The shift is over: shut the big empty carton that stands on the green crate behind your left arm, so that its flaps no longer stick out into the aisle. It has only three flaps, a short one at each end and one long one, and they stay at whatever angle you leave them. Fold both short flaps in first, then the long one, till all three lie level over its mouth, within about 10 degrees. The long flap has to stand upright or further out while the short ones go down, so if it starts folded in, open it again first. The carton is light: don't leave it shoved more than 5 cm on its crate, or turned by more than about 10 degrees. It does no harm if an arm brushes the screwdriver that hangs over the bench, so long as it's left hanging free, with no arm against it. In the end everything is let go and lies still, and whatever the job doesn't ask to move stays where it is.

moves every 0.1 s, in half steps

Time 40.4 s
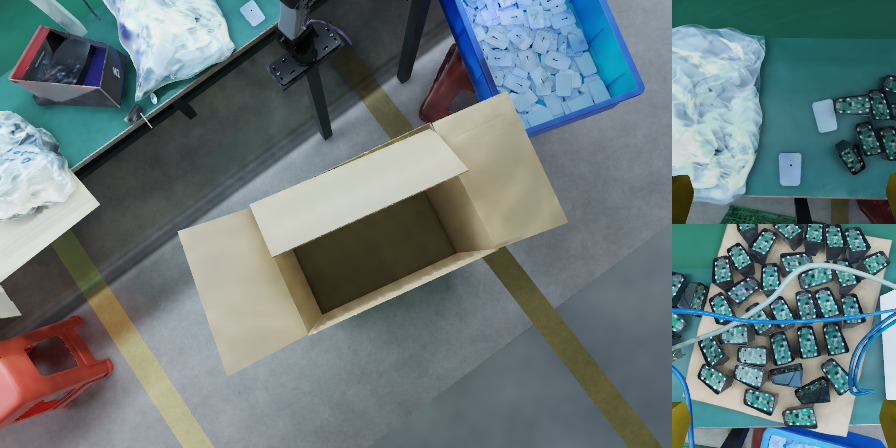C584 R541716534473589538582501557093 L412715438472588538580500560093

R490504473499498499460 L490502473501488501460
R476506447499496499460 L481502448503476503460
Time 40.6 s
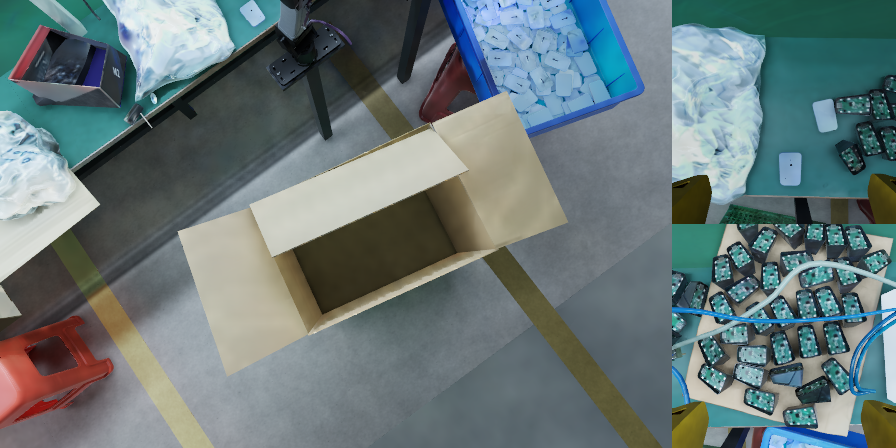C584 R541718533473589536582502557064 L411716437472588537579500561065

R468510421500494497460 L473504427504466504460
R463498409503492497460 L473496418507462507460
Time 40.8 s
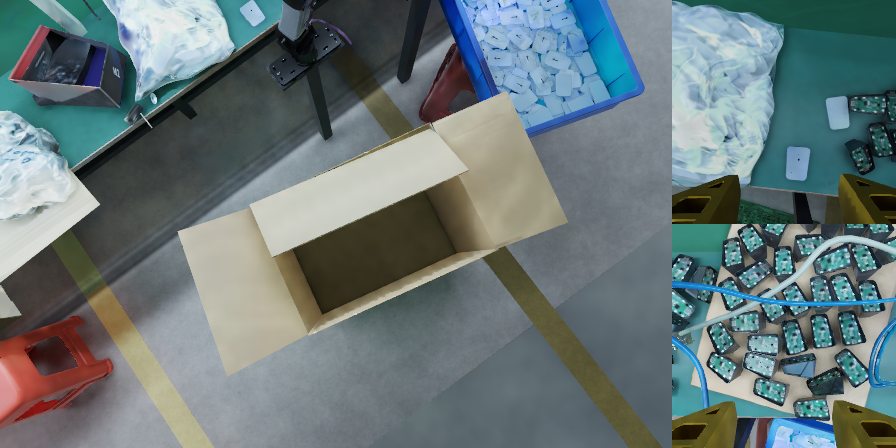C584 R538720527473590533581502559035 L409717431468588534572499569035

R466496409507492498460 L475492420507462510460
R469504411506492497475 L473494421507462510475
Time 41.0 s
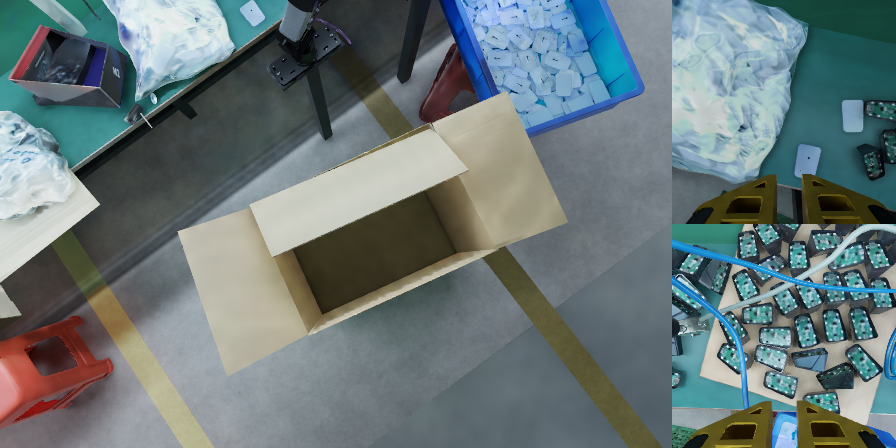C584 R535720520473590534579501562004 L407717424463587532565500576004

R470518413503492497492 L473496424506462508492
R472522417503492497500 L472496423506462508500
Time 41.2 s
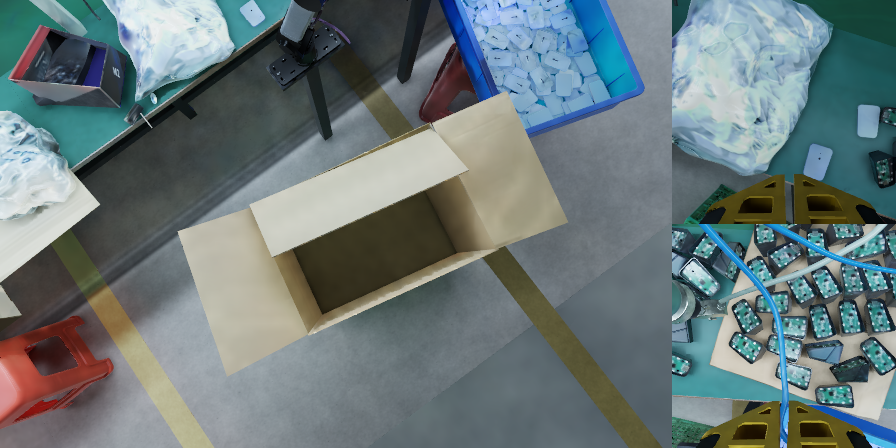C584 R532722512472590532577501564000 L404717417459587528556500583000

R476524421503492497500 L472496426506464508500
R477526423503490497500 L473496424507464510500
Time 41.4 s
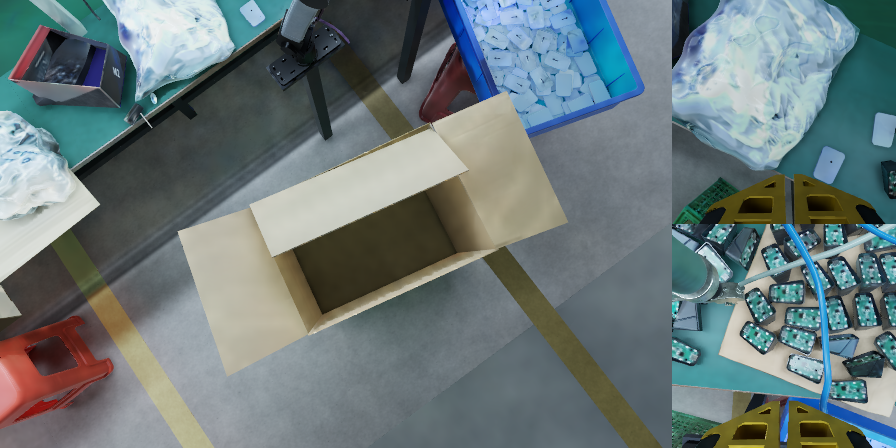C584 R530725506472591531574500567000 L401718410455586523546500589000

R479530424506488497500 L475496425506464511500
R479534424506486497500 L476496427506466511500
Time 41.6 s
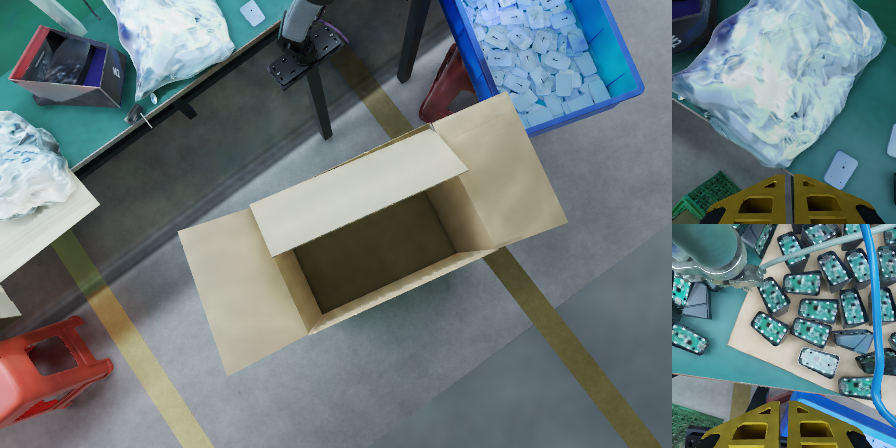C584 R528728499471591530571499571000 L399718403452586518536500593000

R479536427507484498500 L476496430506466514500
R479536430507482498500 L476496430506466514500
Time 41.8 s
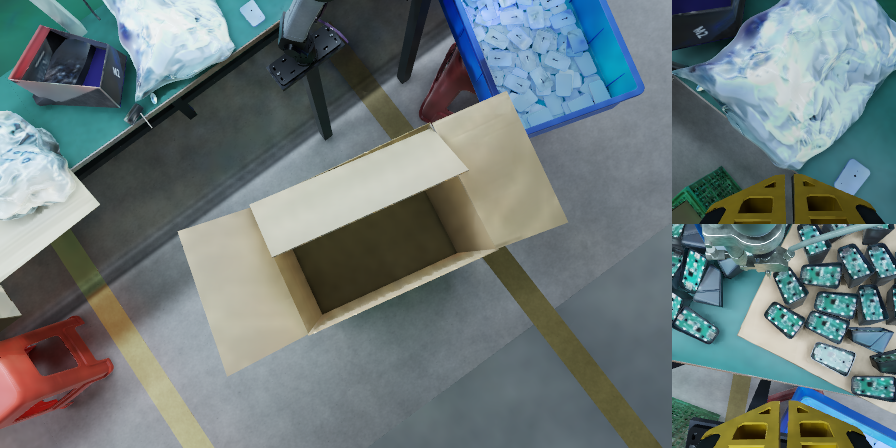C584 R526731493470591529566498575000 L397719397449585513526501597000

R476540433508478500500 L478498428506466514500
R475540434510474501500 L476496427505464515500
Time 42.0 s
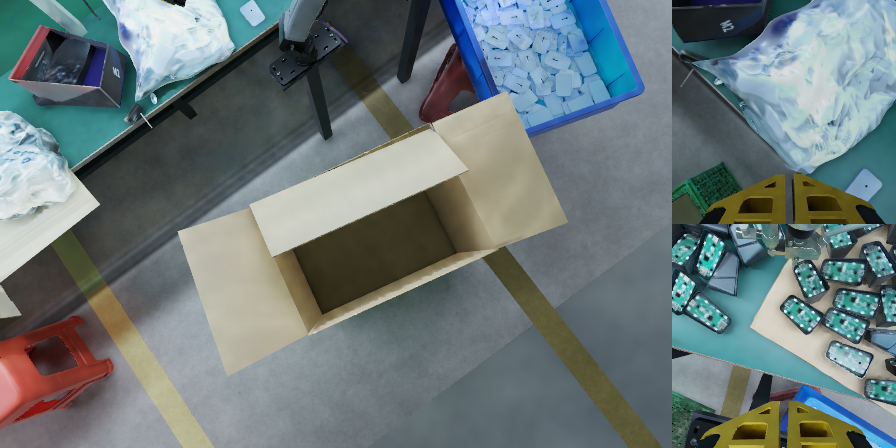C584 R524735487468591527560497580000 L396720390447584508516501599000

R469536440510470504500 L478498425505464515500
R467528445511468505500 L479498427505464518500
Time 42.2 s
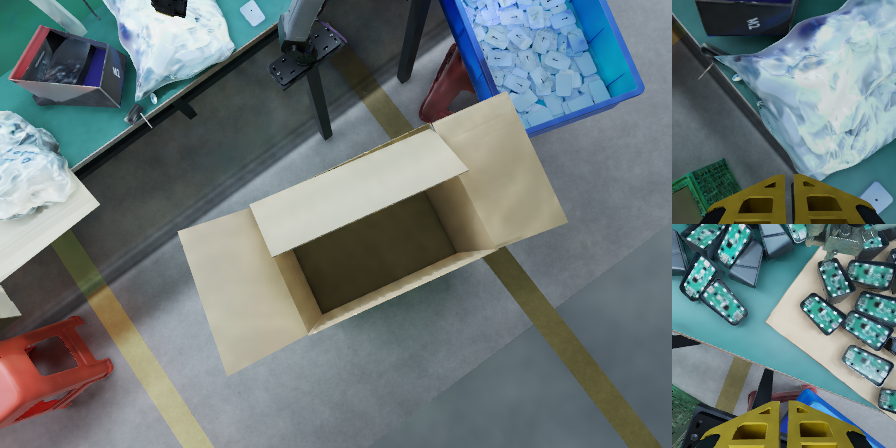C584 R521739481465590525550495586000 L394721384445583503506500600000

R460518453511464508500 L479498424502464518500
R457510455513464510500 L479496424502462518500
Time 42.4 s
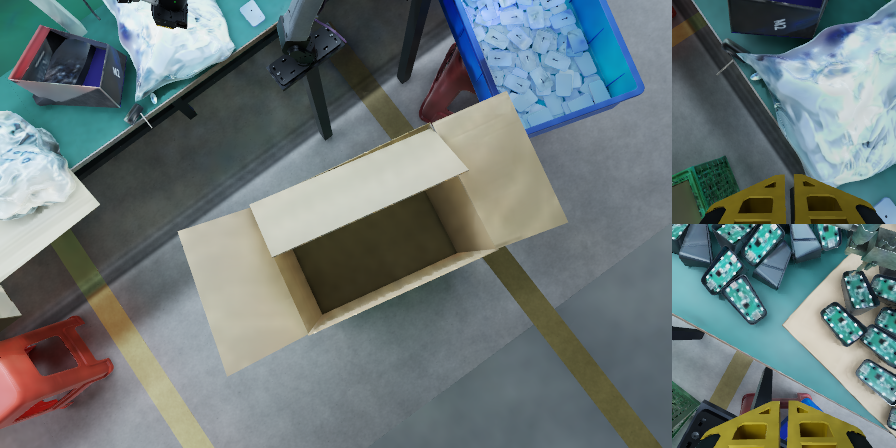C584 R518740476460589523539494592000 L393723378443582498496500600000

R454504458512464511500 L480496423500462520500
R451502456510464513500 L480498417498460520500
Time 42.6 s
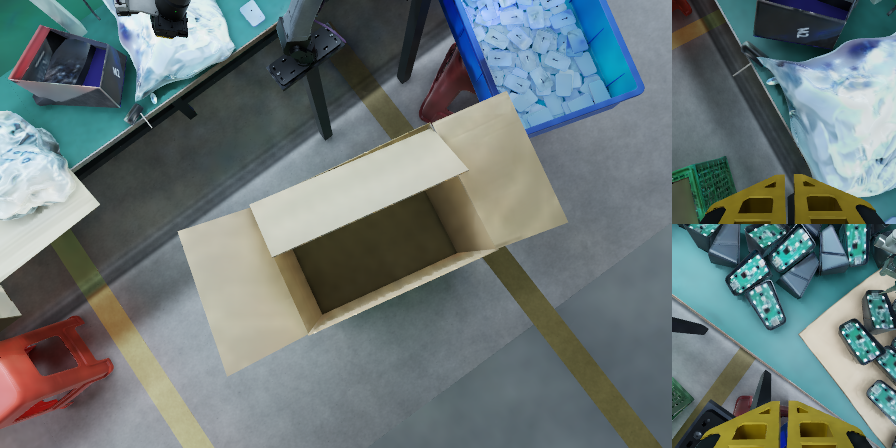C584 R514741472456588518526493596000 L392723372441581493486499599000

R453498454509464517500 L483502414496460518500
R454496450507464518500 L483500411493458519500
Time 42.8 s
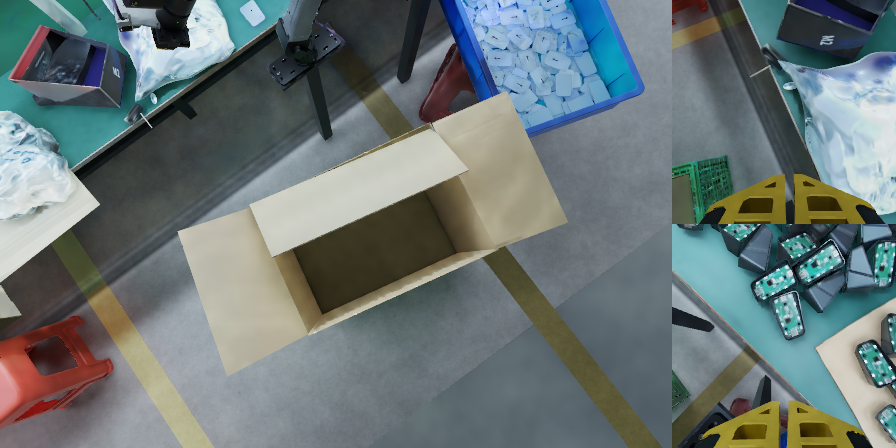C584 R510742467452587513514493599000 L391725366440579487477498597000

R455494446506466523500 L483500408493458519500
R454492441503464523500 L486504405492458517500
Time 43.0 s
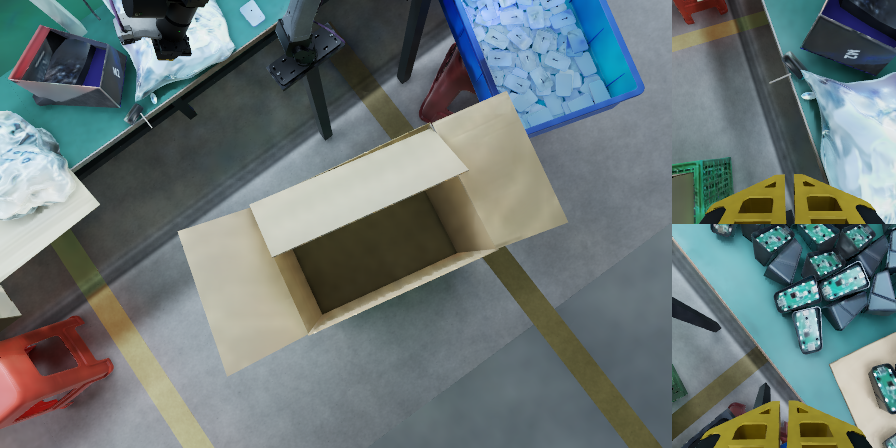C584 R507742461448585508502492600000 L391726359439577480467498594000

R456490436502464524500 L487508404492456517500
R456488433499464524500 L487512404490456516500
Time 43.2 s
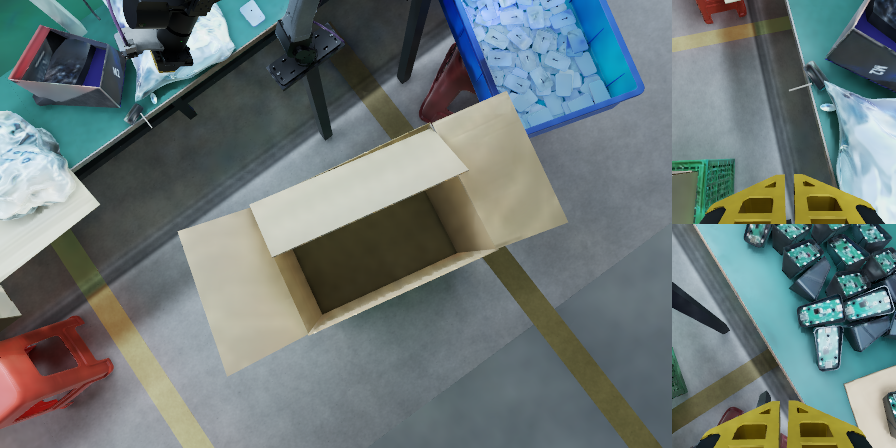C584 R504743455444583500489492599000 L390727353440575473458498591000

R461486426496464527500 L488514403490456516500
R463482423493466527500 L491510400488456516500
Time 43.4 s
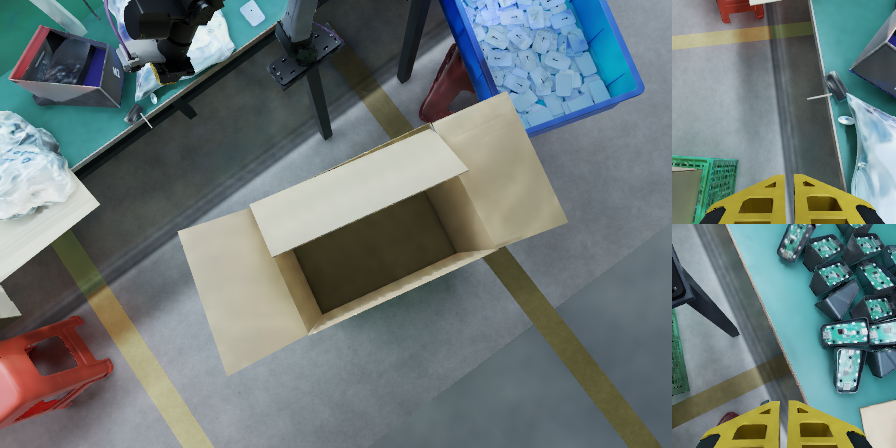C584 R502743449441581492477493597000 L390730347441574466449499586000

R469480420491468527500 L493510398486454517500
R473476418488470527500 L494510400486454517500
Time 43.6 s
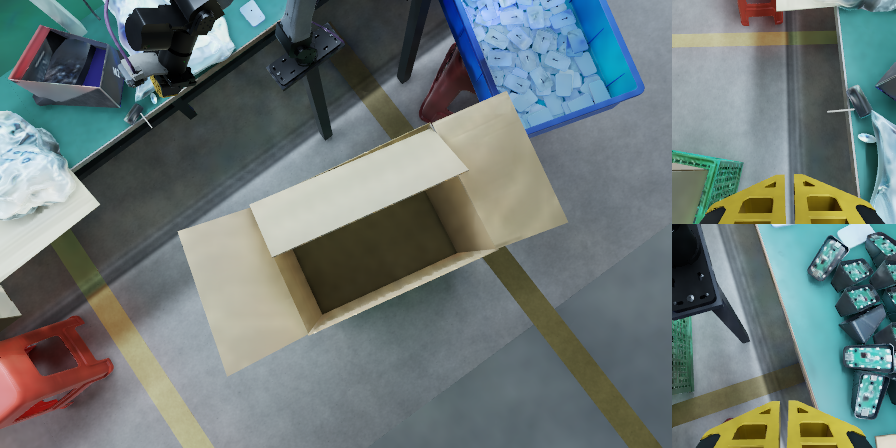C584 R500743442440578484466493594000 L390732340444572459440499580000

R479474418486472526500 L497510400485454516500
R482472415485472524500 L500510397485454516500
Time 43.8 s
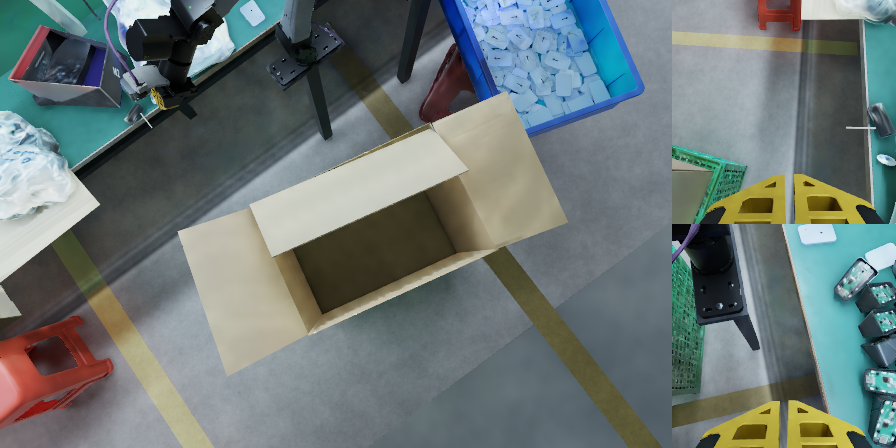C584 R500742434439575475456494590000 L390734333447570452432499574000

R486470414483472523500 L502508397483454514500
R487470415483474520500 L502508397482454516500
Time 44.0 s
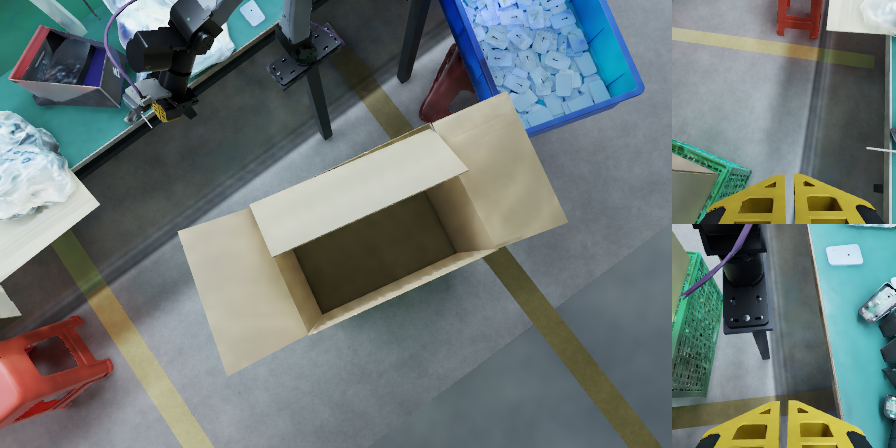C584 R500741427439572466447495585000 L390736327451568445425500566000

R491472414483474517500 L504508398480454514500
R493472412485474516500 L504508398480454514500
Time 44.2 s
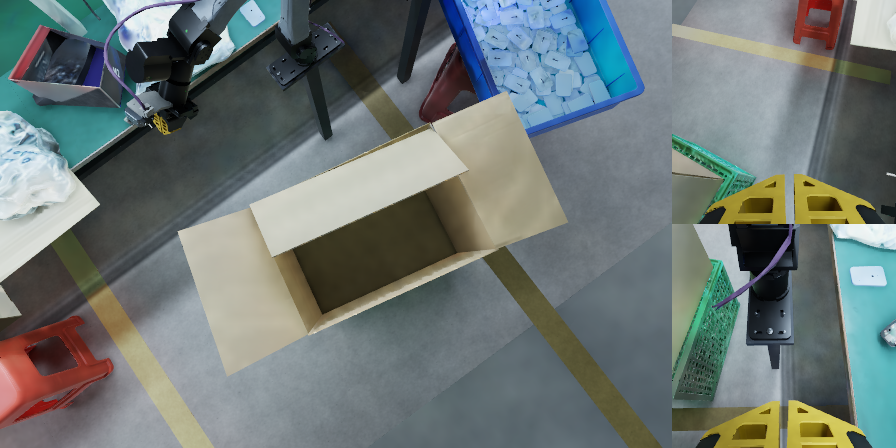C584 R500740420441569458440496580000 L390738320455565439419500559000

R497474411486476514500 L507508398480452512500
R500472411485476513500 L508508397479452513500
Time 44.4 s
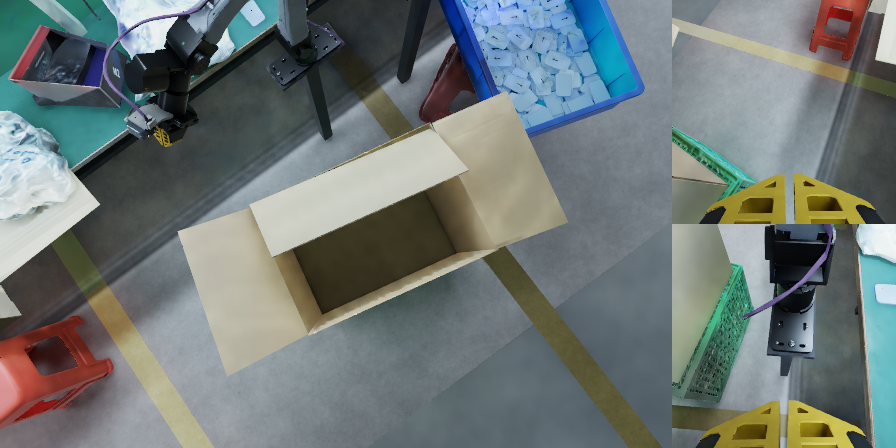C584 R501739413444567452433497574000 L390741313461563433414501551000

R506470411485478513500 L510510398479452513500
R507468412485480513500 L511506399476452513500
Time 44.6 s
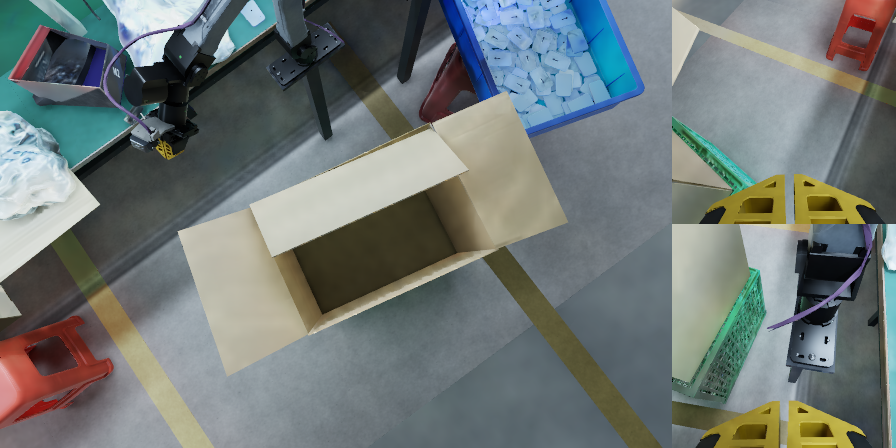C584 R503739406448566446427497568000 L390745307468561427409502542000

R513466412483480512500 L510506401476452513500
R514464413483482512500 L508506402473454513500
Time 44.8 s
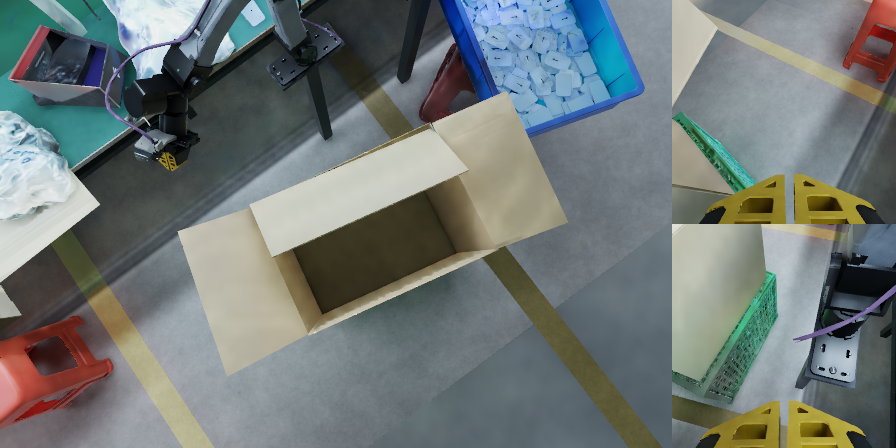C584 R505739400452565442422498562000 L391749301475559423406503533000

R517460413483482512500 L505504402471454513500
R520454411483482512500 L504500401468454513500
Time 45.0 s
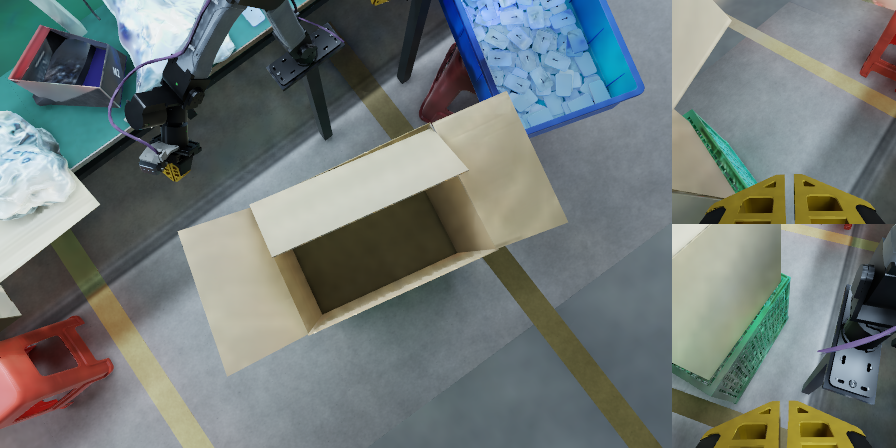C584 R508740393456565438417497556000 L391754296483557419403505524000

R524450409480484512500 L501500404466456515500
R527442409478486512500 L503502408465456513500
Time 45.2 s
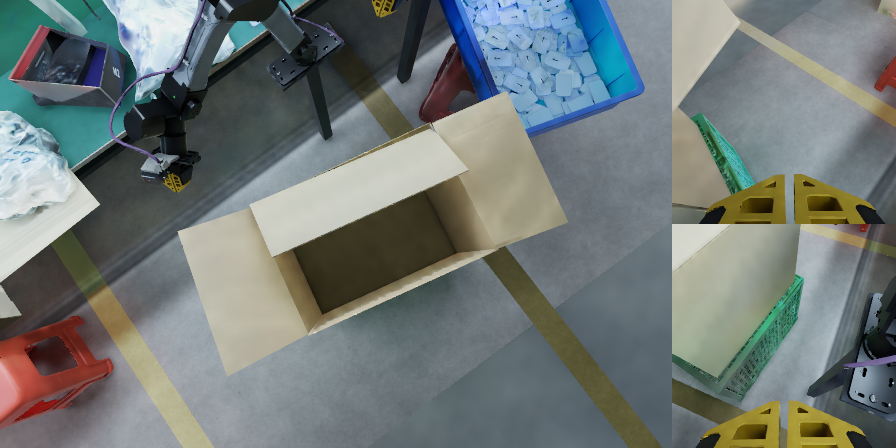C584 R511741387460566436414497551000 L391758290490553416401505515000

R530444412478486512500 L503506414465458513500
R531440413478488512500 L503506422466462512500
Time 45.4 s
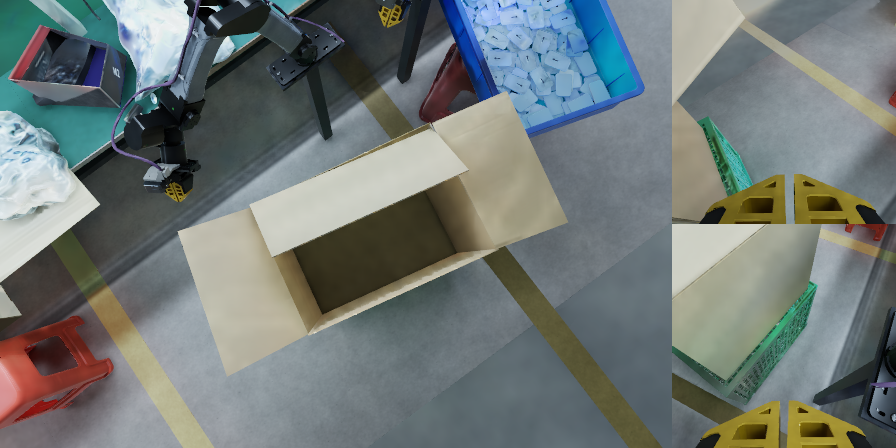C584 R515740380464565433411497545000 L390762285496548412400506507000

R535444412478488509500 L503506431466464512500
R537448413479488507500 L505504438468466510500
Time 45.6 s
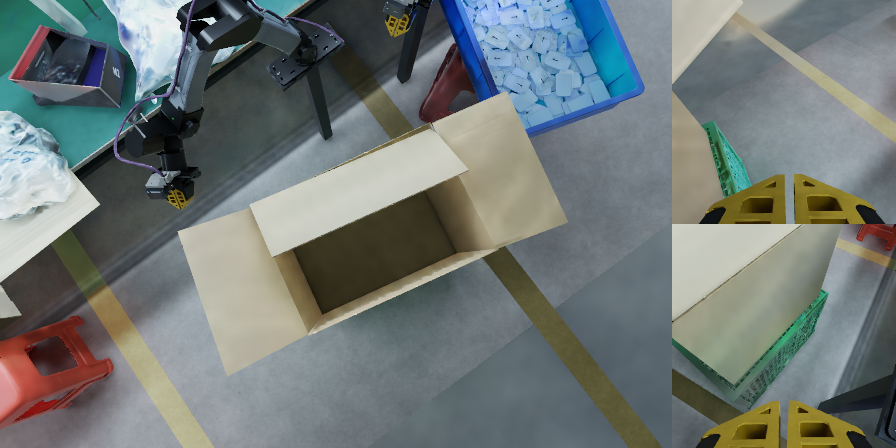C584 R519740374467564430409496540000 L390766281502544410400506501000

R540450416479490507500 L505500443470470510500
R541450414479490507500 L505498452475474509500
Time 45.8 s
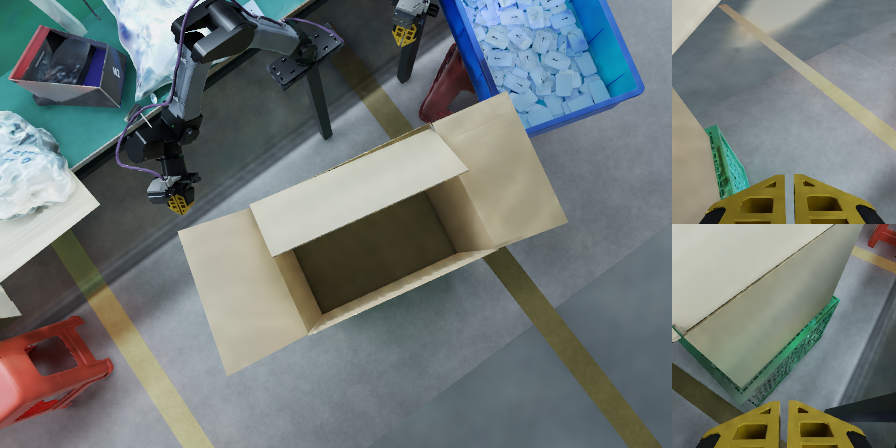C584 R523740369470563428407496536000 L390769278506540408400506496000

R545450416480492506500 L505496457476476507500
R545450416479494505500 L506488465479480507500
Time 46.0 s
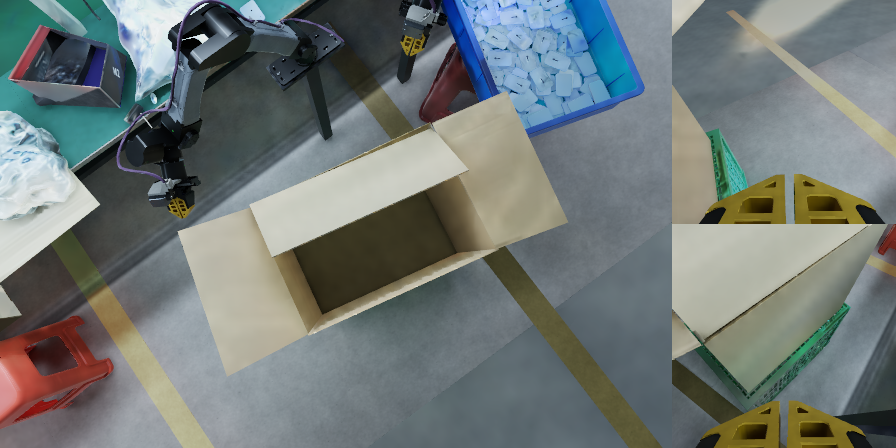C584 R528740363473562427405495531000 L390770276509537407400505492000

R547452414479498505500 L507484473483484506500
R547454417480498503500 L510482479486488506500
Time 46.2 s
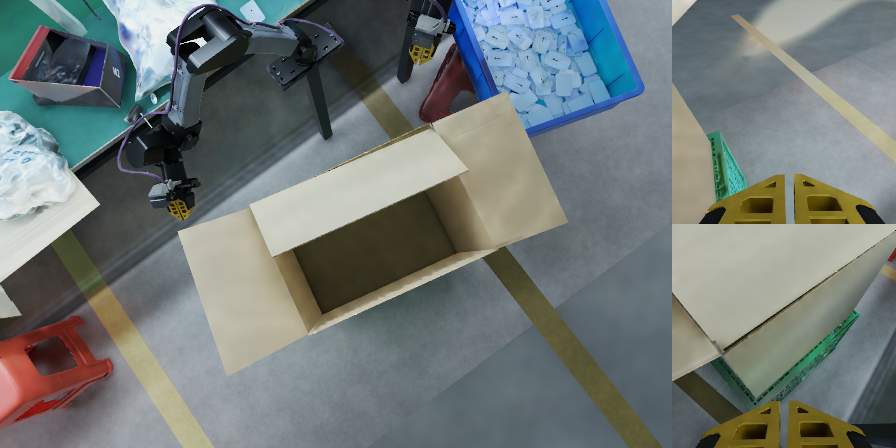C584 R532740357475562425404495528000 L390771275510535407401504491000

R547456417480502503500 L508480480489490506500
R547456417482504502500 L507484481490490504500
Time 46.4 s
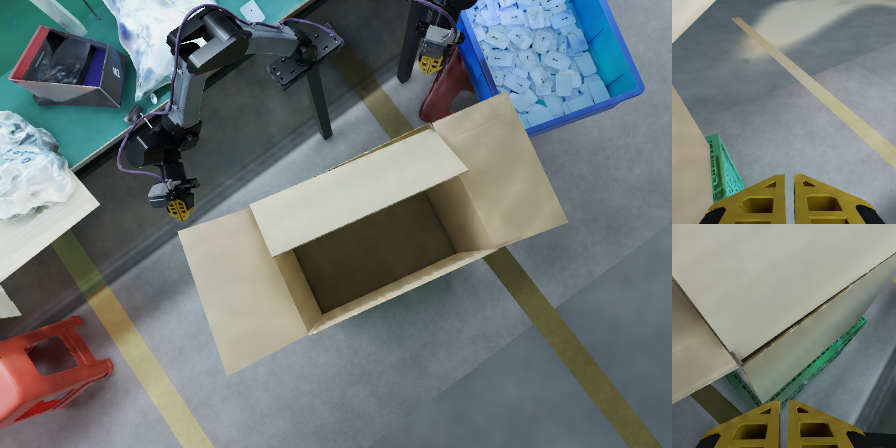C584 R537740352476561425404494527000 L390770275510534406401503490000

R547458417480506500500 L507488484492490503500
R548462416480510500500 L507488484493490502500
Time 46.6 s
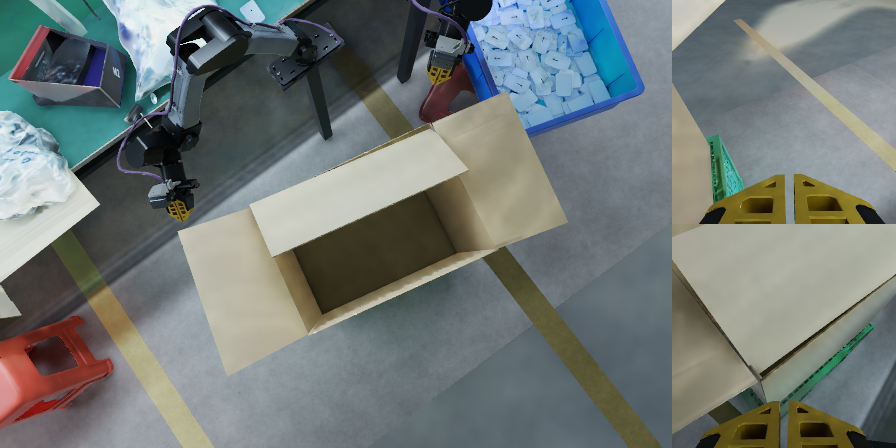C584 R542740346476560424404494526000 L390769274511533406401502489000

R548466419482512499500 L507490487494492503500
R547468420483514500500 L506492491496496501500
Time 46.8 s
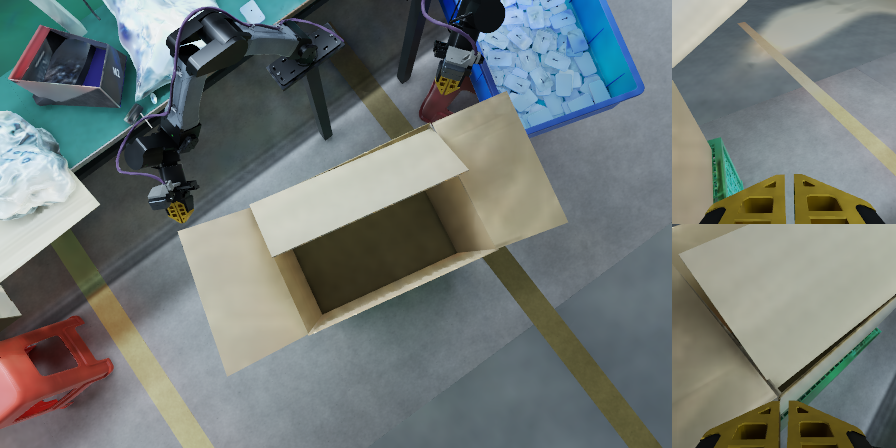C584 R546740340475560424404494527000 L390768273513531406401502487000

R545472419483516500500 L503496497
R545476419483520500500
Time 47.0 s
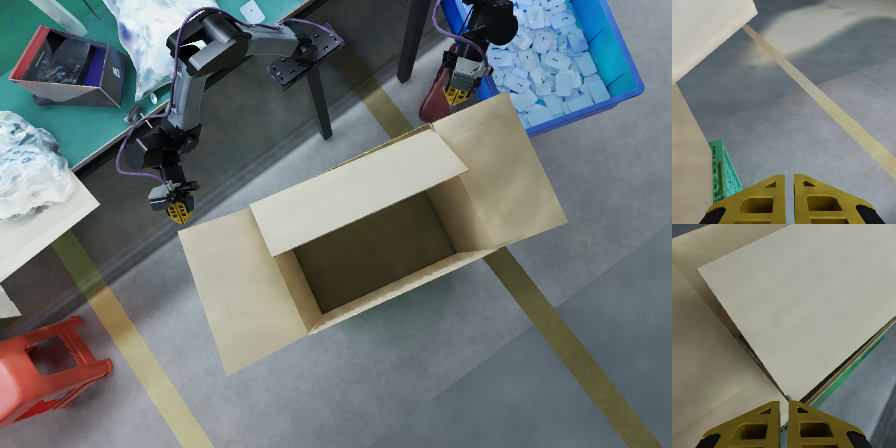C584 R551741334474559424404494528000 L391768273514530406401501486000

R545482421483520500500
R544488423482524499500 L499504501
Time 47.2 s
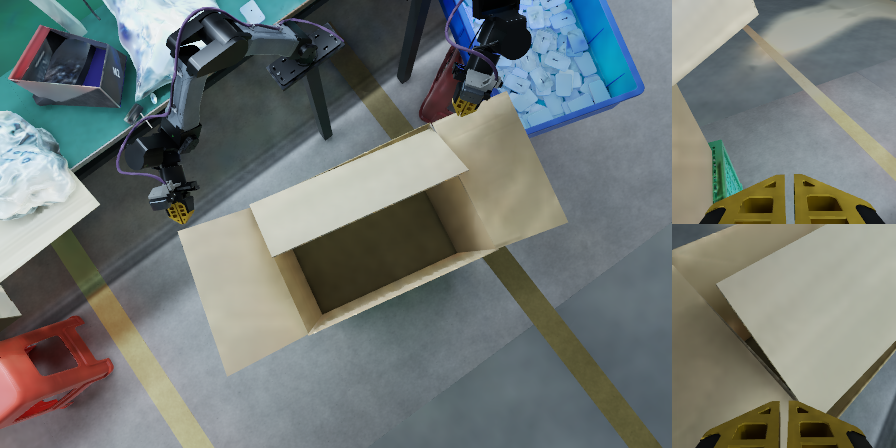C584 R555742328471558424405494531000 L391768273514530406401501486000

R540494424483526500500 L499504501
R540496424483528500500
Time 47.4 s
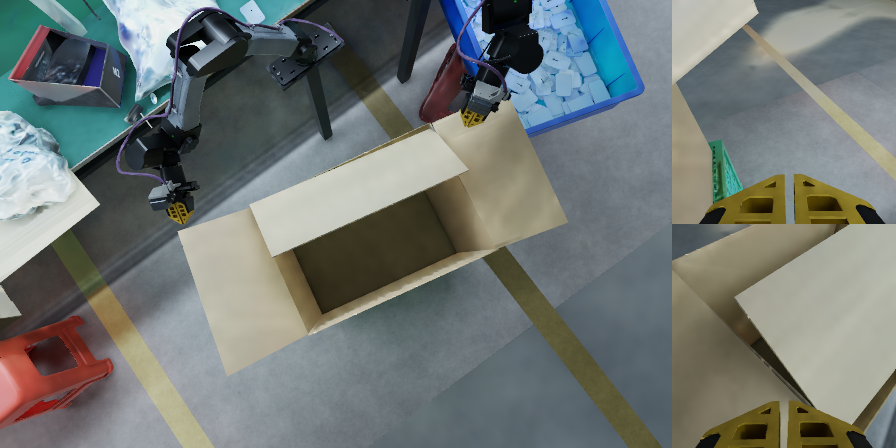C584 R559744322468556424407495535000 L391768273514530406401501486000

R537504427482532502500 L499504501
R534514433483536503500
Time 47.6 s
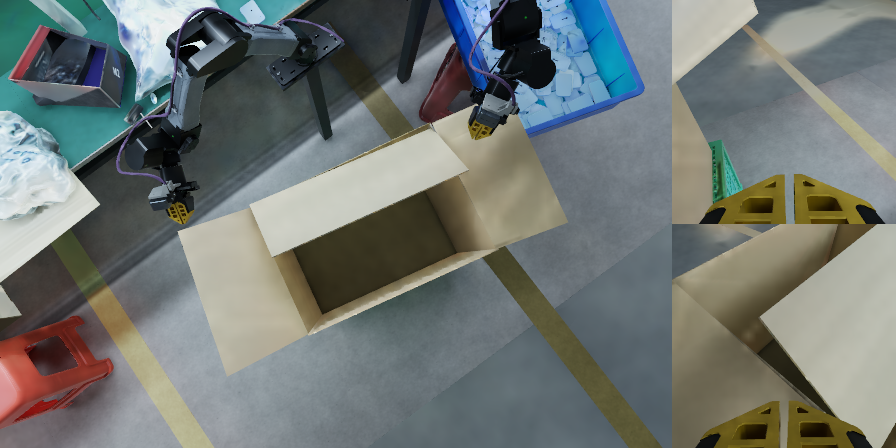C584 R563745316464554424409496541000 L391768273514530406401501486000

R529522439485538505500
R520528447486538506500
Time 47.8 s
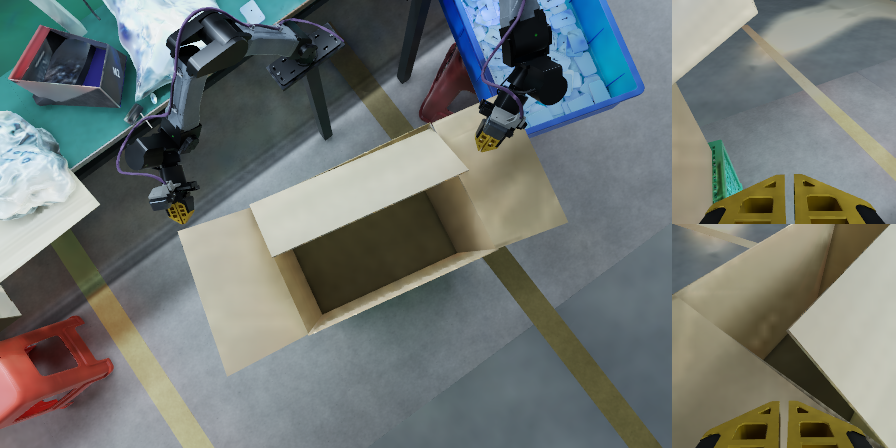C584 R567748310458551425412497547000 L391768273514530406401501486000

R512528462489536506500
R504522473489532506500
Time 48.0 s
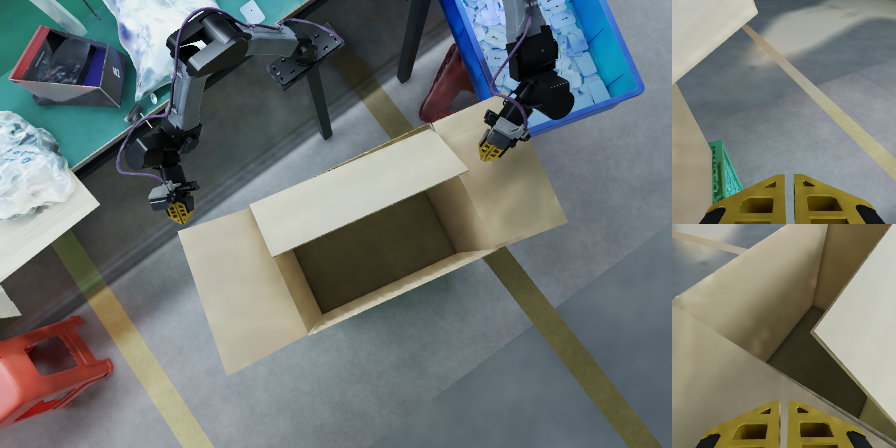C584 R569751306453549427415498553000 L391768273514530406401501486000

R500512486492526506500
R498510490493522507500
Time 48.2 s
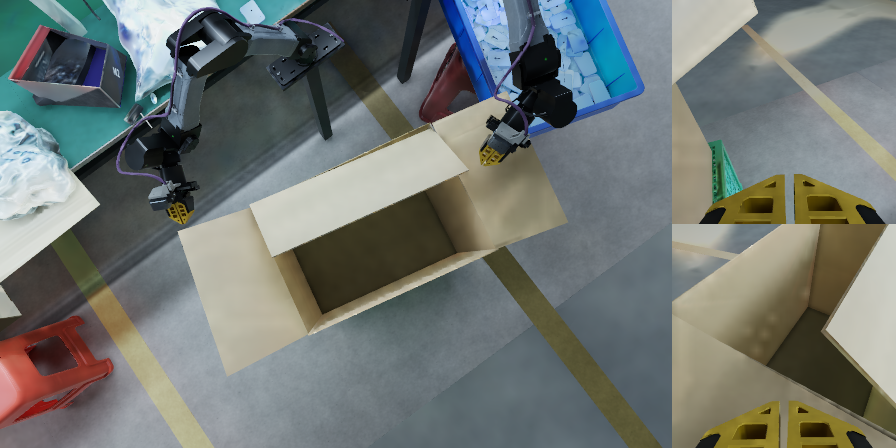C584 R569753304449547428418499558000 L391768273514530406401501486000

R498510493493520507500
R501512493493520507500
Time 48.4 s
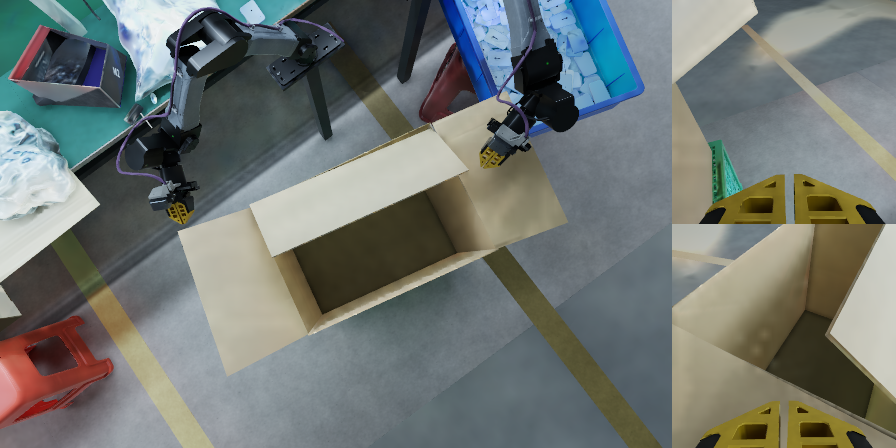C584 R569753303446546429420500561000 L391768273514530406401501486000

R501516496494518509500
R501516496496516507500
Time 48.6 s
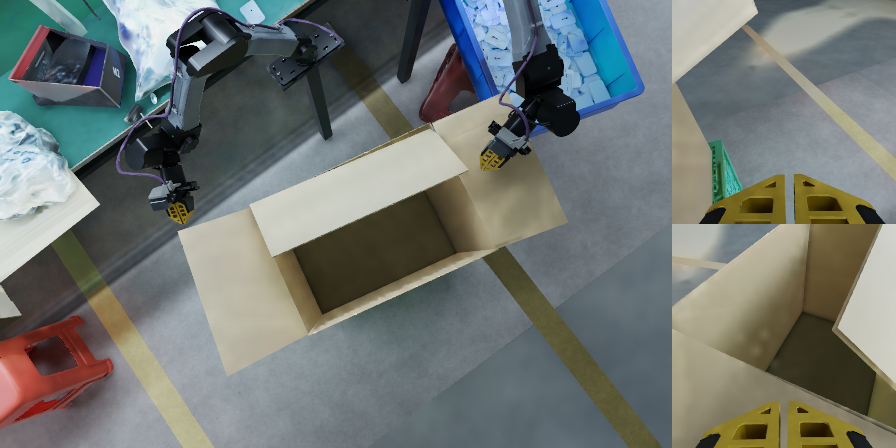C584 R569755302444544430422500563000 L391768273514530406401501486000

R501514496497516509500
R501512496496516507500
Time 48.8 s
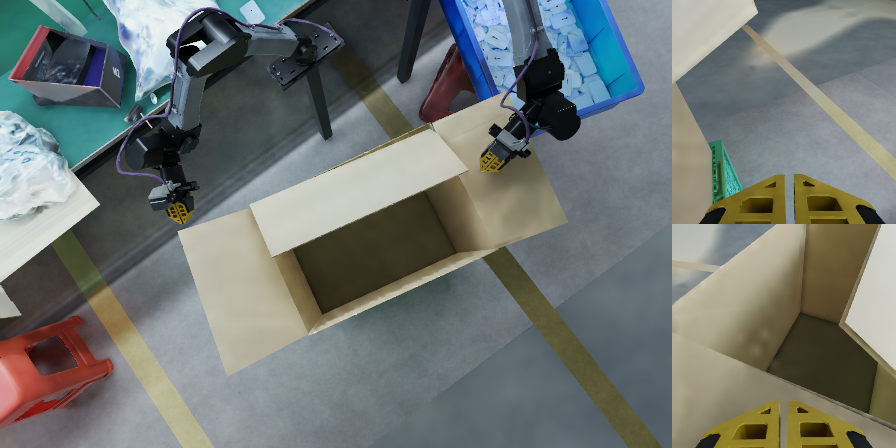C584 R569756301442543431424501565000 L391768273514530406401501486000

R501510499497514509500
R501510504500510508500
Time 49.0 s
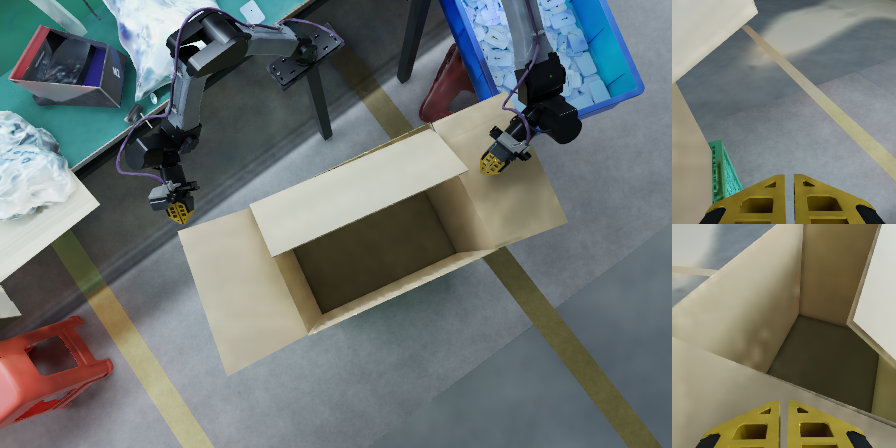C584 R570757300440542432425501566000 L391768273514530406401501486000

R500506506502508507500
R499502507500506506500
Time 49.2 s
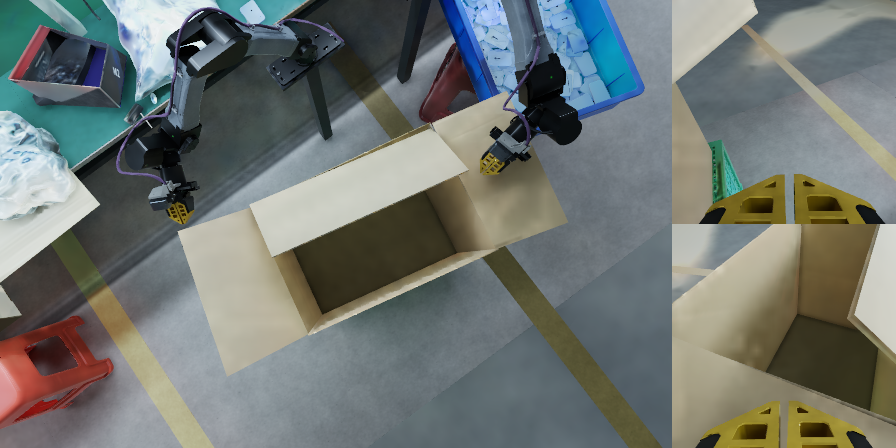C584 R570757301440542432426501567000 L391768273514530406401501486000

R500500506500506506500
R500502506500506506500
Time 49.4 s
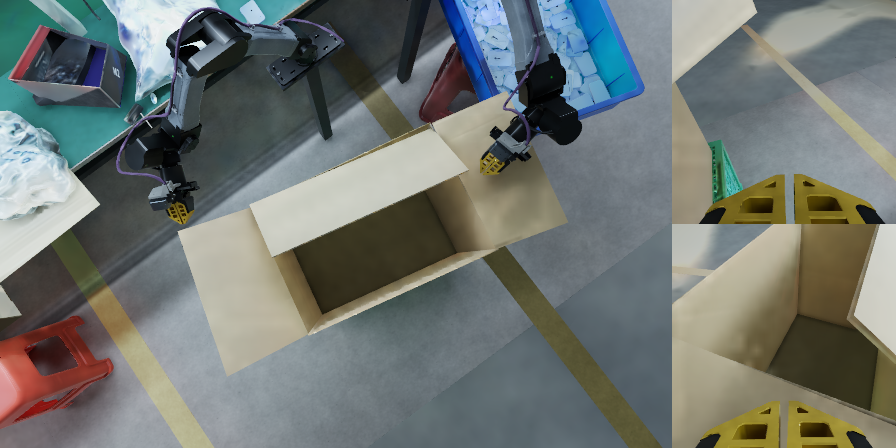C584 R569757301439542432426501567000 L391768273514530406401501486000

R500500506500506506500
R500502506500504506500
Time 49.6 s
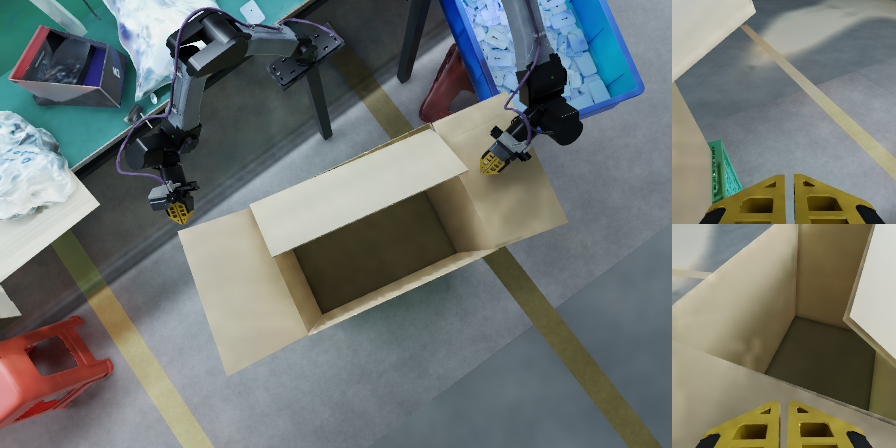C584 R570757301438541433427501568000 L391768273513530406401501486000

R501504504
R500504503
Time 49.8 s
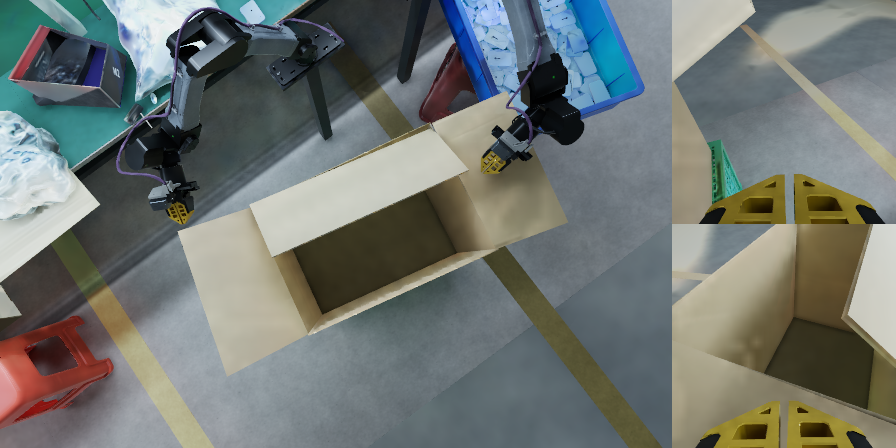C584 R570757301437540433427500568000 L391768273513530406401501486000

R499504501
R497504500
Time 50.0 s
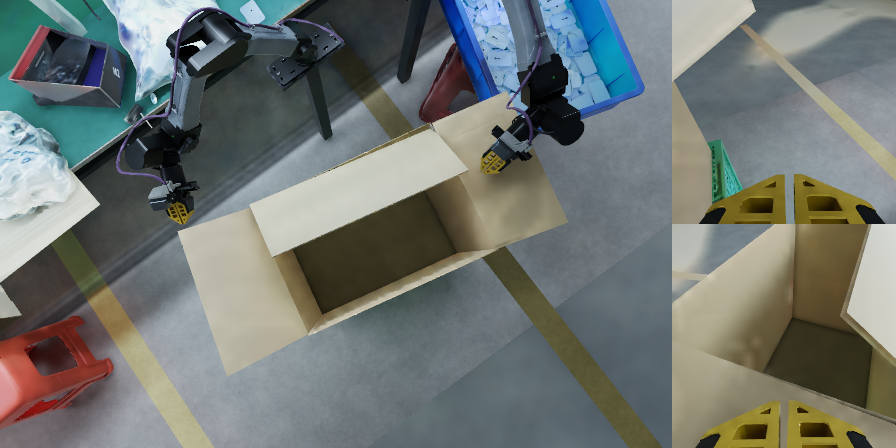C584 R570757301437540434427499569000 L391768273513530406401501486000

hold
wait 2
R480512481497510503500
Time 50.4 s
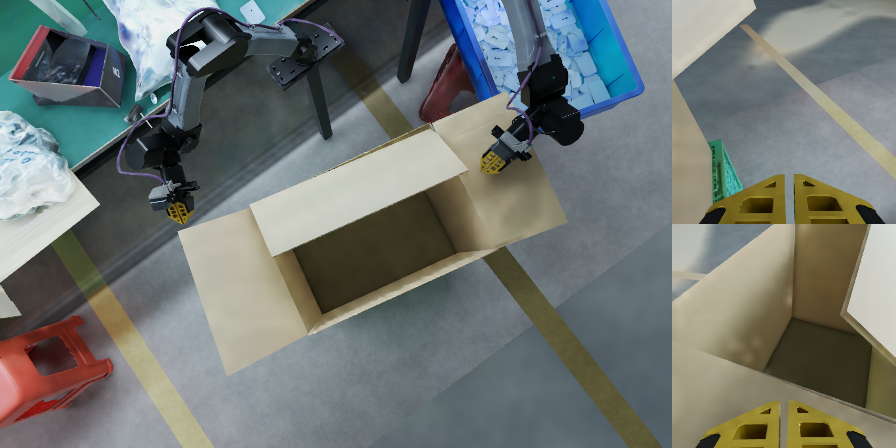C584 R570757301437540434427499569000 L391768273513530406401501486000

R460524461496520507500
R454528458496522507500
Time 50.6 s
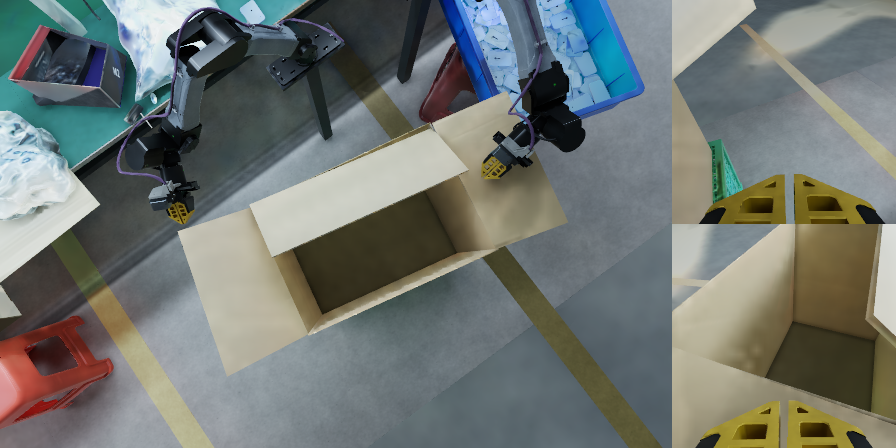C584 R570759297434538435430501571000 L391768273513530406401501486000

R436532469499522507500
R423524479500522508500
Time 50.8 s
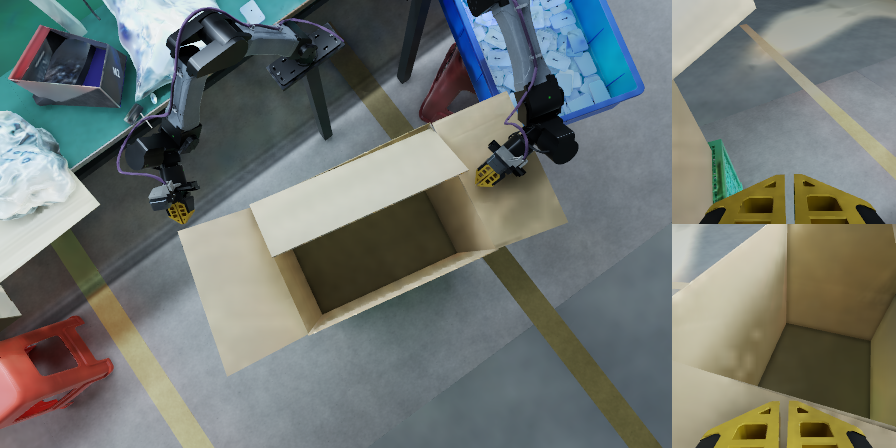C584 R566763295431537438433499574000 L391768273513530406401501486000

R423504482497520506500
R429494487496518504500
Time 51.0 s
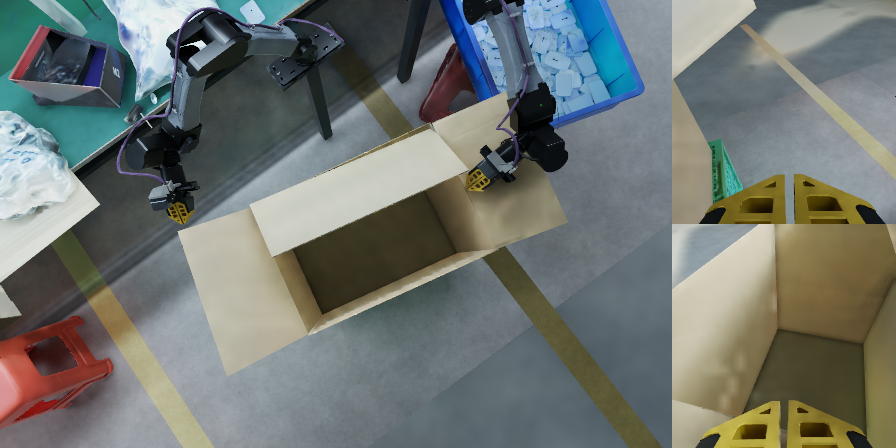C584 R561764293427535441437499577000 L391768273513530406401501486000

R441462509496512507500
R451432528493506510500
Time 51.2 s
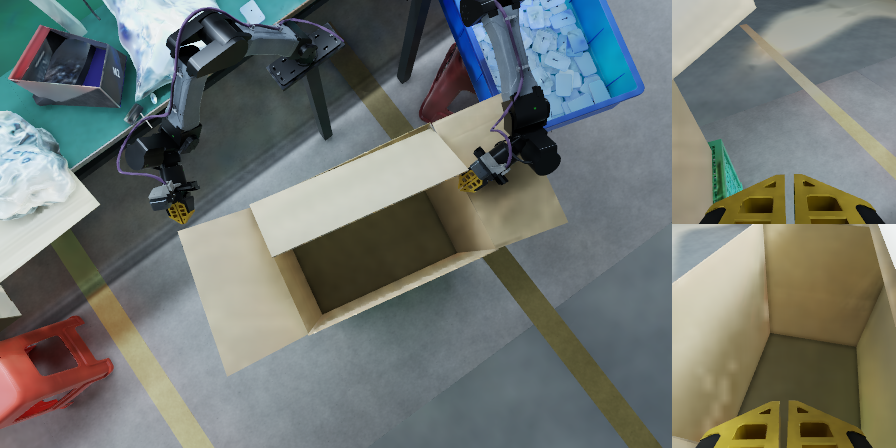C584 R557766294425535444439496579000 L391768273513530406401501486000

R454404550489502512500
R453350555479498510500
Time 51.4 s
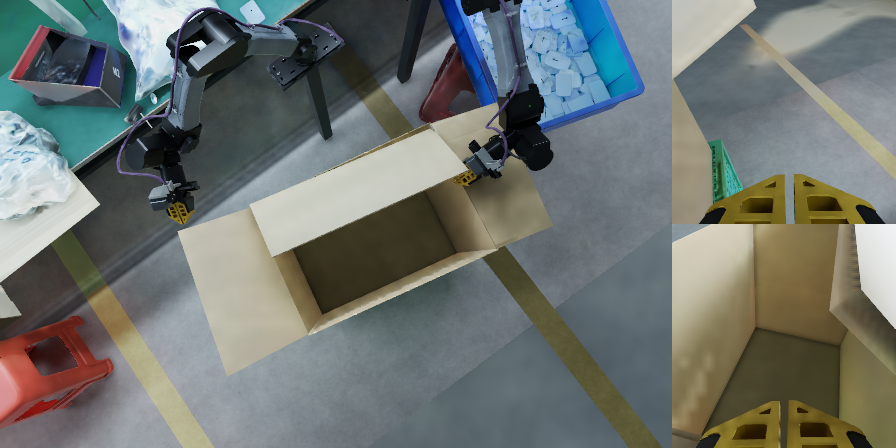C584 R555766299424534445439489578000 L391768273513530406401501486000

R461346532472500503500
R457340539468498502500
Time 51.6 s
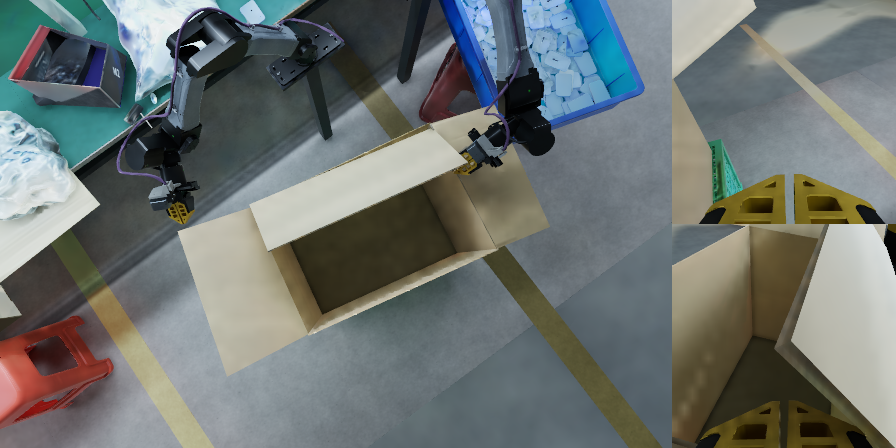C584 R553758303424531443438491578000 L391768273513530406401501486000

R447352557470498502500
R438374579477498503500
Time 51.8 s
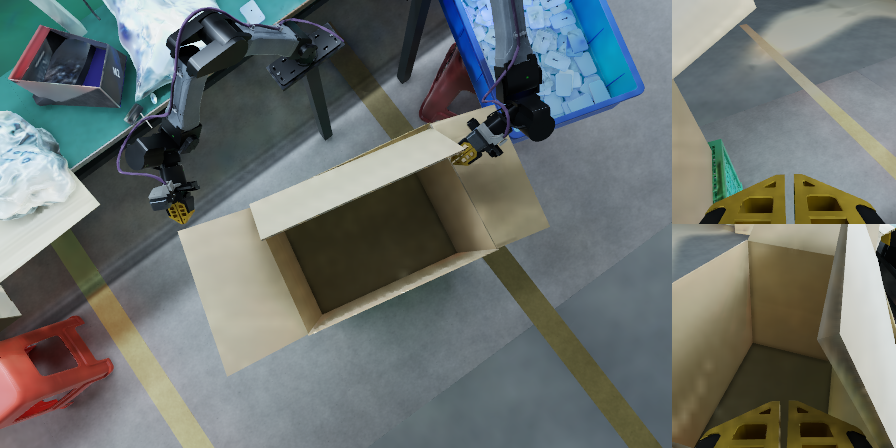C584 R551753308425529441436490577000 L391768273513530406401501486000

R436374575476498502500
R440386567476498499500
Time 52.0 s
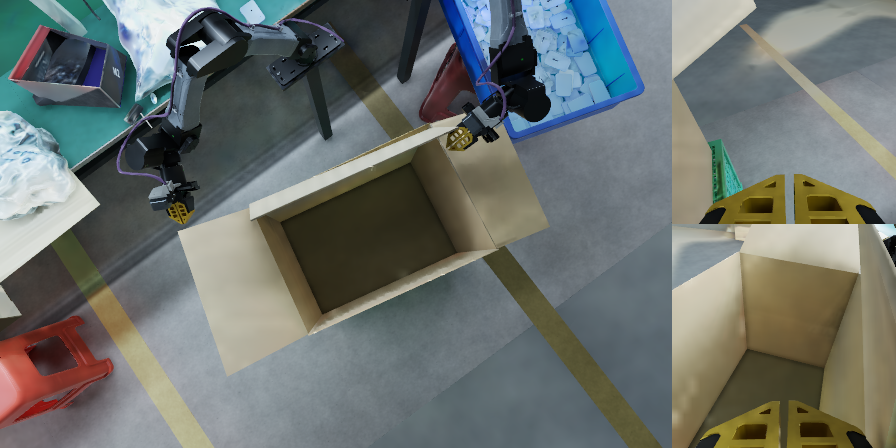C584 R547747315424527440436491576000 L391768273513530406401501486000

R443404570479494496500
R448416574480490495500
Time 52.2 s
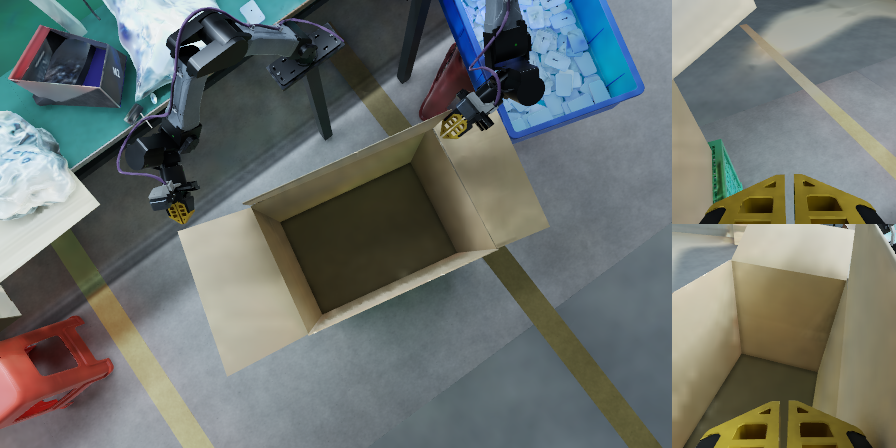C584 R544744321425526439436491576000 L391768273513530406401501486000

R450426574483488495500
R453436574484484493500
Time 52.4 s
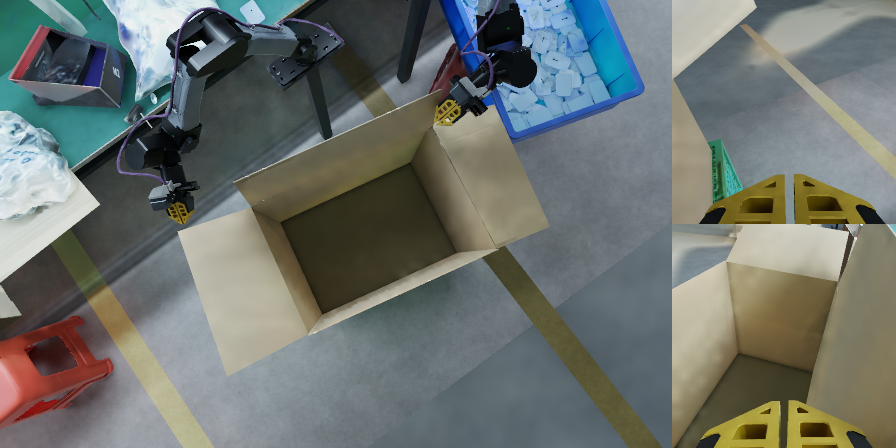C584 R540742328426526438434492575000 L391768273513530406401501486000

R457446573486482492500
R460460576490480490500
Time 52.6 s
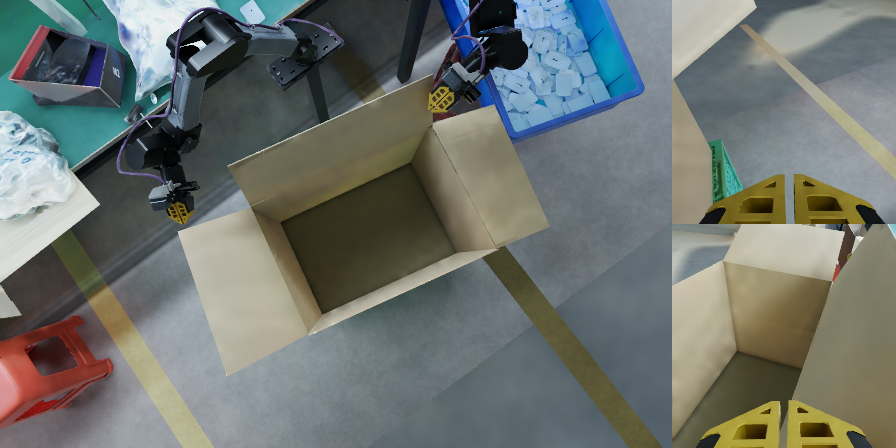C584 R537741334428527436432493573000 L391768273513530406401501486000

R484476571491470489500
R507492568493462487500
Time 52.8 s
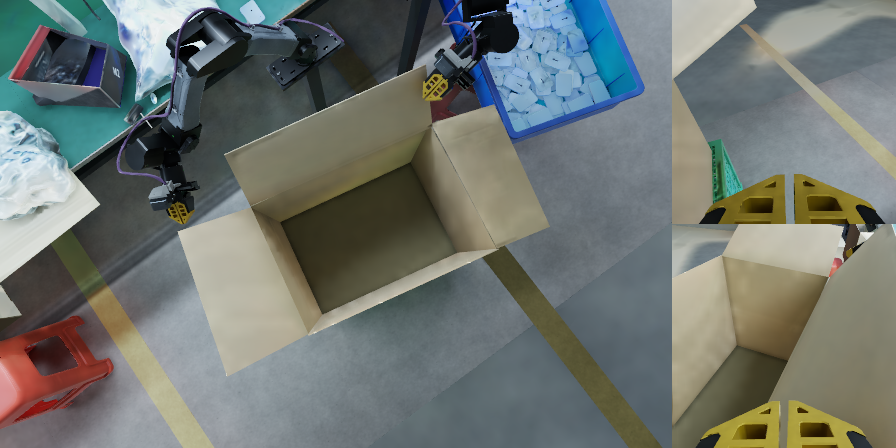C584 R535741341432529433429493570000 L391768273513530406401501486000

R521500556493460487500
R543504539493456487500
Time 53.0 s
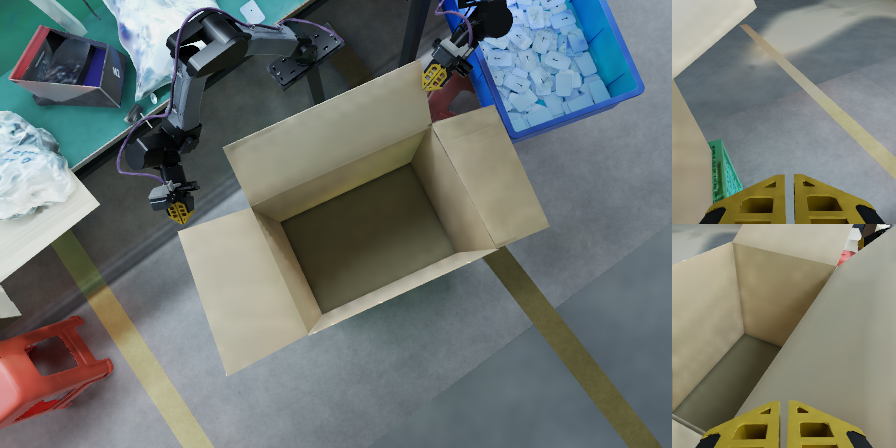C584 R536744347438532429423493564000 L391768273513530406401501486000

R564506526491456489500
R580510521493452490500
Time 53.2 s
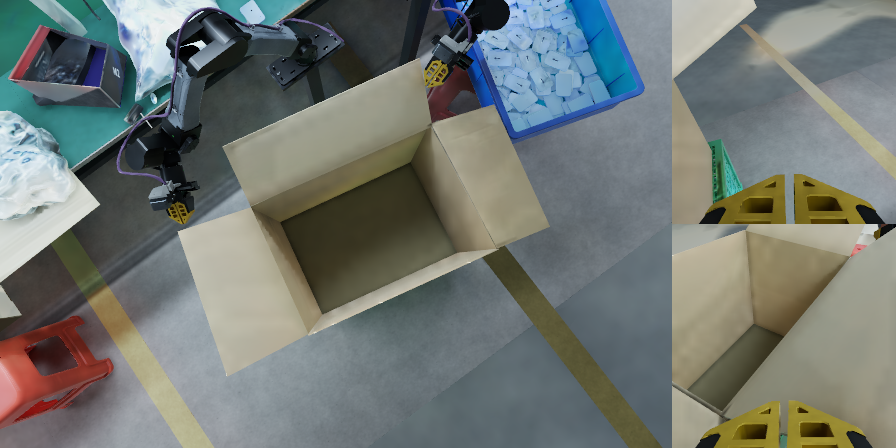C584 R539748350444535425418493557000 L391768273513530406401501486000

R592510520491450489500
R594508521491450489500
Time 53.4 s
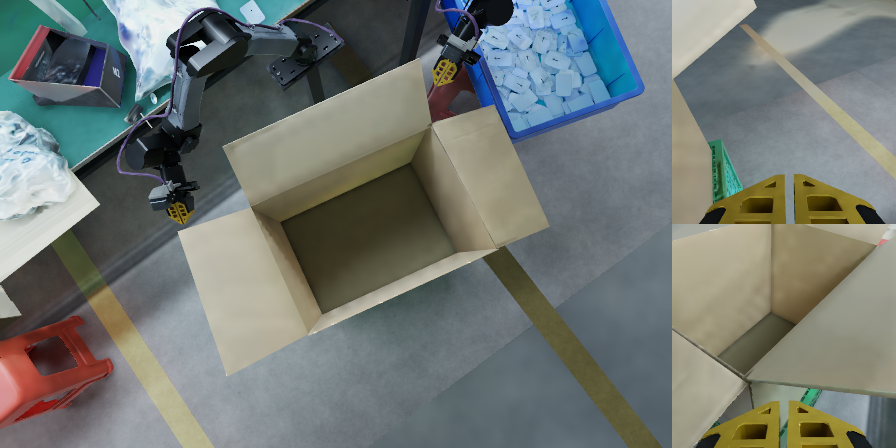C584 R545752352453538420413493548000 L391768273513530406401501486000

R592506520490452487500
R589508517490452487500
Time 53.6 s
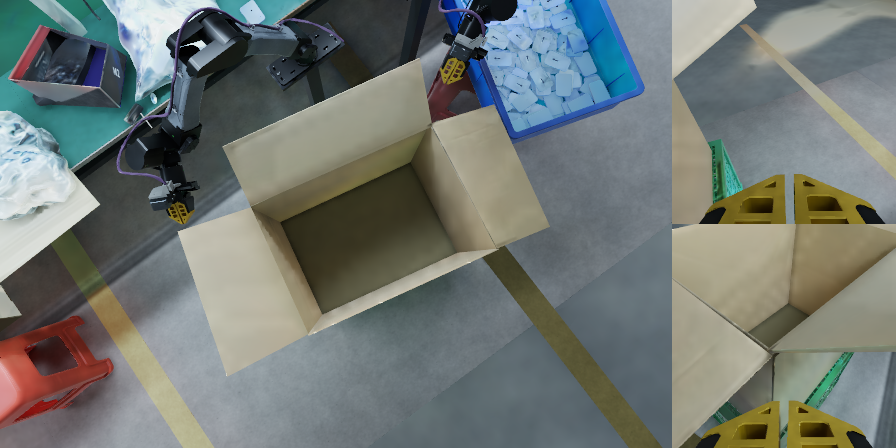C584 R551756354461540417408493539000 L391768273513530406401501486000

R589512514491452486500
R588514510491452486500
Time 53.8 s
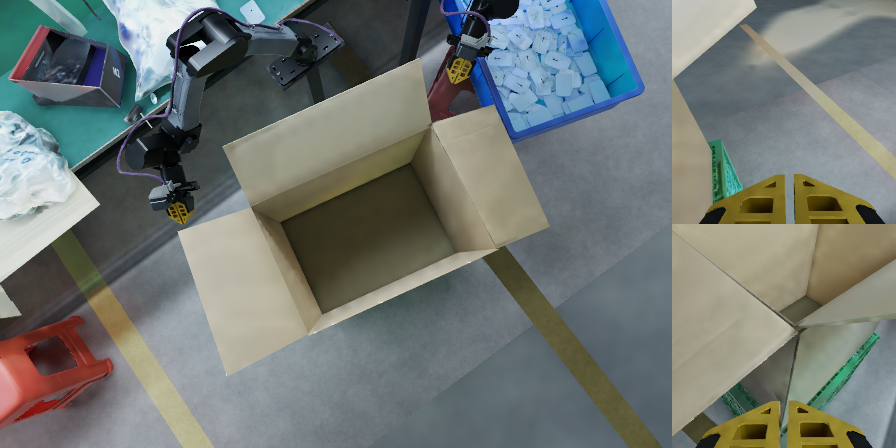C584 R556760356470543415405494530000 L391768273513530406401501486000

R589516506490452487500
R588524501490452487500
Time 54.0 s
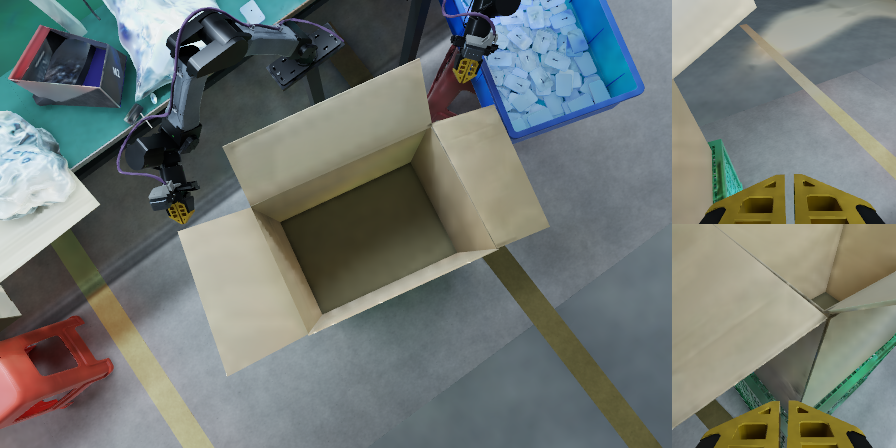C584 R562763357479544413402495521000 L391768273513530406401501486000

R582532499493454490500
R575530497493458490500
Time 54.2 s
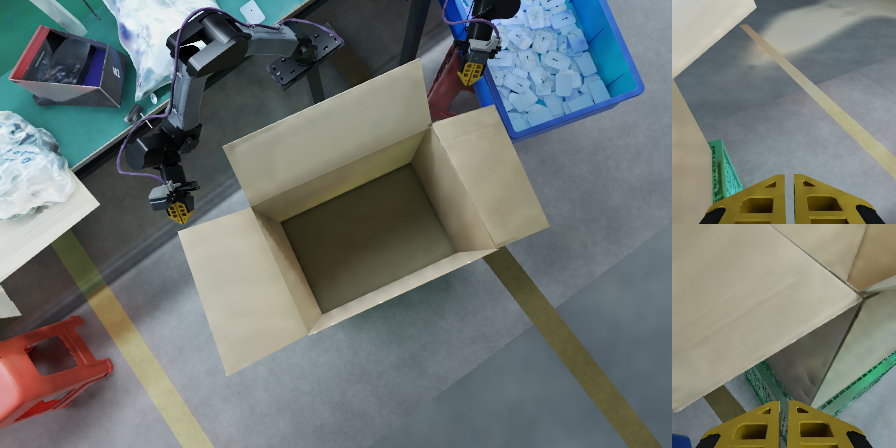C584 R566769358486547413401495513000 L391768273513530406401501486000

R568514493490462490500
R554494493486470489500
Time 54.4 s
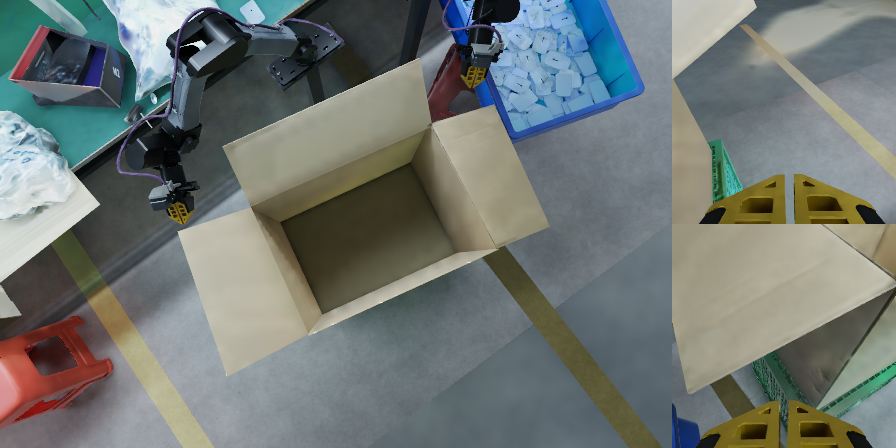C584 R569773358492548413400496507000 L391768273513530406401501486000

R547490492486474489500
R542490494487476490500
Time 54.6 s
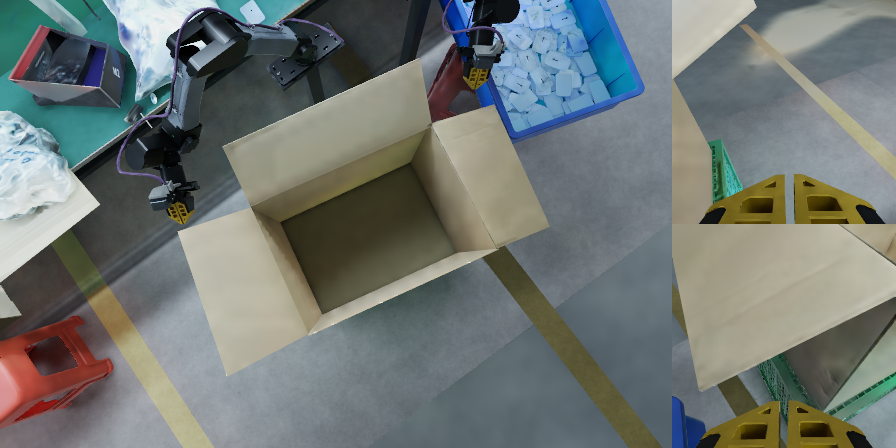C584 R571773357495547412400497503000 L391768273513530406401501486000

R541494495489476492500
R538494498490478493500
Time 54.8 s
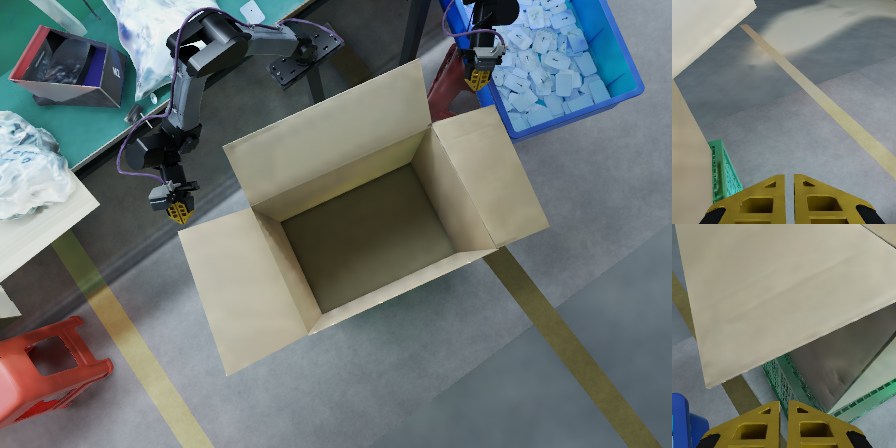C584 R573775357498548412400497501000 L391768273513530406401501486000

R537492499489478492500
R535490498489480492500
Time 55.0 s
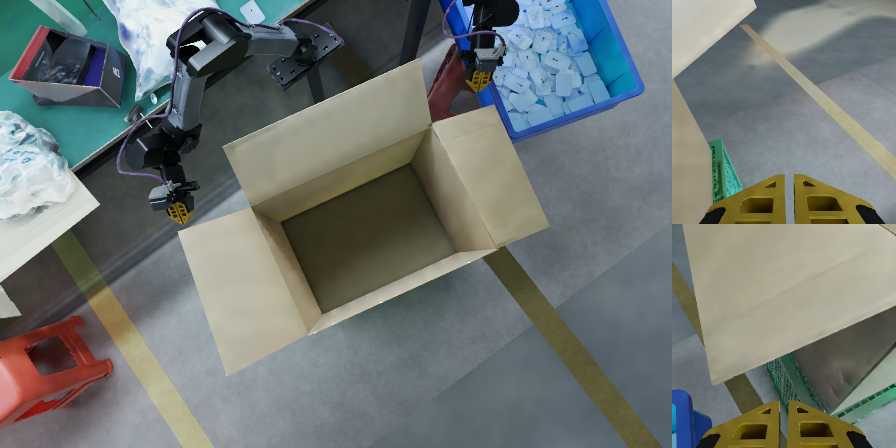C584 R574776357500548412400497498000 L391768273513530406401501486000

R534492499490480493500
R534490499490480493500
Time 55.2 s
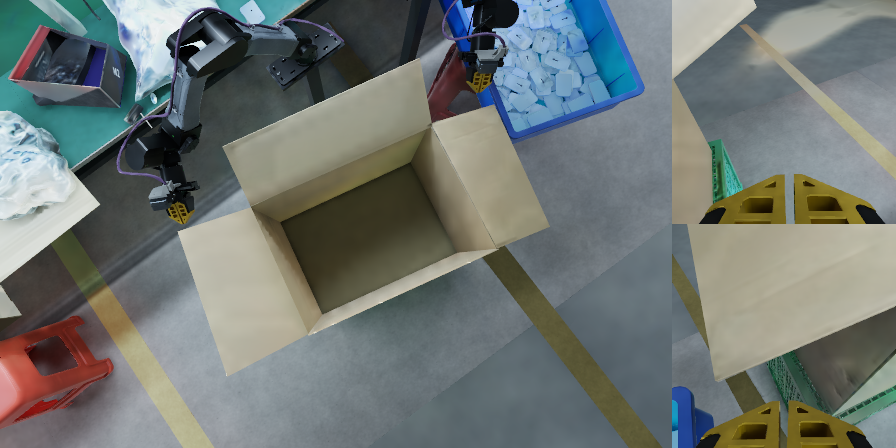C584 R575778357501548412400497497000 L391768273513530406401501486000

R531486499490482493500
R527482501489484492500
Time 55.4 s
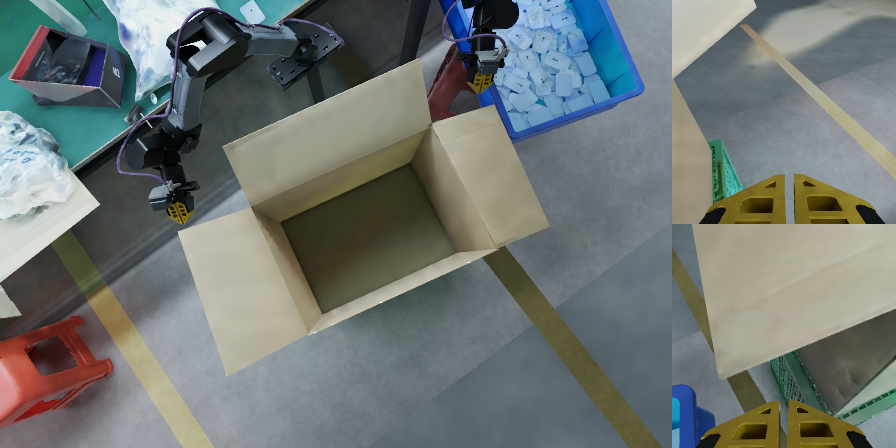C584 R575778357502548412400497496000 L391768273513530406401501486000

R524478501489486492500
R521478501490486493500
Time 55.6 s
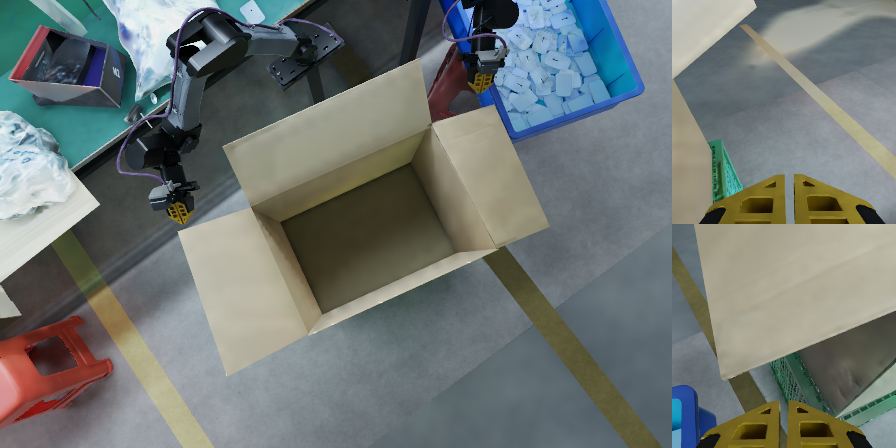C584 R576778357503547412400497495000 L391768273513530406401501486000

R521478501490486493500
R521480501490486493500
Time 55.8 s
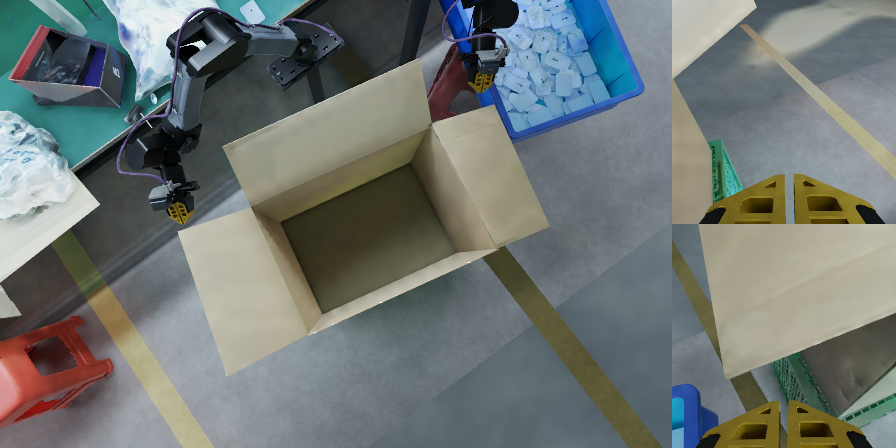C584 R576778357505547412400498493000 L391768273513530406401501486000

R517480500491490494500
R514480497491492494500
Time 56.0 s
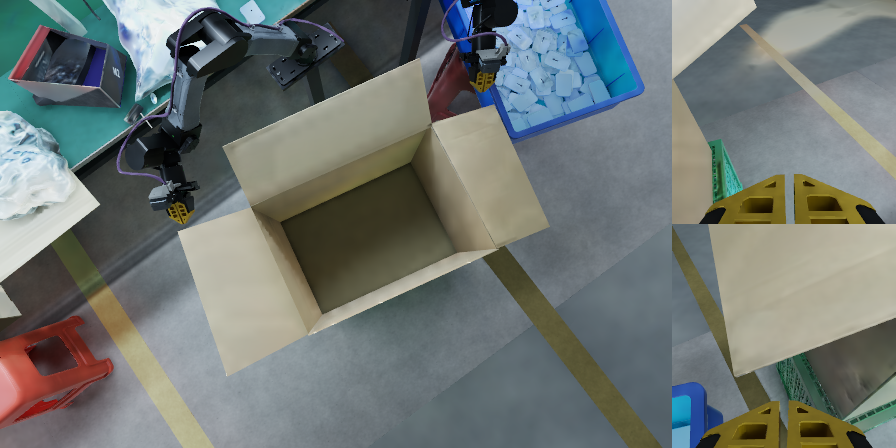C584 R577778357508546412400499491000 L391768273513530406401501486000

R508482497493496496500
R503486497494498497500
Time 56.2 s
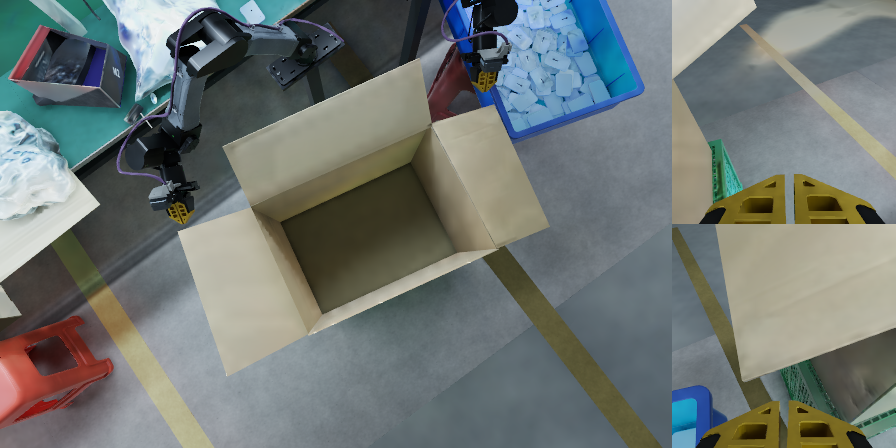C584 R578777357509545411401500489000 L391768273513530406401501486000

R500490500
R499492499
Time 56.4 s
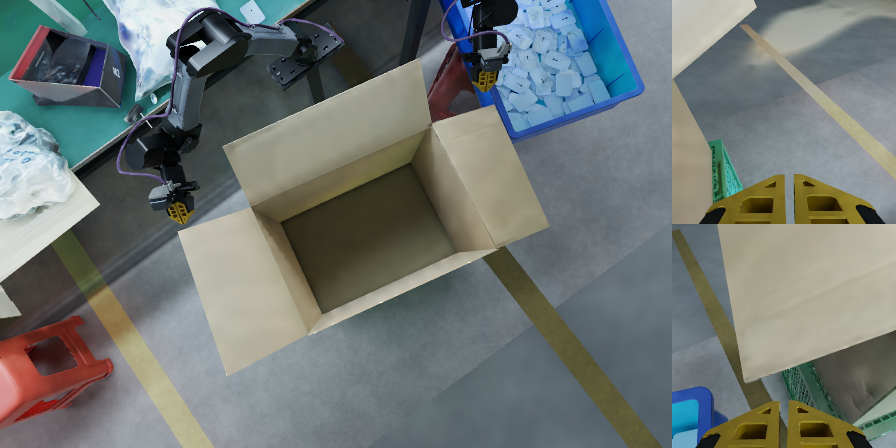C584 R578777357510544411401500489000 L391768273513530406401501486000

R499494499
R499494499
R499494499
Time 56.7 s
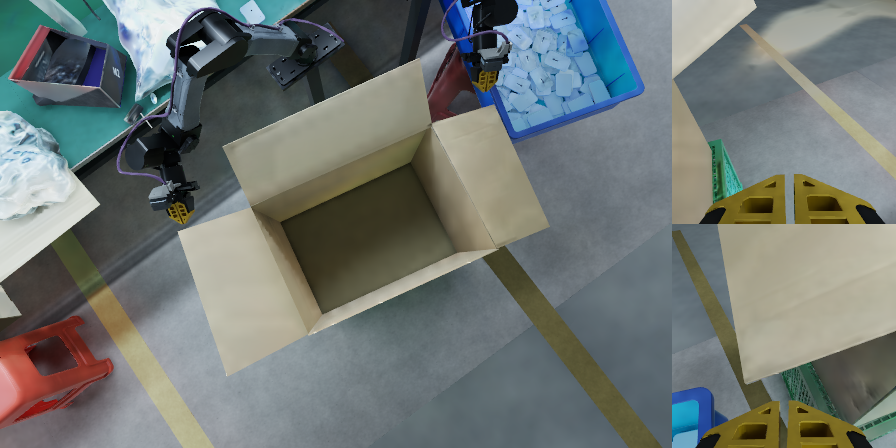C584 R578776357510544411401500489000 L391768273513530406401501486000

R499496499
hold
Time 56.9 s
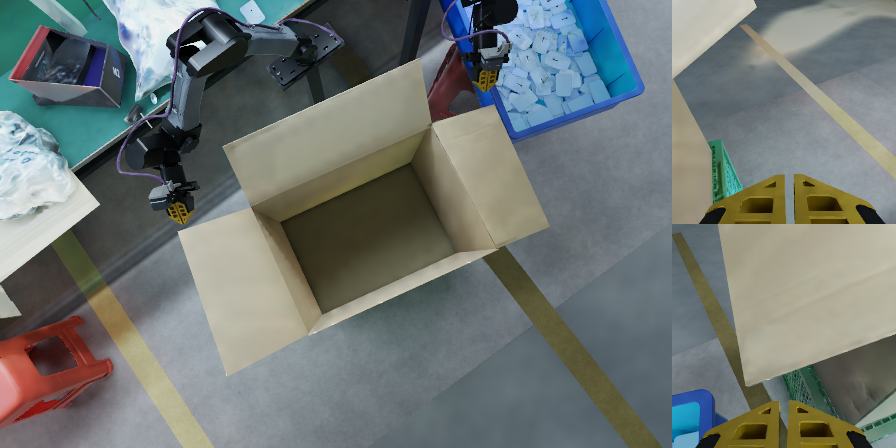C584 R579776357510543410401500489000 L391768273513530406401501486000

hold
hold
R493530493501496504500 L508498474493490499500
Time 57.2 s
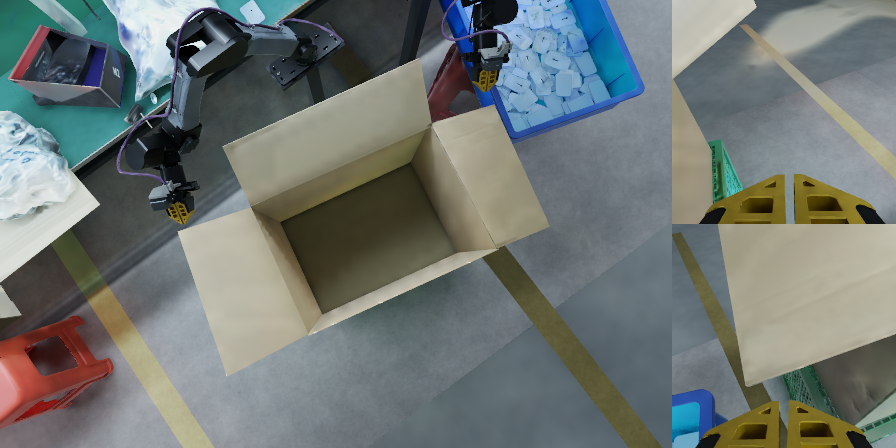C584 R579775356510543410401500489000 L391768273513530406401501486000

R486558486500492508500 L518498450486482497500
R481574485500490511500 L522496437482478496500
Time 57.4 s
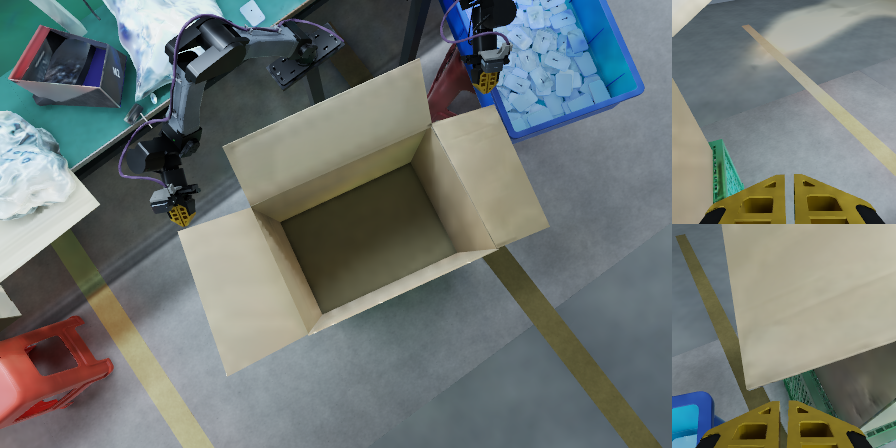C584 R578779355511543410401498487000 L391772270516529406401503484000

R476592482500486514500 L529476430477474498500
R478582476495484514500 L531458430473474499500
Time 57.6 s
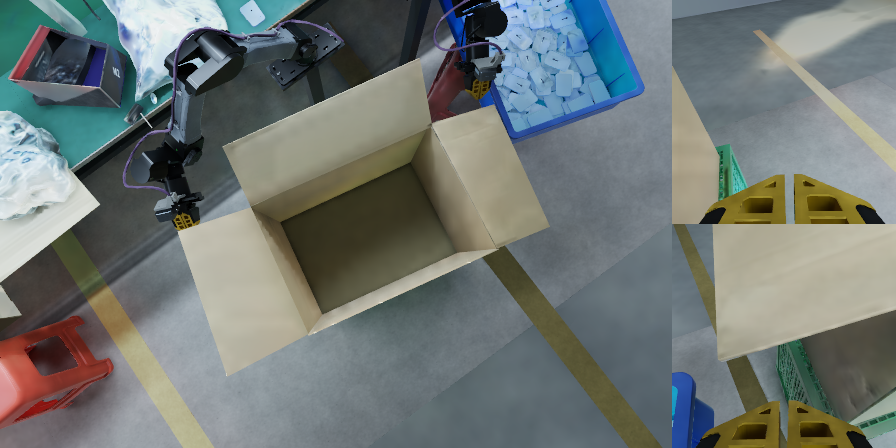C584 R576787355512546412401494484000 L393774265521526406402504479000

R484568471492482511500 L526450436473476499500
R495550448483480509500 L528436457476478499500
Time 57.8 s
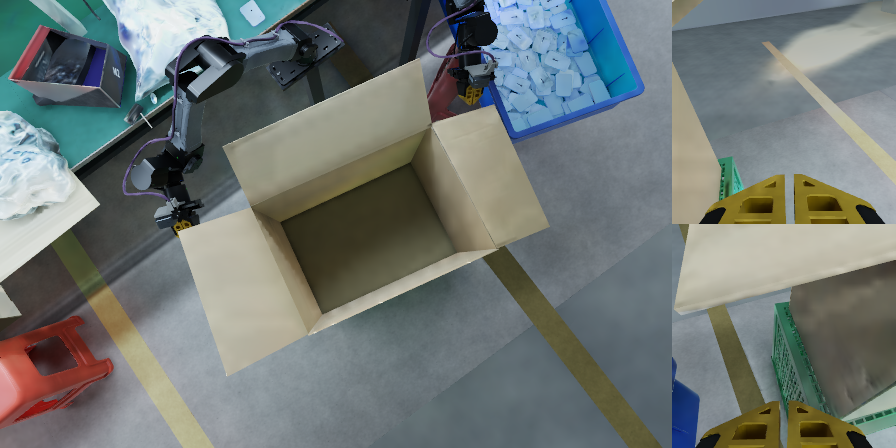C584 R574795354513548413402491480000 L395772261525521406403504475000

R507526421475478506500 L529424478482480499500
R513514412470478505500 L527418490484482499500
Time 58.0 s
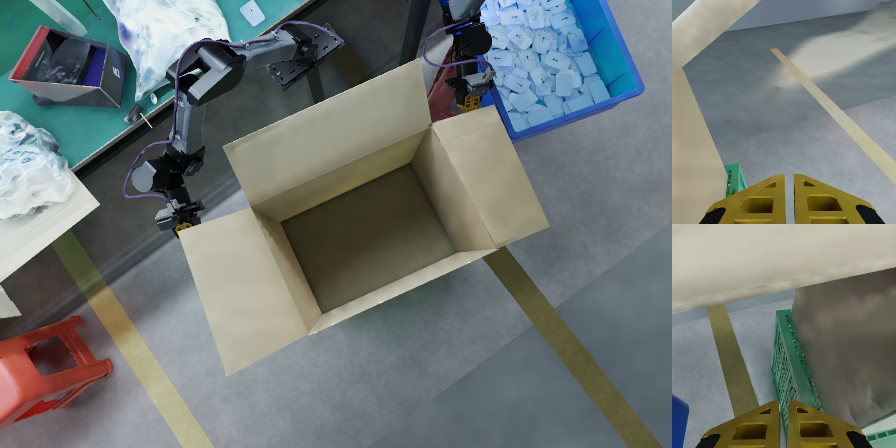C584 R574797348517543411404488476000 L396770260528519406404505472000

R514498428475480503500 L525404494484480502500
R516488446480484503500 L528386497483478503500
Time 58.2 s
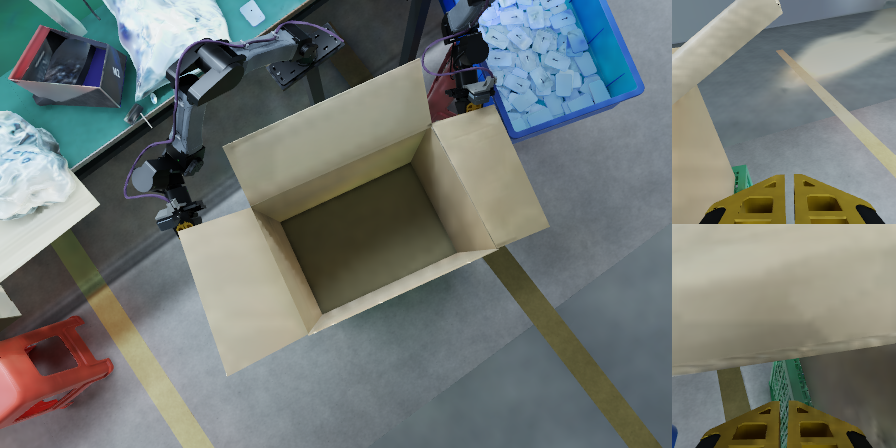C584 R576797343520537409405486473000 L398770260531518407405507469000

R531454474486492495500 L541360504483474506500
R541428498487500487500 L552338509485472507500
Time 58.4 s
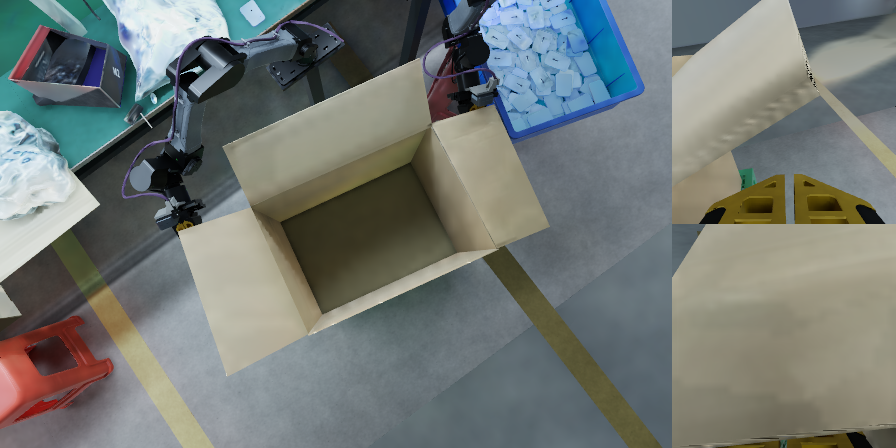C584 R578793340523534409405486471000 L399765261535516408406507466000

R530442507493502487500 L547356506486478506500
R531418511491506483500 L558368512490476507500
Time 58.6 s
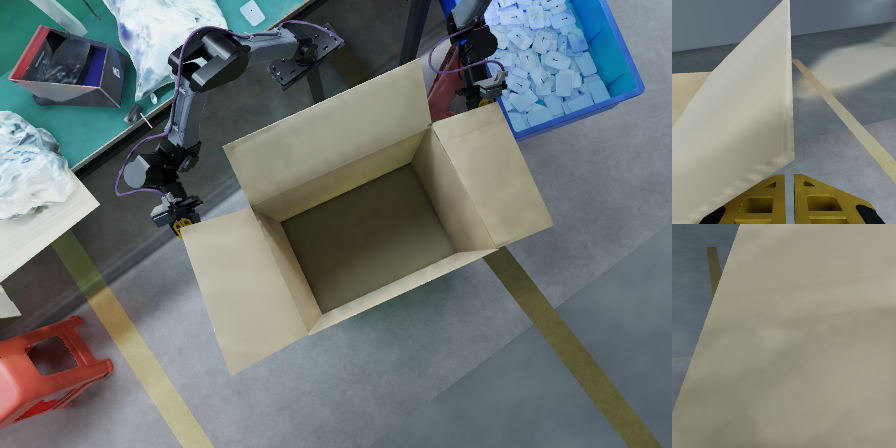C584 R582786341525529408405487470000 L402757261538514409408506462000

R521410510493514479500 L570382517494474509500
R513404510494518480500 L574396519499476507500
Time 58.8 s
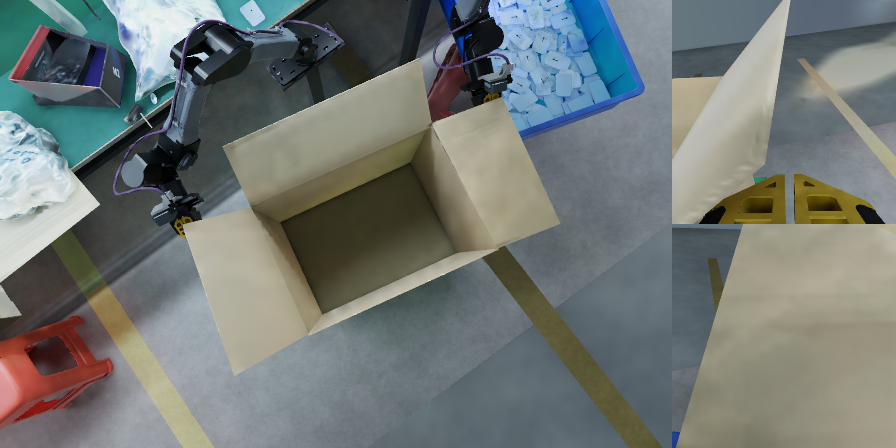C584 R584779342525525406404490472000 L405753262541515410409506459000

R506400506491518480500 L574400519499476510500
R496416501493518485500 L568412519499478510500
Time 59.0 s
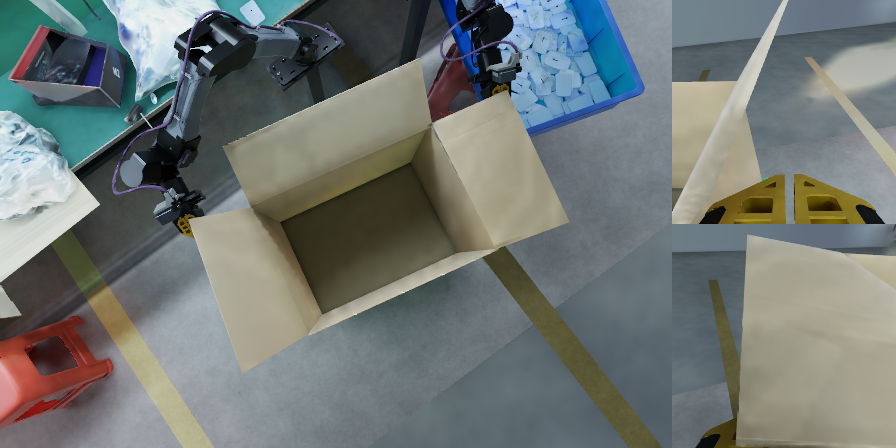C584 R586768342524518404403494475000 L409749263544517412410505456000

R483434497498518487500 L564426520502480510500
R477438495498518490500 L561430520503482511500
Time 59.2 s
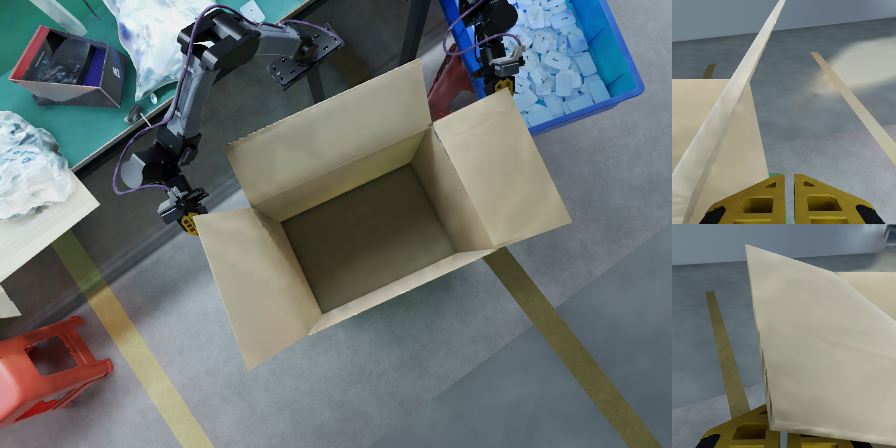C584 R585762342521515403403496478000 L412748264546520414412506454000

R473432491498518490500 L561428517503482511500
R466428484498520493500 L565426519503482511500
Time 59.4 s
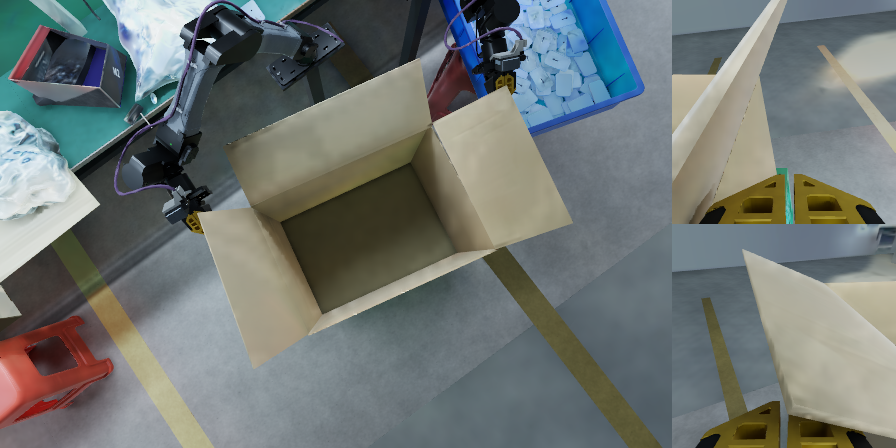C584 R584757342519514403402497481000 L415746265549523416413506451000

R459424474500520494500 L567428520504484513500
R451422467500520494500 L565430522506486514500
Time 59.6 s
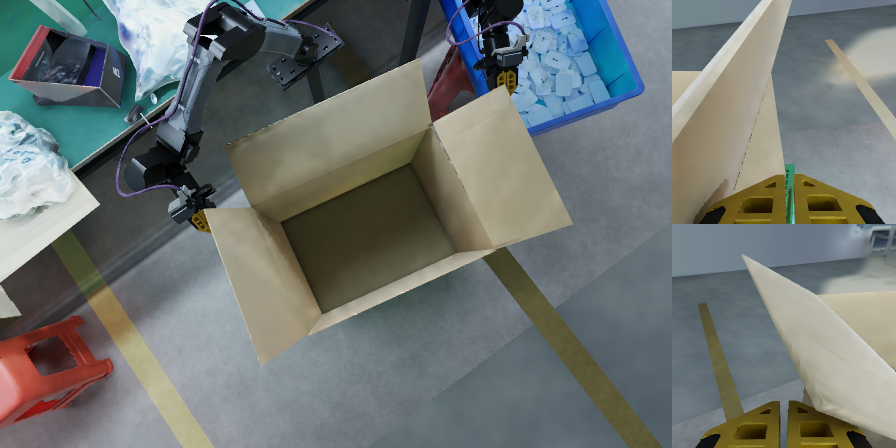C584 R583750341517512402401498483000 L419745266551526418415506448000

R438428460506522497500 L571432524507488518500
R427438457511524497500 L575436528509490520500
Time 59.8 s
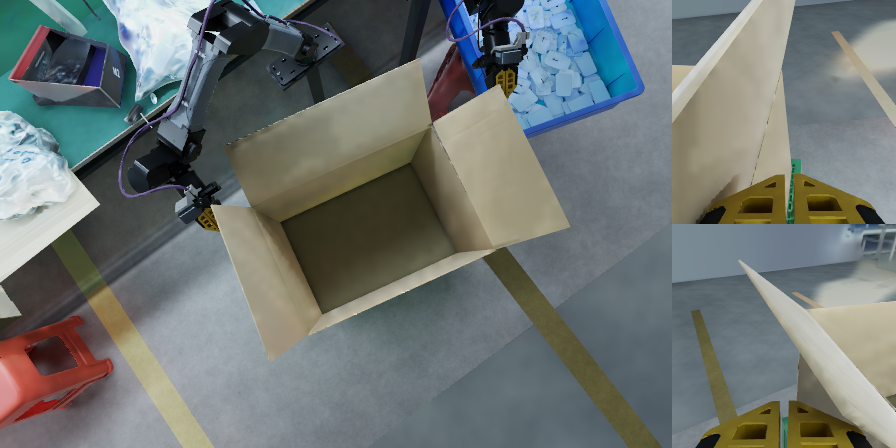C584 R579744339513511401401499487000 L424744267553530420416506447000

R426448456516522498500 L578440531512492520500
R421460455521522498500 L580450533516494521500
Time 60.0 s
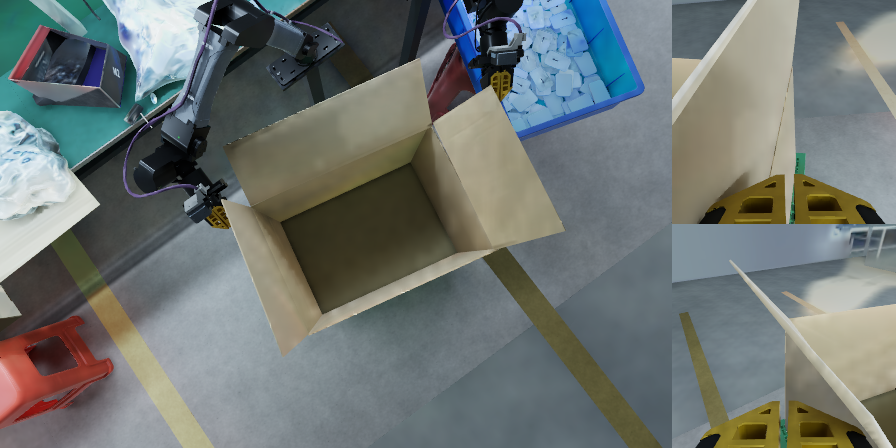C584 R574739335508513401400499492000 L429741269552535423416504445000

R417470453525520500500 L580464535519496521500
R419478455527518498500 L578476537522498521500
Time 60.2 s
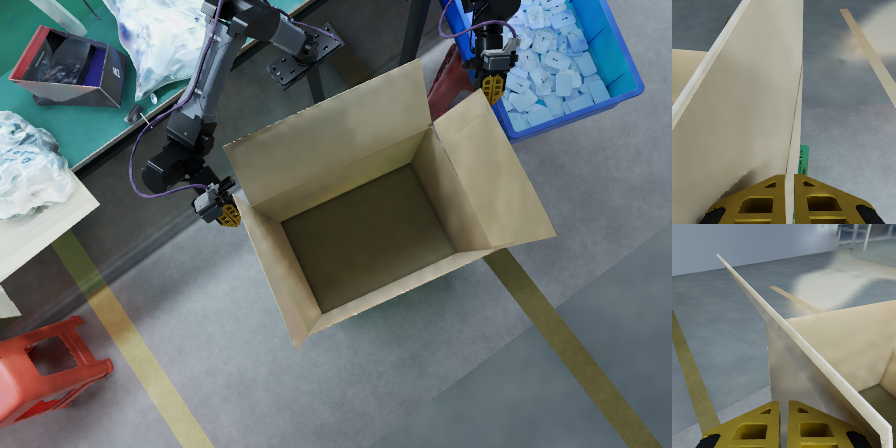C584 R567735331502517401400499498000 L434740270551541425417502445000

R417490456528516497500 L578488540524500521500
R419498458528514497500 L577500544529500522500
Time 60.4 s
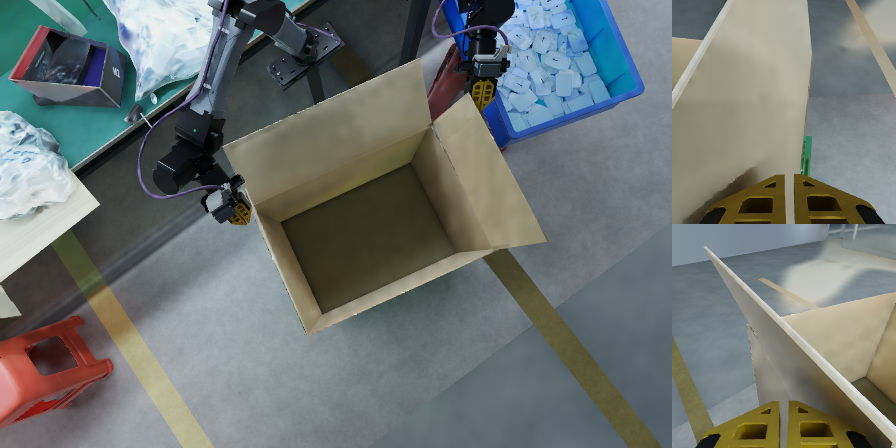C584 R561732328497521402400499503000 L440740271549548427417501445000

R420504456530512495500 L573508543530500521500
R420522453534510497500 L567516543530500521500
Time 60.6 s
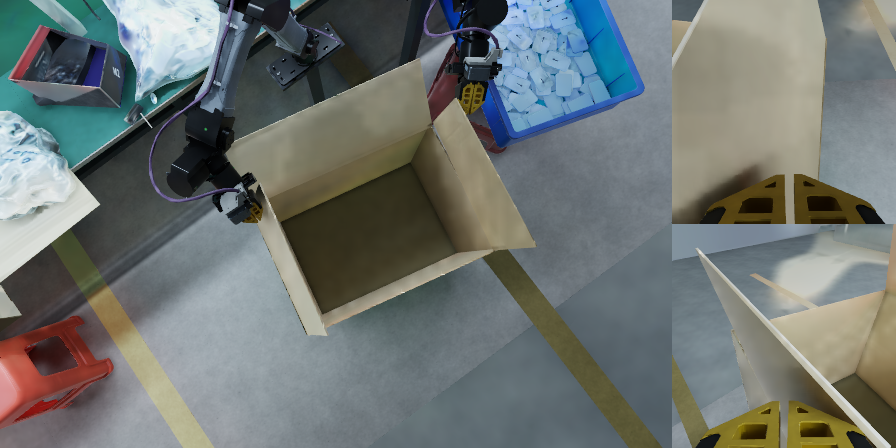C584 R555728325494524403400499506000 L445742272547556431417501444000

R420546448539510494500 L564522543529502519500
R423566450545508494500 L560524544527502518500
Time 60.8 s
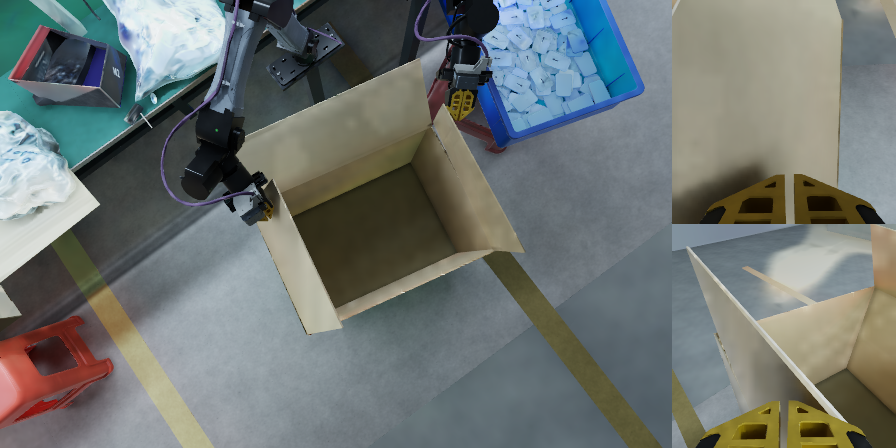C584 R548728321491529405400499509000 L450746274544562436417501444000

R426580453549508492500 L556526543524504518500
R430586457551508491500 L552524539521506515500
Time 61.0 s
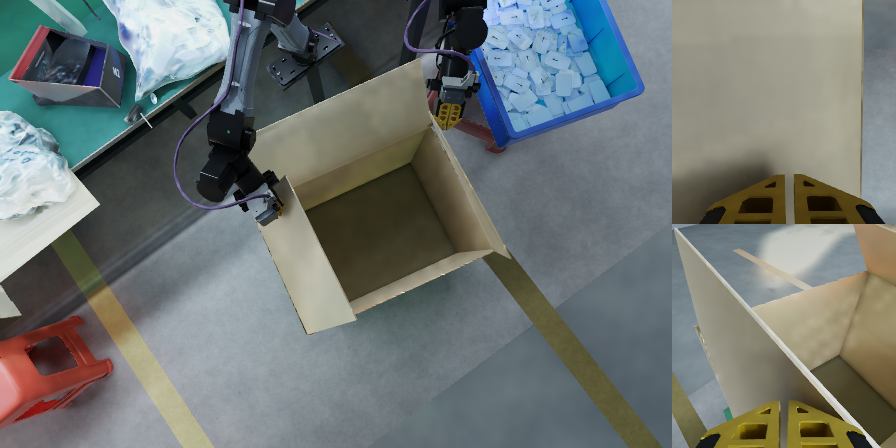C584 R542730317489538408401499511000 L455750276542568440417501444000

R433596460551508491500 L546528536520508514500
R434606464551508491500 L542530532519508512500
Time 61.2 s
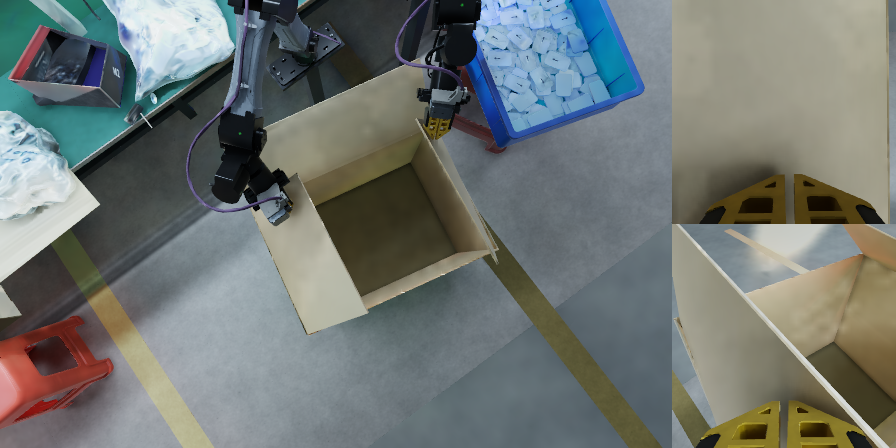C584 R537733313488545412401499514000 L459754278539573444417501444000

R436610469549508489500 L537528528516508512500
R442618474546508489500 L533530521513510513500
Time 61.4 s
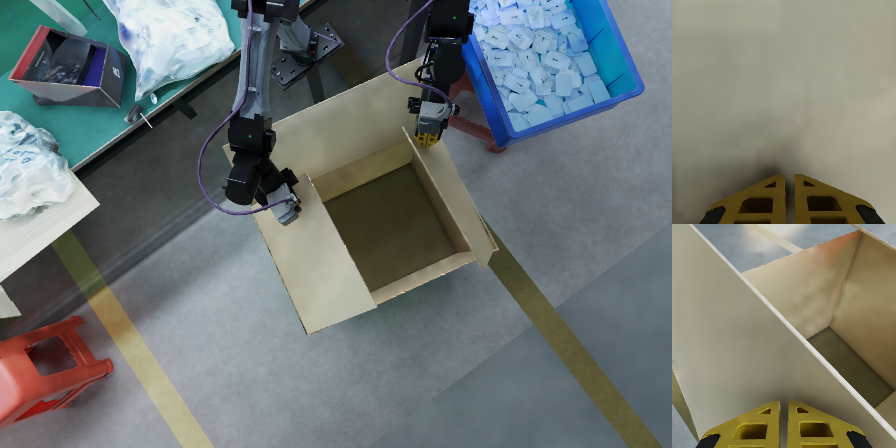C584 R533739310486553416401499516000 L462759280536577448416503445000

R447622477544506489500 L527532515512512514500
R452624481542506491500 L524534509510512513500
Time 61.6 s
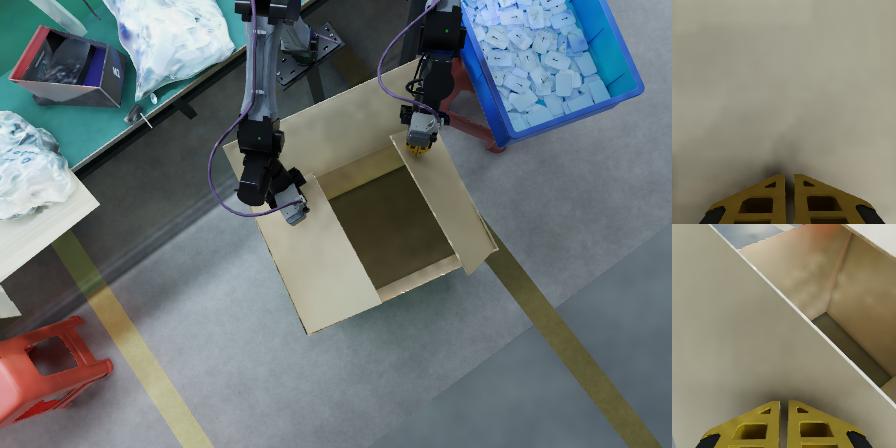C584 R529745307486560421401500517000 L465763281533581451416502447000

R460628484539506491500 L516538504509514511500
R466630489537506491500 L510544498510514510500
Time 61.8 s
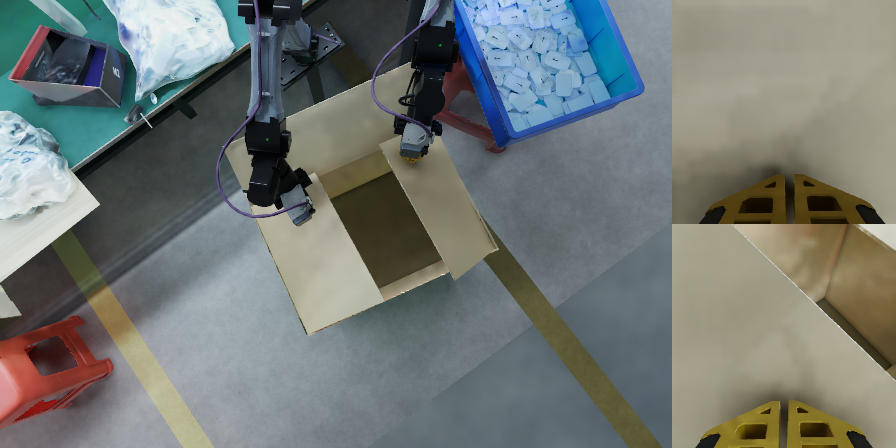C584 R526752305486565425402499519000 L467766281530582452414501449000

R470628493534504491500 L506552497510514510500
R477616498528504491500 L504550499509512508500
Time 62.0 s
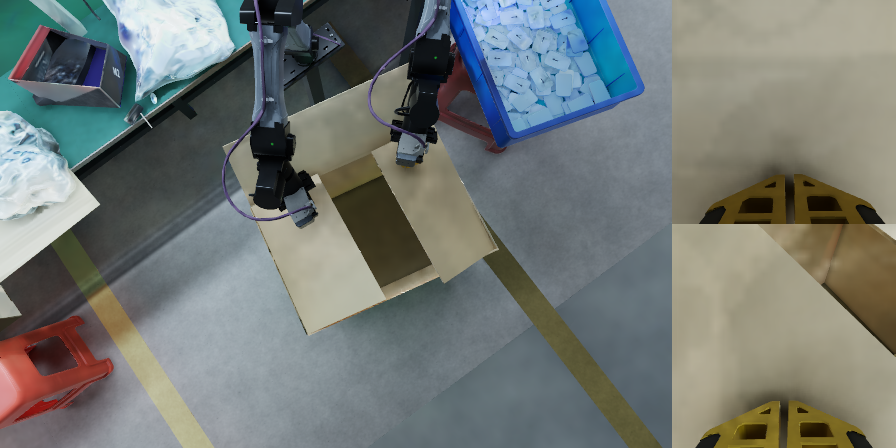C584 R525759305486569429402499519000 L467770281527584454413501451000

R480604500524504493500 L503542500506510506500
R484586502518502493500 L500528500503506503500
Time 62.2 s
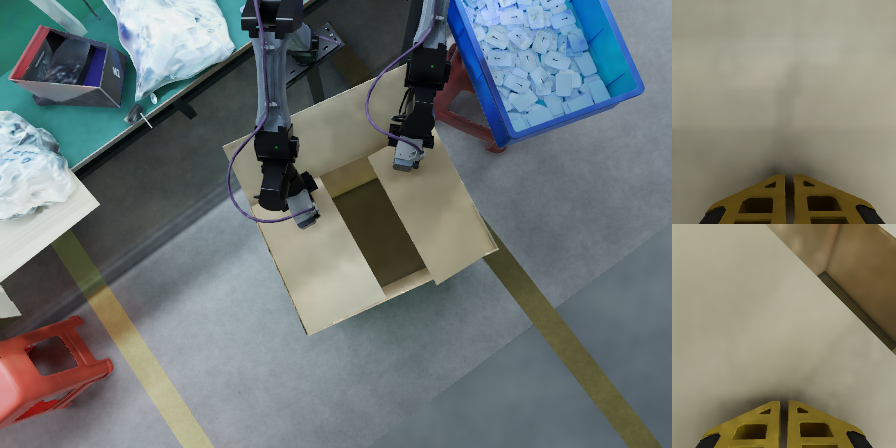C584 R525764305486572432402499519000 L468773281525585454412501453000

R486576503514502494500 L500522497
R485522507507502496500 L500490503
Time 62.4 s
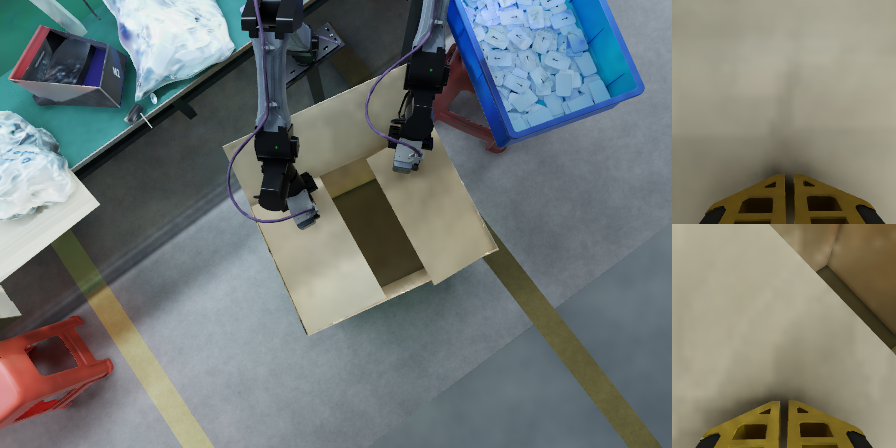C584 R525766305487573433402500519000 L468773281525585454412501453000

R483472512503504497500 L497460506
R483432526497502497500 L496426510
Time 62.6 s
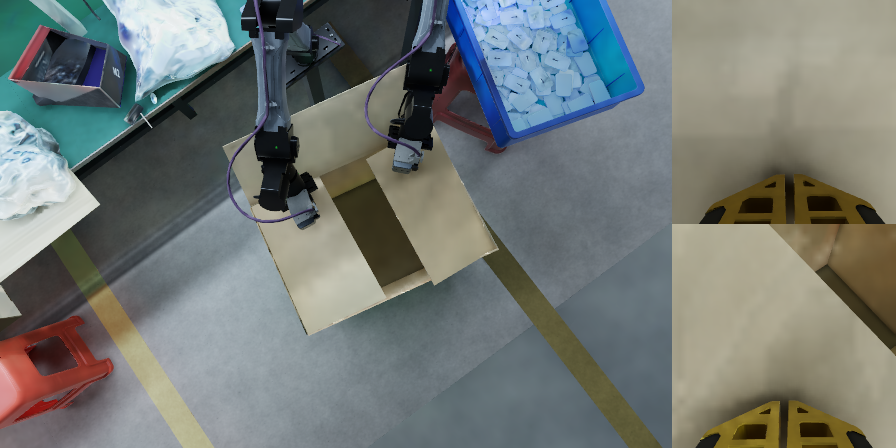C584 R525766305487574433402500519000 L468773282525586455412501453000

R484394540493502499500 L492392514500504503500
R480366564486500500500 L485364516496506501500
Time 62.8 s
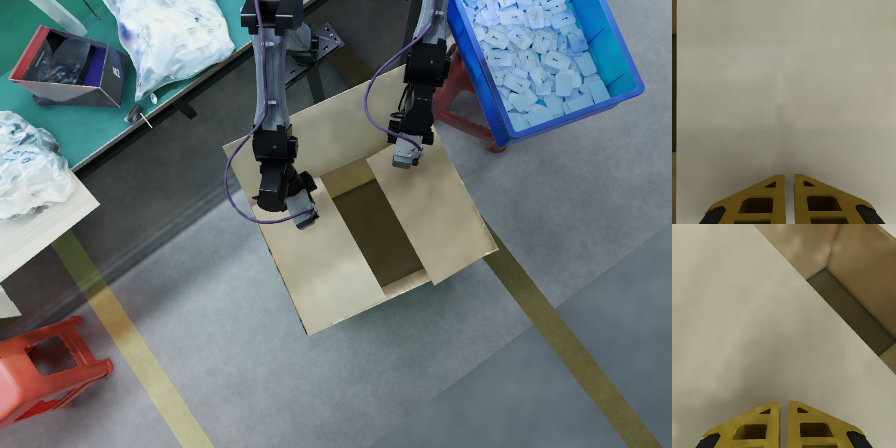C584 R524758307487571431402500519000 L467768281525586456412501453000

R480370587484498502500 L478350523494508500500
R479402608490496502500 L469352532494512500500
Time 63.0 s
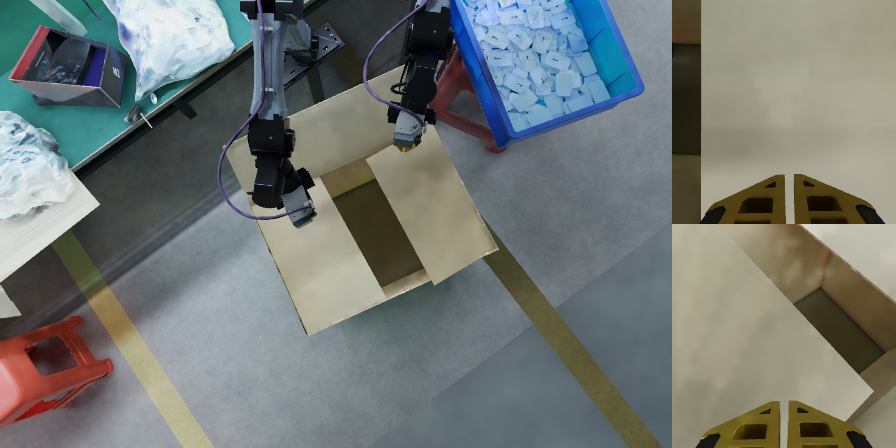C584 R523745314486566426402501519000 L466758281524585453411500454000

R481428609494494500500 L460360539496516499500
R482440608494492500500 L454372547497520497500
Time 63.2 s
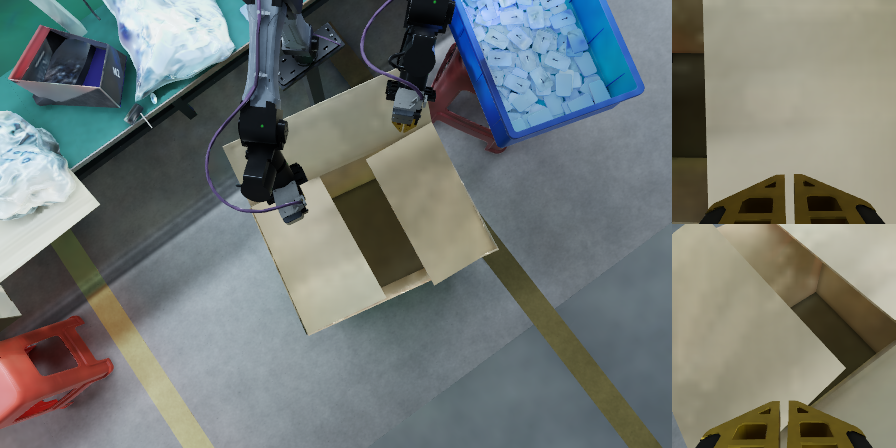C584 R522738322487563424402501518000 L463750282522584451409499458000

R483440609493492502500 L451374550497522497500
R483452604494492500500 L450386546497524497500
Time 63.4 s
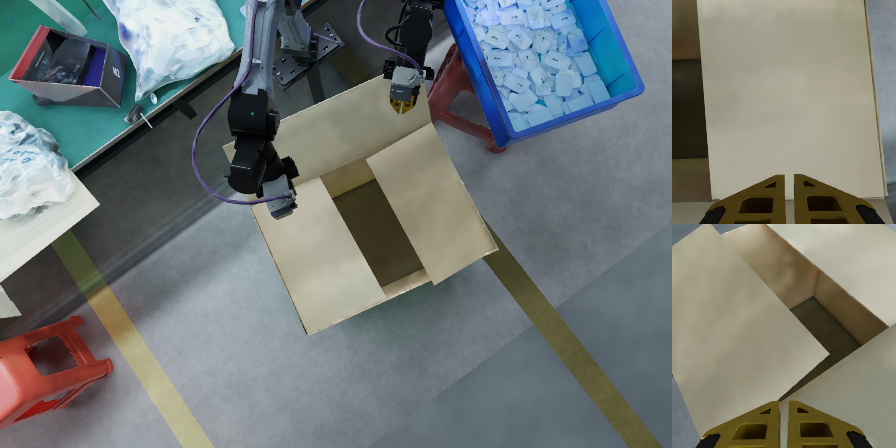C584 R521732331487560421401500517000 L458743284520584449407500463000

R485464596494492500500 L450396543494524497500
R486480587496492499500 L454408542494522497500
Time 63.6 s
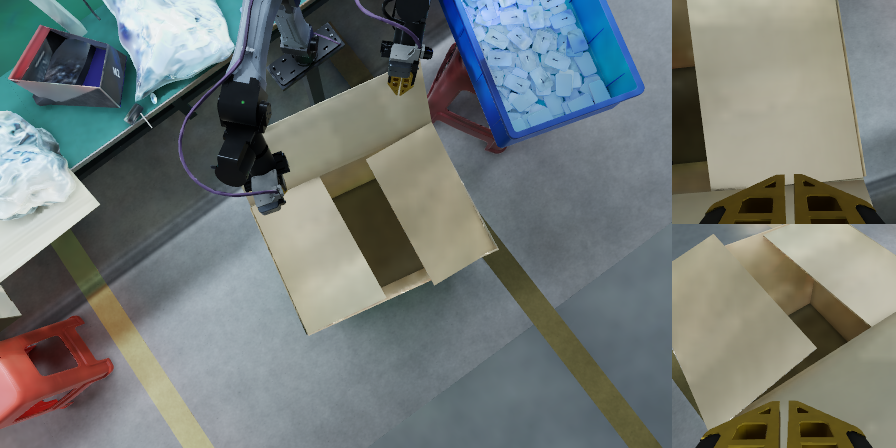C584 R519727338487557419401500516000 L454738285517583447405500469000

R486502587499490499500 L448418542494522497500
R485508588497490497500 L444420538493524499500
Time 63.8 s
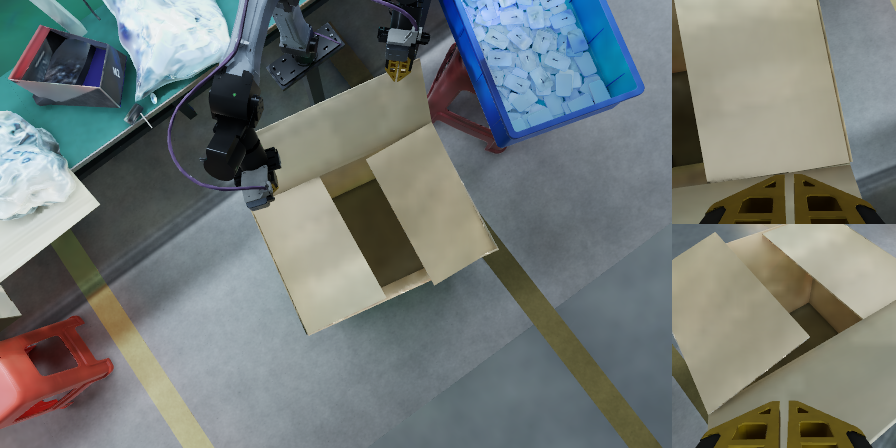C584 R518726346488556418401500514000 L450735287515583446403501474000

R483508587496490499500 L444422535492524500500
R486516581491488497500 L440426534489526500500
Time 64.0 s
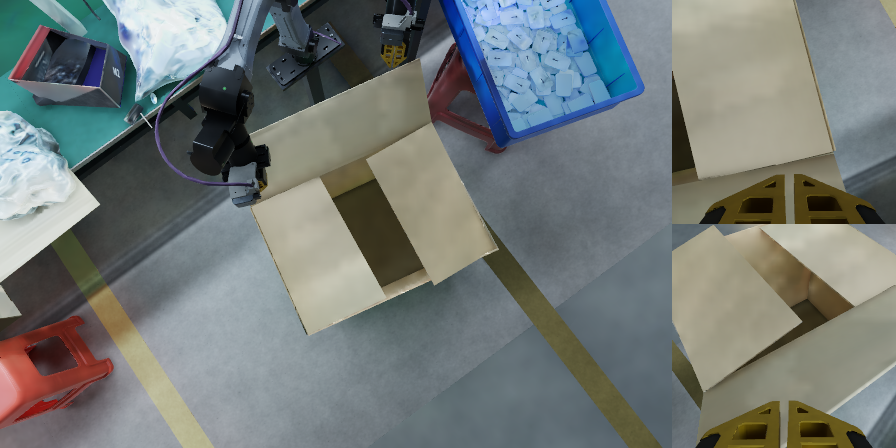C584 R516727353489555417401501514000 L444732288512583445402501481000

R489526575489486500500 L435428532489526500500
R490534568487486499500 L435434532487526502500
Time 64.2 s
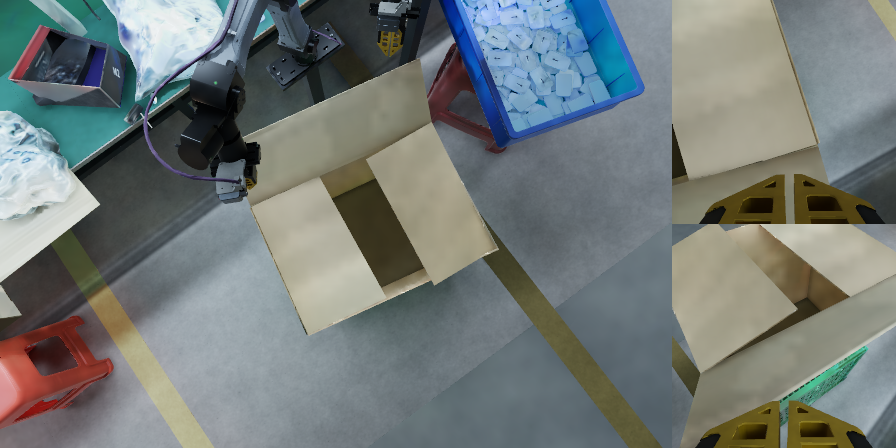C584 R514730361490553416401501513000 L439731289508582443401501487000

R498548540486486500500 L434434528487526502500
R506554514484486502500 L440440525489526503500
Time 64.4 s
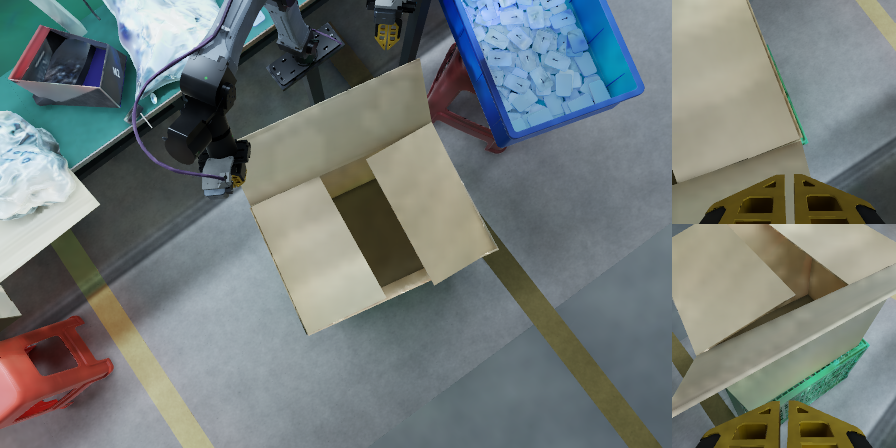C584 R514735365492552415401502511000 L433730290505581442400502494000

R510558498484486502500 L442438522487524504500
R503540494484488502500 L459444519487520504500
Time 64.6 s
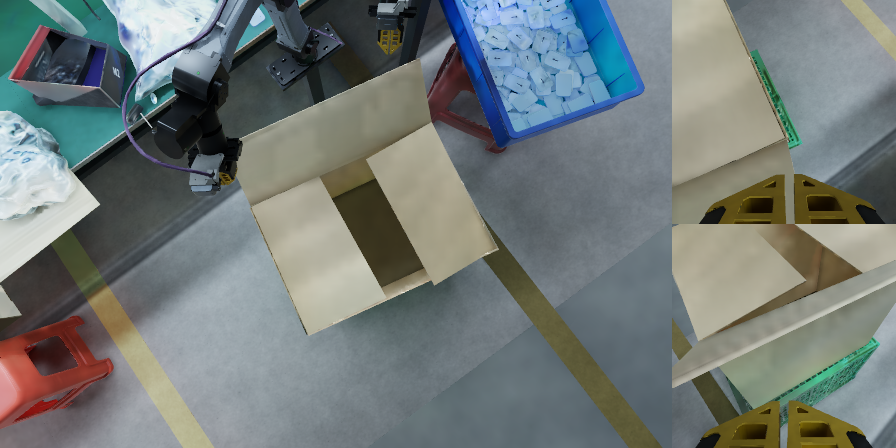C584 R516742366495551414400503508000 L428728291501581441400502500000

R497522492483492503500 L464450518490516504500
R496514487485494505500 L466450515489516506500
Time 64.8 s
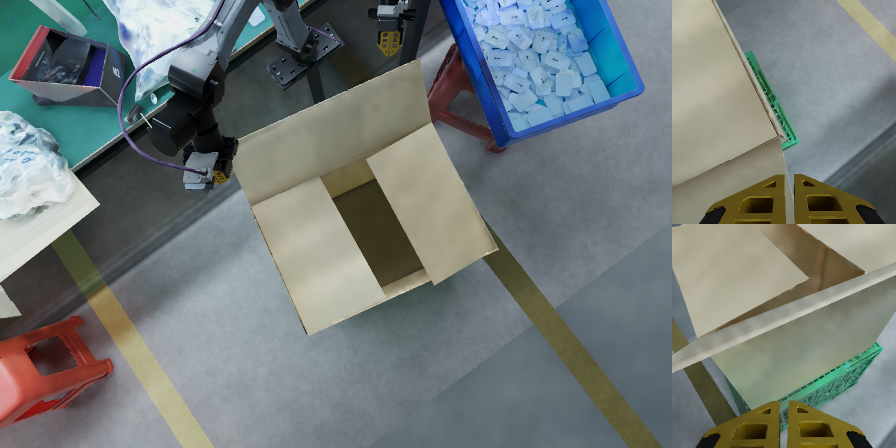C584 R516744366496548412400502506000 L426728292500581441400502503000

R497520489487494504500 L465448513489516506500
R498522490490496502500 L468450510489514506500
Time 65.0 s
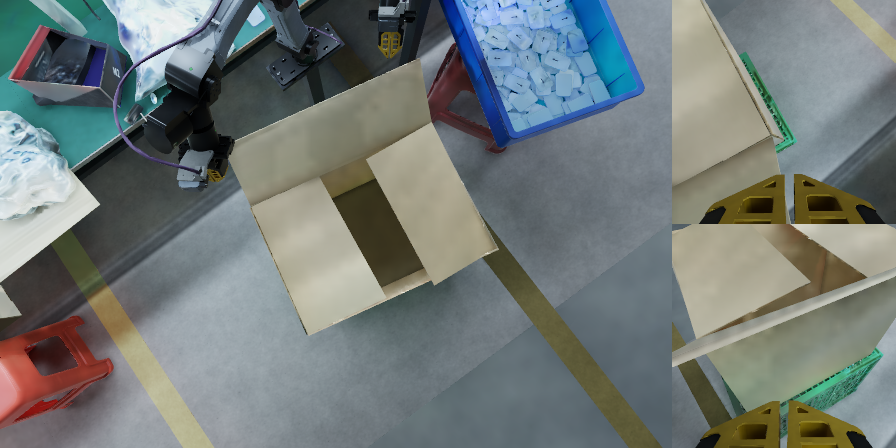C584 R516745365496545411400501505000 L424727292498580441400502507000

R498522490493496499500 L472450509489512506500
R497524492496496499500 L475452506489510506500
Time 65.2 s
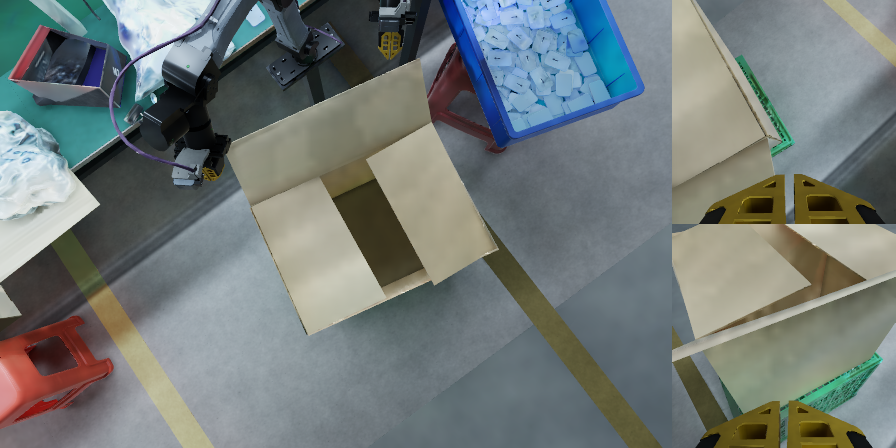C584 R516746365496543410400500505000 L422726293496580440400502509000

R497526492 L477456506489510506500
R498530493 L476458505490510507500
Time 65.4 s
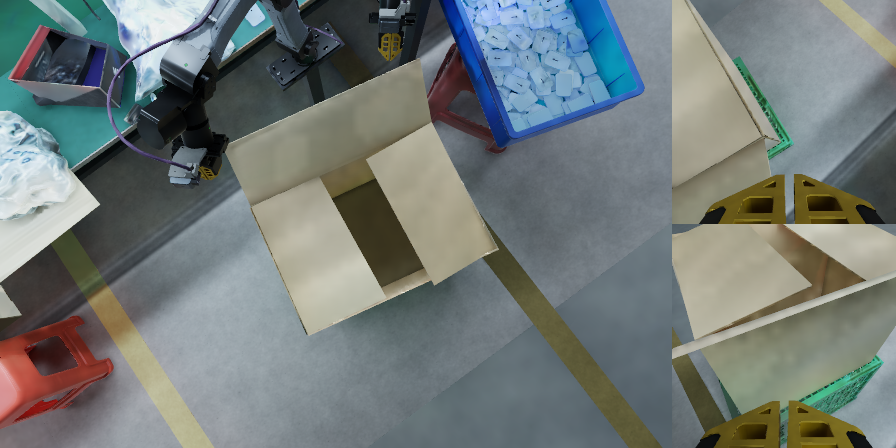C584 R516747365496543410400500504000 L421726293495580440401502511000

R498532493499496496500 L476458505490510507500
R500528494 L477458503490508507500
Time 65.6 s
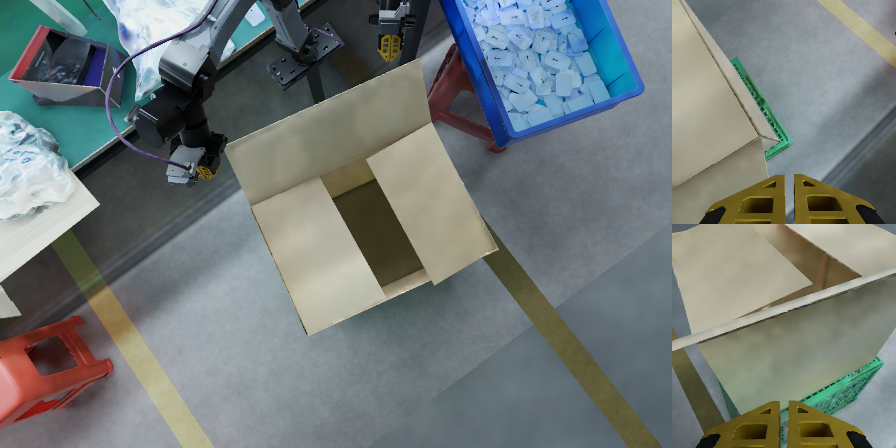C584 R516748364497542409400500504000 L420726294494580440401502512000

R499524496 L482458502490506507500
R497516497 L487458499490504507500
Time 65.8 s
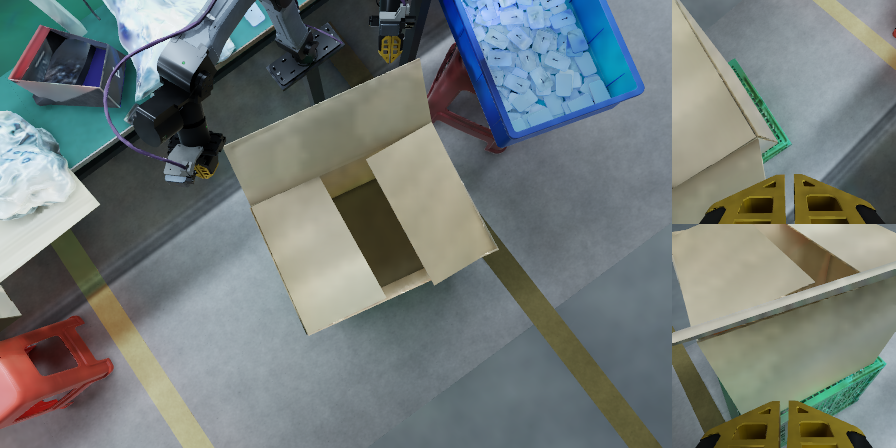C584 R517749364497541409400500503000 L419726294494579440401502513000

R496514496 L490462499490504507500
R497518497 L492464500492504506500
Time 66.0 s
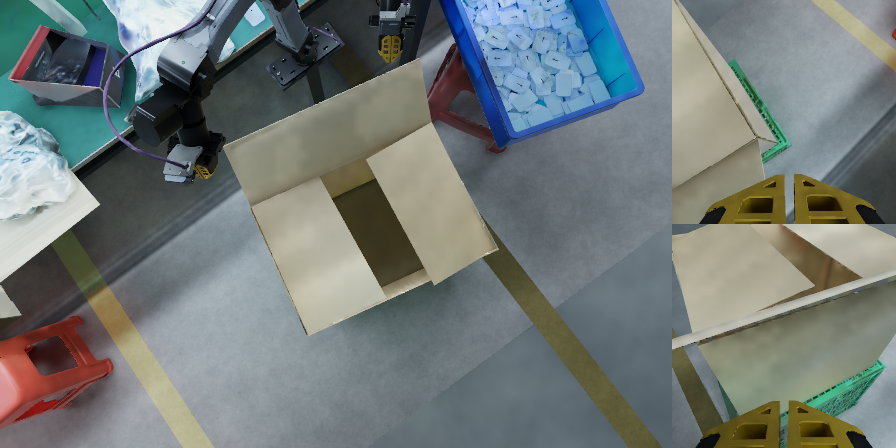C584 R517749364497541409400500503000 L419725294493579439401502513000

R496520499504500496500 L492464500492504506500
R497516500 L492466500492502506500
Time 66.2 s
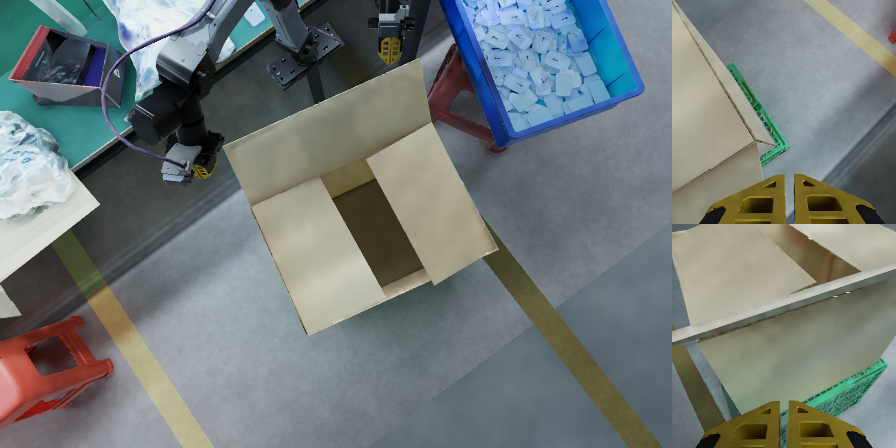C584 R516750364498542409400501503000 L418723293492578438401501514000

R497510500 L494476503494502503500
R499504501 L499486504
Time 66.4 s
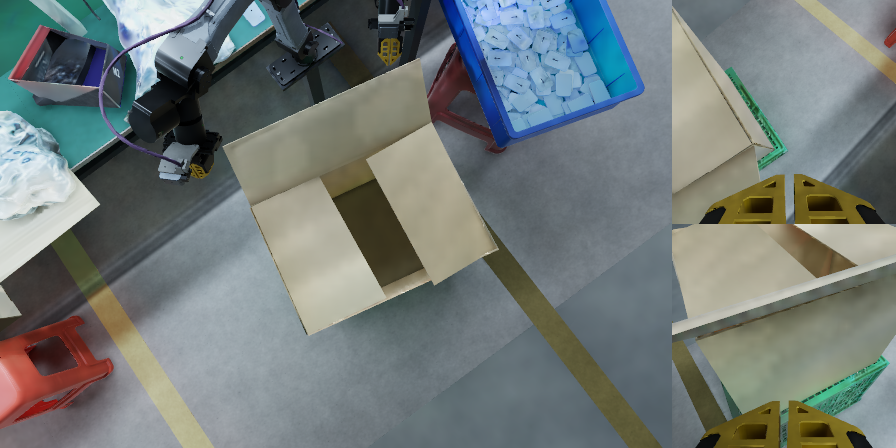C584 R516751364498542409400501503000 L417722293491577437401500514000

L501492504
L503492503
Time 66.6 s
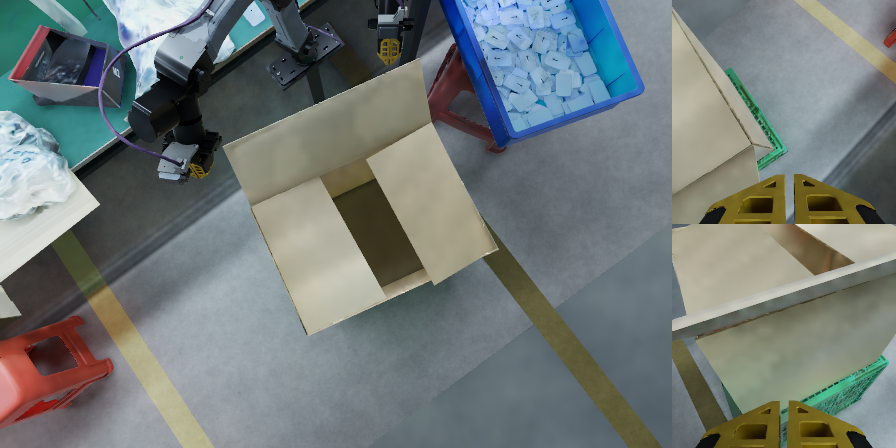C584 R516751364498542409400501503000 L417722293491577437401500515000

L503492503
L503492503
L503492503
L503494503
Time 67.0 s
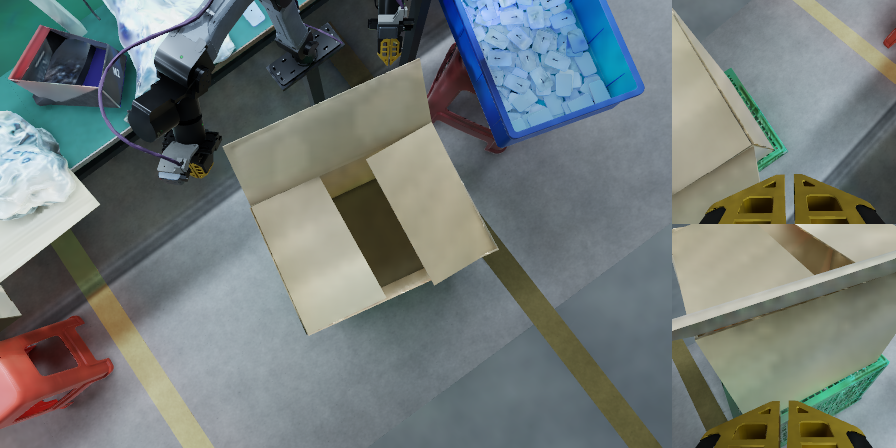C584 R516751364498542409400501503000 L417722293491577437401500515000

L503494503
hold
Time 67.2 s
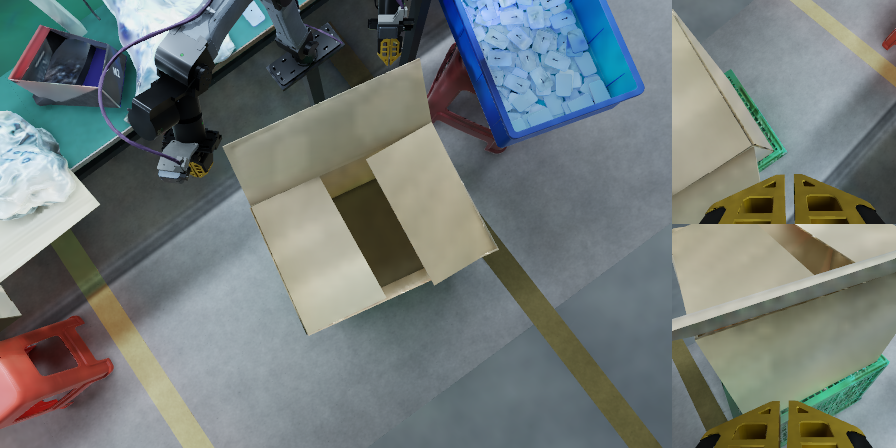C584 R516751364498542409400501503000 L417721293491577436401500515000

hold
hold
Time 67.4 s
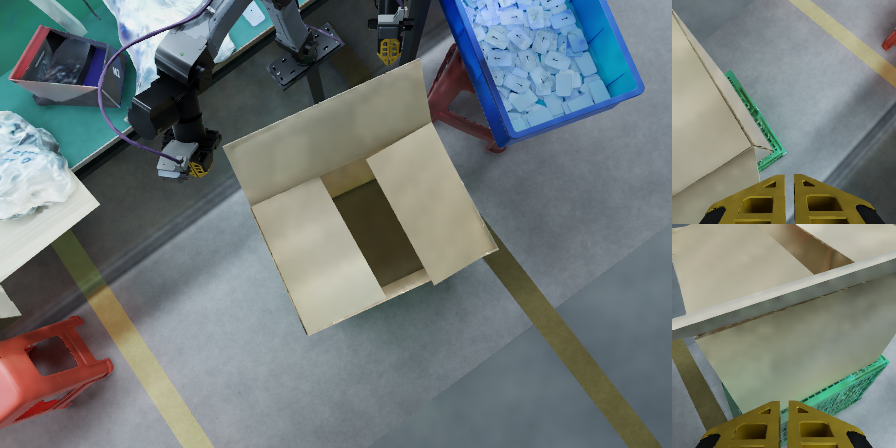C584 R516751364498542409400501503000 L417721293491577436401500515000

L501504501
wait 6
R507504484490500499500
R514510469480500500500
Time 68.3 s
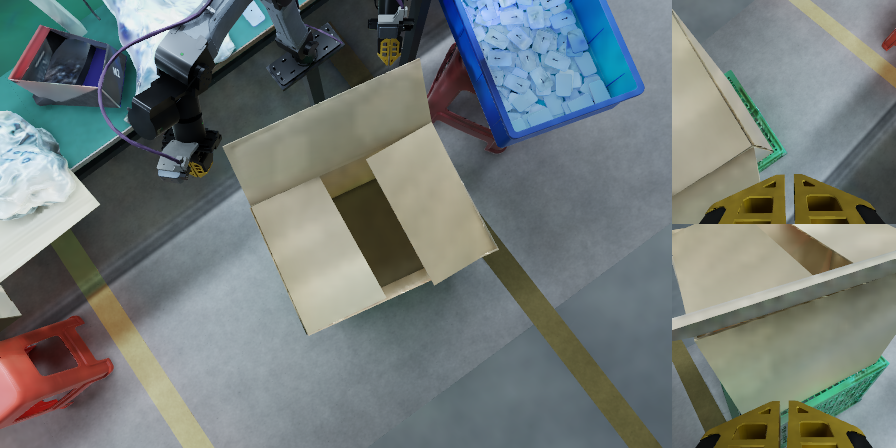C584 R516752364498541409400501503000 L417721293491577436401500515000

R518508456475500500500
R518498450473500502500
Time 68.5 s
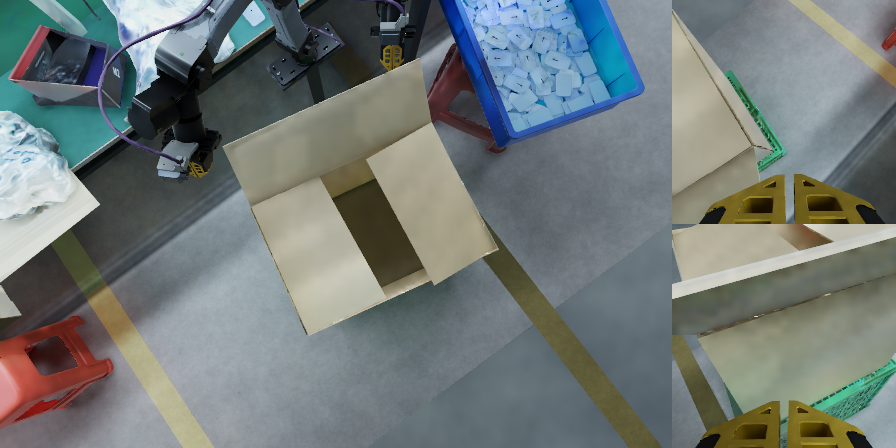C584 R519756361500539408400503501000 L417721293491577436401500515000

R513462443470504505500
R510440440472506506500
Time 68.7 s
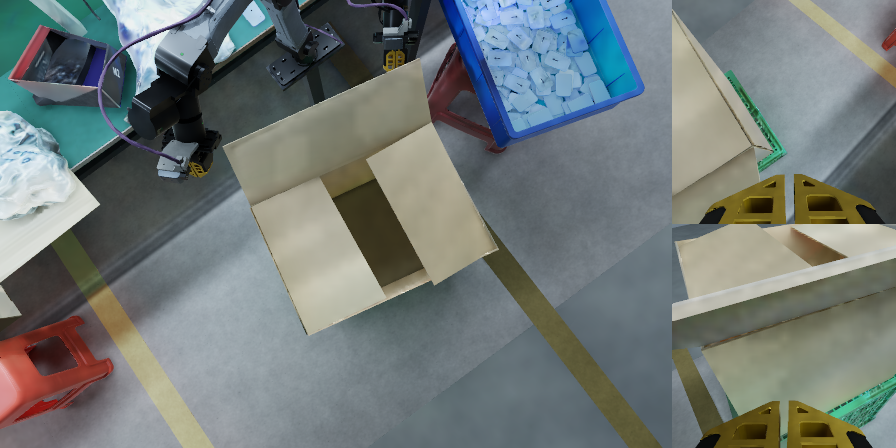C584 R521755358501534406400503500000 L417721293491577436401500515000

R518422423479504505500
R521408403486504503500
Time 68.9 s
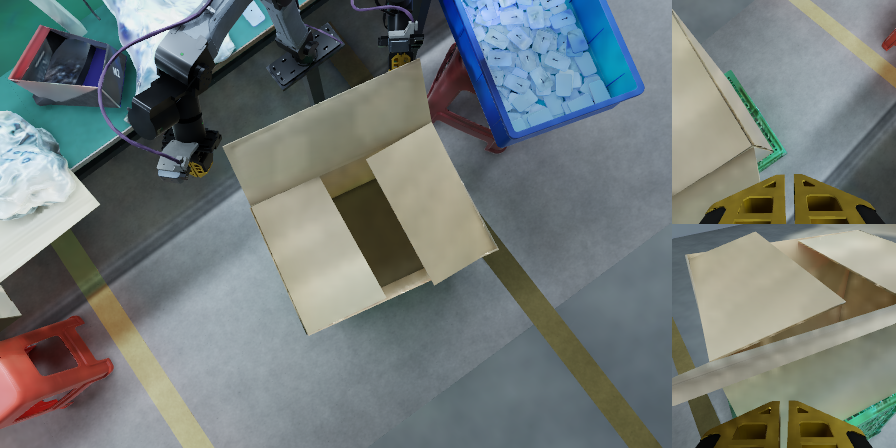C584 R524751353502530405400502498000 L417721293491577436401500515000

R521410392489504503500
R519434399497506500500
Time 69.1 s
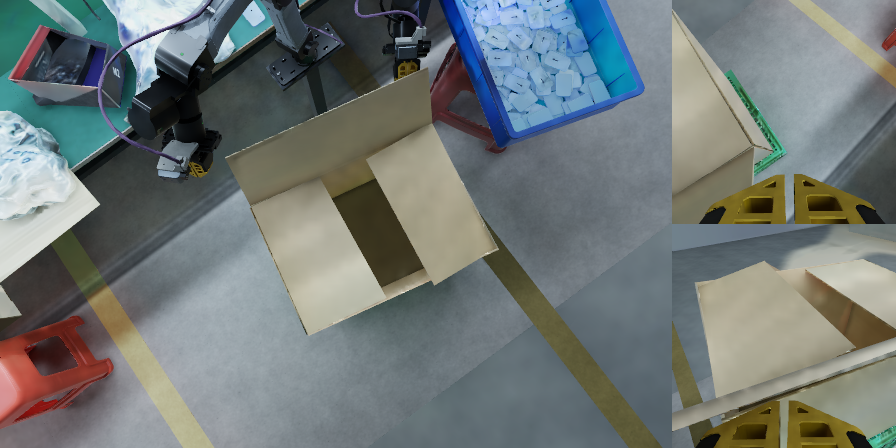C584 R526743344504525403400500496000 L417721293491577436401500515000

R517464413504508499500
R520482416507508498500
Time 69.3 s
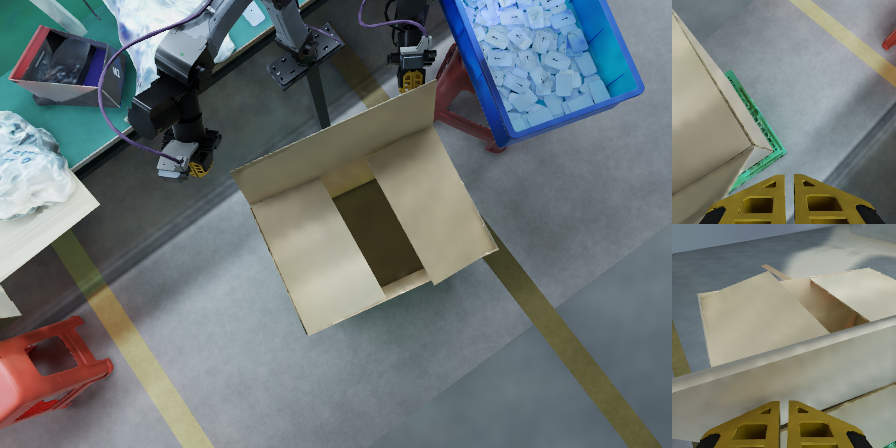C584 R529741337504526403400500496000 L417721293491577436401500515000

R521490415507508498500
R523496413510506498500
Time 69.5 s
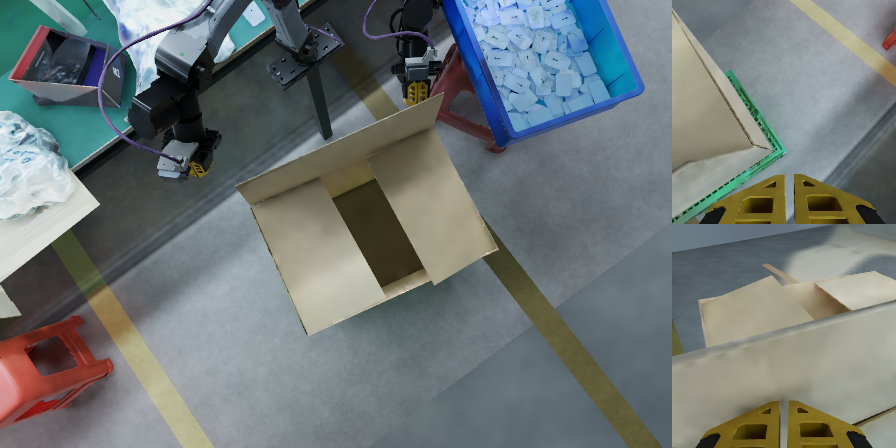C584 R531740331505527404400500495000 L417721294491577436401500515000

R523508413513506498500
R524518415517506500500
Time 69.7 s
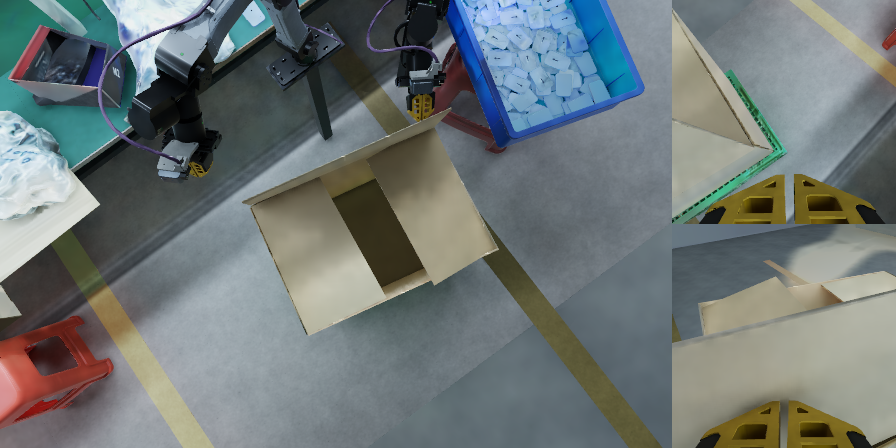C584 R533740324506529404400501494000 L417721294491577436401500515000

R524524418520506500500
R524538420523504500500
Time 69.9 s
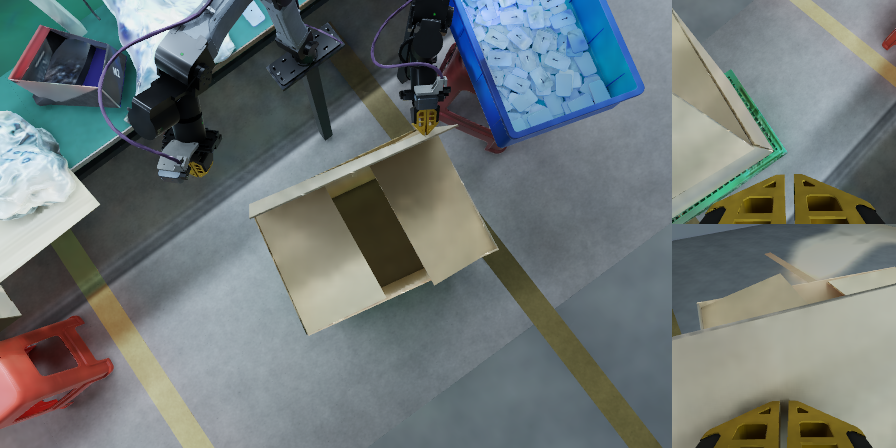C584 R536742318506532406400501494000 L417721294491577436401500515000

R523548425524504501500
R523556430524504501500
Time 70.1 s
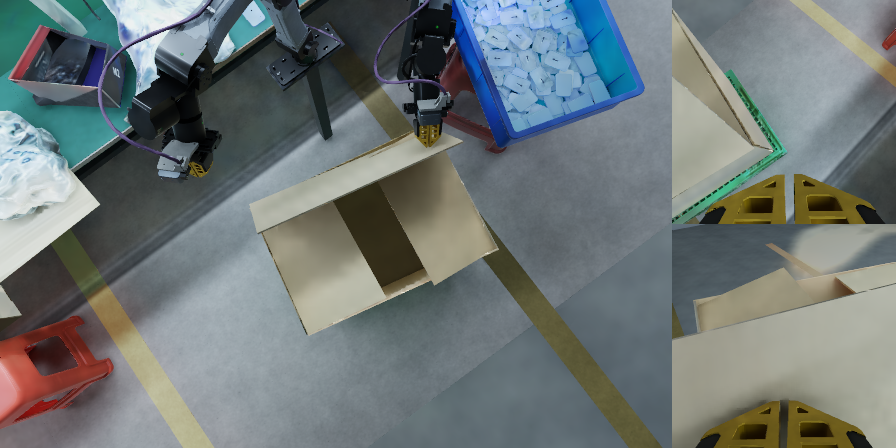C584 R538745311507537407400501493000 L417721294491577436401500515000

R522568437524504501500
R522576443524502501500
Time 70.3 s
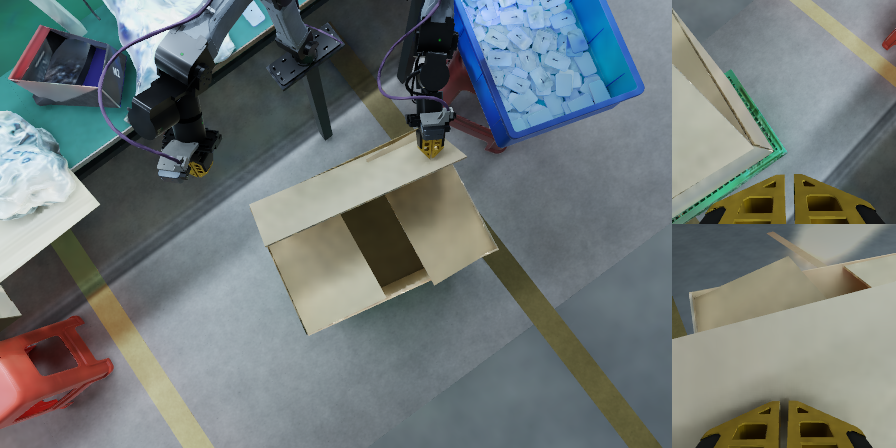C584 R540750307507541409400501492000 L417721294491577436401500515000

R520580447523502502500
R516580457520502502500
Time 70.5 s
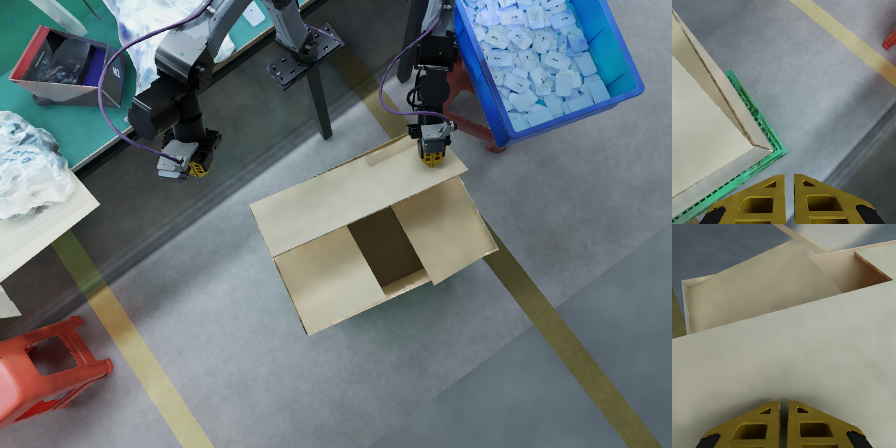C584 R541755303508545411400502492000 L417721294491577436401500515000

R512574470517502503500
R509564476516502504500
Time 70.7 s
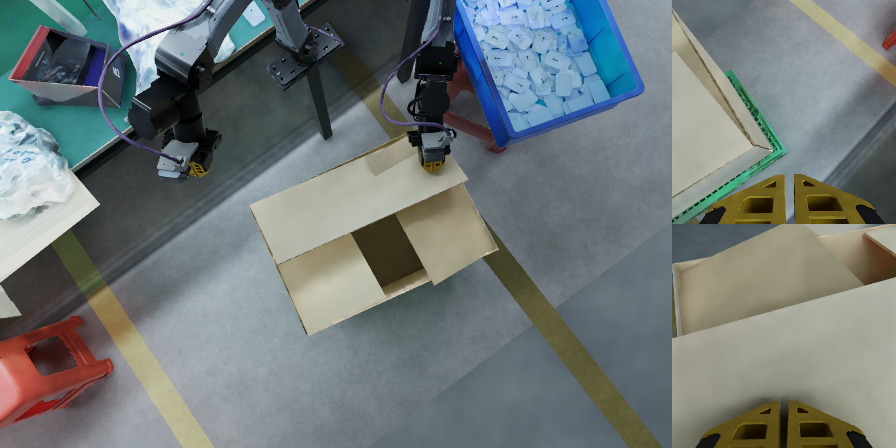C584 R542761301509548413400502491000 L417721294491577436401500515000

R508552480513502504500
R508542480510500504500
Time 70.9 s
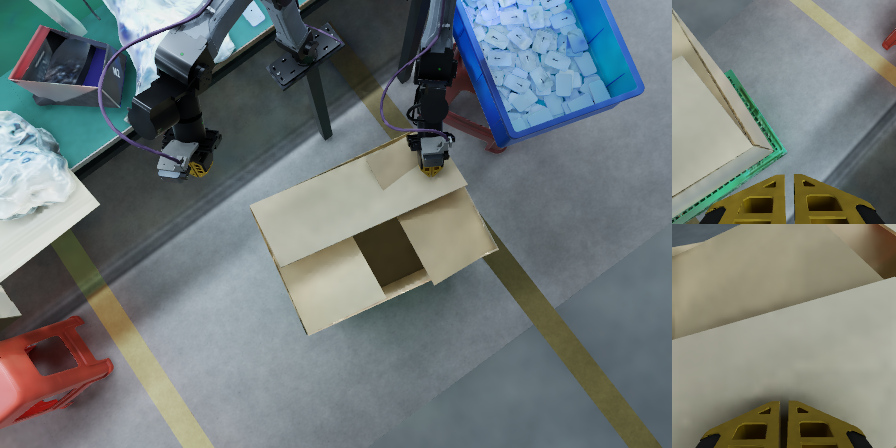C584 R542765300509550414400503491000 L417721294491577436401500515000

R508534483509500503500
R510530484507500504500
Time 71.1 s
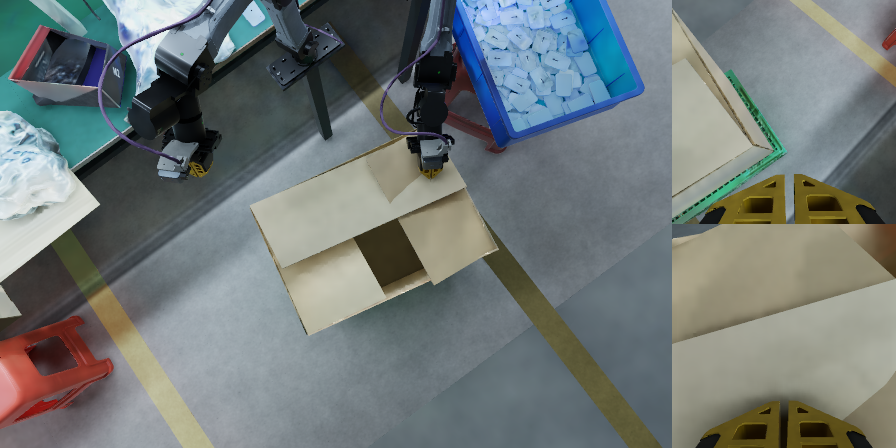C584 R542766299509551414400503491000 L417721294491577437401500515000

R510528487507500504500
R508530489507500504500
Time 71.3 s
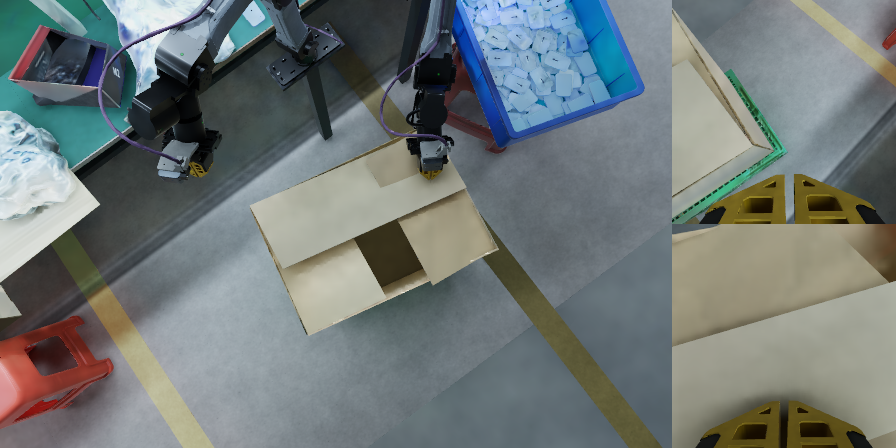C584 R542767299509551415400503491000 L417721294491577437401500515000

R510532490507500504500
R510534490509498506500
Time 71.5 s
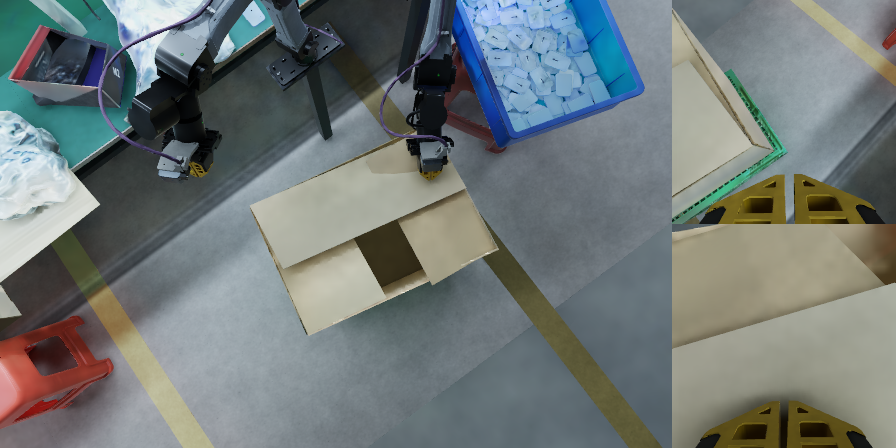C584 R542768299509552415400503491000 L417721294491577437401500515000

R510532490509498506500
R508532491509500506500
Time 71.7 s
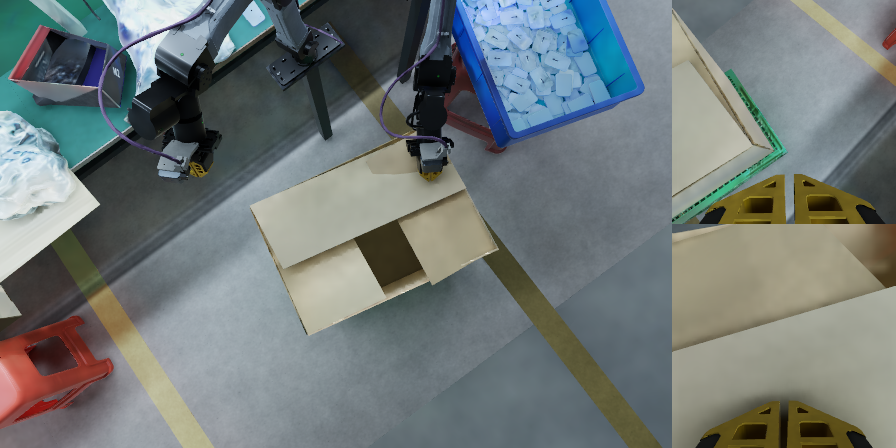C584 R542768298509551415400503491000 L417721294491577437401500515000

R508532494510500504500
R508532497510500504500
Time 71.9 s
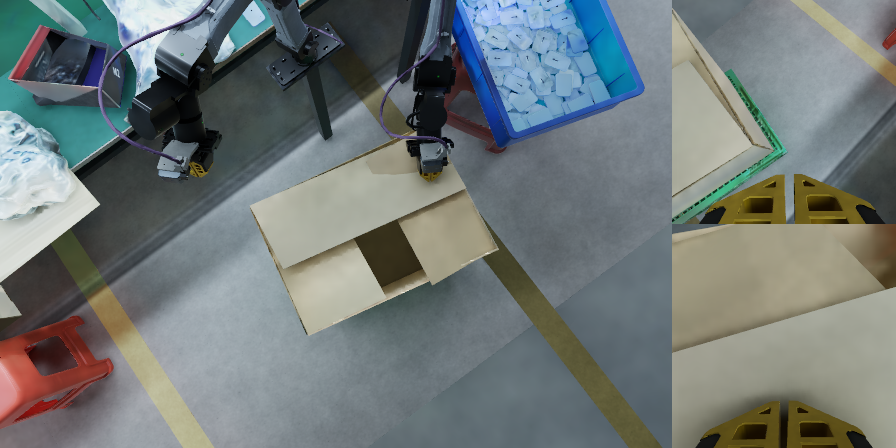C584 R542768298509551415400503491000 L417721294491577437401500515000

R510532496510500504500
R508532497510500504500
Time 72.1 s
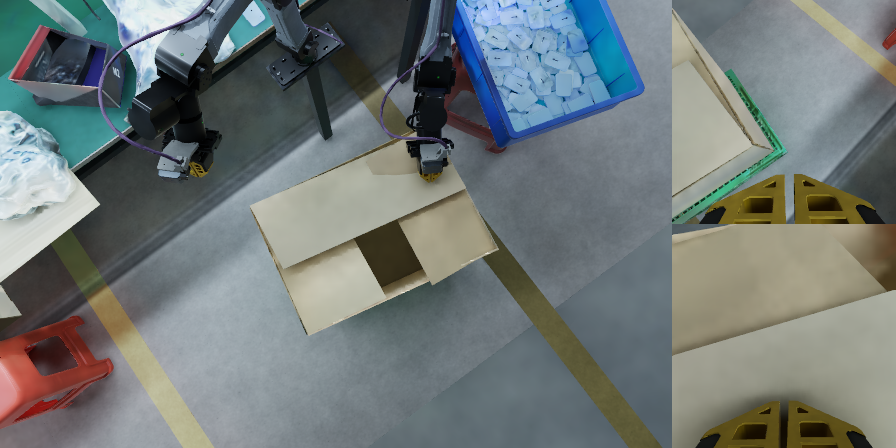C584 R542768297509551414400502491000 L417721294491577437401500515000

R508532500510500504500
R509532506510500501500
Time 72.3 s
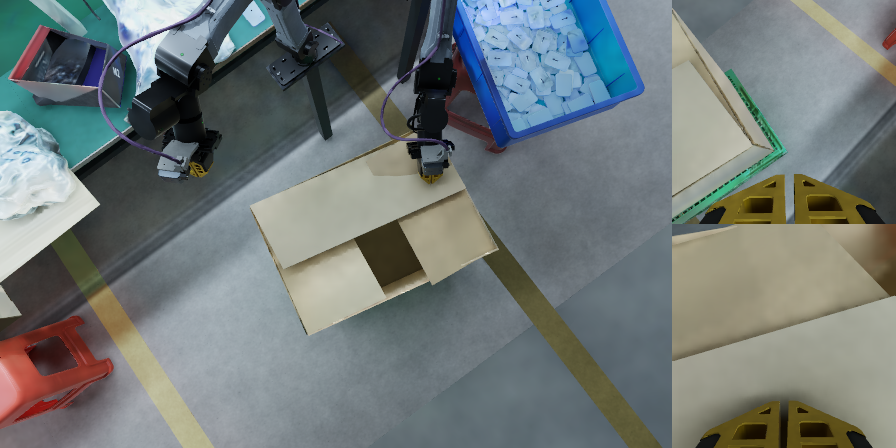C584 R542768297509551414400502491000 L417721294491577437401500515000

R507532507510500501500
R507532507510500501500
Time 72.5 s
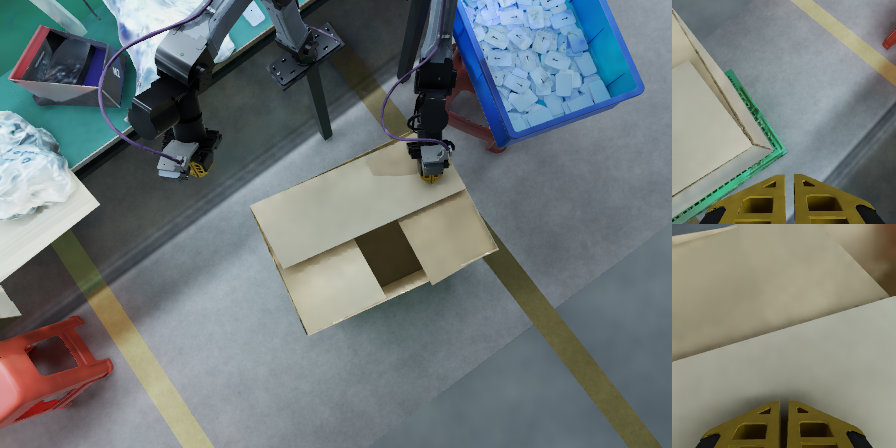C584 R542768297508551414400502491000 L417721294491577437401500515000

R507532507510500501500
R506530508510500501500
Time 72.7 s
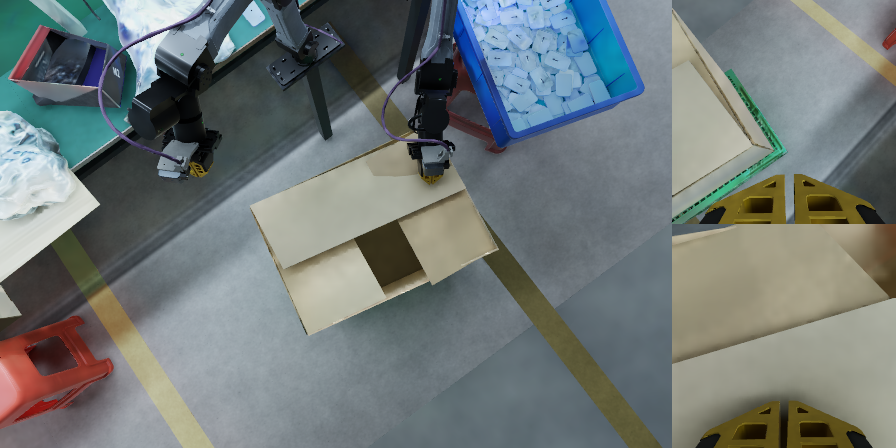C584 R542768296508551414400501492000 L417721294491577437401500515000

R504530510510498501500
R504532510510498498500
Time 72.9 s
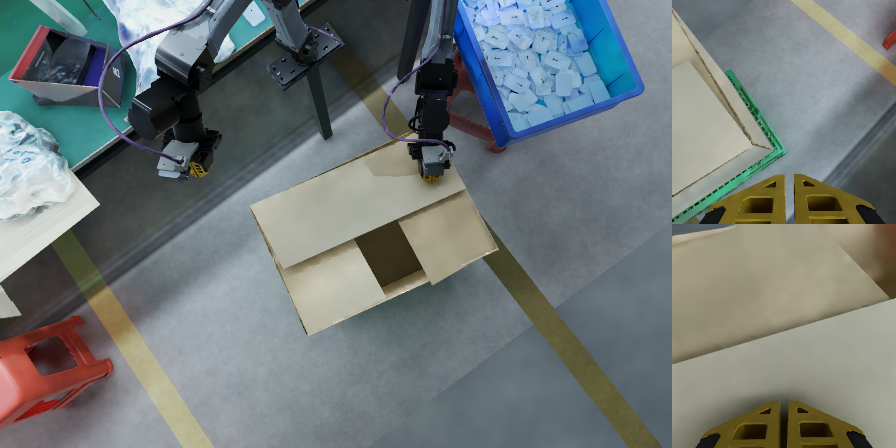C584 R542768296508551414400501492000 L417721294491577437401500515000

R504530510510498498500
R506500511507498498540 L500500500500500500540
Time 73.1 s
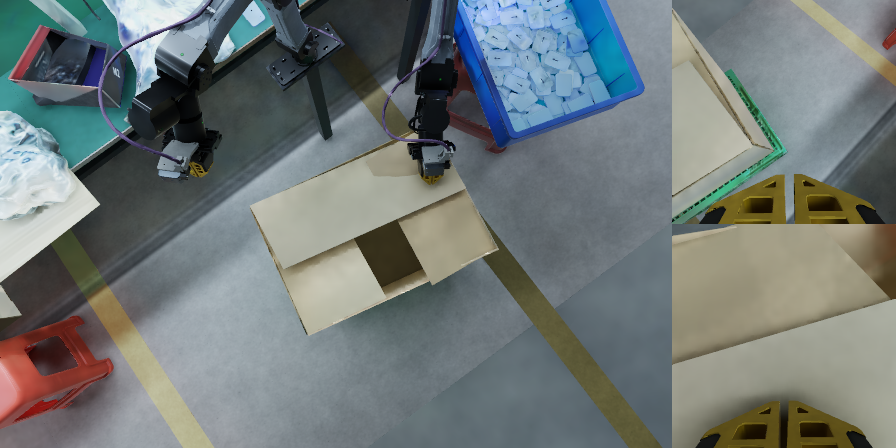C584 R542768296507551414400500492007 L417721294491577437401500515007

R503470511504498499540 L500500500500500500540
R507454513503498497540 L500500500500500500540
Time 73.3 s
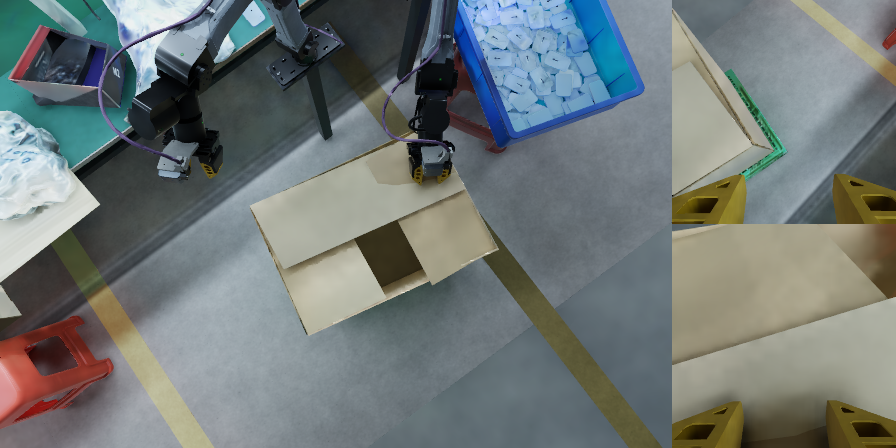C584 R541768296506552415400500493042 L417721294491577437401500515043

R509424520500496497540 L500500500500500500540
R509396528497496497540 L500500500500500500540
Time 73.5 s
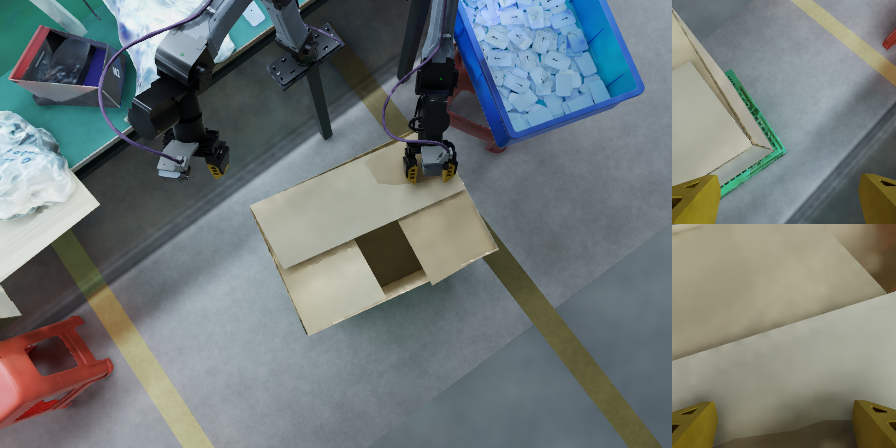C584 R541768298505555417400500493073 L417721294491577437401500515074

R510372532493496496528 L500500500500500500527
R509350542487496496512 L500500500500500500511
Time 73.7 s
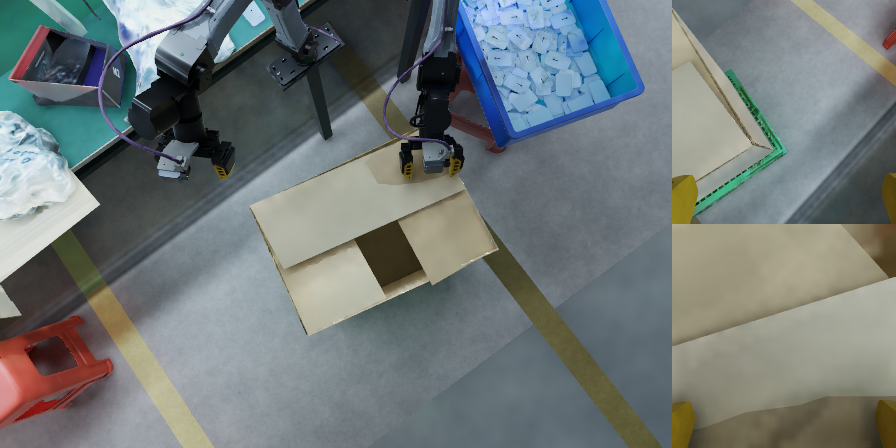C584 R542766301506559420400501493090 L417721294491577437401500515091

R505356530480496498500
R502356538480496498500
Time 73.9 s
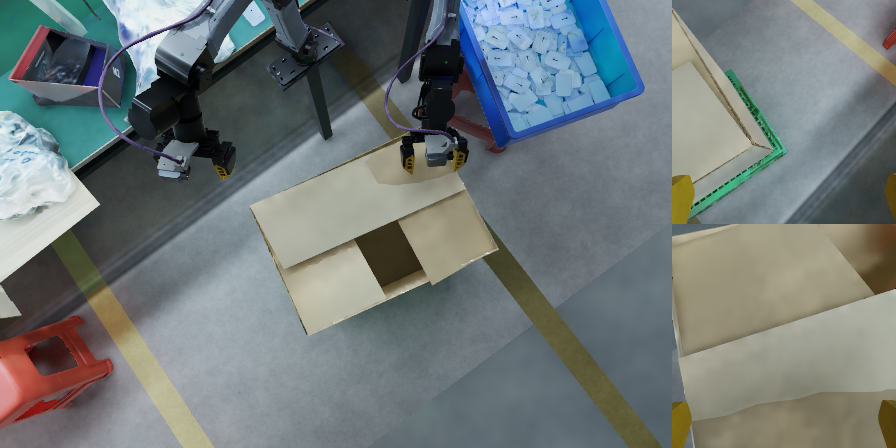C584 R542759302506558419400500493092 L417721294491577437401500515092

R502372547483496497500
R501398545487496496500
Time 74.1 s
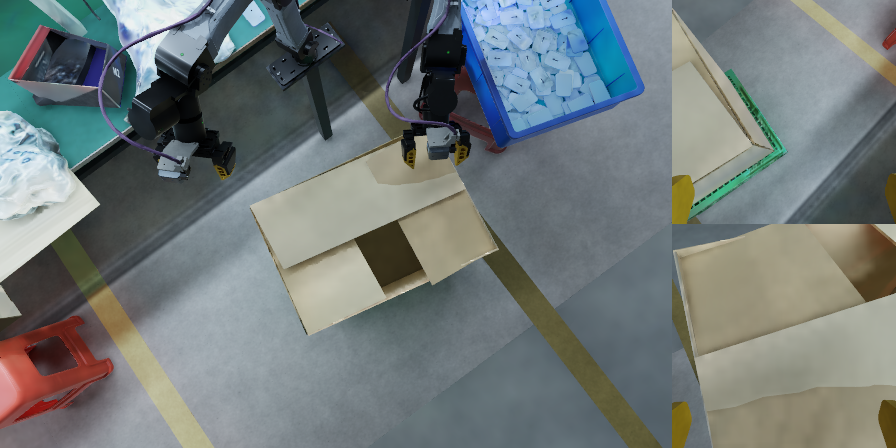C584 R542755305506558419400501493092 L417721294491577437401500515092

R501400545486496497500
R499400541486496497500
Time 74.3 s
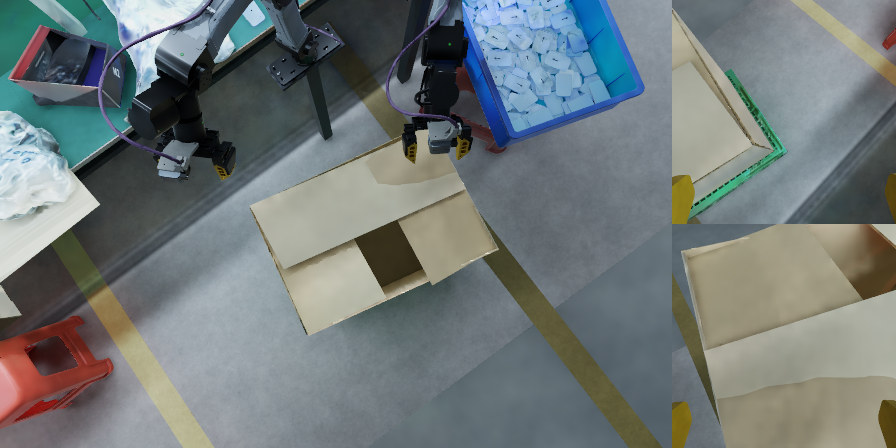C584 R543752308506559419400501493092 L417721294491577437401500515092

R498404542486496497500
R498402537483498497500
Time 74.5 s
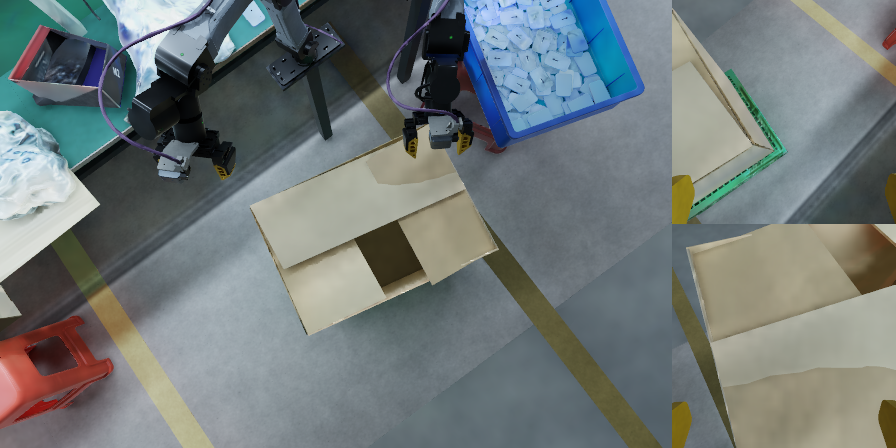C584 R543750310507560420400501492092 L417721294491577437401500515092

R496406533483498497500
R495412528483498497500
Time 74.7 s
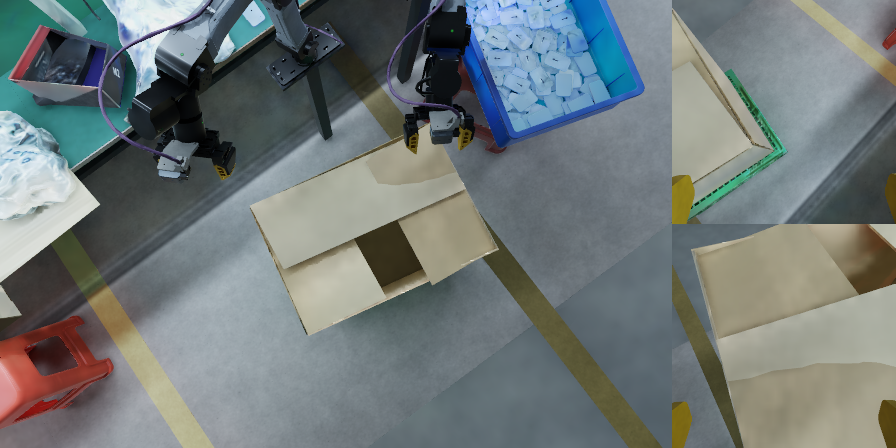C584 R543749312507560420400501492092 L417721294491577437401500515092

R495416526483498497500
R495416528483498497500
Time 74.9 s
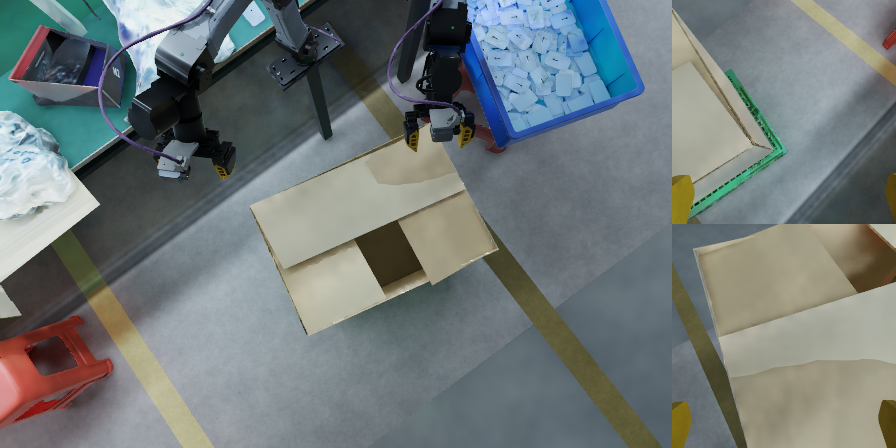C584 R543748313507560420400501492092 L417721294491577437401500515092

R495414528482498499500
R495414526480498498500
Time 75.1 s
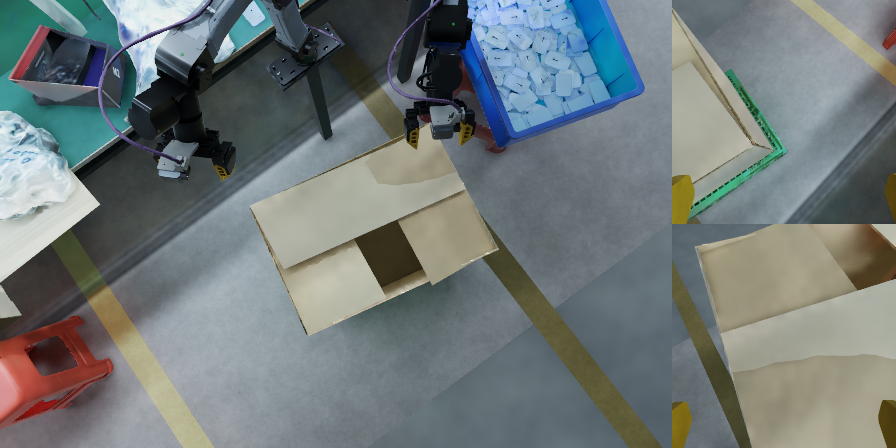C584 R543747314507561421400501492092 L417721294491577437401500515092

R495416520480498498500
R496422516480498498500
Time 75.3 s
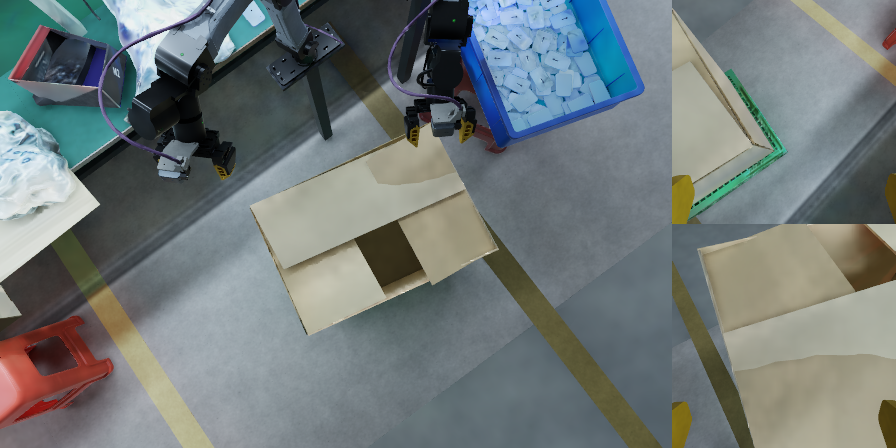C584 R543746315507560421400501492092 L417721294491577437401500515092

R496426513480498498500
R496426513480498498500
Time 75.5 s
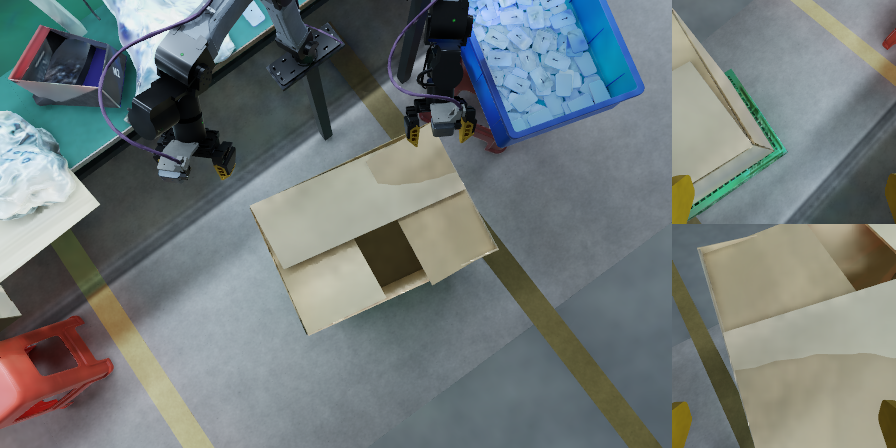C584 R543746315507561421400501492092 L417721294491577437401500515092

R495426511480498498500
R495426511480498498500
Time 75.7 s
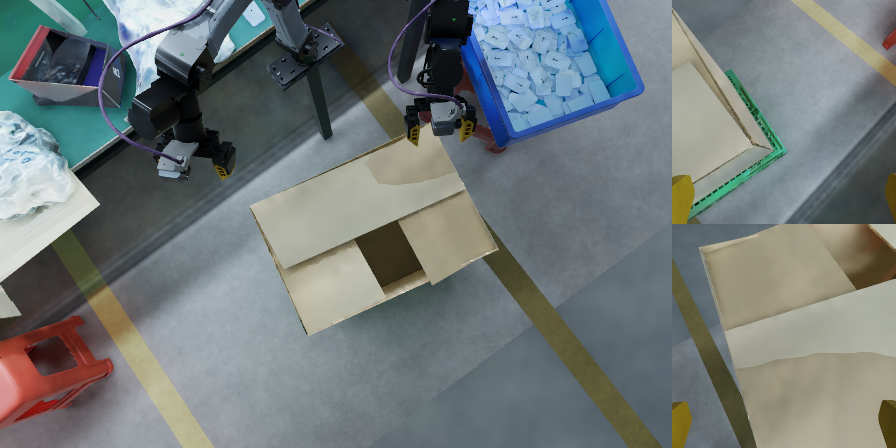C584 R544745316507560420400501492092 L417721294491577437401500515092

R497428509480498498500
R496440504484498499500
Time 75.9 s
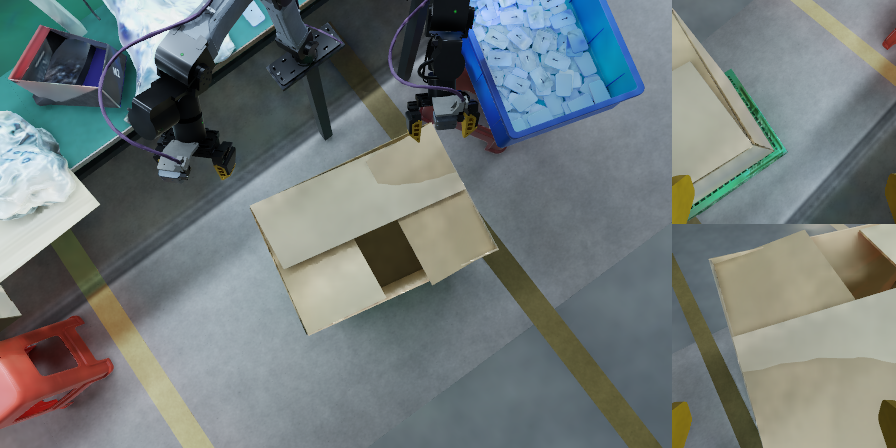C584 R544740317509557418400502491092 L417721294491577437401500515092

R493458499487500499500
R493482496492500500500
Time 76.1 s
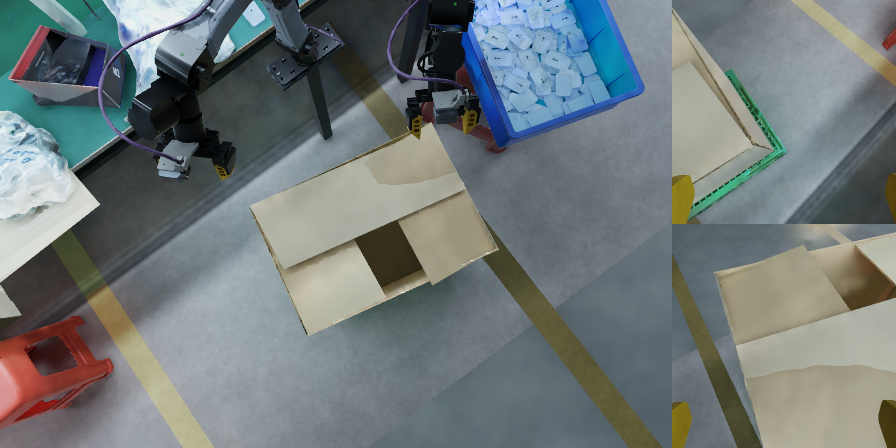C584 R544737317509555417400502491092 L417721294491577437401500515092

R496494493
R499498496
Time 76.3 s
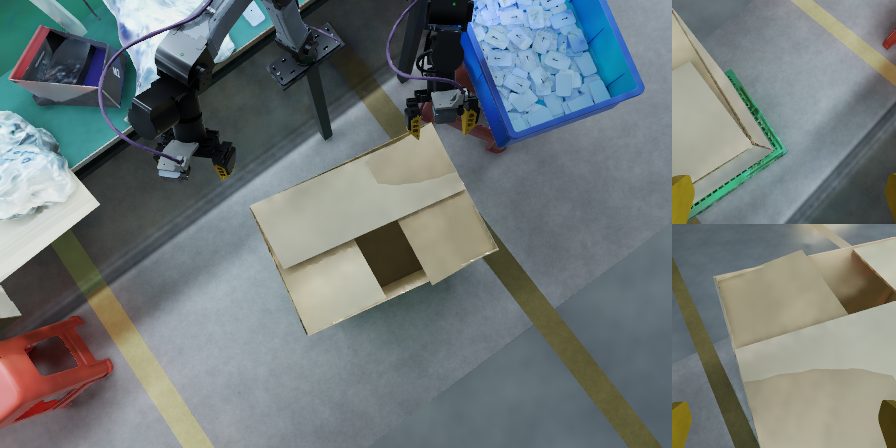C584 R543737316509554416400502491092 L417721294491577437401500515092

hold
hold
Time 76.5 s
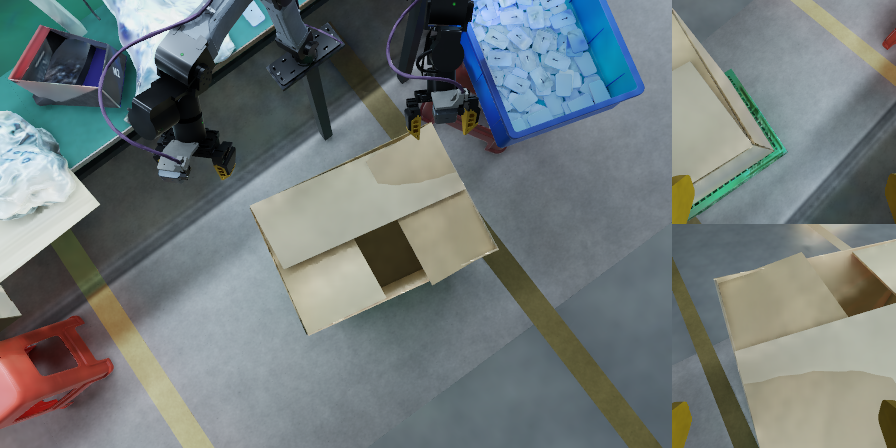C584 R543736316509553416400501491092 L417721294491577437401500515092

hold
hold
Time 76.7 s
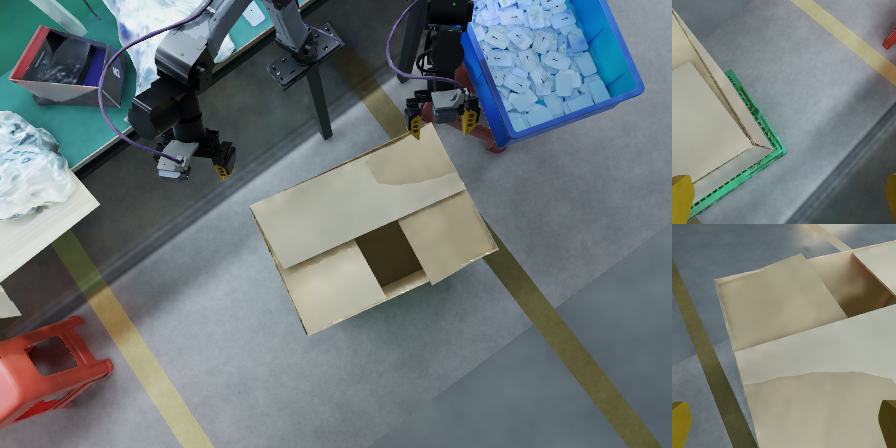C584 R543736316509553416400501490092 L417721294491577437401500515092

hold
R500504500
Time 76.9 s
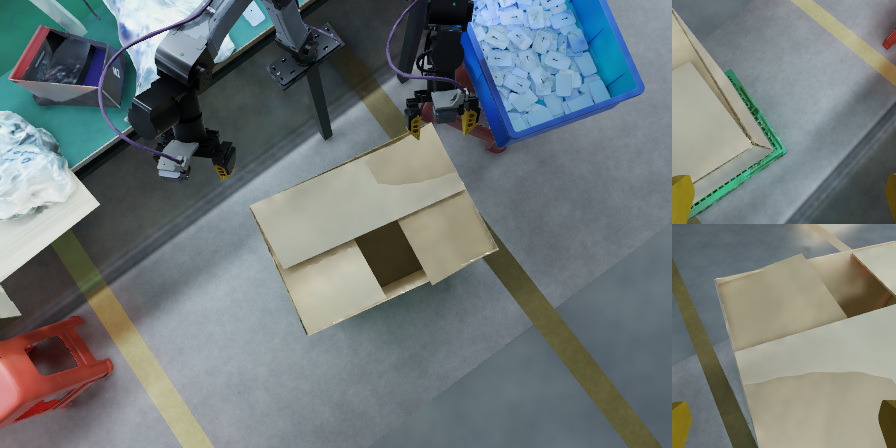C584 R543736316509553416400501490092 L417721294491577437401500515092

hold
hold
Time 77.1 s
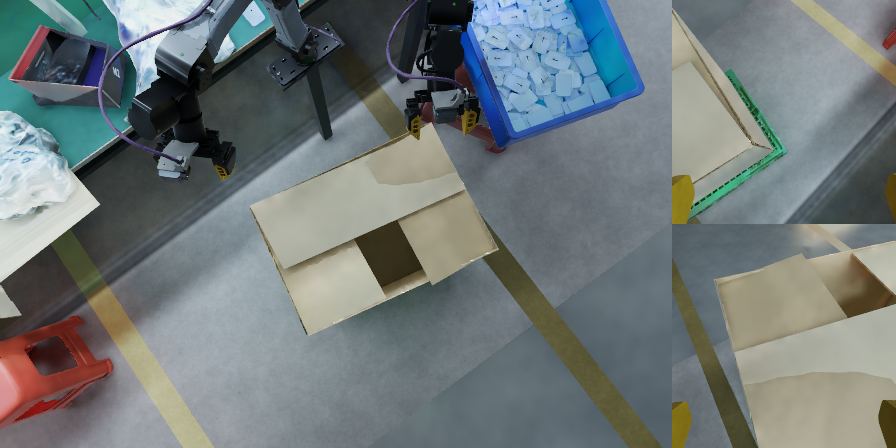C584 R543736316509553416400501490092 L417721294491577437401500515092

hold
hold
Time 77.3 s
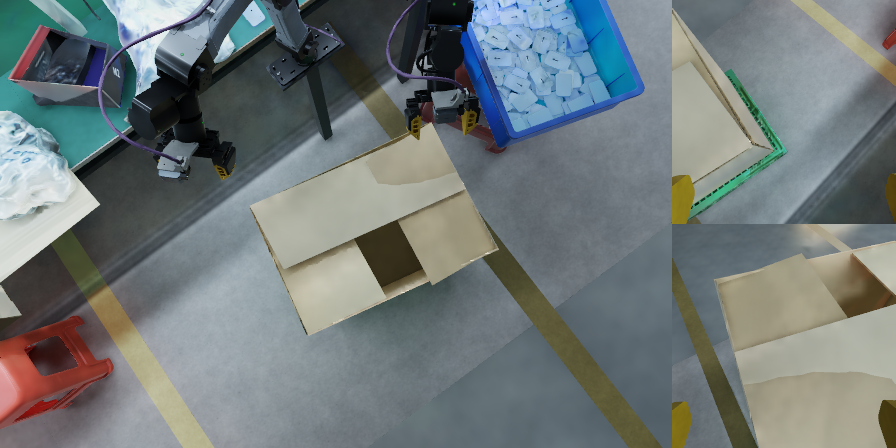C584 R543736316509553416400501490092 L417721294491577437401500515092

hold
hold
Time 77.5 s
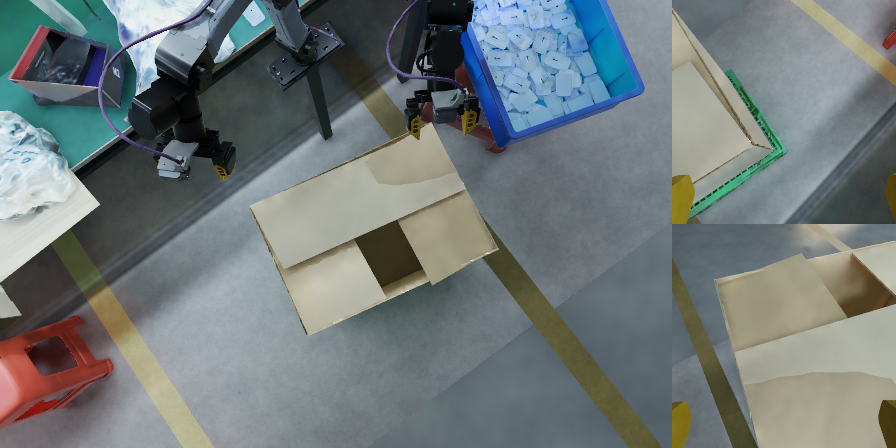C584 R543736316509553416400501490092 L417721294491577437401500515092

hold
hold
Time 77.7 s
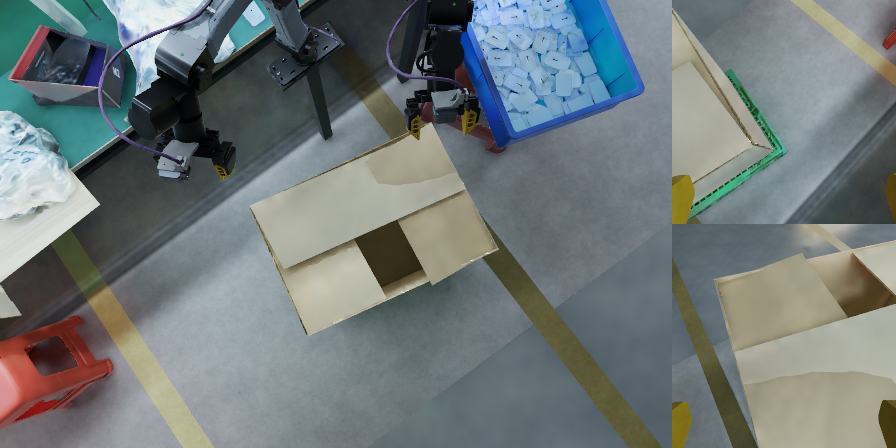C584 R543736316509553416400501490092 L417721294491577437401500515092

done
